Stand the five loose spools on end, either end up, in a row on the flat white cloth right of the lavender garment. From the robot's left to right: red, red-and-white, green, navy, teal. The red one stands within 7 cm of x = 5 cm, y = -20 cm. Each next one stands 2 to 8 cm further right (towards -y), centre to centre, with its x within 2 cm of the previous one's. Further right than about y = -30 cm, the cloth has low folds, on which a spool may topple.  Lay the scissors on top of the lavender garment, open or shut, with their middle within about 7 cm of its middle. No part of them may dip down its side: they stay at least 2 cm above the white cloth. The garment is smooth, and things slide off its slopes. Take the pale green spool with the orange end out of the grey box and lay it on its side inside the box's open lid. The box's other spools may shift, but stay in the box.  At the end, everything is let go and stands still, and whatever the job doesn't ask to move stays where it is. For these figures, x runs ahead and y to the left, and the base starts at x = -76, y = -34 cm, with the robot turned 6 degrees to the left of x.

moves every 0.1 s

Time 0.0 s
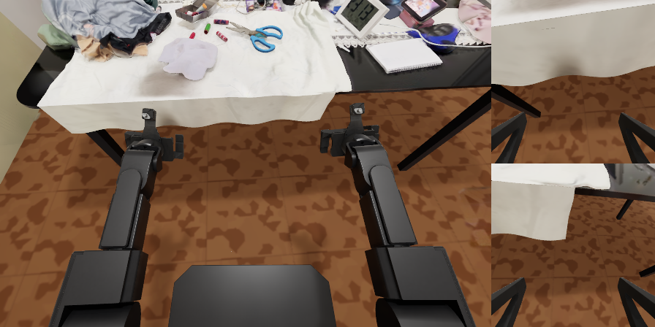C560 R572624350505552585599487502099e581603232 L440628347492556583599512502099e435603230

R500490499 L500488499
R500481496 L501478496
R499471497500497499500 L502461497497504501500
R499469497498493498500 L500454496494507502500
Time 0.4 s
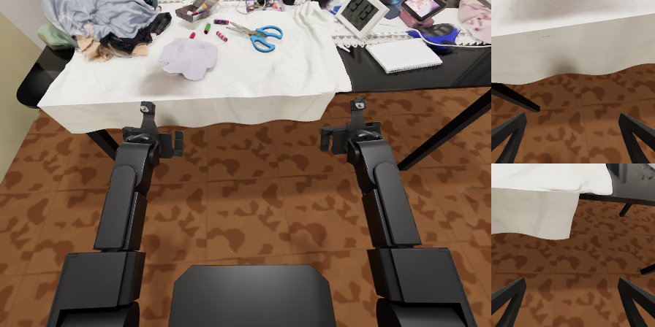C560 R570620348503557582599487506099e583602233 L441622344495562578599511498099e434602231

R504468498495489496500 L496448499494508503500
R505465500493487495500 L498444503494509503500
R505463501494486494500 L506446505493510503500
R502465500494485494500 L512451504493510504500
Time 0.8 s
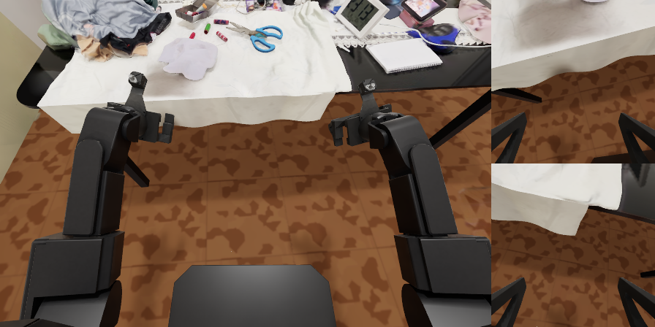C560 R571609346490568573595485526099e593598238 L442605343502574567598512484099e427599239

R500469497492485494500 L524459506493510503500
R499469497492485494500 L534467507491511503500
R497471497493486494500 L538477508491511502500
R497474495493487495500 L540483510492510501500e498484539
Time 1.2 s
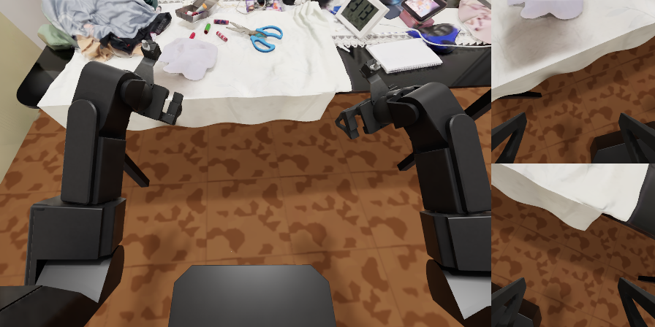C560 R570600344481579558586486548099e602591246 L453592345507582556594512470099e425593253

R497483496496491497500 L533494506494507500500e486481529
R496484495496491496500e524480514 L529499506492508504500
R491486489492488496500e529473517 L524501505489508505500
R498485494496490493500 L514497508494507508500
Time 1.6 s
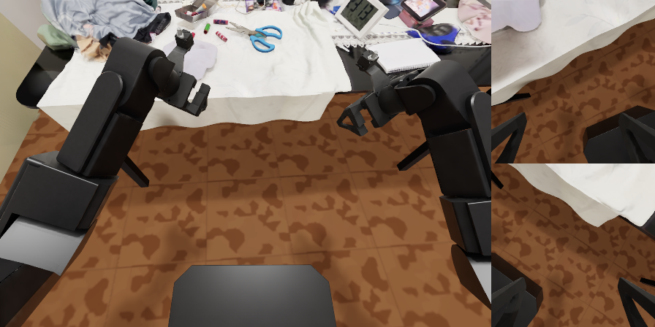C560 R567595341476585547579489560099e609585251 L466591346513587547591508459099e416582266

R494486494496490495500 L520499507493507505500e485458538
R486491487491487496500e519476516 L530504503488508504500e491453543
R491491492495491497500e522472515 L514499509493506508500
R500491493496492494500 L513496509494504504500
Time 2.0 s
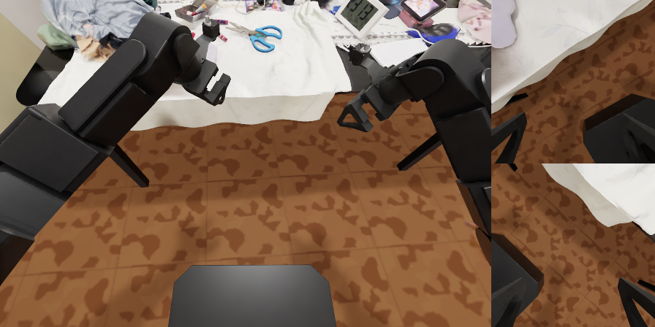C560 R564590337474590535569492572099e617575259 L478588349515592536586506449099e413565282

R493494489494491496500 L518504503491504503500
R489495491495491496500 L518502505493505504500
R496494494497493496500e517472512 L516497508496504502500
R498496493497494497500 L516501504495504501500e509480518
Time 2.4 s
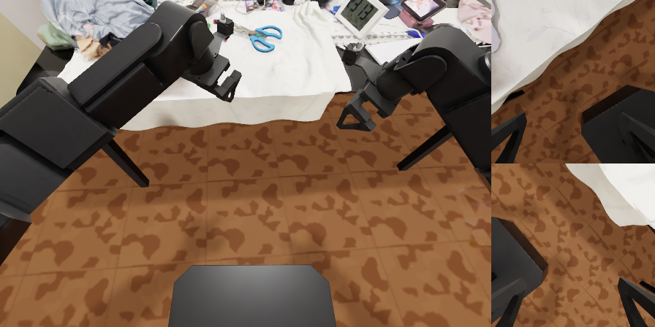C560 R560588334474593525561496579099e622565264 L484588349515595526583503444099e416558289

R497497492497494497500 L514503502494504502500e507478517
R495497493497495498500e509479509 L507499505497503504500
R497497494498495498500e510477509 L507500504496502502500
R500496495499495497500 L510503501496502501500e507482512
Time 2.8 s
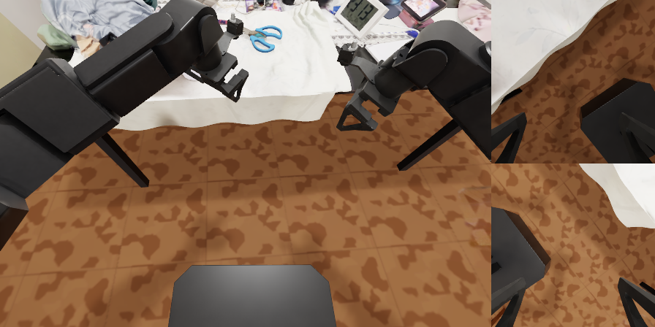C560 R559587332474595520556498583099e625559267 L487588350514597522580502441099e417552293

R498498494498496498500 L511501502496502501500e506477514
R495498494497496498500e506481508 L505497505498503504500
R495498496498496499500e508477509 L502500505
R503498499501498497500 L504503501e503489506
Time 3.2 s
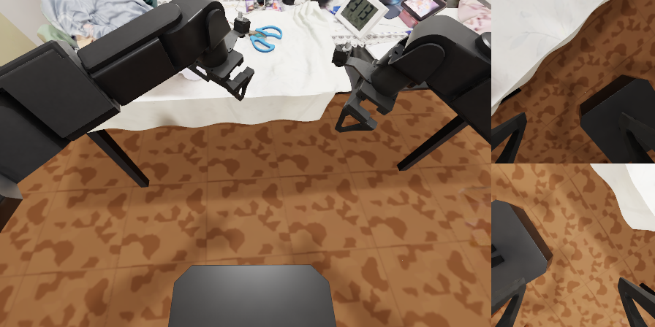C560 R557586331475596515552500586099e626553270 L490588351514598517579500438099e419546297

R503501498 L503502500e501490505
R500502496 L498499502
R500502497 L498500502
R500502497
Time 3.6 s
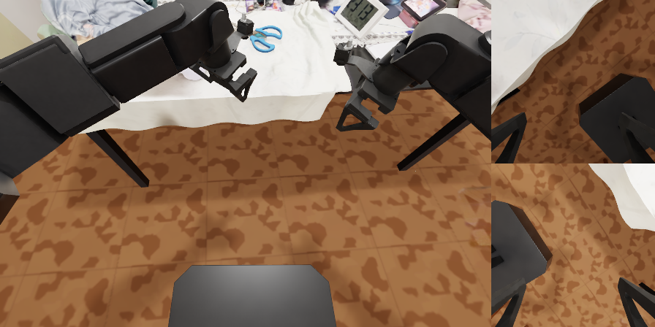C560 R557586331475596515552500586099e626552270 L491587350514598517578500437099e419544298

R501502497 L498501502
R501501498
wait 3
B504503498
B508506497
B512509495
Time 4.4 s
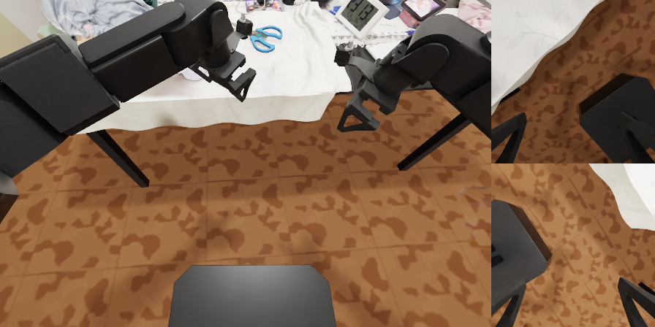C560 R557586331475596516552500586099e627552270 L490588351513598517578500438099e419544299

B515512496
B516513496
B516513495
B516513495
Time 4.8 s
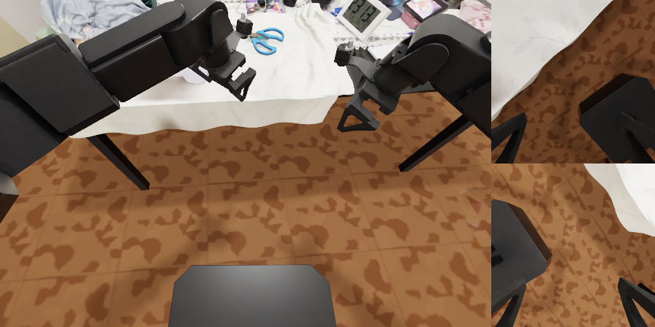C560 R555591331475596516552499585099e624557270 L488593352513598517578500438099e417549299

B516513496
B516513495
B516513495
B516513495
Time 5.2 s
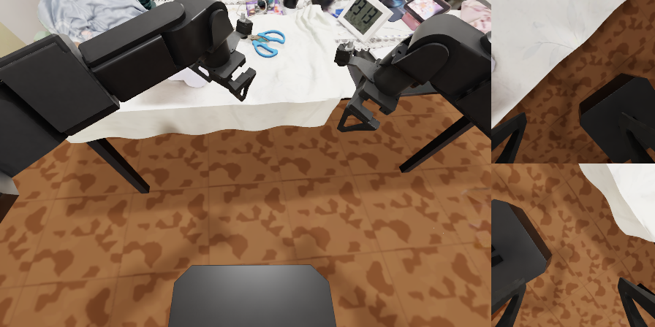C560 R555590332475596516552499586099e624556271 L488592352513598517578500438099e417548300

B516513495
B516513496
B517513496
B517513495
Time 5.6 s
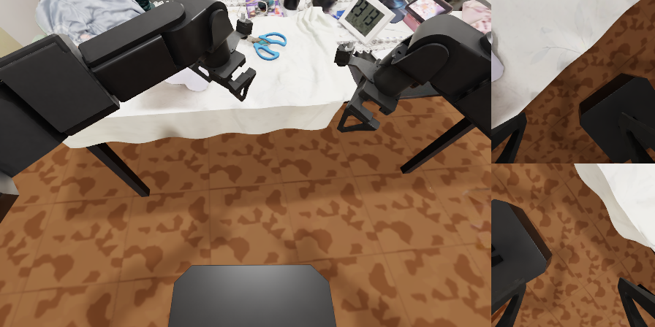C560 R556589332475596516552499585099e625555270 L489591353513598517578500437099e418547300

B517513495
B516512495
B516512495
B516512495
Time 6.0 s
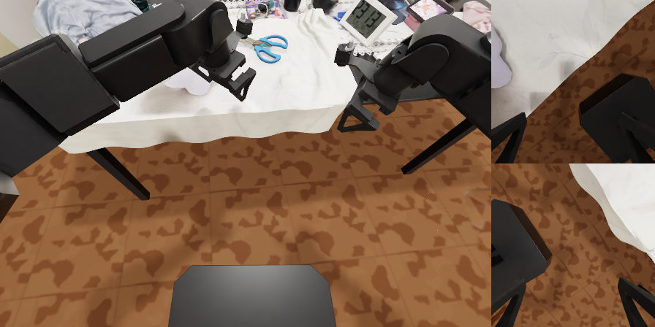C560 R559591335475596516553499585099e627557273 L493593357513598517577500437099e421549305

B516513495
B516513496
B516513496
B516513496
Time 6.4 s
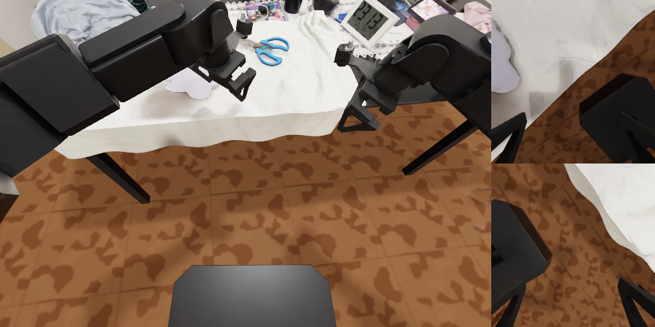C561 R556593331475596516552499586099e625558270 L489594352513598517578500438099e418550299

B516513495
B516513495
B516513495
B516513495
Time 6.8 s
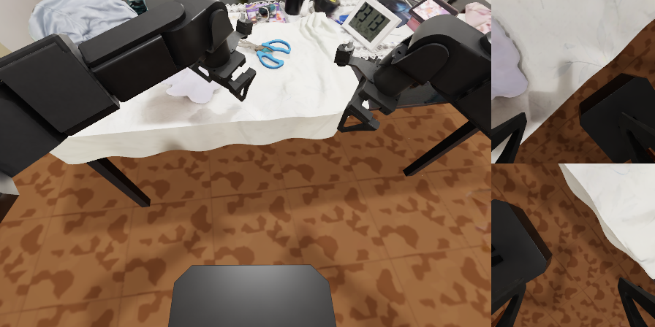C560 R558589333475596515551499586099e628555272 L491591353513598517579500438099e420547300

B516513495
B516513495
B516513495
B516512496
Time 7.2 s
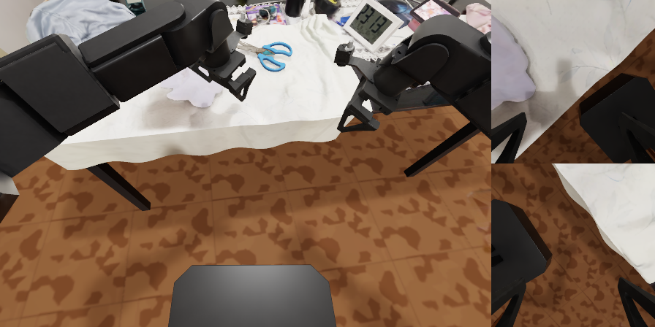C560 R555591335475596516552499585099e624557273 L489592356513598517578500437099e417549304

B516512496
B516512495
B516513495
B516513495
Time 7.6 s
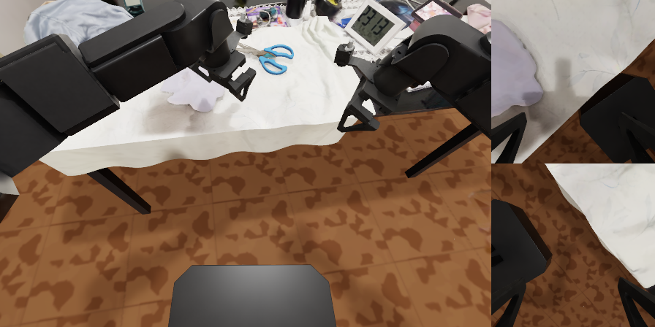C560 R555594334475596516552499585099e624559272 L488595355513598517578500437099e417552303

B516513495
B517513496
B517513496
B516513495
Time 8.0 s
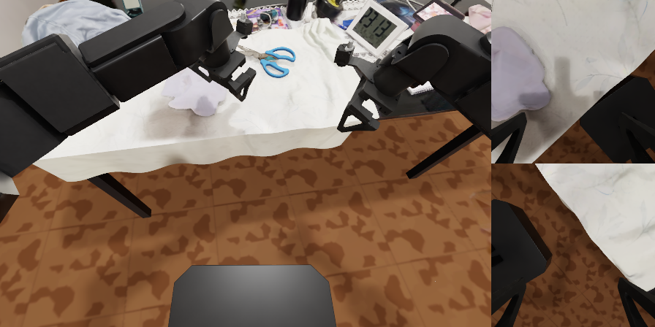C561 R555590333475596516552499586099e624555271 L488591353513598517578500438099e417548301

B516513495
B516513495
B516513495
B516513496
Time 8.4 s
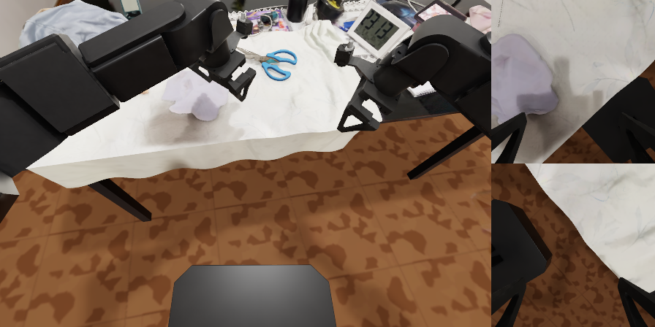C561 R556593331475596516552499585099e625559269 L489595352513598517578500437099e418551300

B516513496
B516513495
B516513495
B516513495
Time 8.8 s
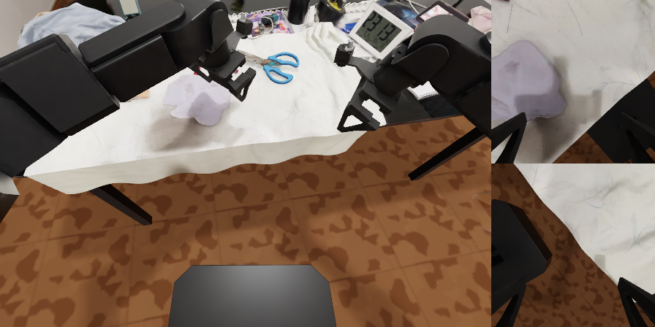C560 R553589333475596515551499586099e623554273 L486590353513598517579500439099e415547300

B516513495
B516512495
B516512496
B516512496
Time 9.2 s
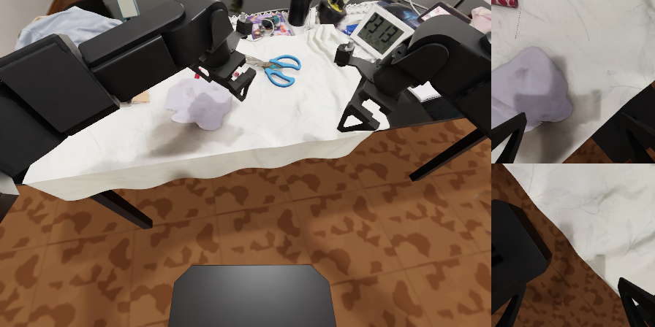C560 R554591333475596516552499585099e624556272 L487592354513598517578500438099e416549301

B516513495
B516513495
B516513495
B516513495
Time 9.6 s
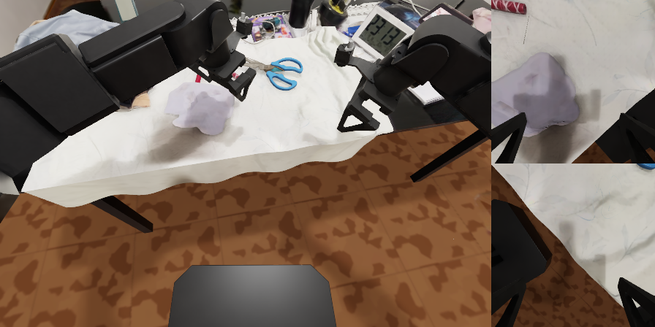C560 R557590334475596516552499585099e626556272 L490592355513598517578500437099e419548302

B516513495
B516513496
B516513496
B516513495
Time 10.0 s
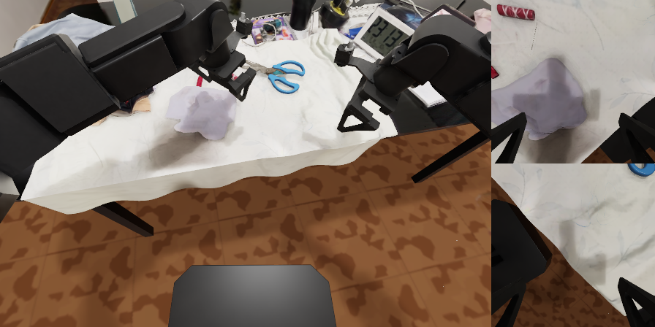C560 R557590333475596516552499585099e626556272 L490592354513598517578500437099e419548302

B516513495
B516513495
B516513495
B516513495
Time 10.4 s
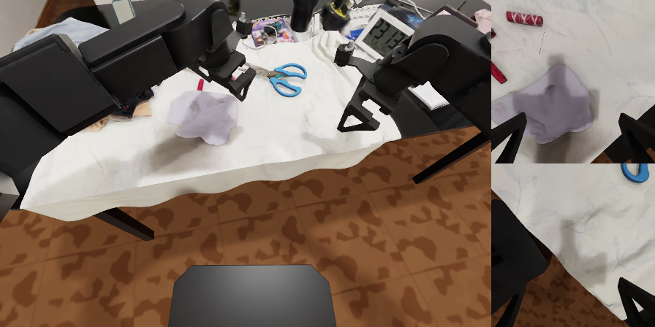C560 R554592335475596515551499586099e623558274 L486594355513598517579500438099e416550301

B516513495
B516513496
B516513496
B516513496
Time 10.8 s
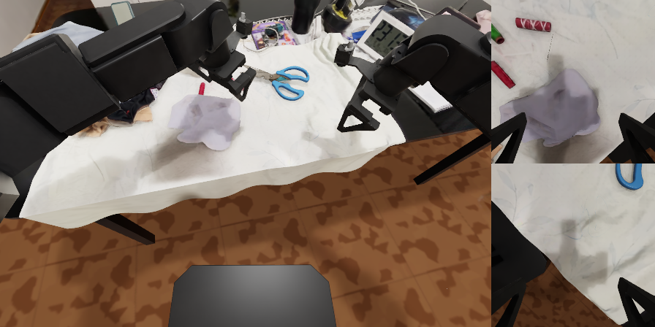C560 R555586333475596515551499586099e624552272 L487588353513598517579500438099e417544300

B516513495
B516513495
B516513495
B516512495
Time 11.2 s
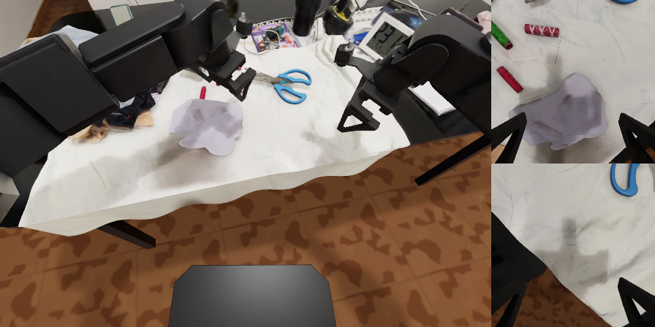C560 R559585336475596515551499586099e629551276 L492587356513598517579500438099e422543303

B516512495
B516513496
B516513495
B516513495
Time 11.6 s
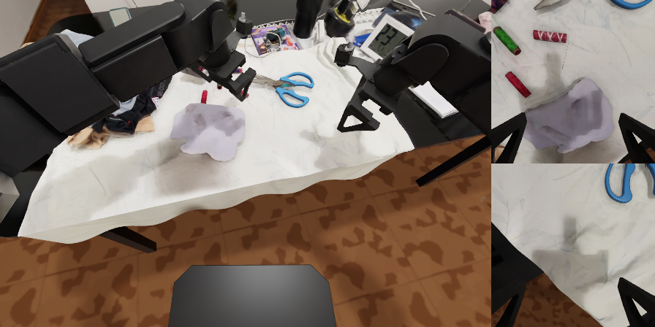C560 R556589332475596516552499585099e625555271 L489591353513598517578500437099e418547301

B516513495
B516513495
B516513496
B516513496
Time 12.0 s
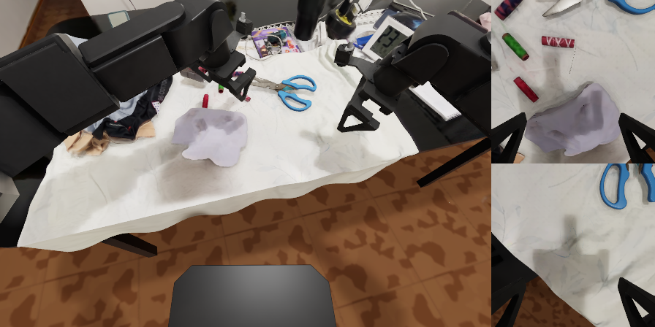C560 R555589333475596516552499586099e624555272 L488591354513598517578500438099e417547301

B516513495
B516513495
B516513495
B516513495
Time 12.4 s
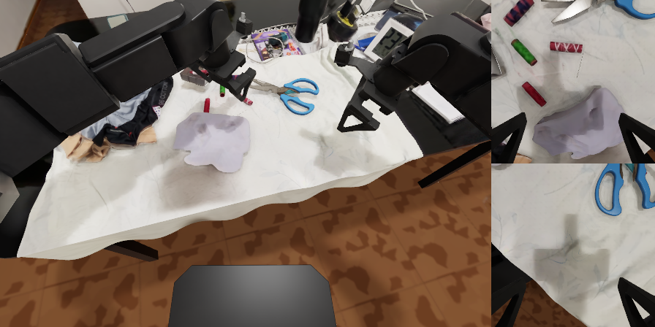C560 R556592331475596516552499586099e625558270 L489594351513598517578500438099e418550298

B516513496
B516513496
B516513495
B516513495
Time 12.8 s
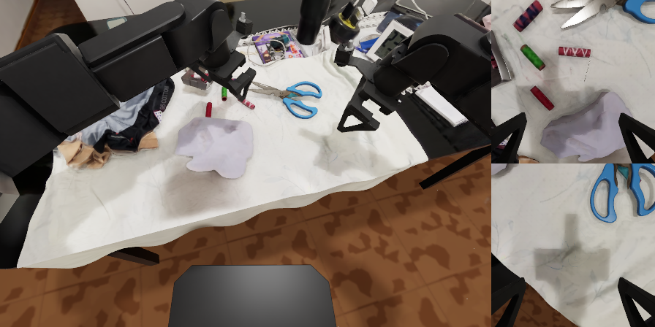C560 R554590334475596516552499585099e623556273 L487592355513598517578500437099e416548302

B516513495
B516513495
B516513496
B516513496
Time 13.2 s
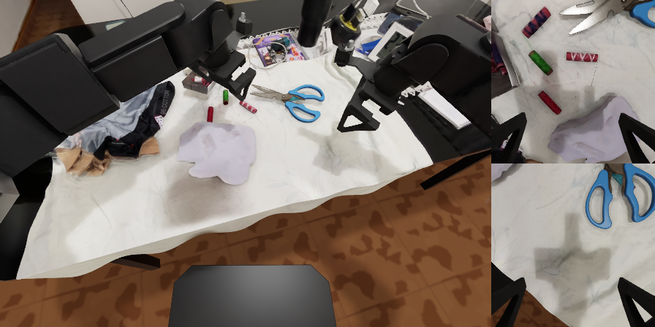C560 R555589334475596516552499586099e624555273 L488591354513598517578500438099e417547302

B516513495
B516513495
B516513495
B516513495
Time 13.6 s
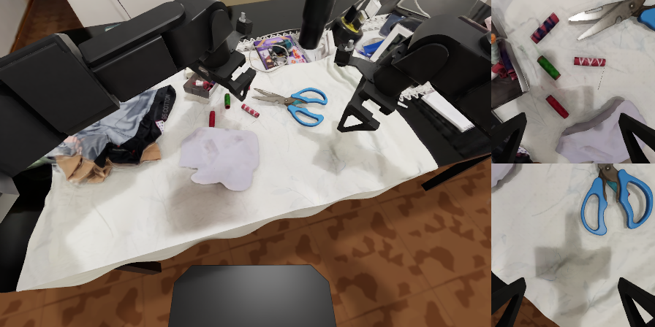C560 R556590334475596515551499586099e625556273 L489592354513598517578500438099e418548301

B516513495
B516513496
B516513496
B516513496
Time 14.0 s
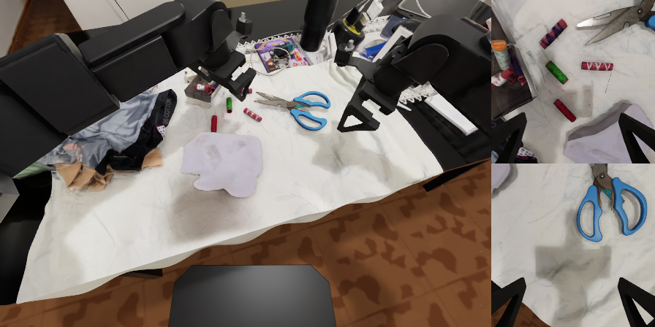C560 R554593333475596516552499586099e623559272 L487595354513598517578500438099e415551301

B516513495
B516513495
B516513495
B516513495
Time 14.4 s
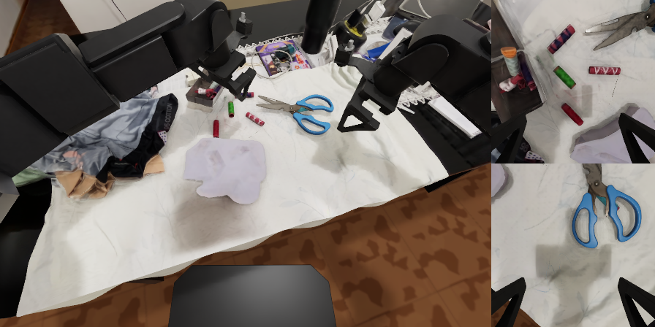C560 R557587336475596515551499586099e626552276 L489588356513598517579500438099e419545303

B516513495
B516513496
B516513495
B516513495
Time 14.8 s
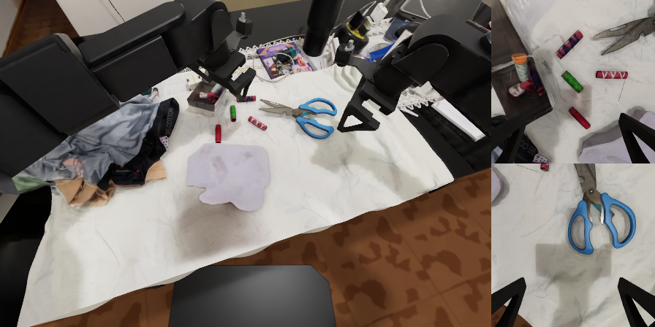C561 R556592332475596516553499585099e624558270 L489594353513598517577500437099e417550302

B516513495
B516513495
B516513496
B516513496
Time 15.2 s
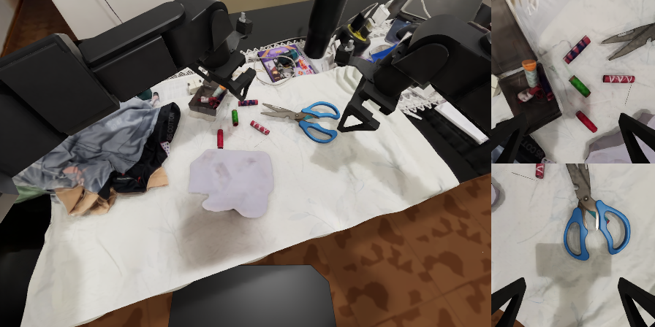C560 R556590333475596516552499586099e625556272 L489592354513598517578500438099e418548301

B516513496
B516513495
B516512495
B516512495
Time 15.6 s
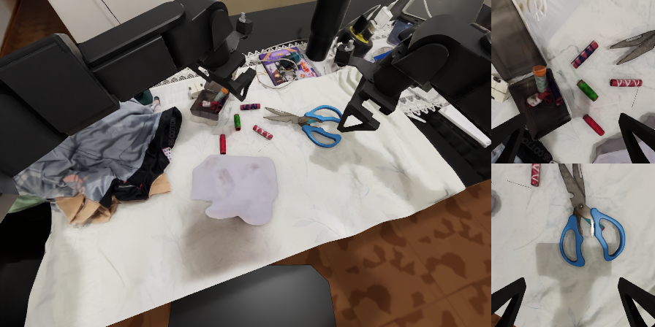C560 R554594331475596516552499586099e623560270 L487596352513598517578500438099e416552299

B515513495
B515513495
B515513495
B516513496
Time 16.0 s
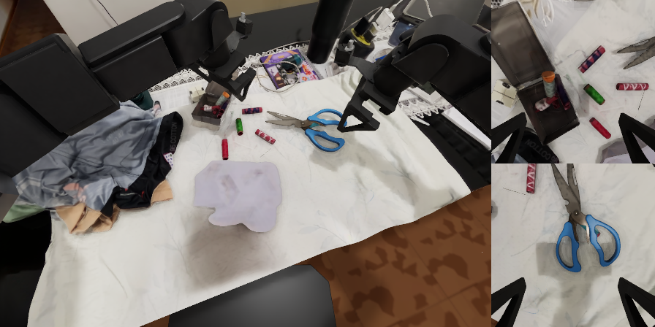C560 R555589335475596515551499586099e624555274 L488591355513598517579500438099e417547302

B516513496
B516513495
B516513495
B516513495
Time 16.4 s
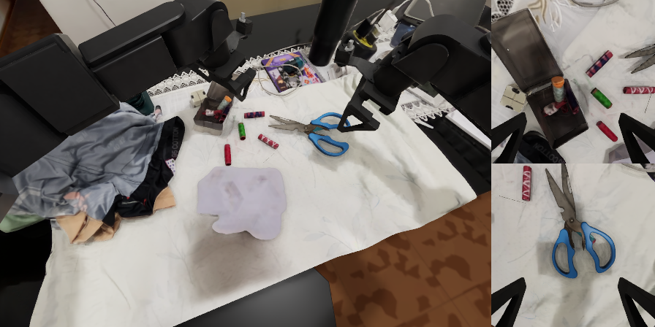C560 R554590333475596516553499585099e622556271 L487592354513598517578500437099e415548302

B516513495
B516513495
B512510497
B508507498
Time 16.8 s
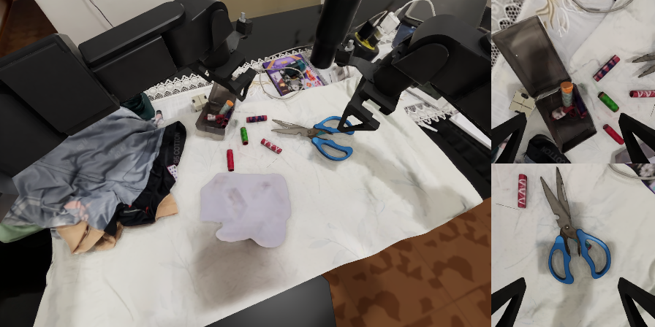C560 R556590331475596516551499586099e625556270 L489592352513598517578500438099e418548299

B504504499
hold
hold
hold
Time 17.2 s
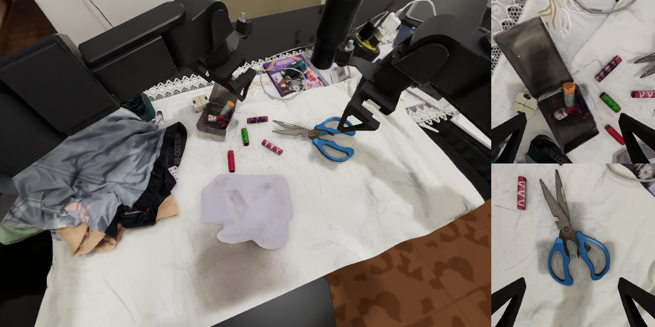C560 R556589331475596516552499585099e624555270 L489591352513598517578500437099e418547300

L499508502495501498460
L498513504491502496460
L495515509490500497470e504489506
L499508507494499498490e503483507
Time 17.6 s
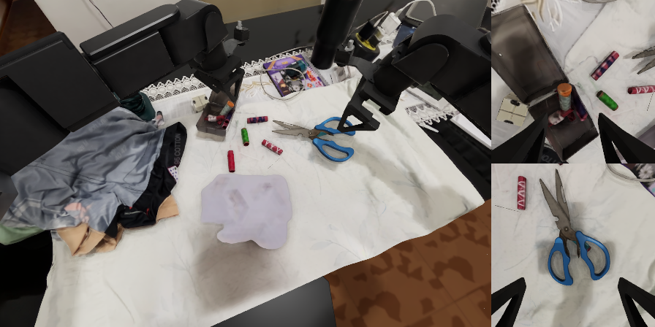C560 R556589331475596516552499585099e624555270 L488596353518598505576489435054e418546301

L497505508497501501482
L500504505496502499482
L498508505495500499491e505488506
L502507503495501498500e506484507
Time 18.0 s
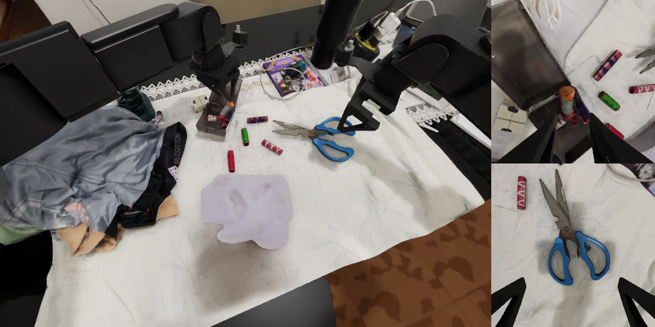C560 R556589331475596516552499585099e624555270 L488598353521598498574483435034e419542303

L497505507497501501500
L499505506496500499500
L502506503497500499500
L503503501e506490505
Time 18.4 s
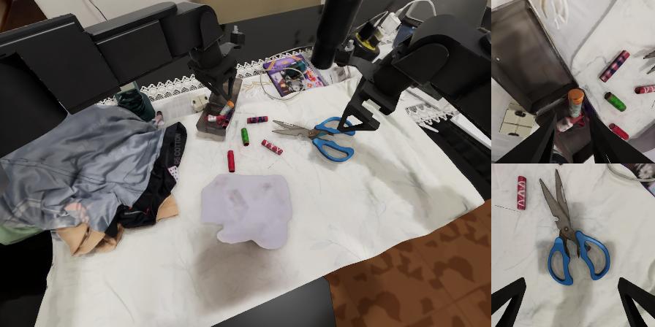C560 R556589331475596516552499585099e624555270 L487600356521598495573481435035e420540304

L504502499e504490504
L499499502
L501497502
L501498502
L501499502
L501498502
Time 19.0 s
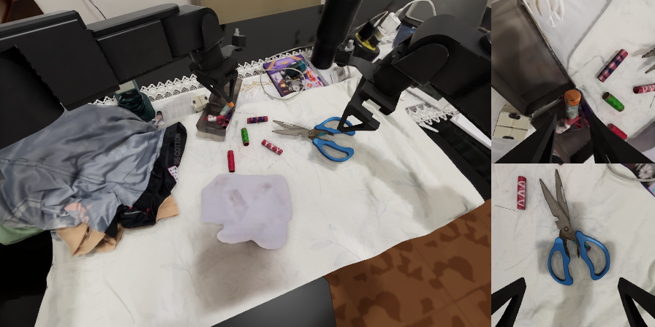C560 R556589331475596516552499585099e624555270 L487600355522597493573479435035e421538305

L501498501
hold
hold
hold
L503506500
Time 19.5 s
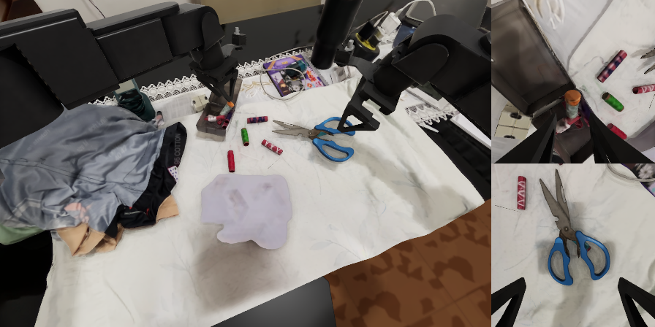C560 R556589331475596516552499585099e624555270 L488600355522597494573480435035e421537305

L504513500
L503519499
L501522496e507501503
L500524494497499501500e506500502
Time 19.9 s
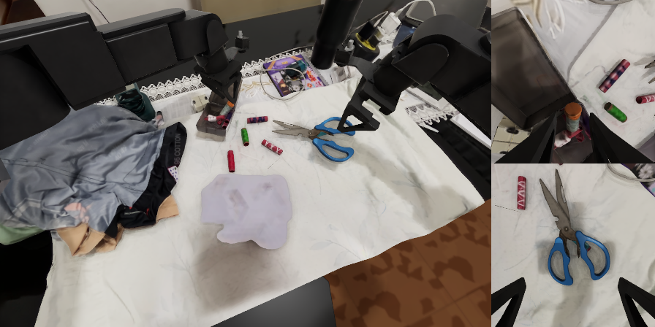C560 R556589331475596516552499585099e624555270 L489605356522597495573480435035e424538306

L498519494497499502500
L500509498
L500507497
L500507496499500500474
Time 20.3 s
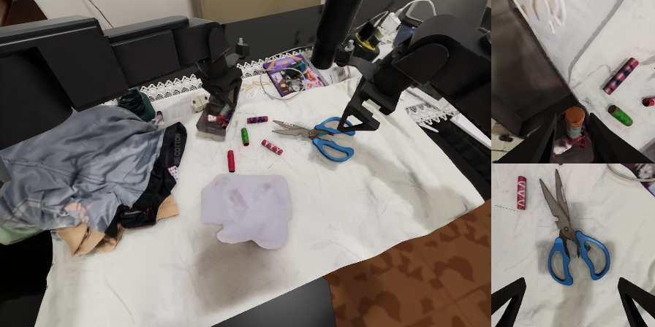C560 R556589331475596516552499585099e624555270 L490607356521598495573480435029e425538306

L500507496499500501474
L500506496499500501486e501498501
L500506495498500500495
L499507495498501501494
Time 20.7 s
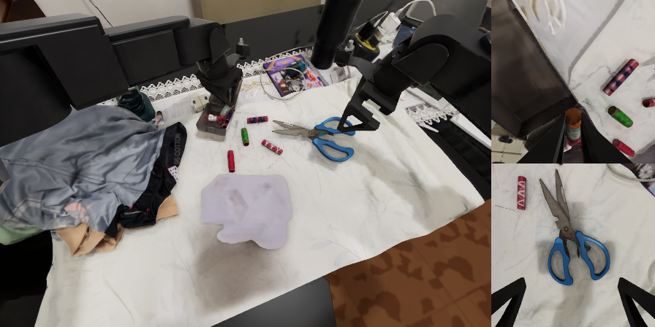C560 R556589331475596516552499585099e624555270 L490607356521598495573481435015e425537307

L499505497499500500494
L498498498
L496492497
L495484504500497503490
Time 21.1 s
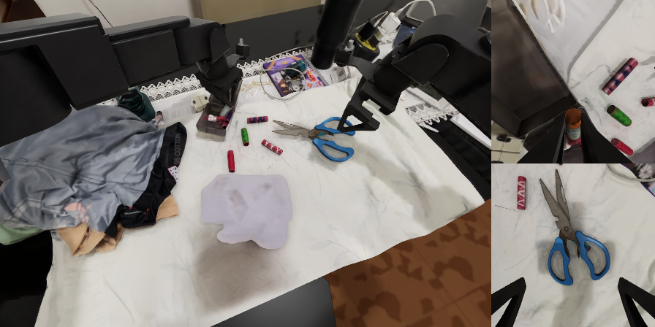C560 R556589331475596516552499585099e624555270 L489607356520598494575481437015e426536307

L496477509500494505490
L499479525502489507504
L503487535502487508500e535478514
L506501534501487509500e545485515
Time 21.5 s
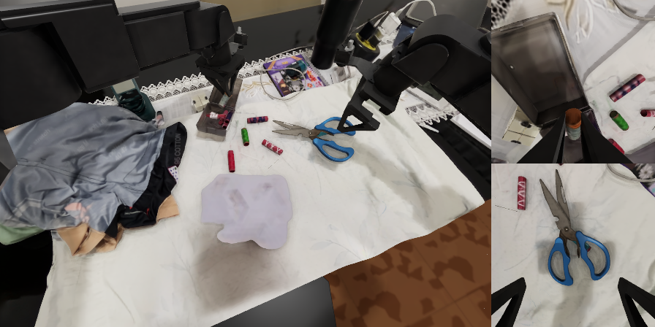C560 R556589331475596516552499585099e624555270 L489603363510599494585488448015e433532310

L499505531501487510490
L495506525501489507490
L494508517501492505504
L494510509501494504500
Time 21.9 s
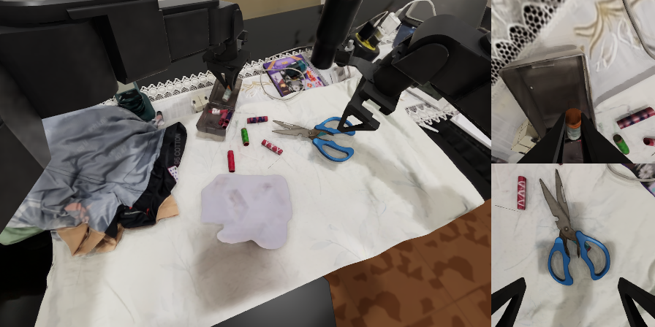C560 R556589331475596516552499585099e624555270 L489606371502600496591497460015e445531312

L496510505501495503500
L498511501500497502490
L500511499e509499501
L500509500500499501504e508498501
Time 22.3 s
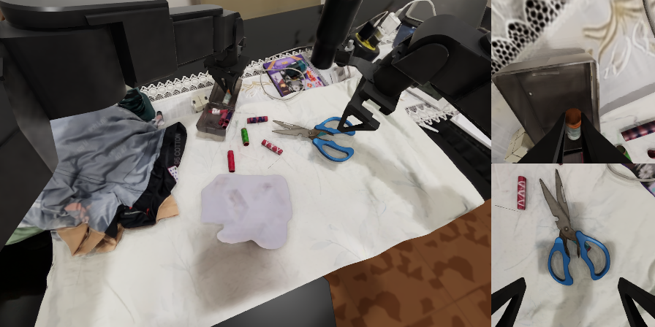C560 R556589331475596516552499585099e624555270 L489611371500600496593499463015e448532313

L497506502
L499504504
L498504503501499500490
L498503502
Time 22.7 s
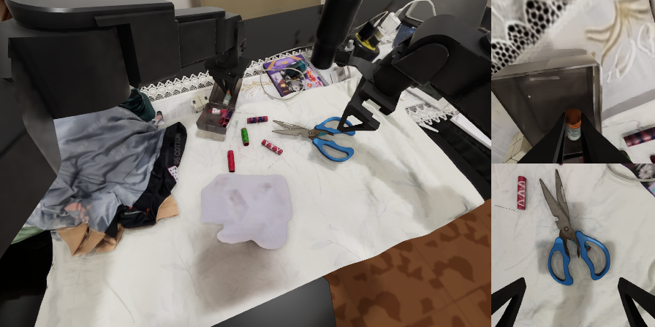C560 R556589331475596516552499585099e624555270 L489611371499600497593500464015e450532313

L498503501500500500504
L498503500
L498503500
L498503500500500500490
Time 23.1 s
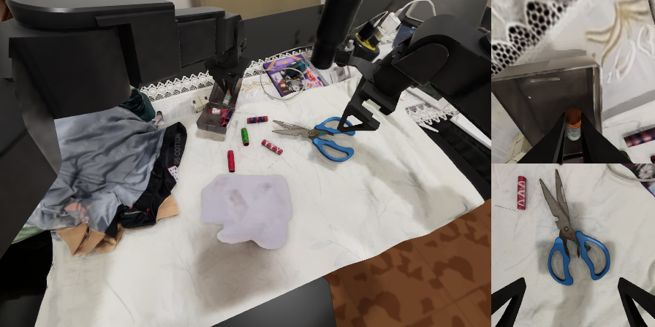C560 R556589331475596516552499585099e624555270 L489611372499600497593500463015e450532313

L498503499
L498503499500499500504
L498503499
L499503499
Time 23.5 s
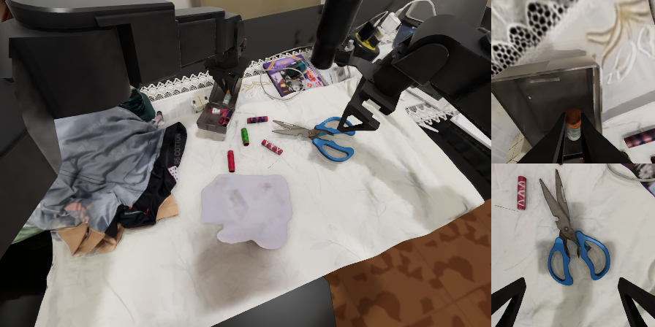C560 R556589331475596516552499585099e624555270 L489611372499600497593500464015e450532313

L499503499499500500490
L499503499
L498502499499499500504
L499502499
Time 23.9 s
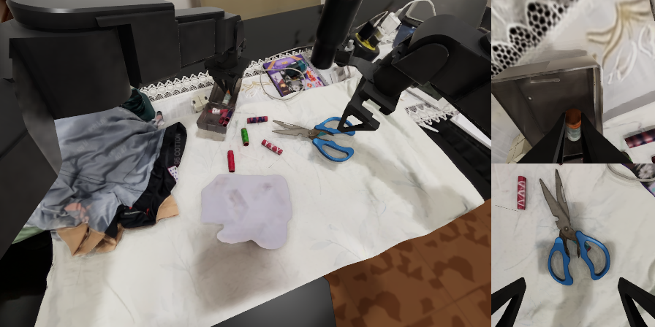C560 R556589331475596516552499585099e624555270 L489612372499600497593500463015e450532313

L499502499
L499502499500500500490
hold
L502499499500500500504
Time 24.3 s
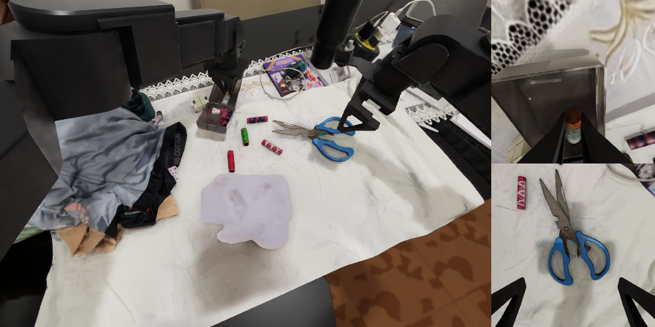C560 R556589331475596516552499585099e624555270 L488612372499600496593500464015e450532313

L503499499
L502499500
L501499500500501499490
L501499500500501500519
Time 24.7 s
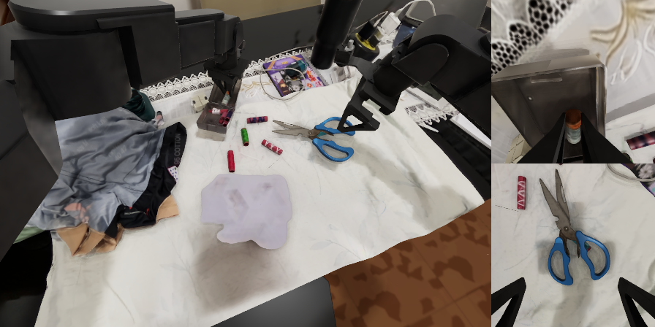C560 R556589331475596516552499585099e624555270 L488612372499600496593500464015e450532313

L502498500500500500520
Re505484504 L501489501500500500515
Re507479505 L501477503
R506497500 L501465503504500499500
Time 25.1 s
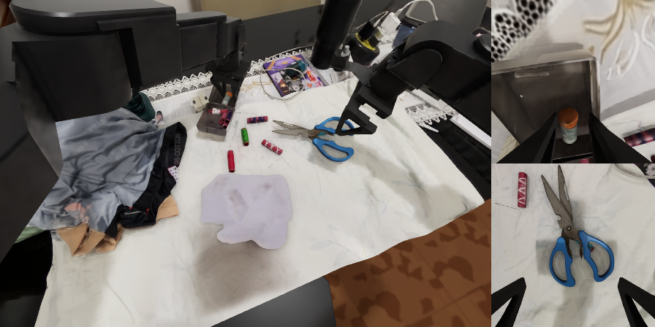C560 R556591331476596515552500585099e626551271 L489612369498600495593500464033e449532313

R503496502 L496451506508499498500
R499499501e505480505 L494461506506500498500
Re506475506 L490467500506500497500
R505499500 L484469494508498497500e463475494
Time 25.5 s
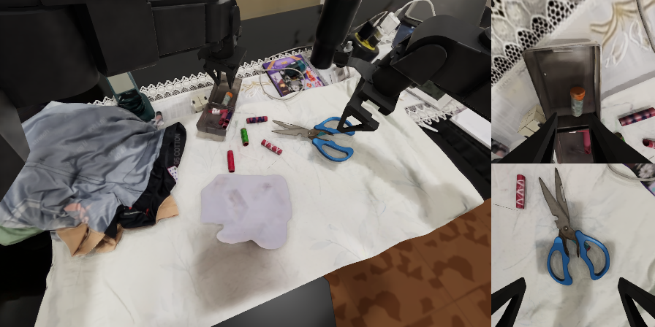C560 R556589331476596516552499585099e627546272 L486602369500600502595500468033e439526312

R500502499 L478464492509499497500e456472491
R498501499 L471463494510499499500
R499501499e503480505 L474471489509500498500
R500502499e504477506 L474474485508500498500
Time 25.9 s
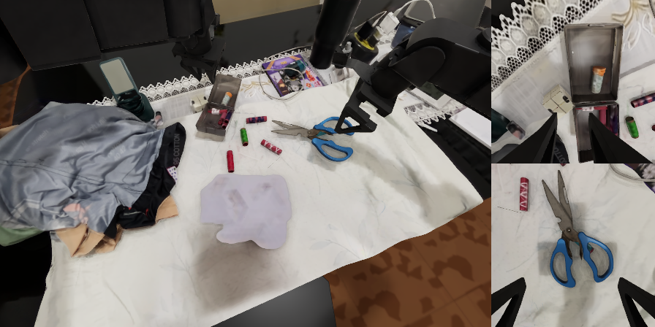C560 R555591331475596515551500586099e628544273 L473595363501599512596502473033e423520306

R505499501 L473470488509499498500
L475467489509499497500
L474469489509499497500
Re501485504 L473470489510498497500
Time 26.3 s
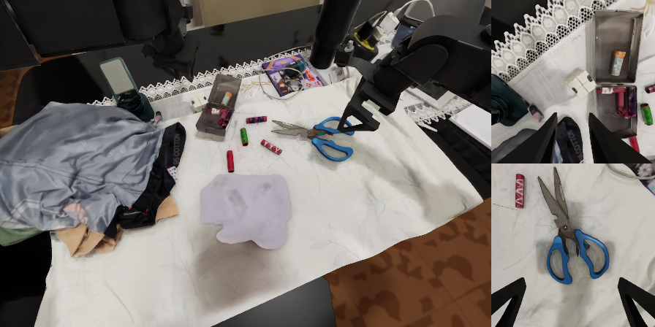C560 R555591331475596515551500586099e629541274 L462589357503598521597502477033e408517298

Re501484505 L473469489510498497500
R504499501 L474468489510499497500
R502506501500498496489 L473468489510498497500
R500511501500495492489 L472469489510498497500e466496469
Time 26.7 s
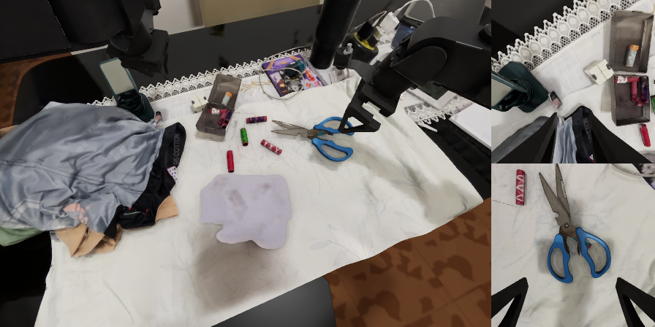C560 R557592330479597515549498587091e629538275 L450581352504595532598502481033e395515288

R500515503500494490494 L472470489510498498500e468497468
R496518505500494491489e488491519 L475474488509497497500
R497520506500495492489e487490519 L479482487507498498500
R500519505500496491494 L482483490506499498500
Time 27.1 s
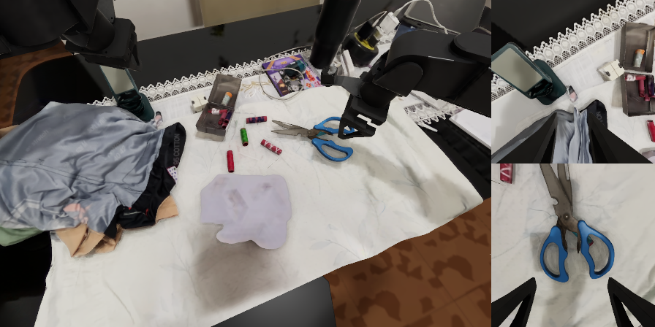C560 R557598330490599514541492591076e626537279 L440574348505591542599501486033e385514277

R499516505500497493500 L485484492506499498500
R497511504500498497500 L490488496504499499500
R499509504500498496500 L493489496504499499500
R501509504500498494500e492487513 L494489497505499499500
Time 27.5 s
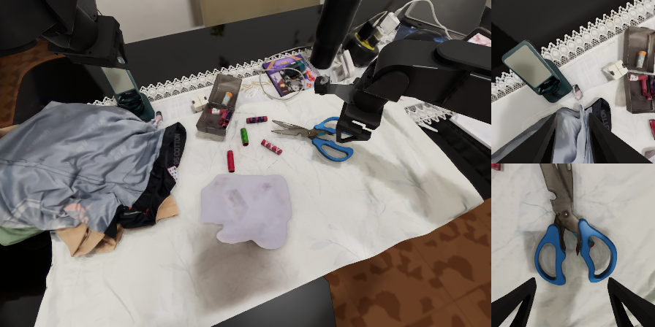C560 R557601330497599513539489592076e623536281 L437570347506589546599501486033e381513275

R498510504500498495500e490485514 L491489496505499499500
R499506506501497495500 L491490497504499499500
R499507504501498496500 L493491498504499499500
R500508504500498496500 L493490498505499499500
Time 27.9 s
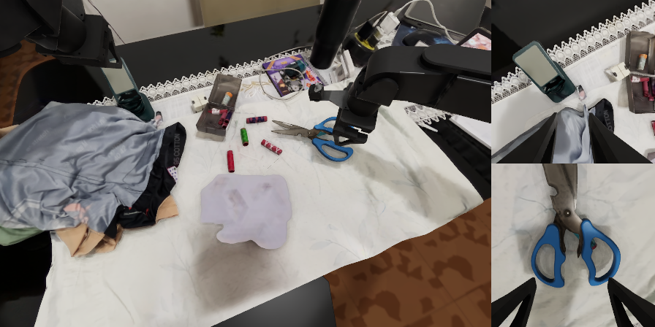C560 R557603330502599513535487593076e621533284 L434569346506587550599500487033e378513271

R499507504500498496500 L493491497504499499500
R499506505501499497500e491487511 L494491498503499499500
R499503505e493487510 L497492500
R501500505 L500493500
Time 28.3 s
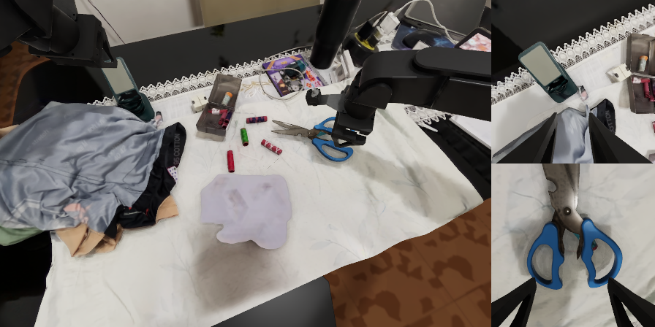C560 R558605331505599514533485593076e620531286 L433568345506586551599500488033e377513269

R498501503 L500494500
R498501503 L499494500
R498501503 L499495500
R499501503 L499496501
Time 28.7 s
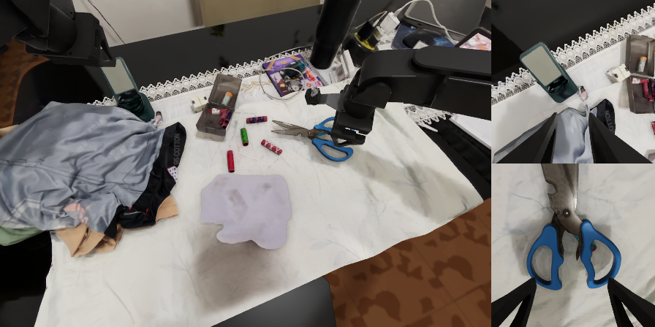C560 R557605331505599514533485593076e619531286 L432567345506585552599500488033e377513268

R500501502 L500497501
L500498501
L500498501
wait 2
R498507502
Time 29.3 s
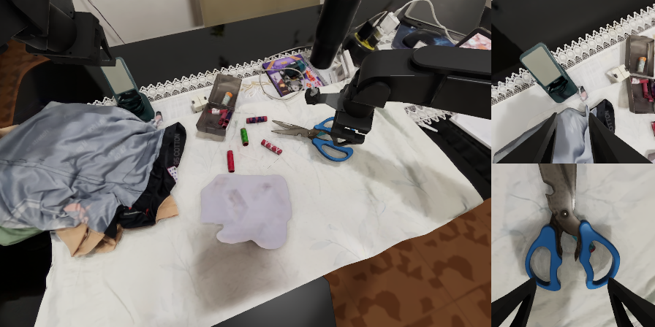C560 R557605332505599514533485593076e619531287 L432567345506585552599500488033e377513268

R497514503
R499520503
R502523501499499499500
R504523498
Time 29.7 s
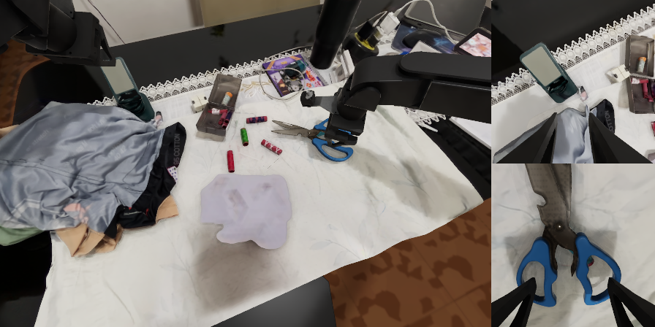C560 R556610334504599515533485593076e617533289 L432567345506585552599500488033e377513268

R503518498
R502512498
R502509497e497500502
R502507497500500499460e498499502
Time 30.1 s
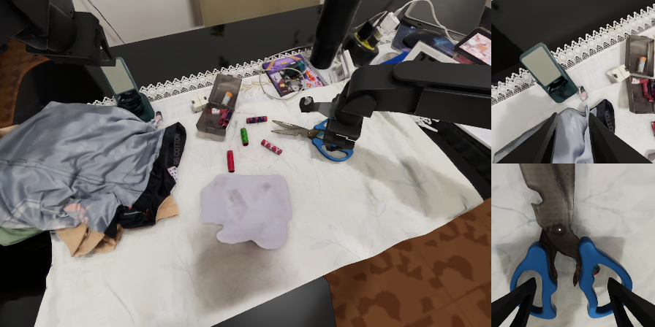C560 R557614333504599514533486593069e616534289 L432567345506585552599500488033e377513268

R501504498500499498460
R499498501501499500460
R499499501501499500478
R500500500500500500484
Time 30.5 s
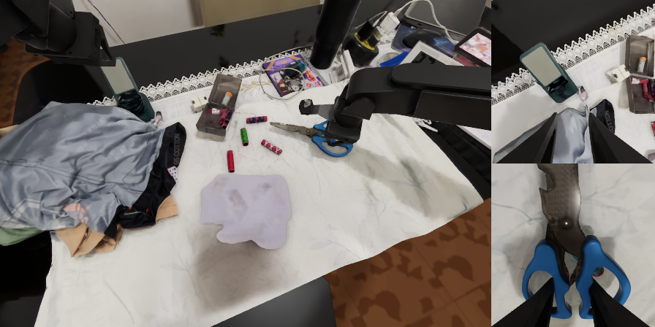C560 R557615333505599514533486593037e615534289 L432567345506585552599500488033e377513268

R501500500500500500484
R500500500500500500484
R500494500
R500488500
R497479499
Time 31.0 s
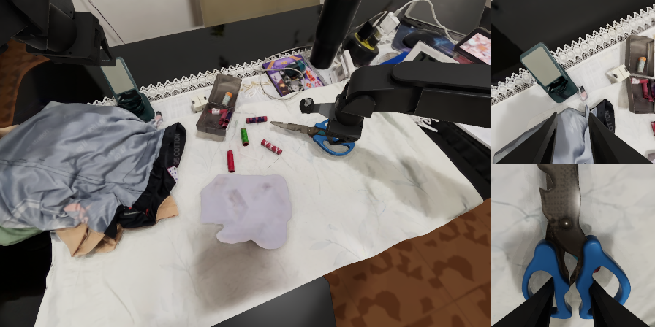C560 R557613334507599513533485593037e615533290 L432567345506585552599500488033e377513268

R492474494
R486470489499501502490
R485468485498503502490
R479473481498503502490
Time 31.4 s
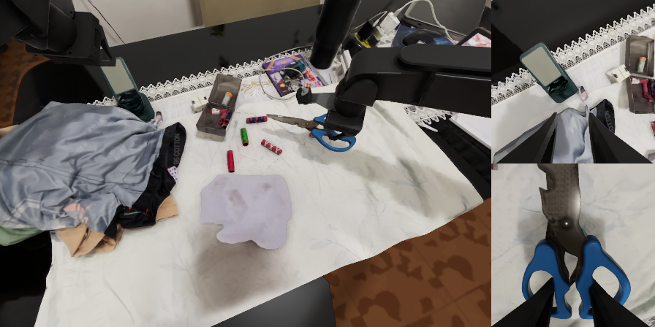C560 R553603330508599511537487592037e615529290 L432567345506585552599500488033e377513268

R474478477498502503490e494485507
R475486478499500503490e492484509
R474490476499497500490
R470497470497499501490
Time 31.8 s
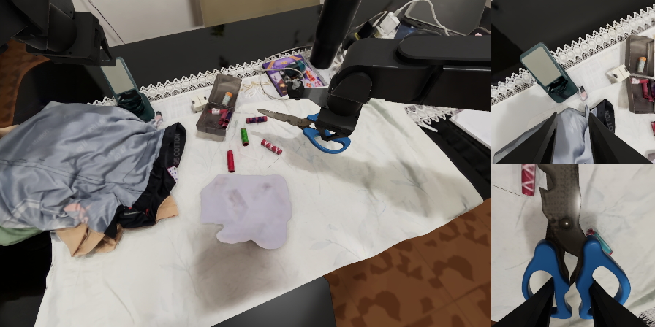C560 R545597324507599510543488590037e612525293 L432567345506585552599500488033e377513268

R466499466496499502490
R465500465496498502490e476494518
R466501464496499502490e472491519
R470498467498498499490
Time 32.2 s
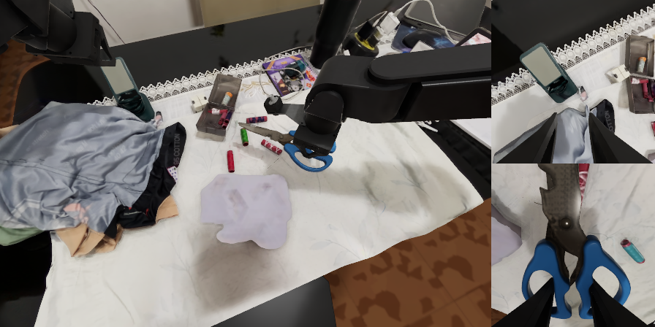C560 R533597313507600507546491588037e604524299 L432567345506585552599500488033e377513268

R479497477498498501490
R479499476497498501490
R477499473497501501490e472492515
R470500468496498502490e464490518
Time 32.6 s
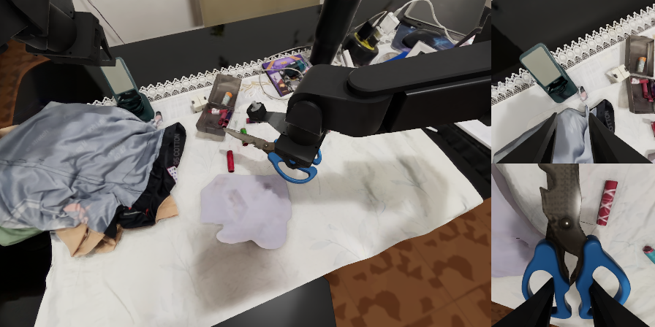C560 R524597305505600504549494587037e595524304 L432567345506585552599500488033e377513268

R473497469497497499490
R476497475497501500490
R479499475496499501490e472496510
R482500477496499502490e475493508
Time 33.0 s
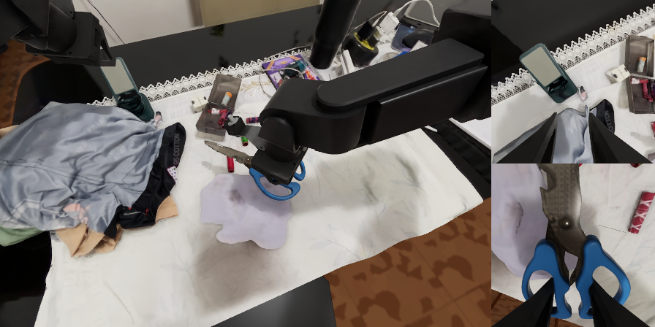C560 R516597297505600501550497587037e583524309 L432568344506585552599500490033e378514266

R488499484499499500490
R490499486498500500490
R491501485497499500490
R493501486e486494503
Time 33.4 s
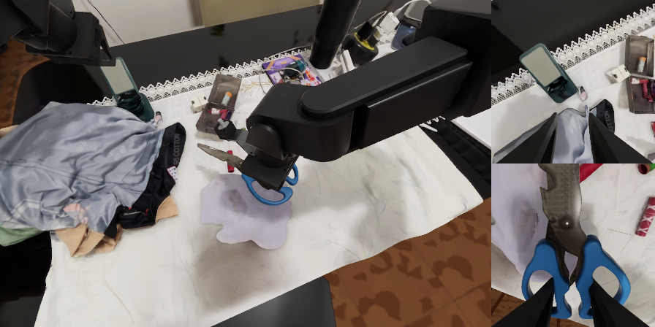C560 R512597294505600500551498586037e577522311 L432568344506585552599500490033e378514266

R495504487497500500490e487494503
R497503491
R496504492498500500490
R496506491
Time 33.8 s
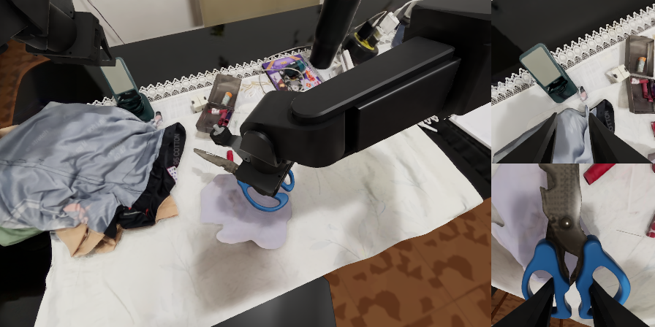C560 R510598292505600499552498586037e574522312 L432568344506585552599500490033e378514266

R497506493
R499505492
R500504494e497500501
R500503495e497499501
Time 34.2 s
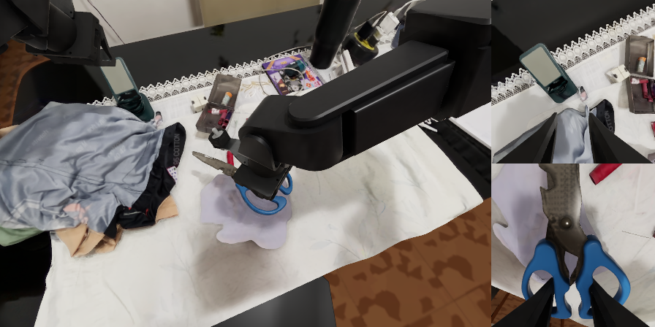C560 R510599291504600498552499586037e573522312 L432568344506585552599500490033e378514266

R501502496
R500501498
hold
hold
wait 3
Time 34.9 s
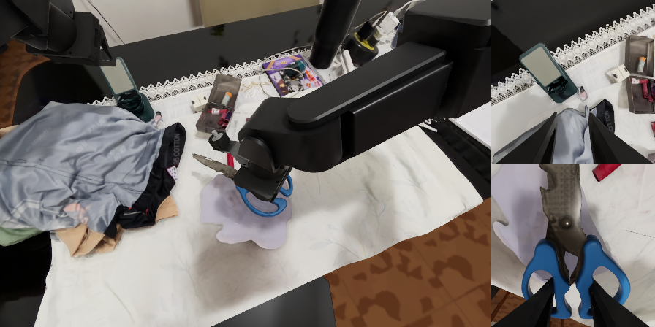C560 R510600290505600497552500586037e573522312 L432568344506585552599500490033e378514266

hold
R502504498
R504508498
R504511499500499500490
R504512498
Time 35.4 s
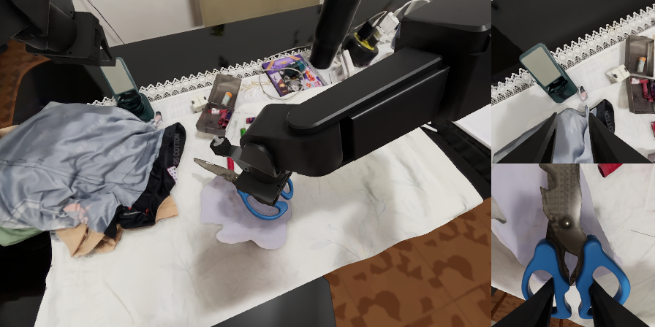C560 R510602289505600497550500587037e572523312 L432568344506585552599500490033e378514266

R504510501
R503508503
R502506504501501500514
R502504504500501500514
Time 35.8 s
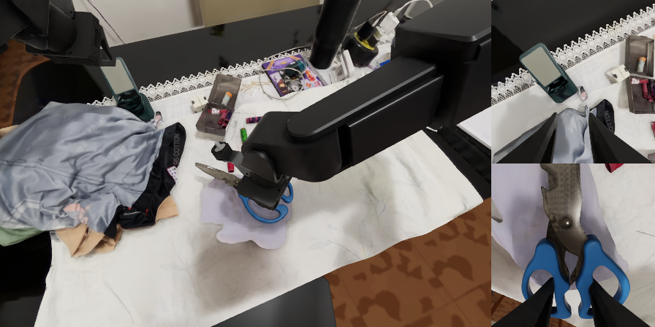C560 R511604288505600497549501587042e572525312 L432568344506585552599500490033e378514266

R502502504500501500511
R502502504
R501502504
R501502504
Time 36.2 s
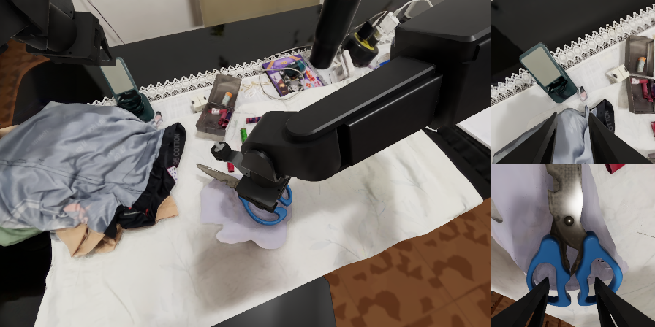C560 R510604289505600497549501587048e572525312 L432568344506585552599500490033e378514266

R501502503
R501492502
R502482502
R497475507500505501500
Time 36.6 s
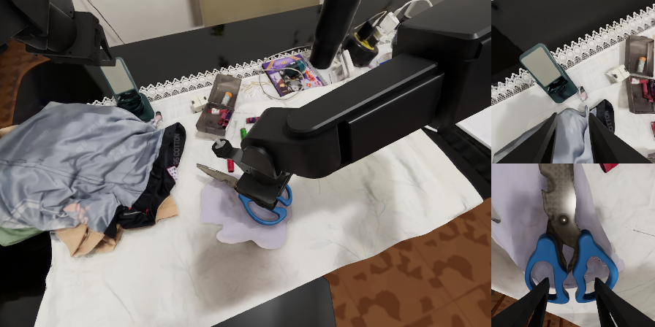C560 R511602290506600496552500586048e573524312 L432568344506585552599500490033e378514266

R493470512500508501500
R486478520500512500500
R483486526500516500500
R479493531499519500500
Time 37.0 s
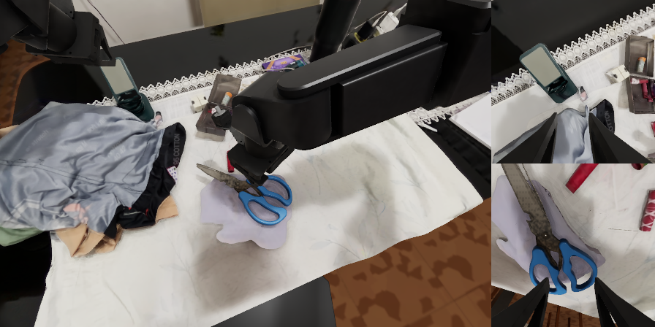C560 R508595298506600494568501573048e572521312 L432568344506585552599500490033e378514266

R477496528498518499500e480497503
R476499528498518499495e477498503
R477499530500518499495
R477498531499519500494
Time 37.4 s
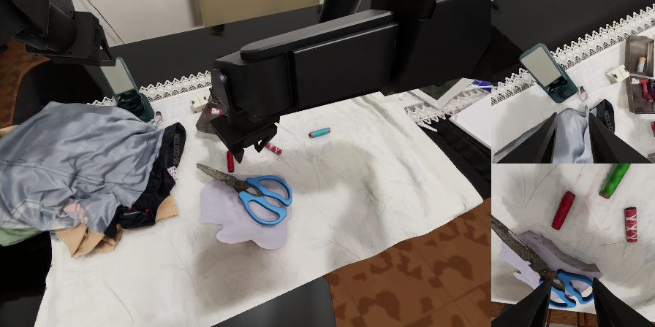C560 R501595309506599490585500553043e566521313 L432568344506585552599500490033e378514266

R478500528497519500500
R477503526497519499500
R478504524498517499500e474502501
R483503515498511500500
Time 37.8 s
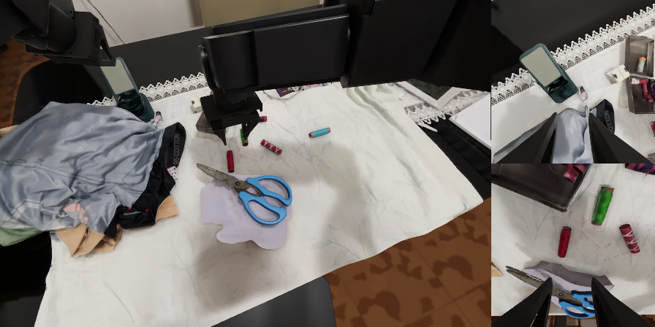C560 R494596318504599485595501531041e558524313 L432568344506585552599500490033e378514266

R488505512499510500500
R490509509499511500500
R488512505498509500500
R488509501498506500500
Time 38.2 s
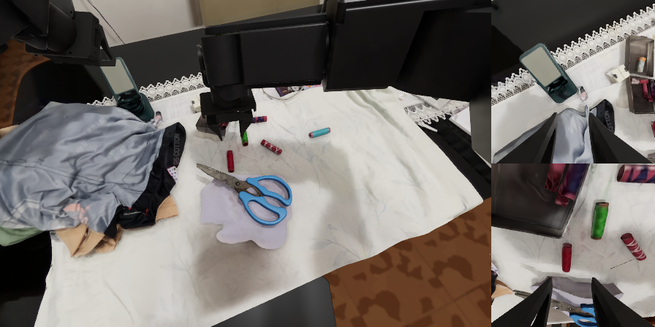C560 R492600323504599485599499517041e555527313 L432568344506585552599500490033e378514266

R491506499498504501495
R494506497498502501495
R495507495499502501500
R495506495
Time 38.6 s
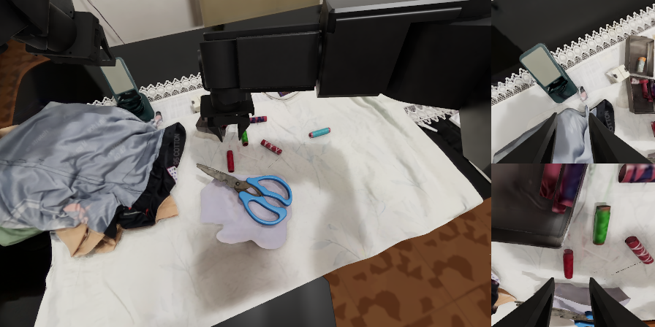C560 R492603323503599484599499513037e554530313 L432568344506585552599500490033e378514266

R494506494498501501500e495502500
R495505496e495501500
R496501499
R496500499
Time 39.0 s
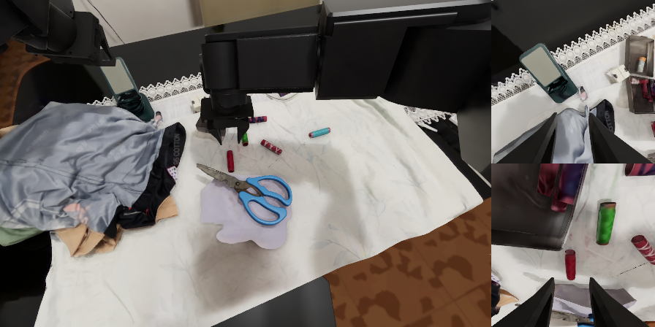C560 R491604322501598482599501510037e554531313 L432568344506585552599500490033e378514266

R495500497
R495500497
R495500497
R496500498
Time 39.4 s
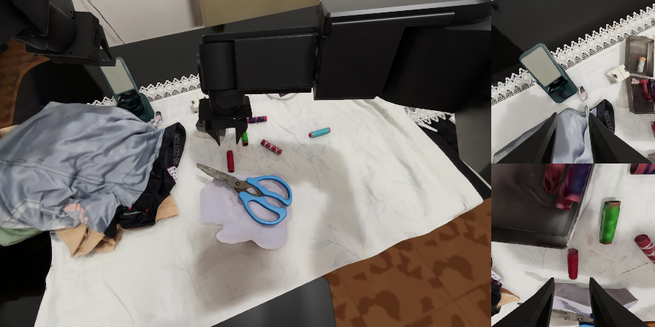C560 R490604322501598482599501511037e553531313 L432568344506585552599500490033e378514266

hold
hold
hold
R501507499
R501512498
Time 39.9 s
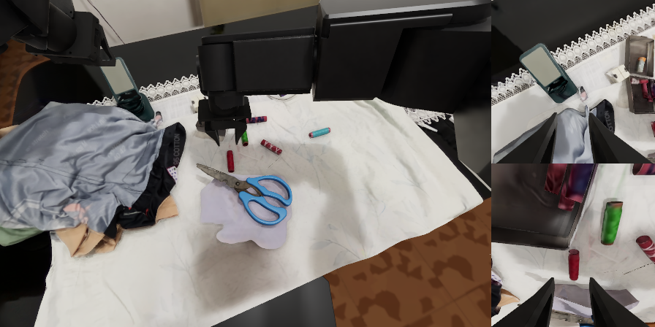C560 R490606322501598482599501512037e553532312 L432568344506585552599500490033e378514266

R502517496
R502517496
R502516497500499499500
R502516498
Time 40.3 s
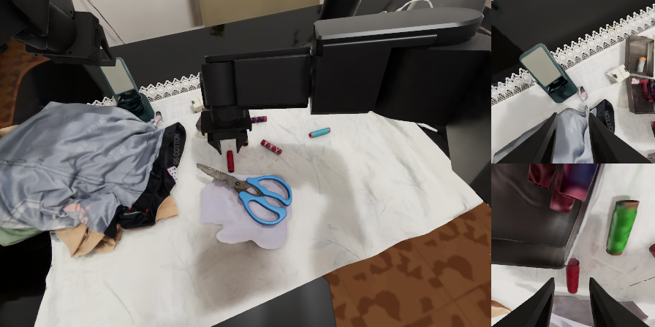C560 R490611320502598482599501513037e553536312 L432568344506585552599500490033e378514266

R501515498
R500515497
R500513497
R500510498
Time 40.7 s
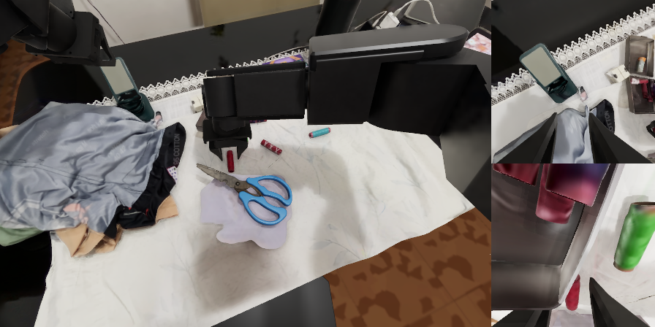C560 R491617319502598482599500513037e552540311 L432568344506585552599500490033e378514266

R500506499
R500505499
R500505499500500500471
R500505499500500500471
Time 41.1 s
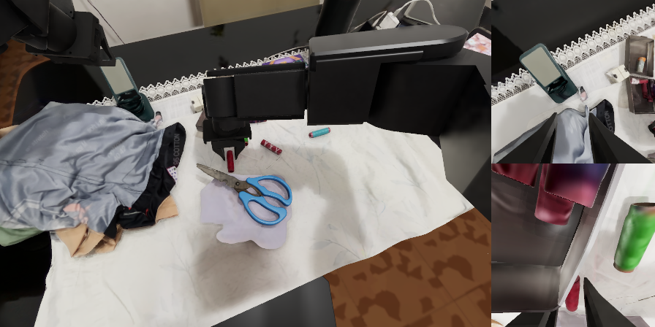C560 R491617319502598482599500513018e552540311 L432568344506585552599500490033e378514266

R501504499500500500483
R501503498
R501503498
R501503498
R502494500500500500504
R503484502
R505472505
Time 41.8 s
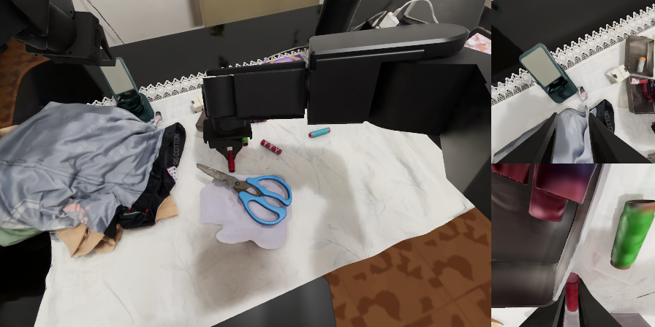C560 R491617319503598482599499512012e552540311 L432568344506585552599500490033e378514266

R504463509
R506461510503499502500
R508463509504499503500
R508463507509496506500
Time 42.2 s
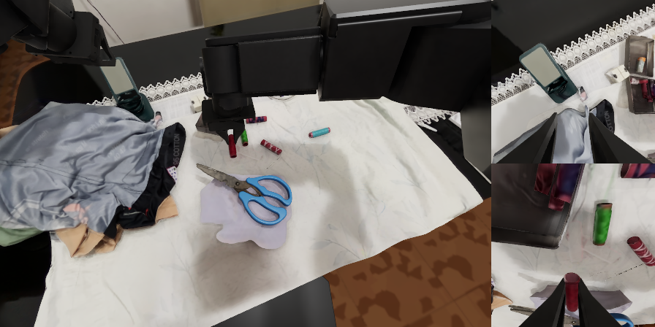C560 R492603323502599487599500514012e556530313 L432568344506585552599500490033e378514266

R507461506515494509500
R512463498517493510500
R516465493517492510500
R520473484516491509500
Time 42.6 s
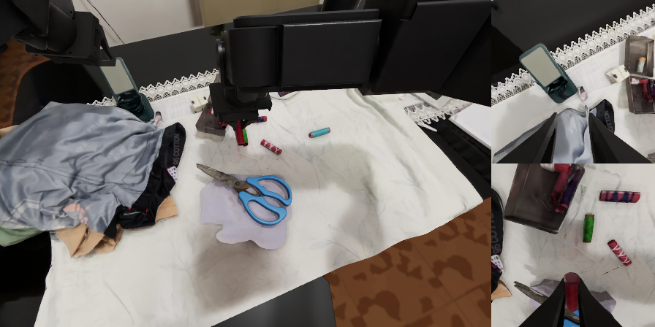C560 R496593324492599508598506521012e567528312 L432568344506585552599500490033e378514266

R522480479516492509500
R523489472516491510500
R524499467515491510500
R525501465514492509500
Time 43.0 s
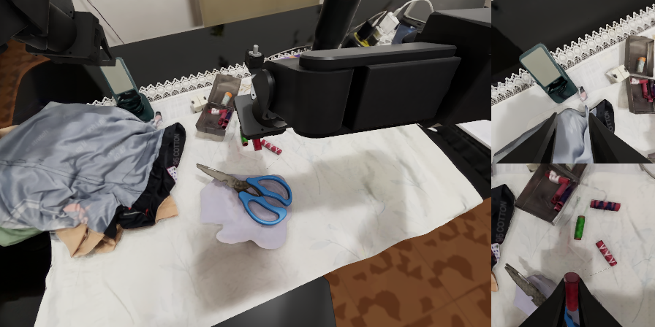C560 R505588317477591535594511533012e583535308 L432568344506585552599500490033e378514266

R525500467514492508500
R525500467515491508500
R527503466514492507500
R528504465513492507500
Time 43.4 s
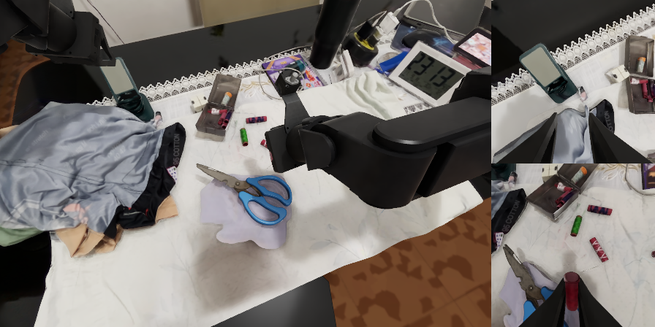C560 R513588308462575554588512545012e596543300 L432568344506585552599500490033e378514266

R527503466513492507500
R529504467513493507500
R528505467513493507500
R529509468512494506500
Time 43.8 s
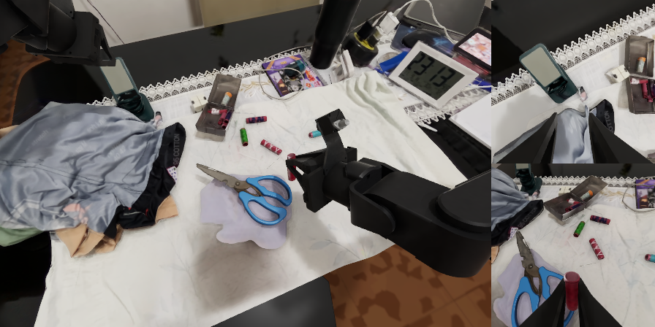C560 R522588298447554566581510557012e611548289 L432568344506585552599500490033e378514266

R529512469512495505500e543512454
R527519473512496505500e542515449
R527530476510497504500
R522524492507500499500
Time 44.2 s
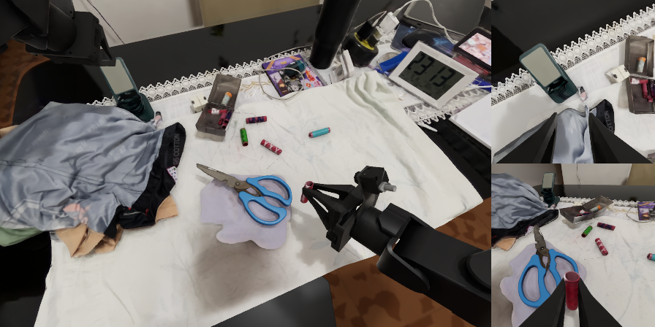C560 R529593288436534569575507566012e624554273 L432568344506585552599500490033e378514266

R516522497506500499500e515506474
R508516496510498504500e513510473
R516526498507501501500
R514518503506501499500
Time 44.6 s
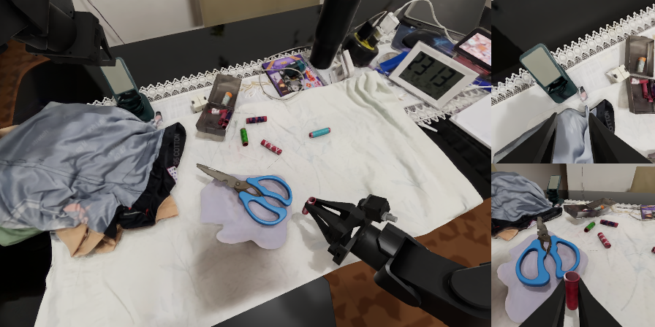C560 R530599285433524570573504569012e627557265 L432567345506585552599500488033e377513268

R510510504505501499500
R508509501503501500500e506504486
R508510501502501499500e506504486
R511509502502502499500
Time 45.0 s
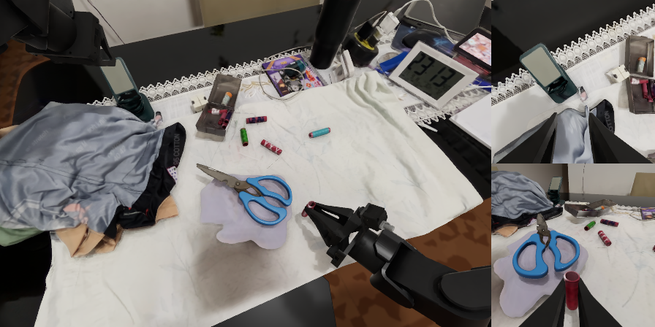C560 R531603284431520569571502570012e628560263 L432568344506585552599500490033e378514266

R509506503503501500500
R508508503503501499500
R508508502502502499500
R506504503
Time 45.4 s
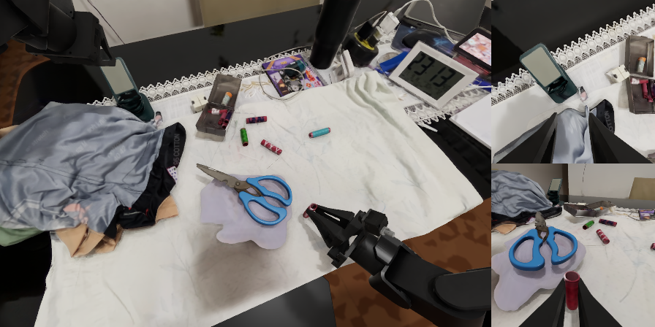C560 R532605284431518570571501570012e628560262 L432568344506585552599500490033e378514266

R504501503
R504499504
R504499504
R504499504
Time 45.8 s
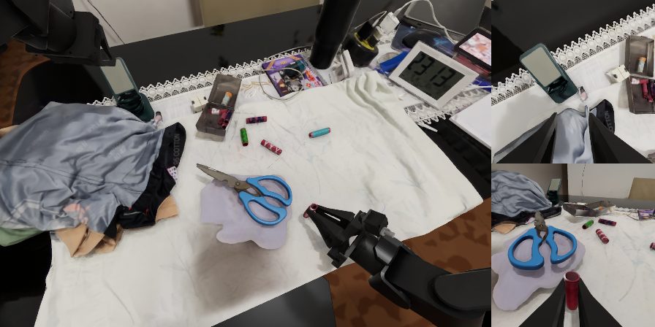C560 R532606284431518570571501570012e628560262 L432568344506585552599500490033e378514266

R503499503
R503500502
R503500501
R502500501
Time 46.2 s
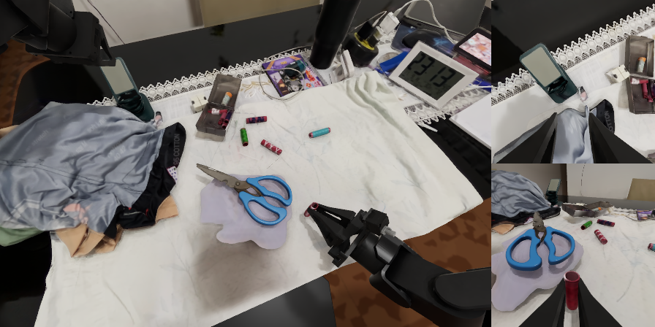C560 R533605284431518571572500570012e628560261 L432568344506585552599500490033e378514266

hold
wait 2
R500503500
R500506500
R500508500
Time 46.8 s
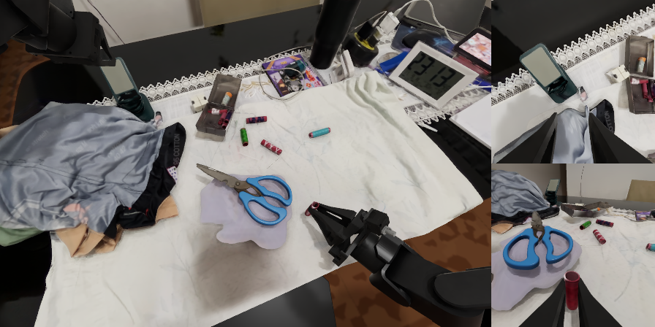C560 R533606285432517571572499570012e628560261 L432568344506585552599500490033e378514266

R499508499
R498505499499499500518
R497503498499499500518
R498502499500500500513
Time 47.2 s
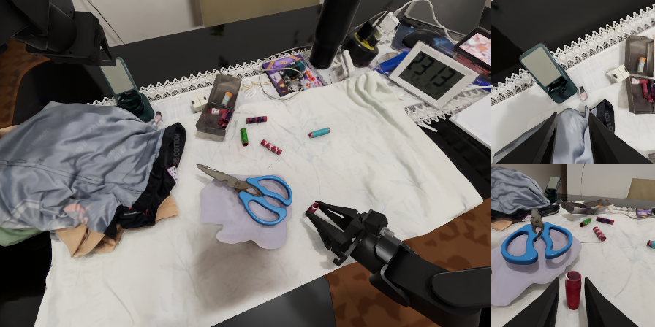C560 R534607285431518571572499570027e628560261 L432568344506585552599500490033e378514266

R497501499
R497501498
R497501498
R497501498
R503498492
R510495485
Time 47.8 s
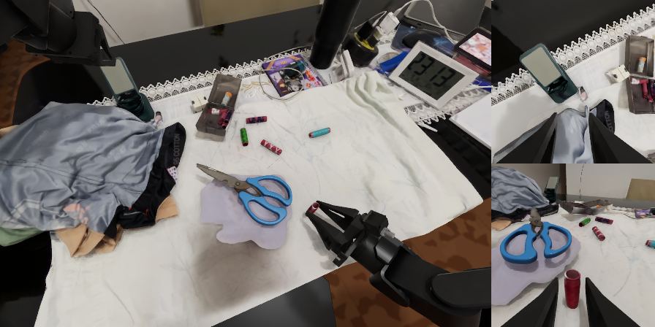C560 R534607284432517571572499570028e629560261 L432568344506585552599500490033e378514266

R511483486496499497500
R511473489492500493500
R498463503491499492500e513475498
R489463514489498490500e506478508
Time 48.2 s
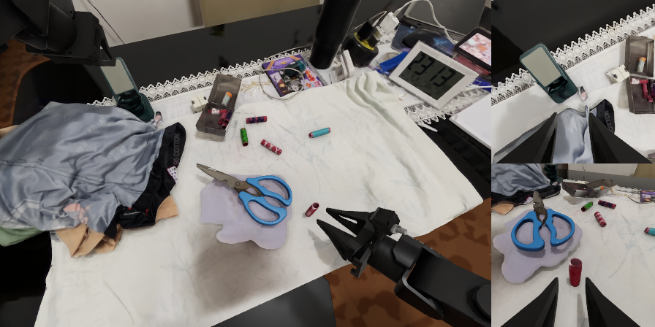C560 R537604280436540565571499571028e633553260 L432568344506585552599500490033e378514266

R486468525491499490500
R483472531493498491500
R478482530491497491500
R476485530491497491500
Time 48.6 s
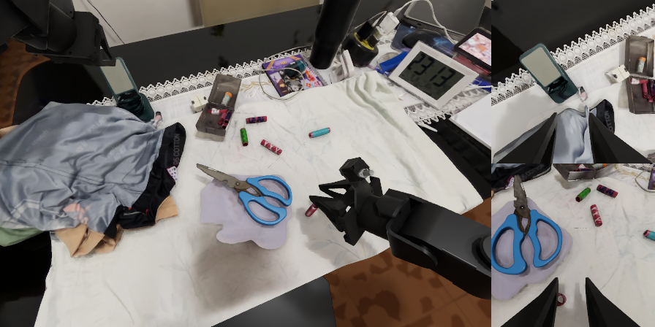C560 R533600291446563555570498572028e629547270 L432568344506585552599500490033e378514266

R477486530491497490505
R479489531491497489505
R481492535492498488500e474489534
R483495538492498487500e473489532
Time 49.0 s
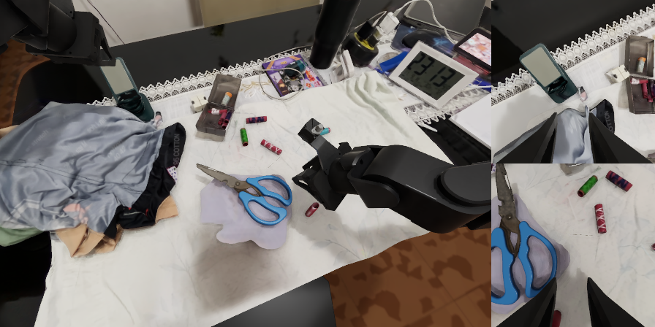C560 R526599300458582539566499575032e618543285 L432568344506585552599500490033e378514266

R483497537491499488500
R484494540492500487500
R484495539492500486500
R483496539492499486500
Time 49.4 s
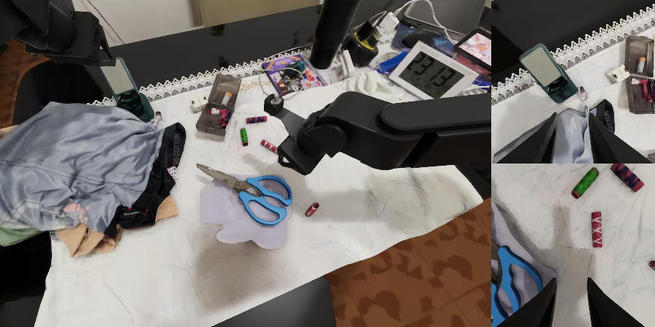C560 R521600310475594522563499577032e606537297 L432568344506585552599500490033e378514266

R484497538490499486505
R485496539491500487505
R486498540491501486500
R487500537491501487500
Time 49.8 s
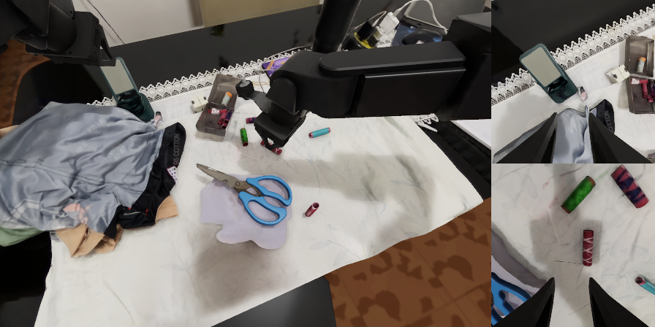C560 R516601320493600505561500579036e592531305 L432568344506585552599500490033e378514266

R491500528496502492500
R496505521496502492500
R499510514493500490500e469482511
R495510516494500491500e464479511
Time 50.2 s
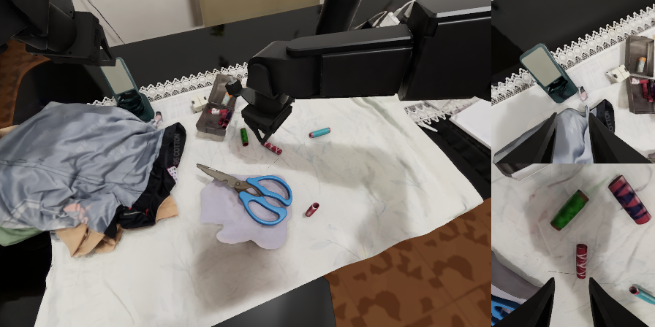C560 R512604327506600493562502579036e580527310 L432567345506585552599500488033e377513268

R498502517499499493500
R501504510499501496500
R504507503499501497500e489490503
R501508500e487488503
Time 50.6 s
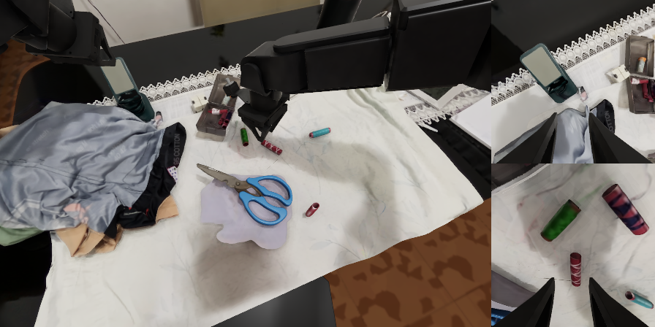C560 R512606330509599489563502578036e574524311 L432567345506585552599500488033e377513268

R502504503501498496500
R501502503
R501505502499500498500
R501503501e491492502
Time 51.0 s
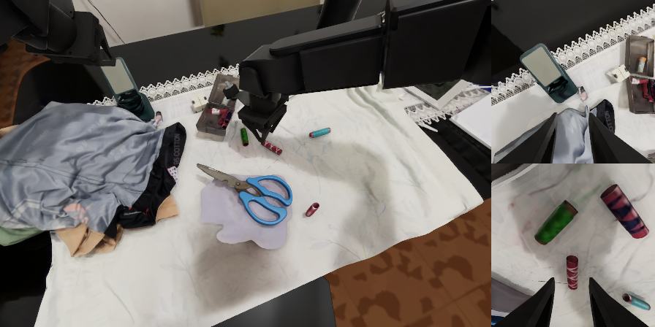C560 R513608330513599490562500579036e571522312 L432567345506585552599500488033e377513268

Re492491502
R501497503502498498500
R500495504
R499496503
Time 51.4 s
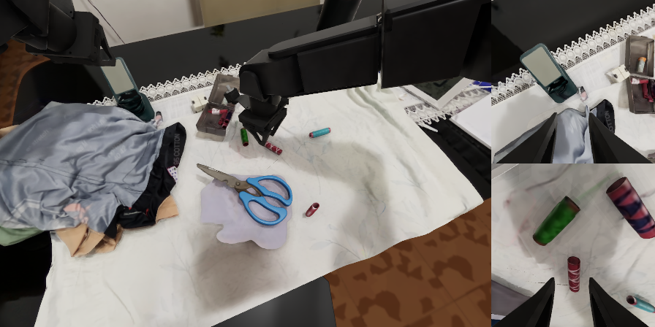C560 R513610329513598488562501578036e569521312 L432567345506585552599500488033e377513268

R498496502
R499497501
R498498500
hold
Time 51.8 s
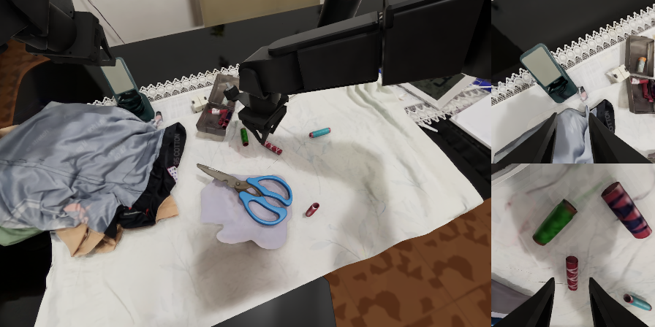C560 R513609330513598489562501578036e569520312 L432567345506585552599500488033e377513268

hold
hold
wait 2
R502507499
R504514498500499500500
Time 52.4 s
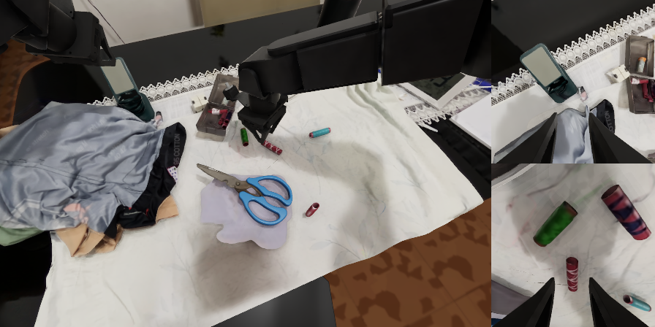C560 R513609331513599490561500579036e569520312 L432567345506585552599500488033e377513268

R505520496499498499500
R506523495
R505522496
R504517498
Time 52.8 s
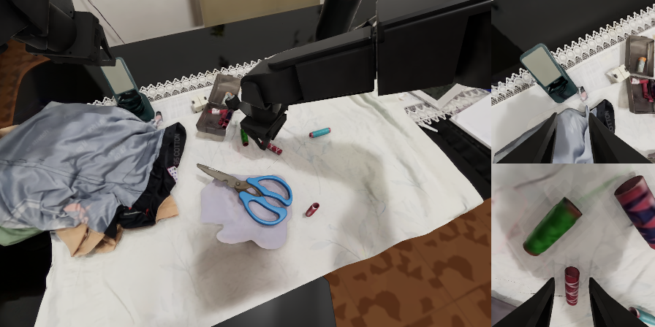C560 R514614329514598490560500580036e568523312 L432567345506585552599500488033e377513268

R502511499
R502508499
R501507499500500500471
R501507499500500500471
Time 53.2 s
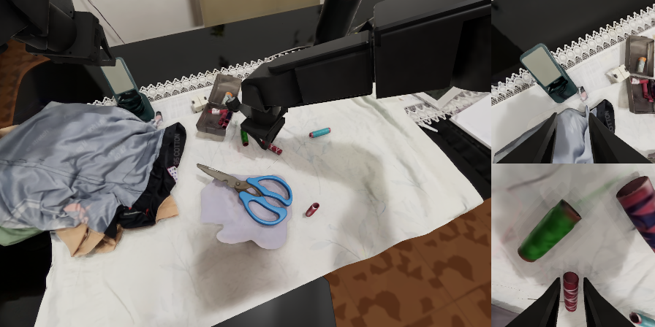C560 R514616330514599490560500580024e568524312 L432567345506585552599500488033e377513268

R502505498499501499484
R501503498
R500503498
R500503498
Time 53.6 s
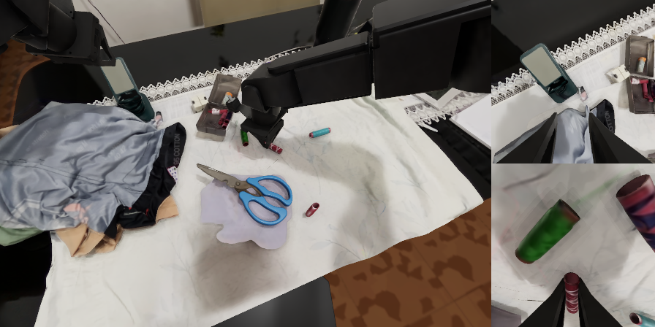C560 R514616330514598490560499580012e568524312 L432567345506585552599500488033e377513268

R501503498
R499494499499500500504
R498484500
R495473503504498507500
R492464506508497515500
R497456504509496518500
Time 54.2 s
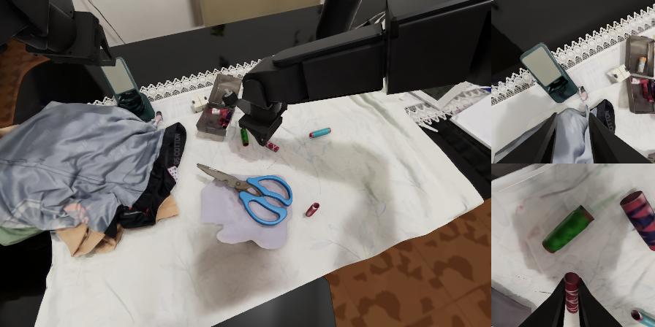C560 R511612329506600492558503581012e571522312 L432567345506585552599500488033e377513268

R504457503510497518500
R507463491509496518500e554492484
R510468483509495518500e556498480
R514477476508496519500
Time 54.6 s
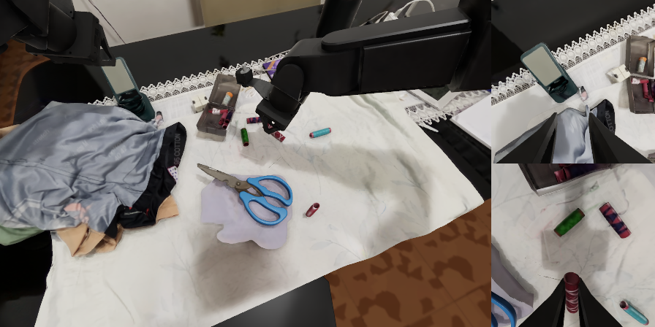C560 R514599328478597509553504584012e592519305 L432567345506585552599500488033e377513268

R517487469508496518500
R517490467508495518500
R517490468508495518500
R518490471508496517500
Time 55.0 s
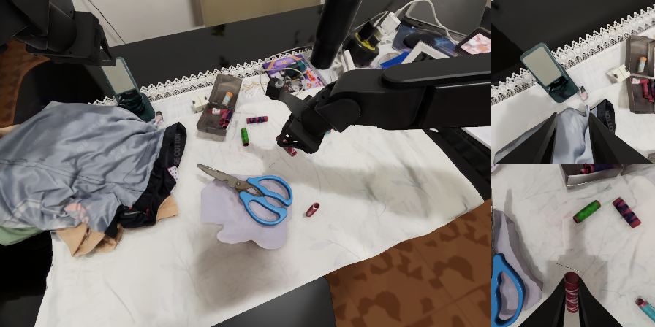C560 R520598318454587518547506588012e611524294 L432567345506585552599500488033e377513268

R519491470507497517500
R520492471507497517500e543511458
R520492471508497517500e540510456
R520492473508498517500
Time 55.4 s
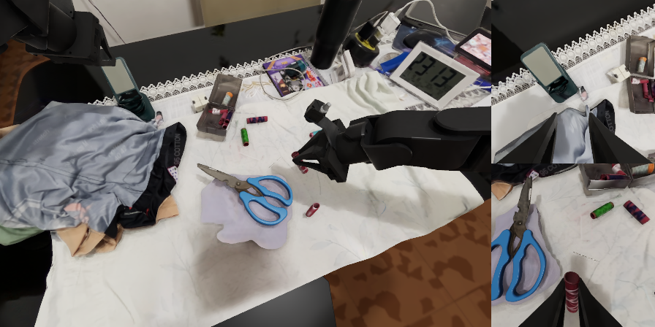C560 R527597307433570524540507591012e626529279 L432567345506585552599500488033e377513268

R519490475508497517500
R520493475508498516500
R522497475508499515500
R520501472507498516500
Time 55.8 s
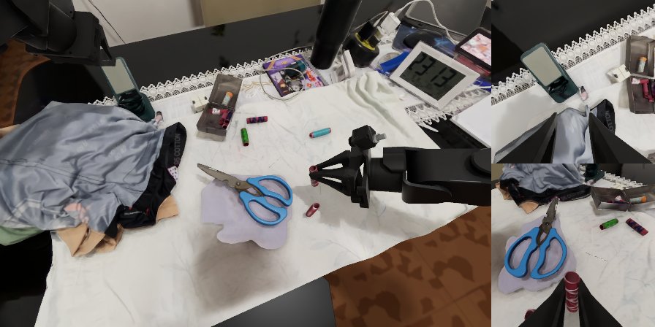C560 R532594297416545528534504594012e635530266 L432567345506585552599500488033e377513268

R520504475507498515500
R516506488503500507500
R516511496503501504500
R511508497507499509500
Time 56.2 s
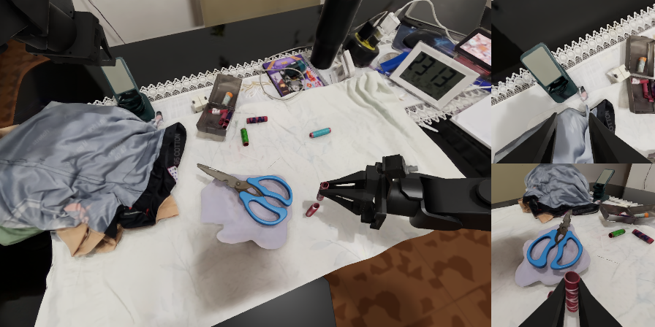C560 R535595290409530528530502595012e637532261 L432567345506585552599500488033e377513268

R513515493504500507500
R511512498503501503500
R507508501502501501500
R505505501503500501500
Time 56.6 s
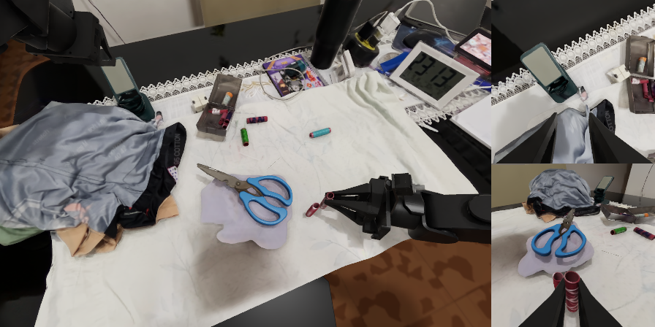C560 R539601287407522528529501596012e637535260 L432567345506585552599500488033e377513268

R504506500502500501500
R503506500502500502500
R502505500e500507497
R502507500501500501500e500507497
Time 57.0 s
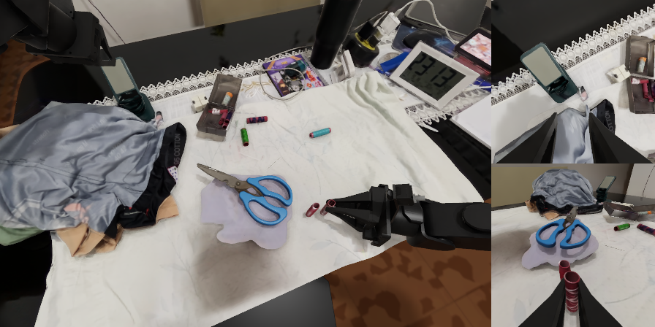C560 R540604285406519528529501596012e637538259 L432567345506585552599500488033e377513268

R502502504
R501498507503500500500
R499495507503500500500
R499495506503500501500
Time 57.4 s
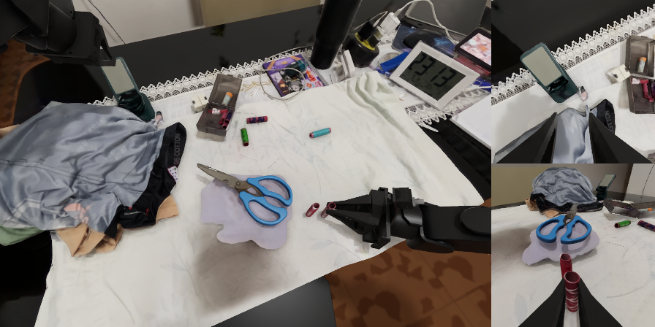C560 R541606284406519528529502596012e637539259 L432567345506585552599500488033e377513268

R499494506503500501500
R499496506
R499497505
R499497503
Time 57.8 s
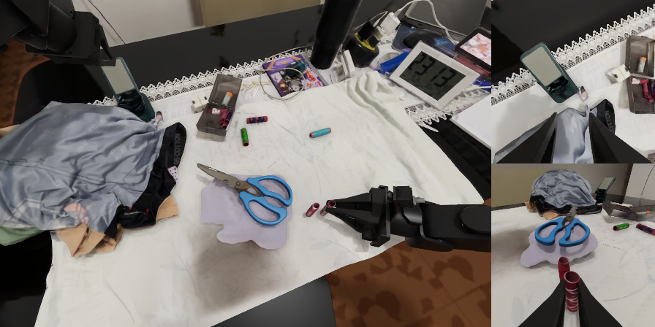C560 R540605285406518528529501596012e636539259 L432567345506585552599500488033e377513268

R500498503
R500499501
R500499501
R500504501
R500509501
R500511500
R501510498
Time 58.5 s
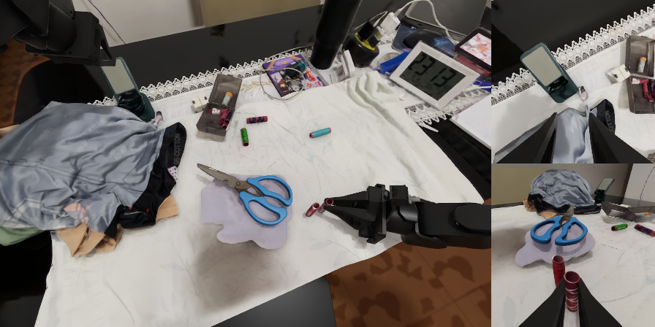C560 R540606287406517529529499596012e636540260 L432567345506585552599500488033e377513268

R501507497499500499518
R501506497499500499518
R501504497499500500513
R501504496
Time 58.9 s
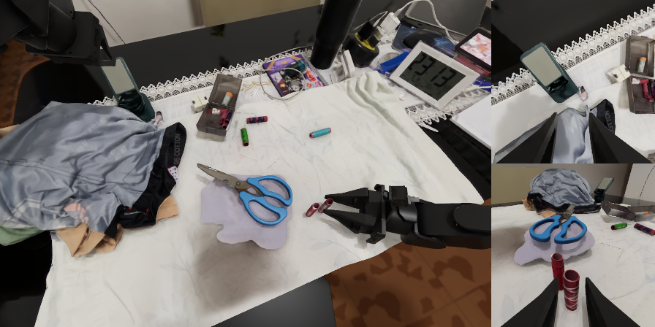C560 R540607287406517529529498596028e636540260 L432567345506585552599500488033e377513268

R500504496
R500504496
R500502497
R508499496
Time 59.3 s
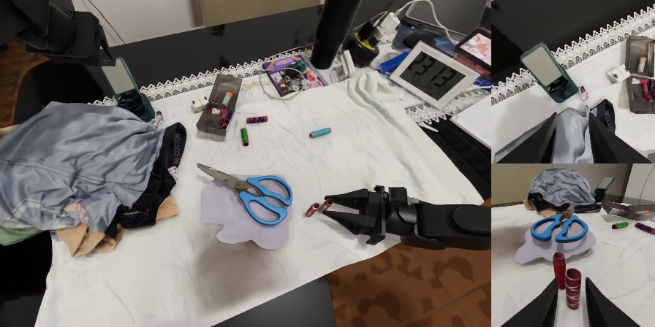C560 R540607286406517528529499596029e636540260 L432567345506585552599500488033e377513268

R516497494
R518490496500499497500
R519484498502498495500
R509474502507494493500
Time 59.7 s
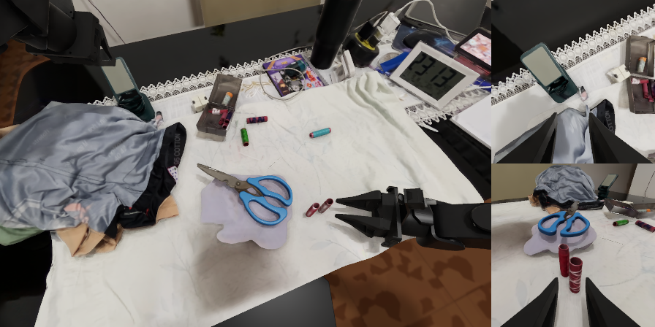C560 R545606284406520526526498597029e638536257 L432567345506585552599500488033e377513268

R500470502510490491500
R492471507511488492500
R487475513512488492500
R483480517512487491500
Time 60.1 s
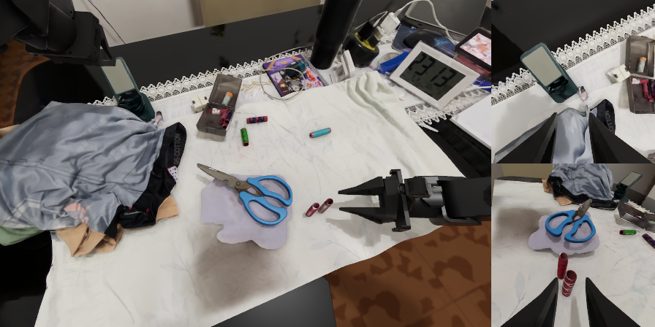C560 R545600286407534514509483598029e640529256 L432567345506585552599500488033e377513268

R478483517511486492500
R476486517512486492500
R478490517512487491500e488501522
R480493517511487491500e487501523
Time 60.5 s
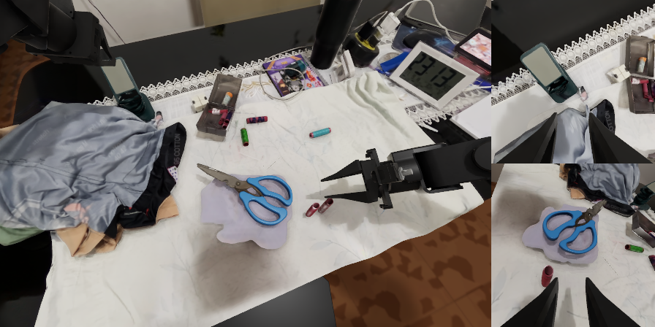C560 R538598291412547501486471595029e636528265 L432567345506585552599500488033e377513268

R480493520511487492500
R482495523512488491505
R483495524513489490505
R483496521511488490500
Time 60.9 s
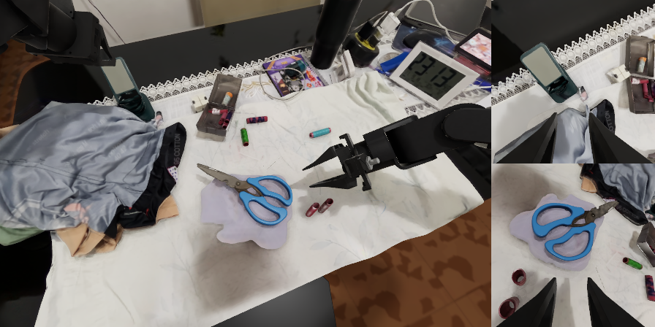C560 R530598298422562492461461583032e627527278 L432567345506585552599500488033e377513268

R482495520511487490500
R482496522512488490500
R483497521511488490500
R484498520511488489500
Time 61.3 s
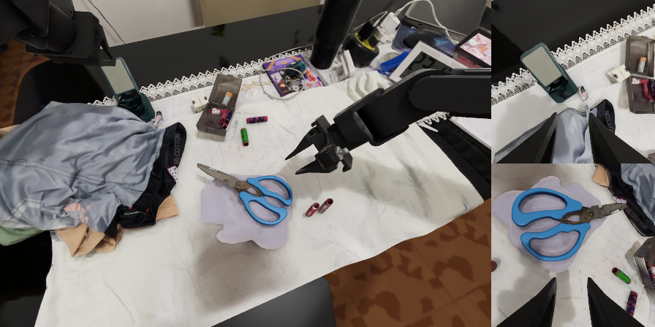C560 R523598305434574489441457568032e617524289 L432567345506585552599500488033e377513268

R484498520511488489500
R484498519510487489500
R484499520510488488500
R484498520511488489500e466489521
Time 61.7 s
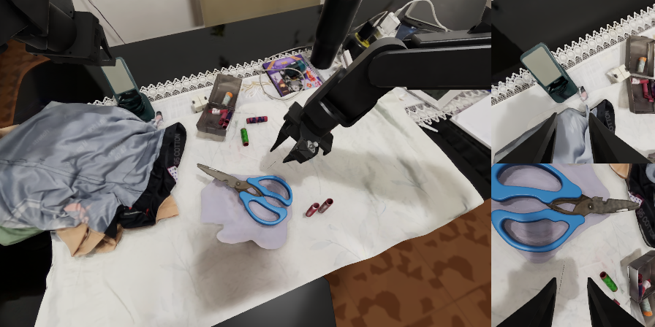C560 R516598311450586489422460549032e603519300 L432567345506585552599500488033e377513268

R484498520511488489500e466489519
R483498519510489490505
R481495522511487490505
R484496520511488489500
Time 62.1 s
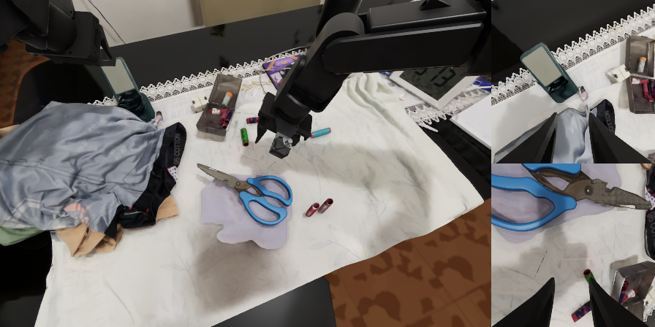C560 R509598318465593494410467528036e588515307 L432567345506585552599500488033e377513268

R486499519511489488500
R486500518510488488500
R485501520510488488500
R486503520511488489500
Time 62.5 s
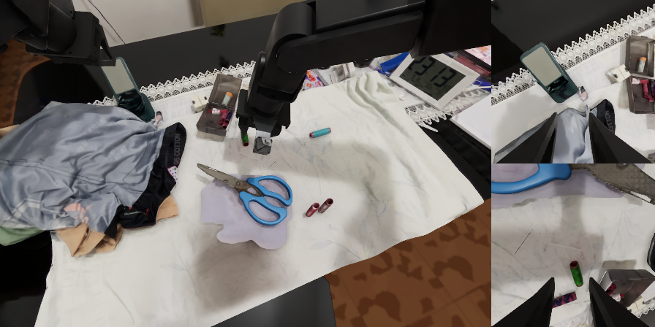C560 R503600325481598503402480507036e572509311 L432567345506585552599500488033e377513268

R488504519511488489500
R494502512506494493500
R497504510505495493500
R500508511506494492500
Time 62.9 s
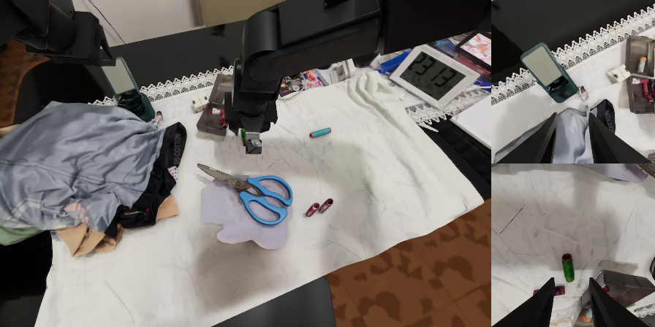C560 R500603329491599511401491494036e560507313 L432567345506585552599500488033e377513268

R498508510507493492500e482504501
R498503505504495496500e492506501
R500506501501499499500
R501508500
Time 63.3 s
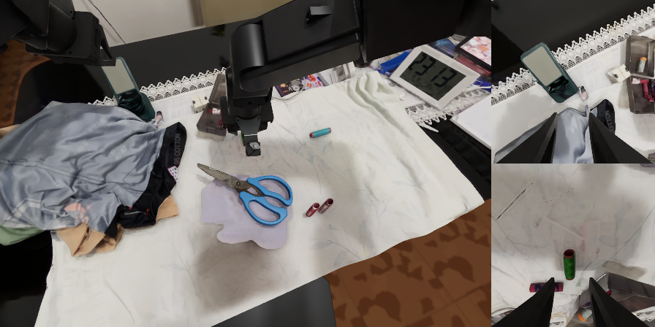C560 R499605331496599516401498488036e556509313 L432567345506585552599500488033e377513268

R501508501501499499500
R500508501
R501508501500499498500e501513501
R502508501e502514501
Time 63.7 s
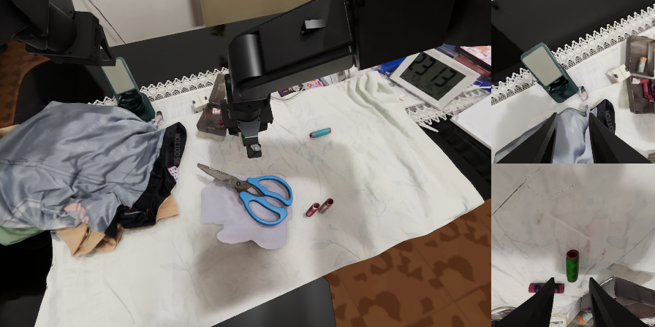C560 R500608332498598518401501485036e555511313 L432567345506585552599500488033e377513268

R499506497
hold
R501498502
R501498501
R501498501
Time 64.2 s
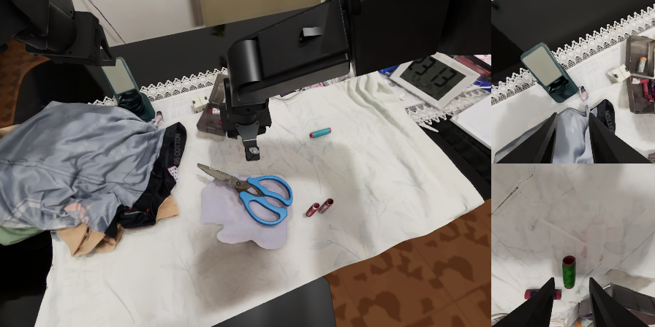C560 R499609332498598518401500485036e555514313 L432567345506585552599500488033e377513268

hold
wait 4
R502506501
R504513502501501500500
R505518505501502499500
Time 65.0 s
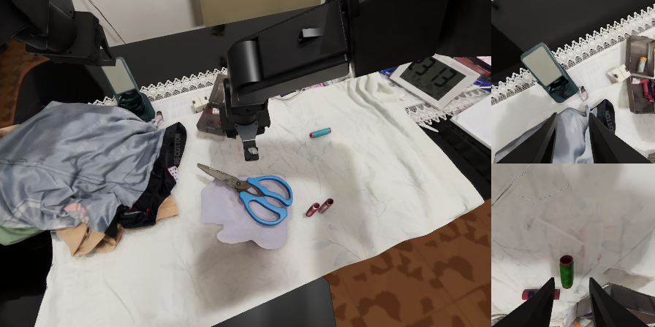C560 R498610332496598518401499486036e555515313 L432567345506585552599500488033e377513268

R505523502499503499500
R505519505e501520500
R503515504e501518500
R501511500
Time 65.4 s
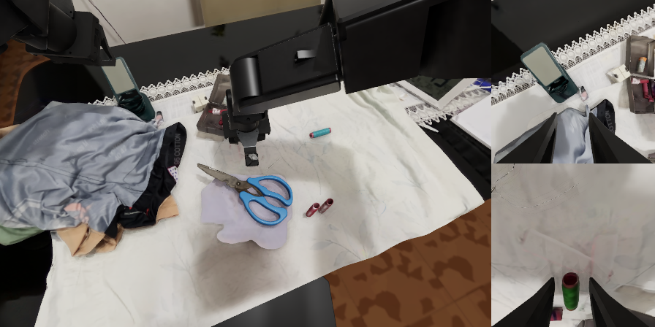C560 R500616333498599517401500488036e555521313 L432567345506585552599500488033e377513268

R501505502
R502504502501500500472
R502504502501500500472
R502504501500500499483
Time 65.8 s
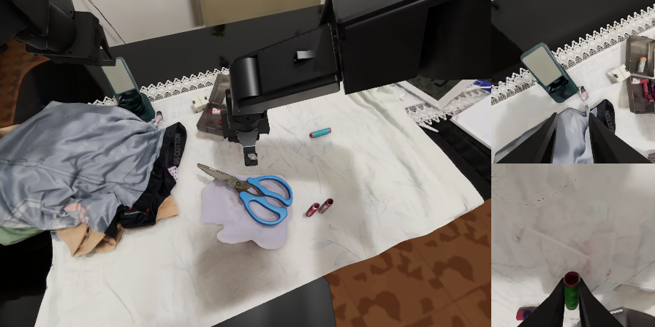C560 R499616333497598518401499488013e555521313 L432567345506585552599500488033e377513268

R503505500
R503505501
R501504499
R502495497500500500504
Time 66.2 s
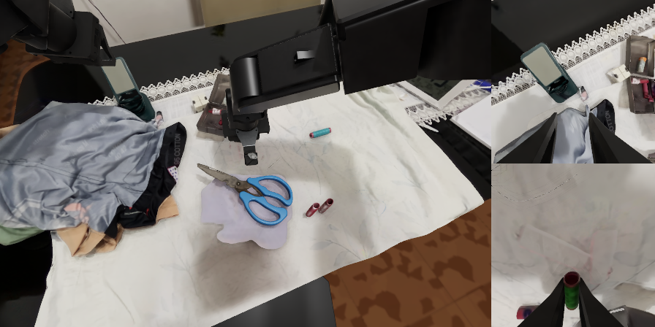C560 R500616334498598518401500488013e556521313 L432567345506585552599500488033e377513268

R502486495
R501477493495504504500
R497470492490507509500
R499464499491510510500
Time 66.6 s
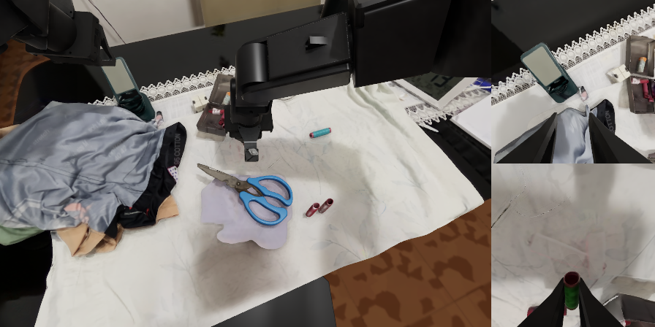C560 R500612330495599510400495494013e559520313 L432567345506585552599500488033e377513268

R502464499491511510500
R504468492489510511500
R507470489489510511500e539501494
R512476488490510511500e543507491
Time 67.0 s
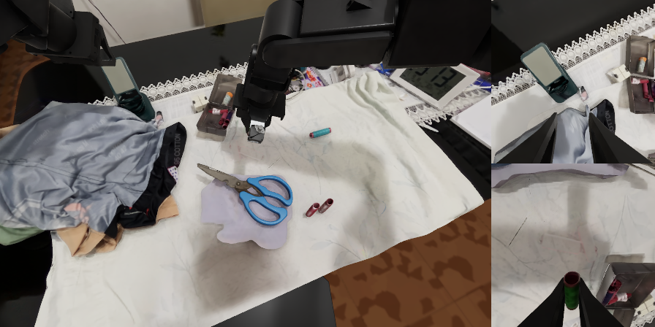C560 R503600329480598496403481516013e574519311 L432567345506585552599500488033e377513268

R513483482489510513500
R517492478488509511500
R518492479488510511500
R517493481489510511500
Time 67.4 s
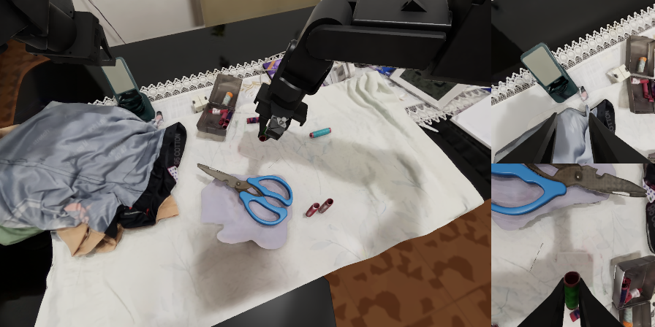C560 R510598322464592484411471536013e590525306 L432567345506585552599500488033e377513268

R518494481489510511500
R519495480489510511500
R519494481489510511500
R519494481489510511500
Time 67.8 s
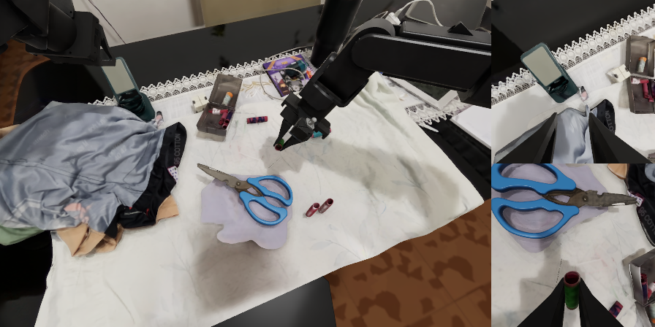C560 R518598315447582476424466555013e605531297 L432567345506585552599500488033e377513268

R519495482489510510500
R519494480489510510500
R519494481489510511500
R519494481489510511500
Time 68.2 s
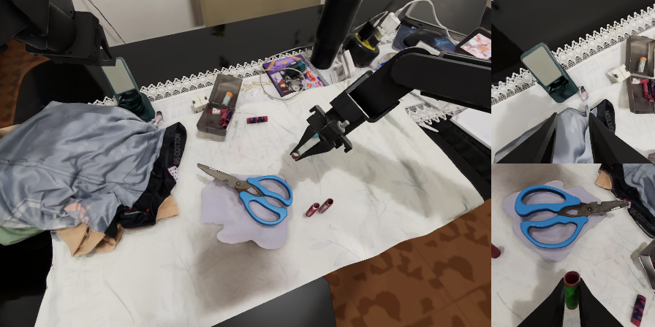C560 R526597308432568474439467572013e617535287 L432567345506585552599500488033e377513268

R519495481489510510500
R518494481489510511500
R519494481489510511500
R519495481489510510500
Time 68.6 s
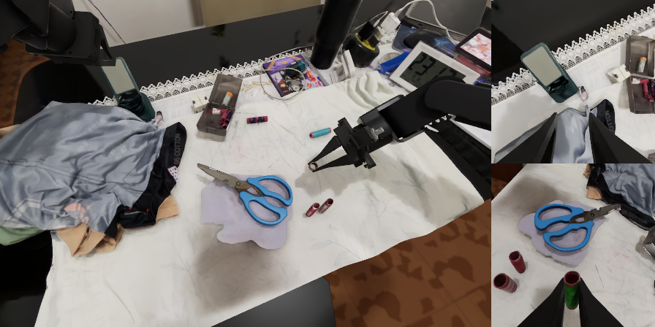C560 R534598302419553475457473586013e627537275 L432567345506585552599500488033e377513268

R519494482489510510500
R518495481489510510500
R518497481490510510500
R516500481489510510500
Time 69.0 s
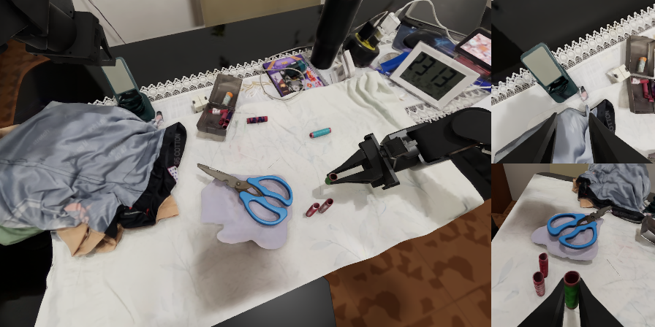C560 R542598295409537482474483595013e634538265 L432567345506585552599500488033e377513268

R515502482489510510500
R508502488494506506500e507505484
R506505491494506505500e504507487
R503504495494507508500
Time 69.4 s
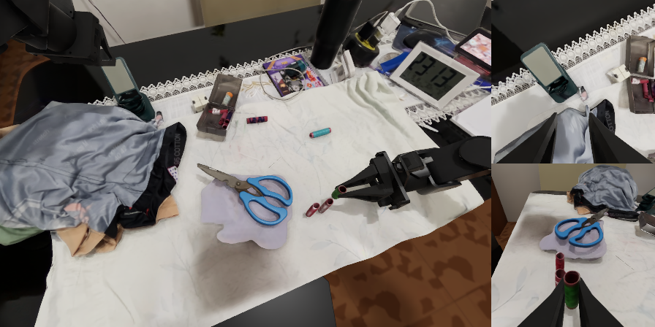C560 R545600290404525488485492599013e637540258 L432567345506585552599500488033e377513268

R506508495493507506500
R506506499495505503500
R505504500498502501500
R503503500499502501500
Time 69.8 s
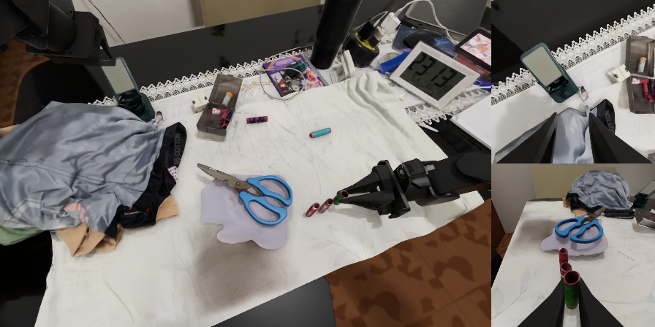C560 R546603289402520491491497599013e637542256 L432567345506585552599500488033e377513268

R503506498
R503506496498501501500
R503506498498502501500
R503507498
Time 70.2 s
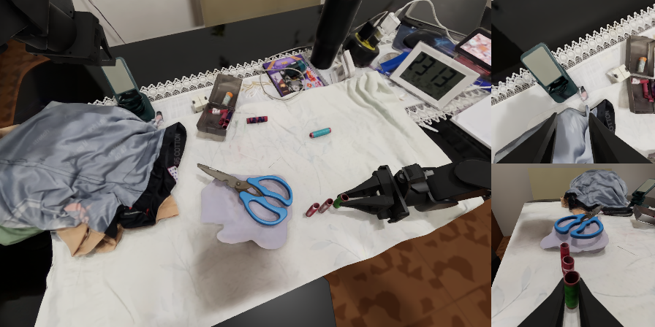C560 R547605288402518494494499600013e637543256 L432567345506585552599500488033e377513268

R502504498
hold
hold
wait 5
R500504500
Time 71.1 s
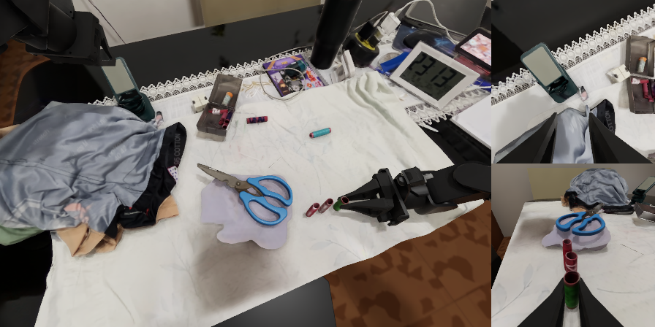C560 R548606287402518494494499600013e637544255 L432567345506585552599500488033e377513268

R500508500
R499509500
R498508500
R496505498499500502517
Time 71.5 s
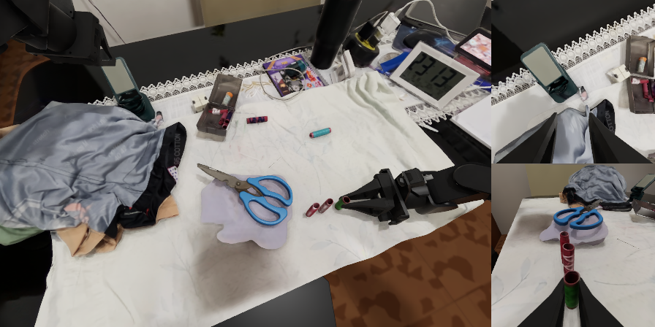C560 R549608288402519495495498600013e637544255 L432567345506585552599500488033e377513268

R495503498499499502517
R495503498499499501512
R495502499
R494501498
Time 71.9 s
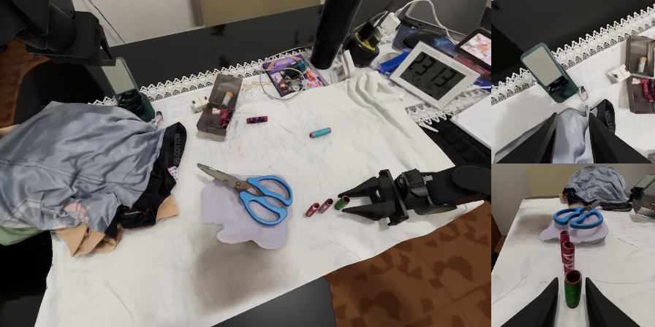C560 R549609288402518495495499600028e636544256 L432567345506585552599500488033e377513268

R494501498
R496501498
R507498500
R517495501
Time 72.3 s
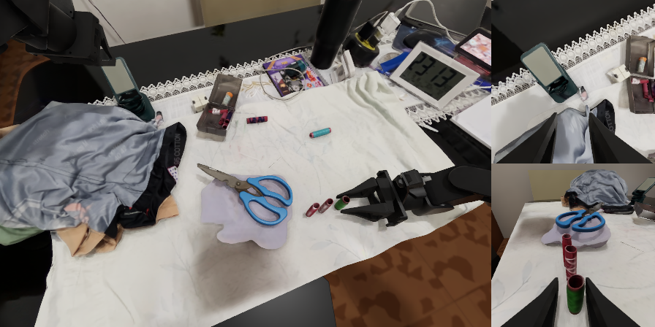C560 R549608287401516493493500600028e636544256 L432567345506585552599500488033e377513268

R518482503501500493500
R517469505502501487500
R499459516505500487500
R482466523506498486500
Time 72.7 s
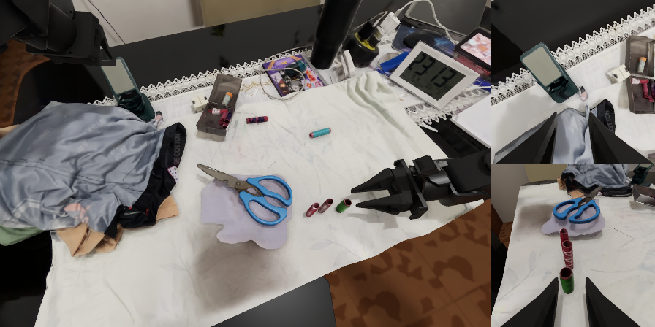C560 R555604289406534495496503600028e640536253 L432567345506585552599500488033e377513268

R479475517505497493500
R476482518504497492500
R475490522503498487500
R475486521505496492500
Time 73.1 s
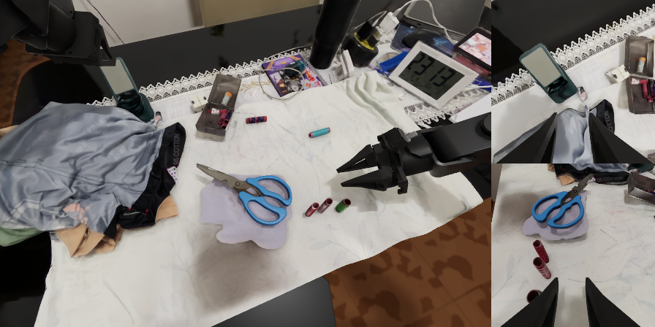C560 R548601298415552494494500600028e638536260 L432568344506585552599500490033e378514266

R475490518503496492500
R476496520502498487500
R478493520504498491500e485504523
R477492521503497491505e483503525
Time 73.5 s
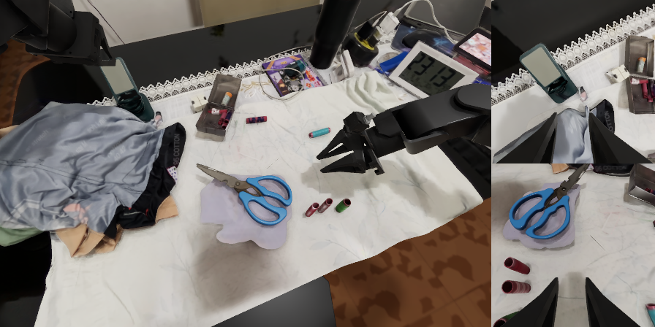C560 R538600305426567493489499599029e631537272 L432568344506585552599500490033e378514266

R479496526502499486505
R479493526504499490500
R479493524504499491500
R482499525502500485500
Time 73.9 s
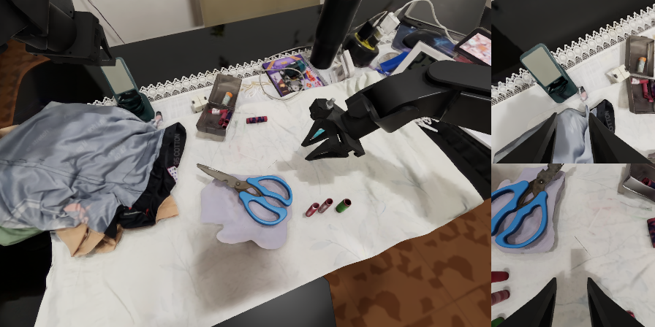C560 R532599314440580495490499600032e623536281 L432567345506585552599500488033e377513268

R481496523502499489500
R477492525503498491500
R481498527502500486500
R483497525502500489500
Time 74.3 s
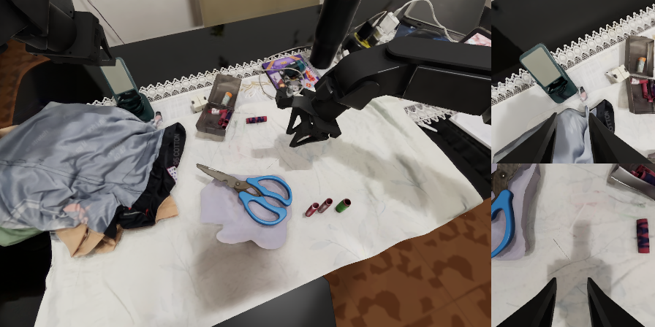C560 R523600322455589495487499599032e611534294 L432568344506585552599500490033e378514266

R478494524503498489500
R482498528503500485500
R482496525502500489500
R479494525502499489505
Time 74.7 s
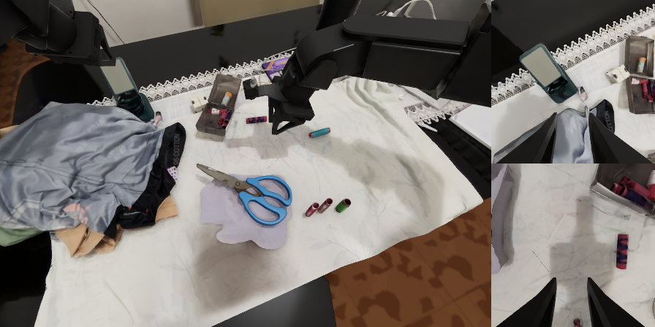C560 R516600330472596497485499599033e596531304 L432568344506585552599500490033e378514266

R483498529503500485505e457492520
R483496526503501489500e463494516
R478495524502500490500
R483497529503500486500
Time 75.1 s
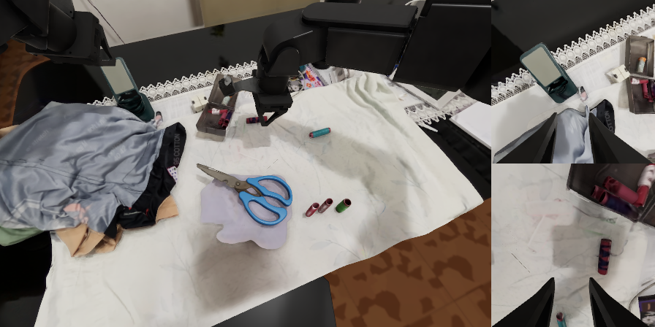C560 R510600339492600499484500599036e580528309 L432567345506585552599500488033e377513268

R483496528503501489500
R485501521502501490500
R495508520502502489500
R495509519502502490500e462489504
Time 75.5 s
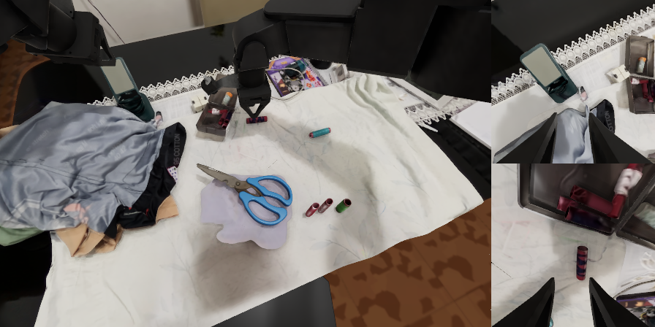C560 R504603346507600500484501599036e564526313 L432567345506585552599500488033e377513268

R494505514502501492500e465488503
R499499512503500494500
R501499508
R504502506501501498500
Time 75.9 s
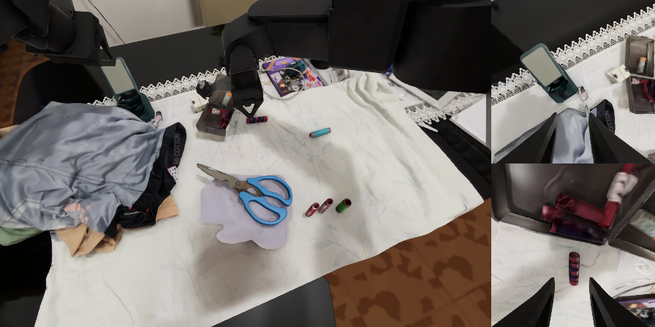C560 R503605349513599502484500599036e556524313 L432567345506585552599500488033e377513268

R504504504e492496500
R502505503501500498500e491496500
R502504502501499497500
R500501504501500498500
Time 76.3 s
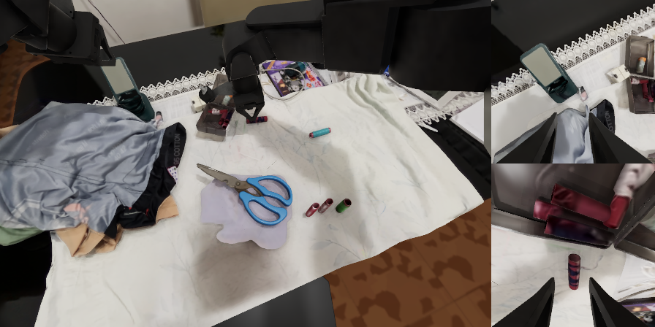C560 R504608349516599502484501599036e553524313 L432567345506585552599500488033e377513268

R500501503
R500500502
R500498502
R500499501
R500498501
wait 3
R502506501
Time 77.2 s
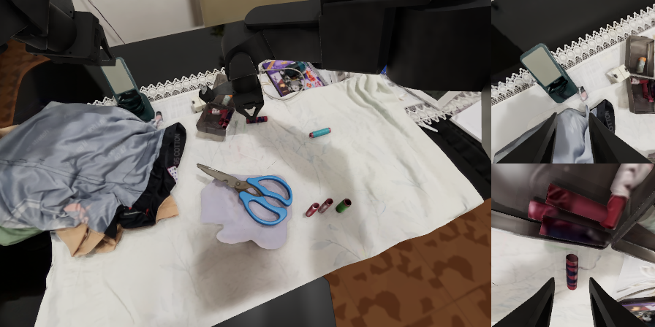C560 R504609349517599502484500599036e553524313 L432567345506585552599500488033e377513268

R504513501
R506517501
R506521498
R504518498
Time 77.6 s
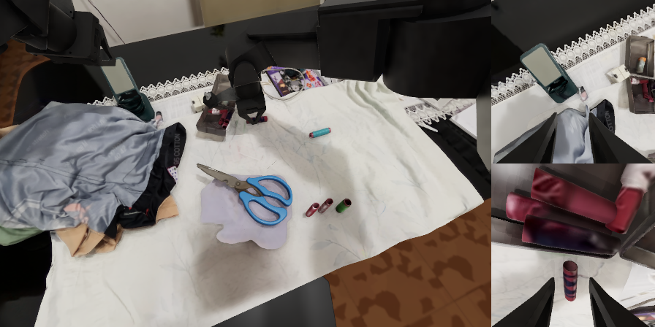C560 R506613350517599503484500599036e552527313 L432567345506585552599500488033e377513268

R503514500
R502508501
R502506500
R501504499500501500471
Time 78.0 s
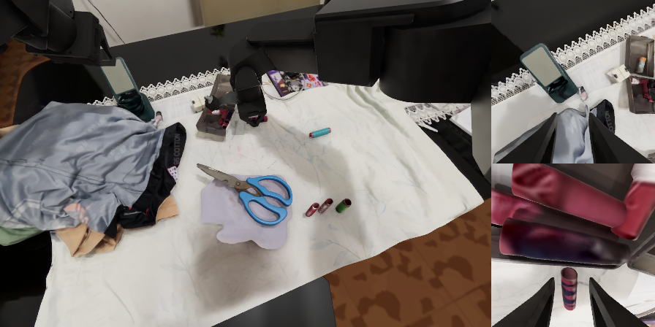C560 R506616350517599503485500599030e551529313 L432567345506585552599500488033e377513268

R500503499500501500471
R500503498500500500483
R500503498
R500503498
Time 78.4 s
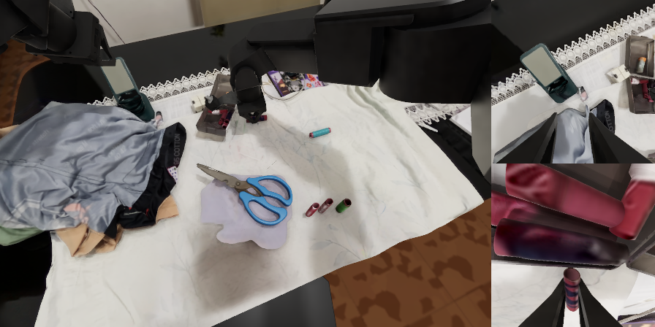C560 R506616351517599503485499599012e552529313 L432567345506585552599500488033e377513268

R501503498
R499494498499500500504
R497484498
R493470497499500508500
R490457499499500516500
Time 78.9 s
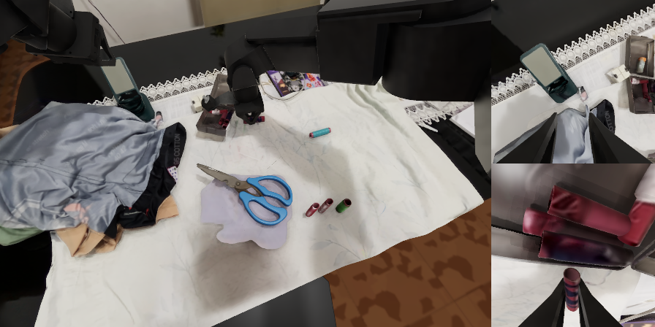C560 R504612348512599501484501599012e555527313 L432567345506585552599500488033e377513268

R502450498499501520500
R512453493500502520500
R519469478498501519500e570498489
R521480471498499518500e568507484
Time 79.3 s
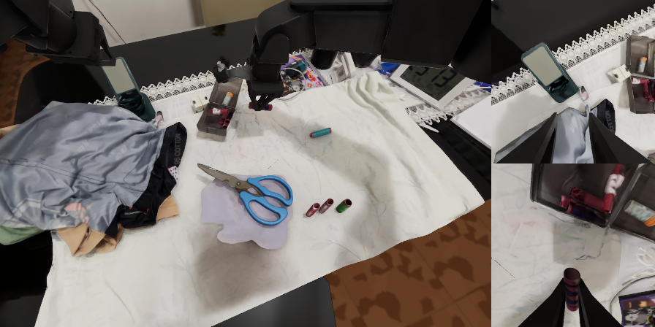C560 R508598344485599500488498599012e576522311 L432567345506585552599500488033e377513268

R515490476498499514500
R518496474498499512500
R520495475499500515500
R520494478499500512500
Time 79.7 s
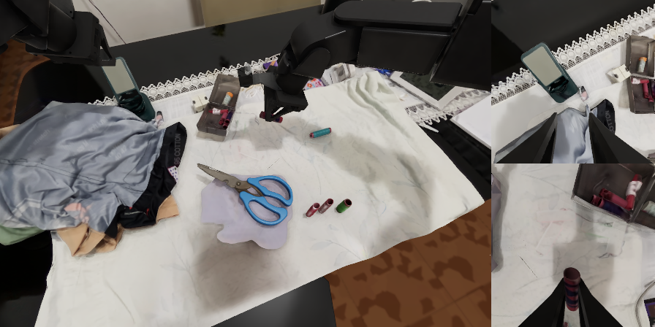C560 R515598335467594497488499599012e595526304 L432567345506585552599500488033e377513268

R525496479499501512500
R521493476499500516500
R520494478498500512500
R524497480499501511500
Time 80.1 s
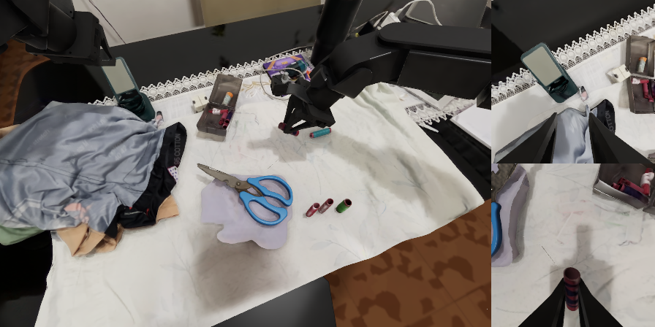C560 R523598327450587496489499599012e610530295 L432567345506585552599500488033e377513268

R521493477500500515500
R521494478499500512500
R525497480499502511500
R522493479499501515500
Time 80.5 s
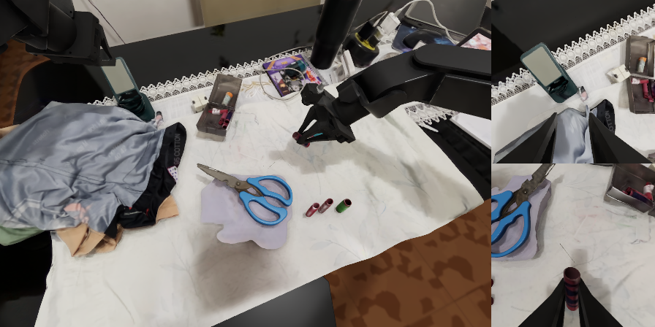C560 R529597318434575494489498599012e621533284 L432567345506585552599500488033e377513268

R521495480499501511500
R524497482499502510500e525508467
R521491478500501515500e525508463
R522495481499502511500
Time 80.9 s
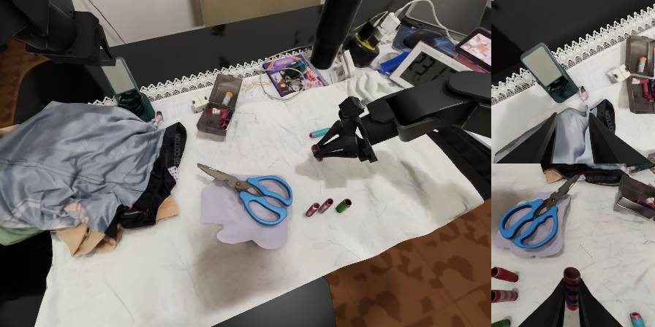C560 R538597309422562493491499600012e630537272 L432567345506585552599500488033e377513268

R525497481499502510500
R522492480500501515500
R522496481498501510500
R524501481498502509500
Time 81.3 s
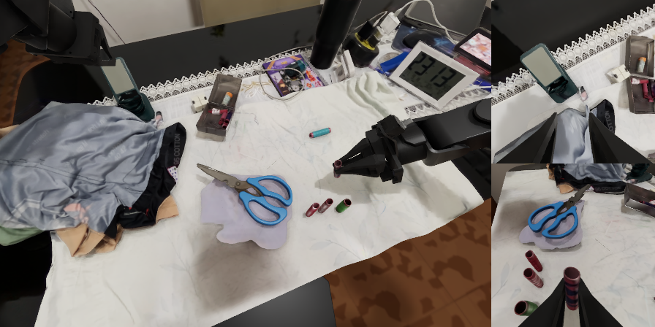C560 R545596301412547493491499600012e636537261 L432567345506585552599500488033e377513268

R523497480500502515500
R523502481499502510500
R519508486499502507500
R512506492500502510500
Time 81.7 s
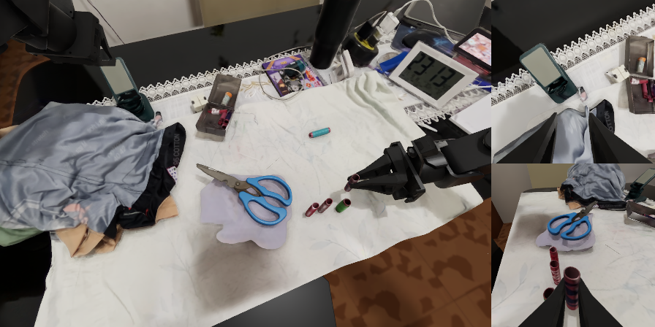C560 R551598293405529491490499600012e640539255 L432568344506585552599500490033e378514266

R513512491498502508500
R515513495499502505500
R512506501500503502500
R509506501500503501500
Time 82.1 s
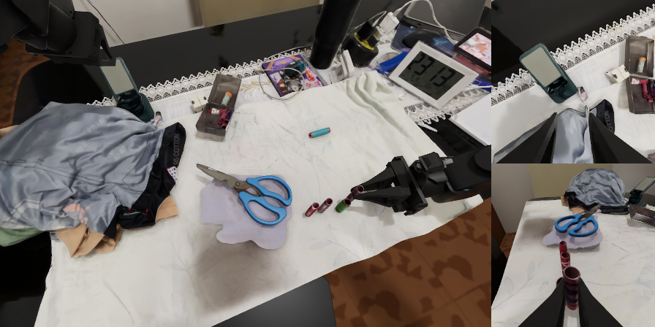C560 R553602290403521492491499600012e640541254 L432568344506585552599500490033e378514266

R508506500
R509509499499501500500
R508507501500501501500
R507508502
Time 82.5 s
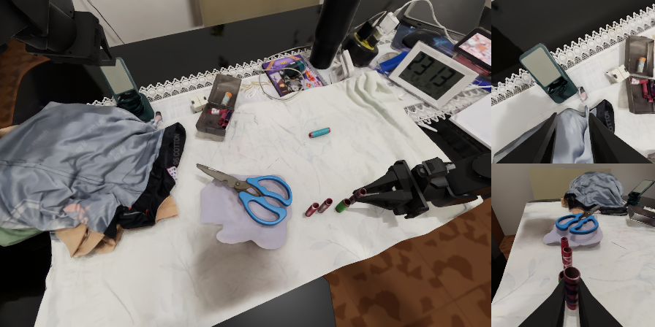C560 R555604289402519492492499600012e640542253 L432568344506585552599500490033e378514266

R506508500499502501500
R504507500
R503506500
R501502502
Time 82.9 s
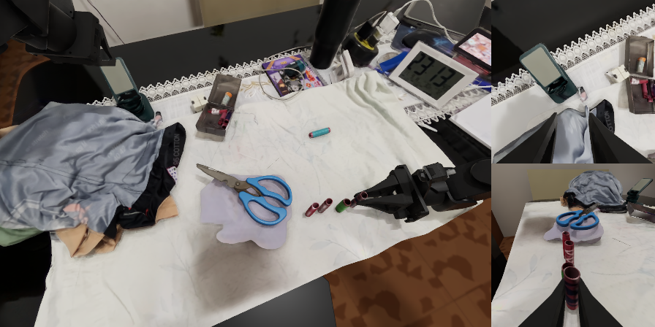C560 R557606288402518493493500600012e640543252 L432568344506585552599500490033e378514266

R501501502
R501501502
R501501502
R500500502
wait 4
R500502501
R500504500
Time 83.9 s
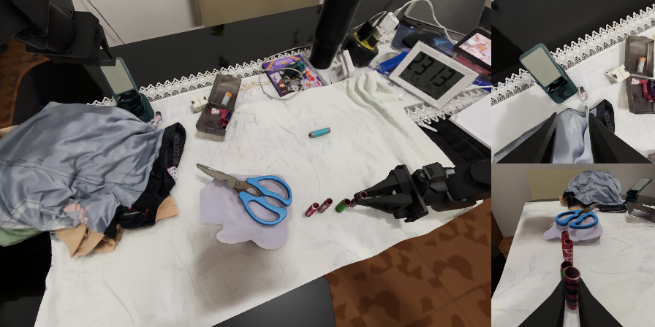C560 R557606289402517494494500600012e639543253 L432568344506585552599500490033e378514266

R500507500
R500509500
R500509499
R501508498
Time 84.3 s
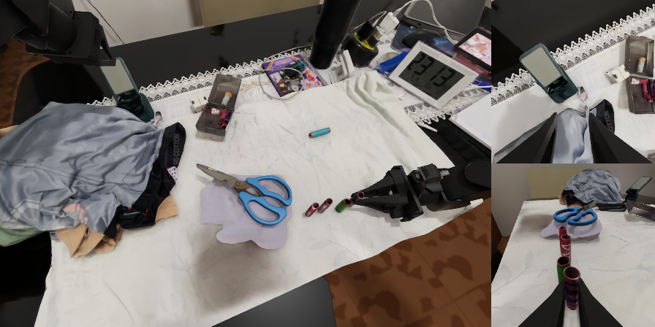C560 R556609289402517494494499600012e639545254 L432568344506585552599500490033e378514266

R501506498500499500518
R501504499500500500518
R501503499499500499512
R501501498
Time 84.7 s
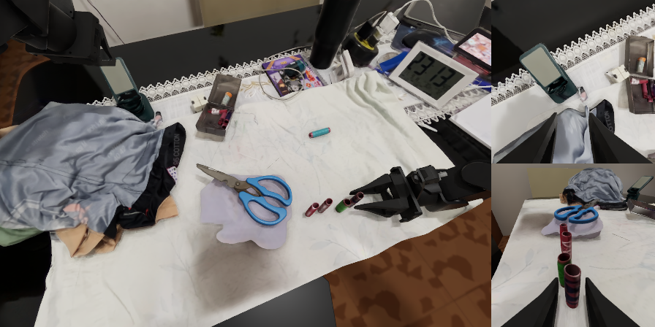C560 R557610289402518493493499600028e638545254 L432568344506585552599500490033e378514266

hold
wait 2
R509498499
R518496500
R519488502501500495500
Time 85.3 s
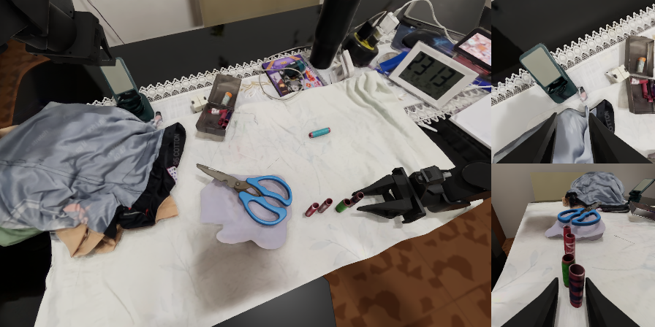C560 R559609288402517492492501600028e639544253 L432568344506585552599500490033e378514266

R519481503503501490500
R508469508505499488500
R497467508506497485500
R489470517508496485500
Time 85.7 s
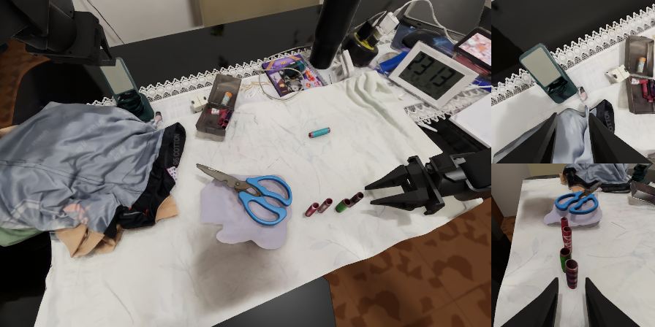C560 R563605290407537492492500600028e642536251 L432568344506585552599500490033e378514266

R488476520507496484500
R486483524507496484500
R483486525507495485500
R479489524506495485505
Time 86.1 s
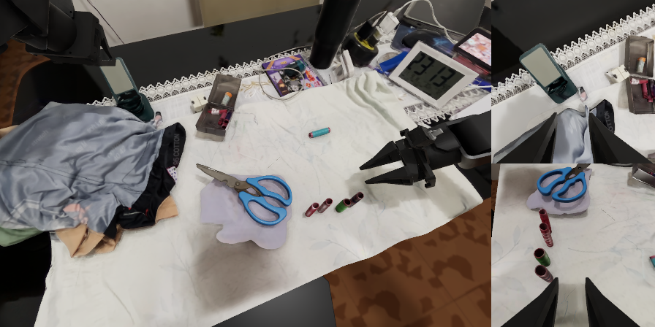C560 R560600301424564493488496599029e640533257 L432568344506585552599500490033e378514266

R481492522505495484505
R482494520505494484500
R482495522505495484500
R482495524505496484500e481501532
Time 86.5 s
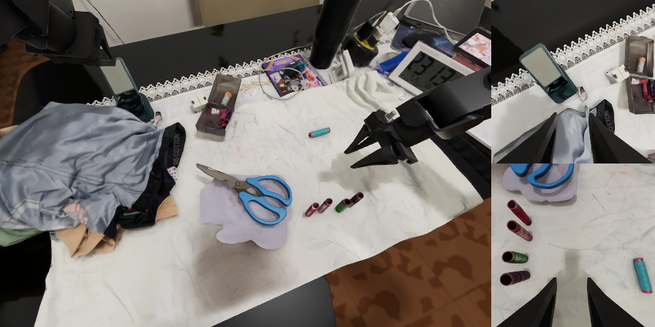C560 R554600309444582494481495598032e634532269 L432568344506585552599500490033e378514266

R484496524505496483500e479499533
R485496526504497484500
R487495528505497483500
R487497528505497482505
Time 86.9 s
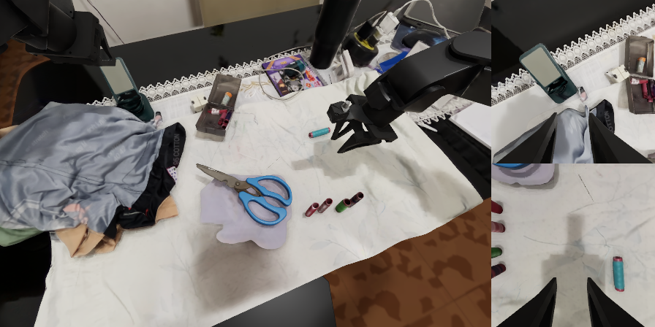C560 R550600318468595497476495597033e625531282 L432568344506585552599500490033e378514266

R486498525504497482505
R486498526504497483500
R487498527504497483500
R489500528505497482500
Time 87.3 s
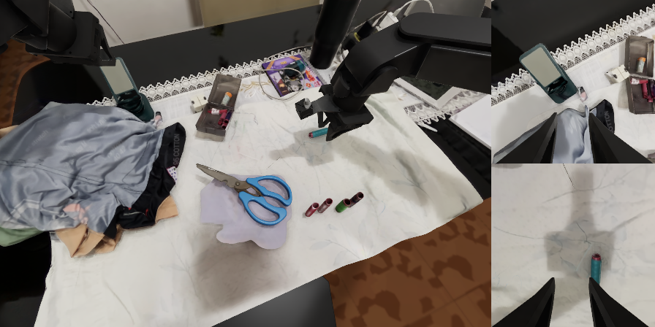C560 R545601328494600502470497595036e612528295 L432568344506585552599500490033e378514266

R489501527505497482500
R493500517502499490500
R496504513502500492500
R502508512503500489500
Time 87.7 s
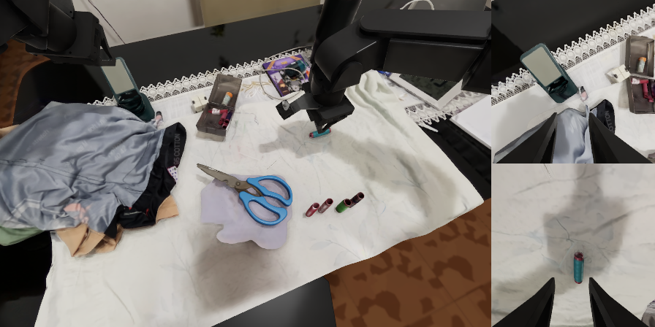C560 R544603334512599505469499595036e600525301 L432567345506585552599500488033e377513268

R499509512503498489500e473489514
R496503509502498493500e478485512
R503499509503499494500
R504502506502501497500
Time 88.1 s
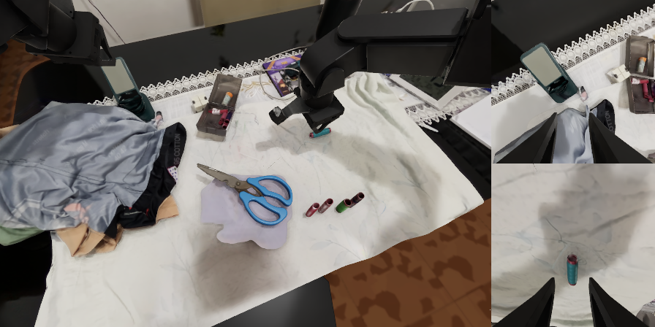C560 R543605336521598507468500595036e594523305 L432567345506585552599500488033e377513268

R503506503
R501506503501499498500e492495504
R501508501e491494504
R503505502501498496500
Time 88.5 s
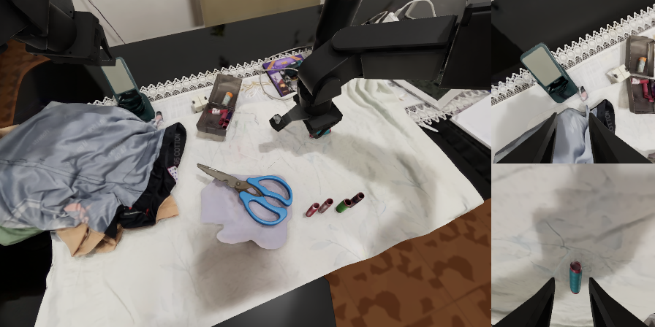C560 R544610335523597506467502595036e592523306 L432567345506585552599500488033e377513268

R501497506502500498500
R500496506
R500496505
R500496505
R499496504
R499496504
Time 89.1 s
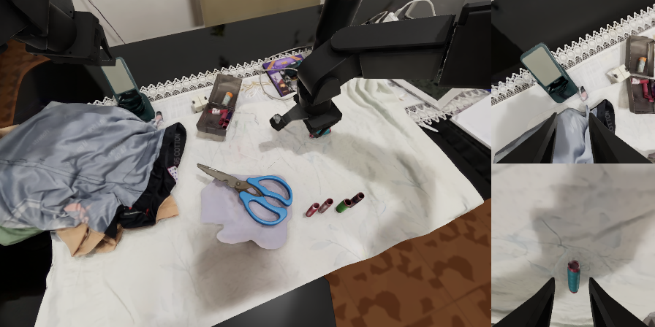C560 R544610336524597507468501595036e591522306 L432567345506585552599500488033e377513268

R499496503
R500498502
hold
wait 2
R504506501
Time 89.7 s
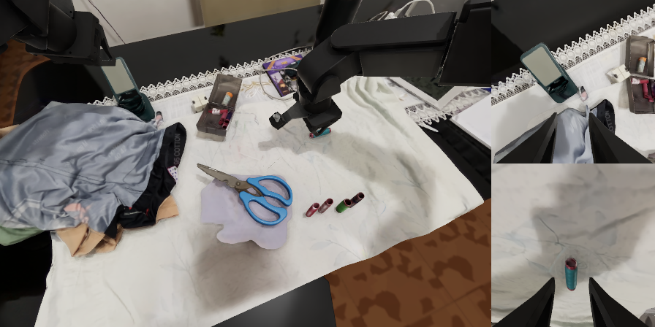C560 R544609337524597508467500595036e591522306 L432567345506585552599500488033e377513268

R508512502
R510518500
R511522498
R509522496
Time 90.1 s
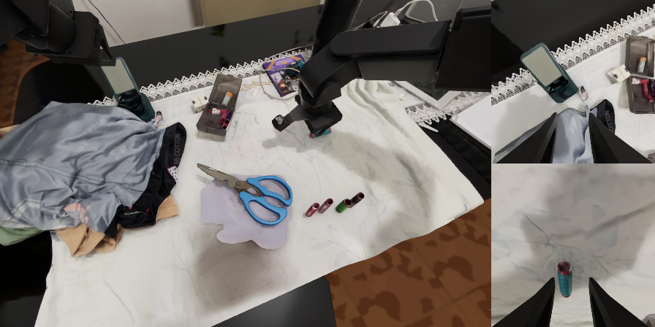C560 R546613339524597510467499594036e591524306 L432567345506585552599500488033e377513268

R508518497
R506512497
R504509496
R503507495499500500472
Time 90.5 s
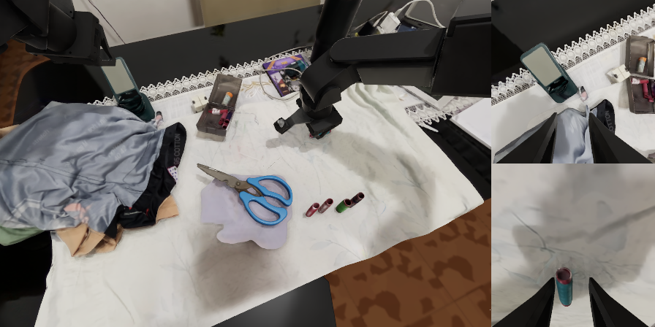C560 R547616339524597510467499595036e591526306 L432567345506585552599500488033e377513268

R503506495499500500472
R502506494499500500484
R502506494
R502506494
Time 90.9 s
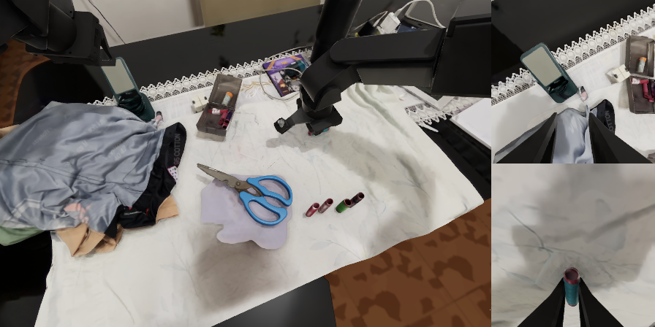C560 R548616340524596510467498594013e591526306 L432567345506585552599500488033e377513268

R501506494
R498497493498500500504
R496488493
R492477493497500508500
R491469497498501516500
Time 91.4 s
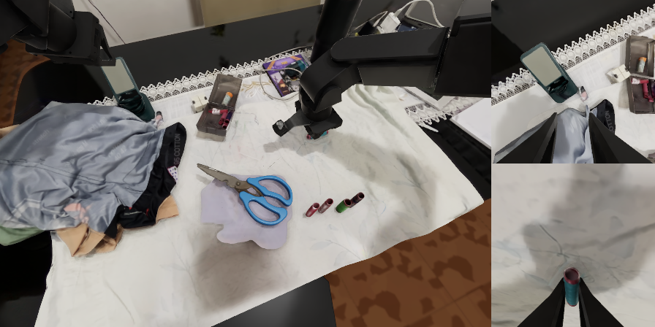C560 R545613336519598505467501594013e593525305 L432567345506585552599500488033e377513268

R496462501499504519500
R497462500498504519500
R498467491498503519500
R501470486498503519500
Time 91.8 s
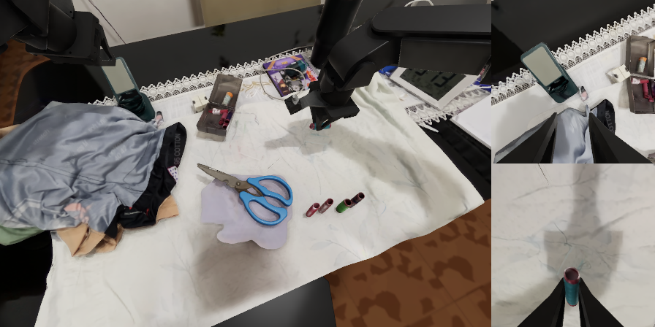C560 R544603333493600500472497596013e605521298 L432567345506585552599500488033e377513268

R508476479498503520500
R510482477498503520500e542508466
R512490473497502519500
R512496472496503519500
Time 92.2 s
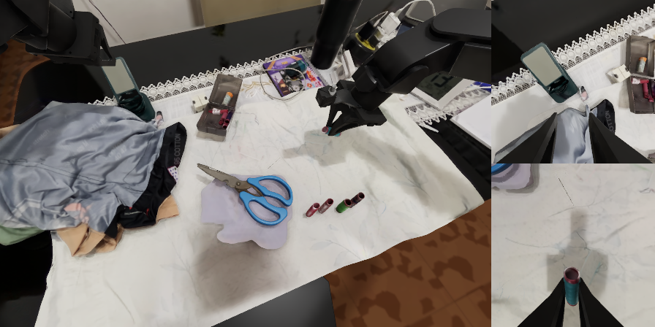C560 R547597324464593496477495597013e620523286 L432567345506585552599500488033e377513268

R513494474497503518500
R514493475498503518500
R514493474497503518500
R515494474497503518500
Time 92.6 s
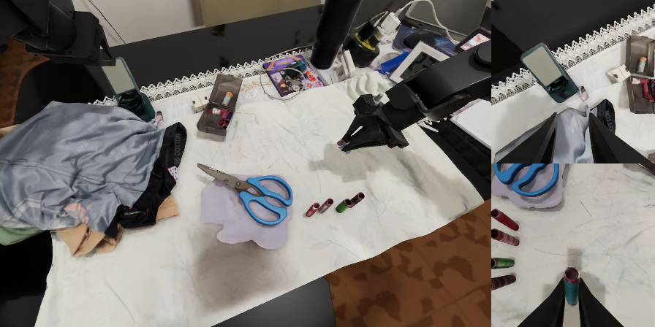C560 R552596313440580494482495598013e631527272 L432567345506585552599500488033e377513268

R515494476497503518500
R515494475497503517500
R515496476497503517500
R514495475497503518500
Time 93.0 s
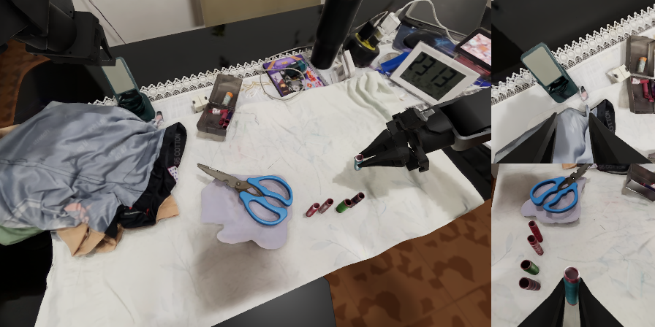C560 R557595303420560492487496599013e638529260 L432567345506585552599500488033e377513268

R515500475497504517500
R514503476497504517500
R509502486498502509500
R507506492498502507500
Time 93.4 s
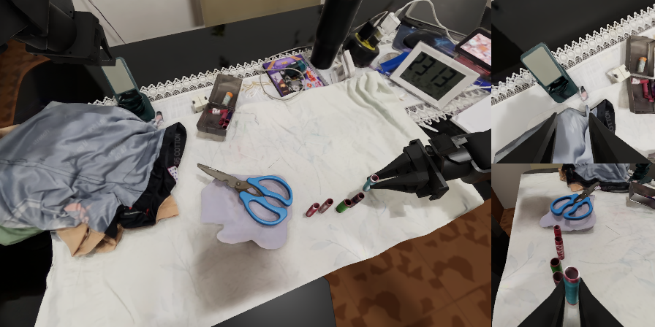C560 R561597294409541492491498600013e641531252 L432567345506585552599500488033e377513268

R506505496500502511500e501510492
R510513493498503509500e501512492
R507509499498503506500
R506506503500502502500
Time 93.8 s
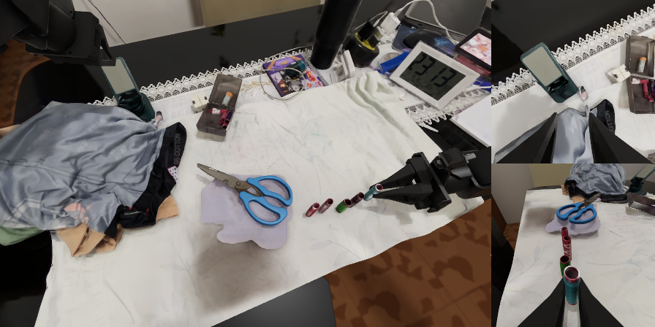C560 R563600291405530493492500600013e641534250 L432567345506585552599500488033e377513268

R505505504501502502500
R503506501
R503508500500501501500
R502506501500501502500
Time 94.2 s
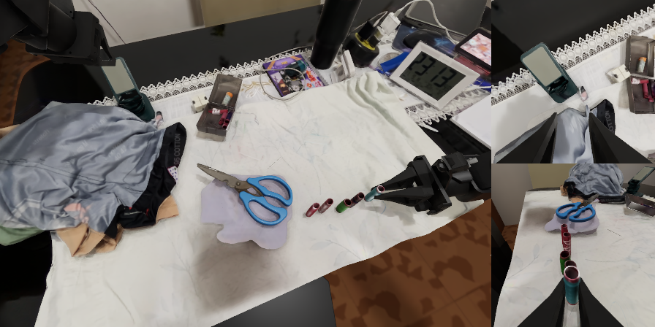C560 R564602290404528494494499600013e641535250 L432567345506585552599500488033e377513268

R502507501
R500506501500500501500
R499504502
R499503503
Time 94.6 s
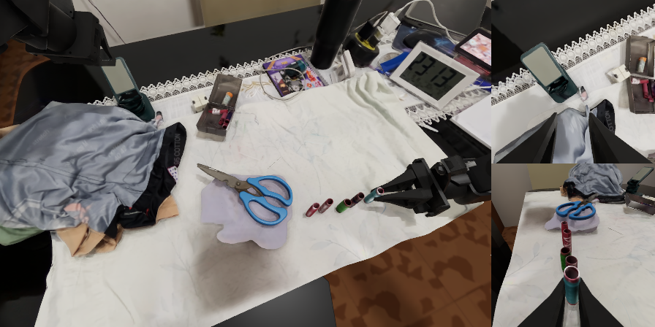C560 R565604290404526494494500600013e641536250 L432567345506585552599500488033e377513268

R500501502
R500501502
R500501502
R500501502
R499501502
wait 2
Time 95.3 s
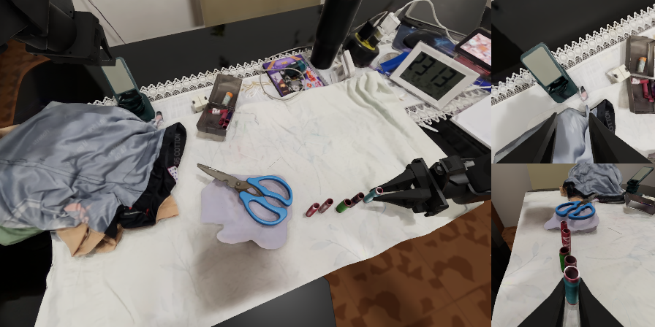C560 R564604290404526494494500600013e640537250 L432567345506585552599500488033e377513268

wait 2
R500502501
R500503501
R500507500
R500509499
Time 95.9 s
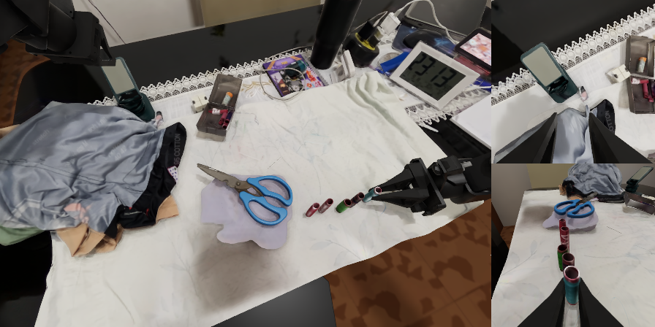C560 R564605291404526495494499600013e640537251 L432567345506585552599500488033e377513268

R500510498
R500508498
R500505498500500500517
R500502499500500500517
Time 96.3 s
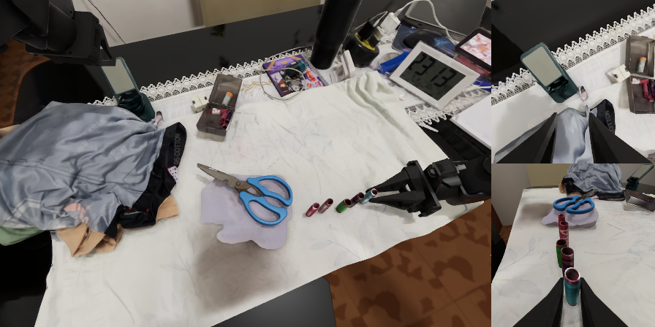C560 R564607291404526495494498600017e640539252 L432567345506585552599500488033e377513268

R500502498499500500512
R500501498
hold
hold
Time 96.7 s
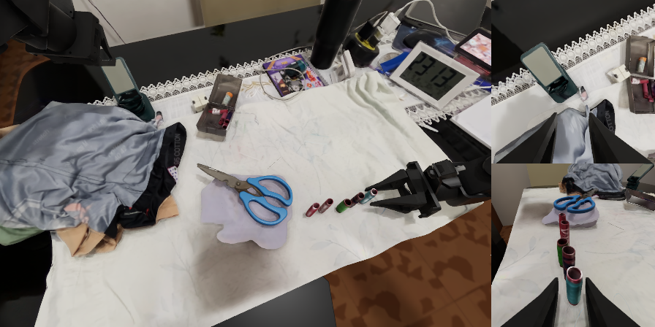C560 R564608291404526495494499600028e640539251 L432567345506585552599500488033e377513268

hold
R509497500
R518493501
R526482504
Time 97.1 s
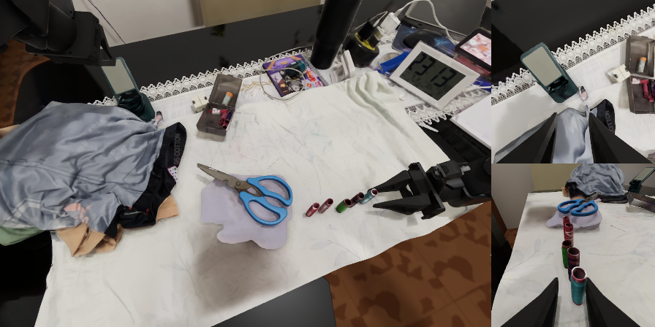C560 R566606289403524492492501600028e640537251 L432567345506585552599500488033e377513268

R531471506501502498500
R531459508503502498500
R526455507503501499500
R517457505504500500500
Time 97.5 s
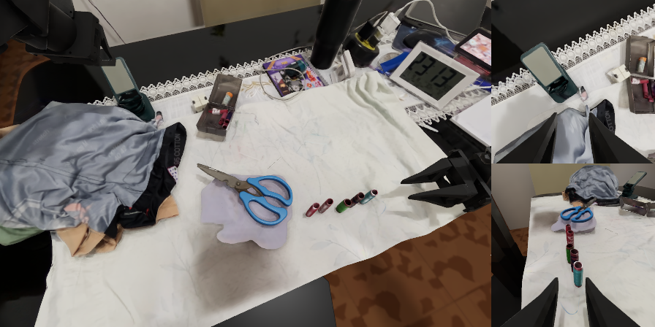C560 R577594290404526494494502600028e643528246 L432567345506585552599500488033e377513268

R513465504504500500500
R506478502
R502488503
R500492502
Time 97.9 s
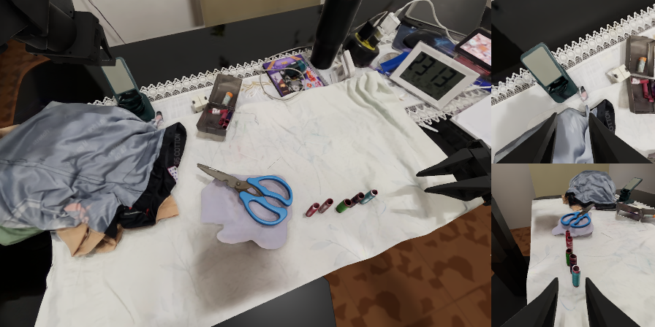C560 R580589290404526494494501600028e644525243 L432567345506585552599500488033e377513268

R500492502
R500492502
R500492502
R500493501
R501496500
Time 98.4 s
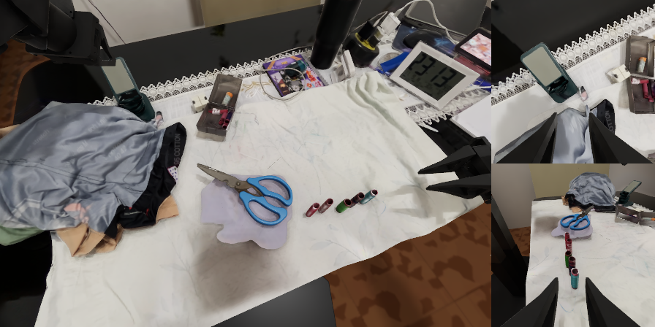C560 R580587291404526494494500600028e644524243 L432567345506585552599500488033e377513268

R501498500
hold
hold
hold
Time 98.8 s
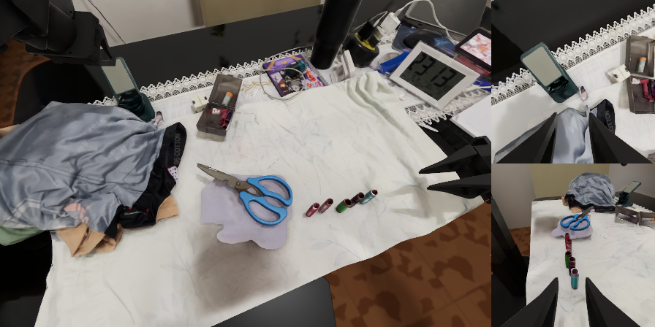C560 R580587291404526494494500600028e644524242 L432567345506585552599500488033e377513268

hold
hold
hold
hold
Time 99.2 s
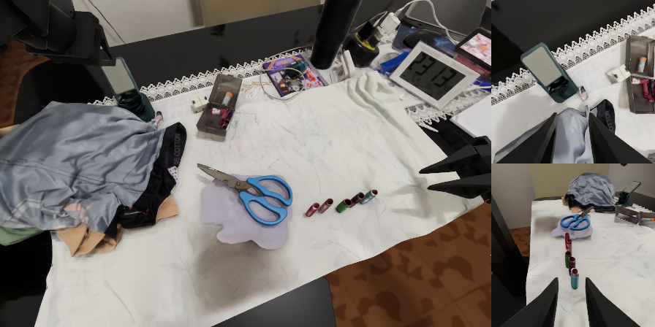C560 R580587291404526494494500600028e644524242 L432567345506585552599500488033e377513268

hold
hold
hold
hold
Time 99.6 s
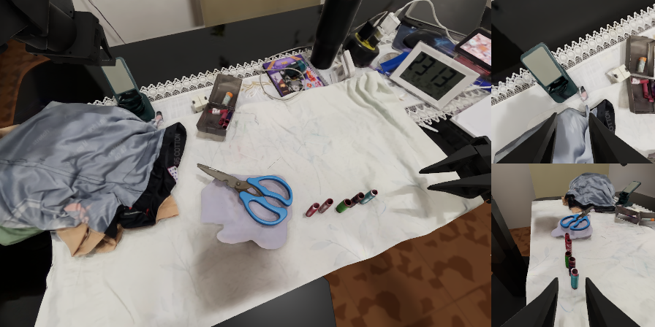C560 R580587291404526494494500600028e644524242 L432567345506585552599500488033e377513268

done
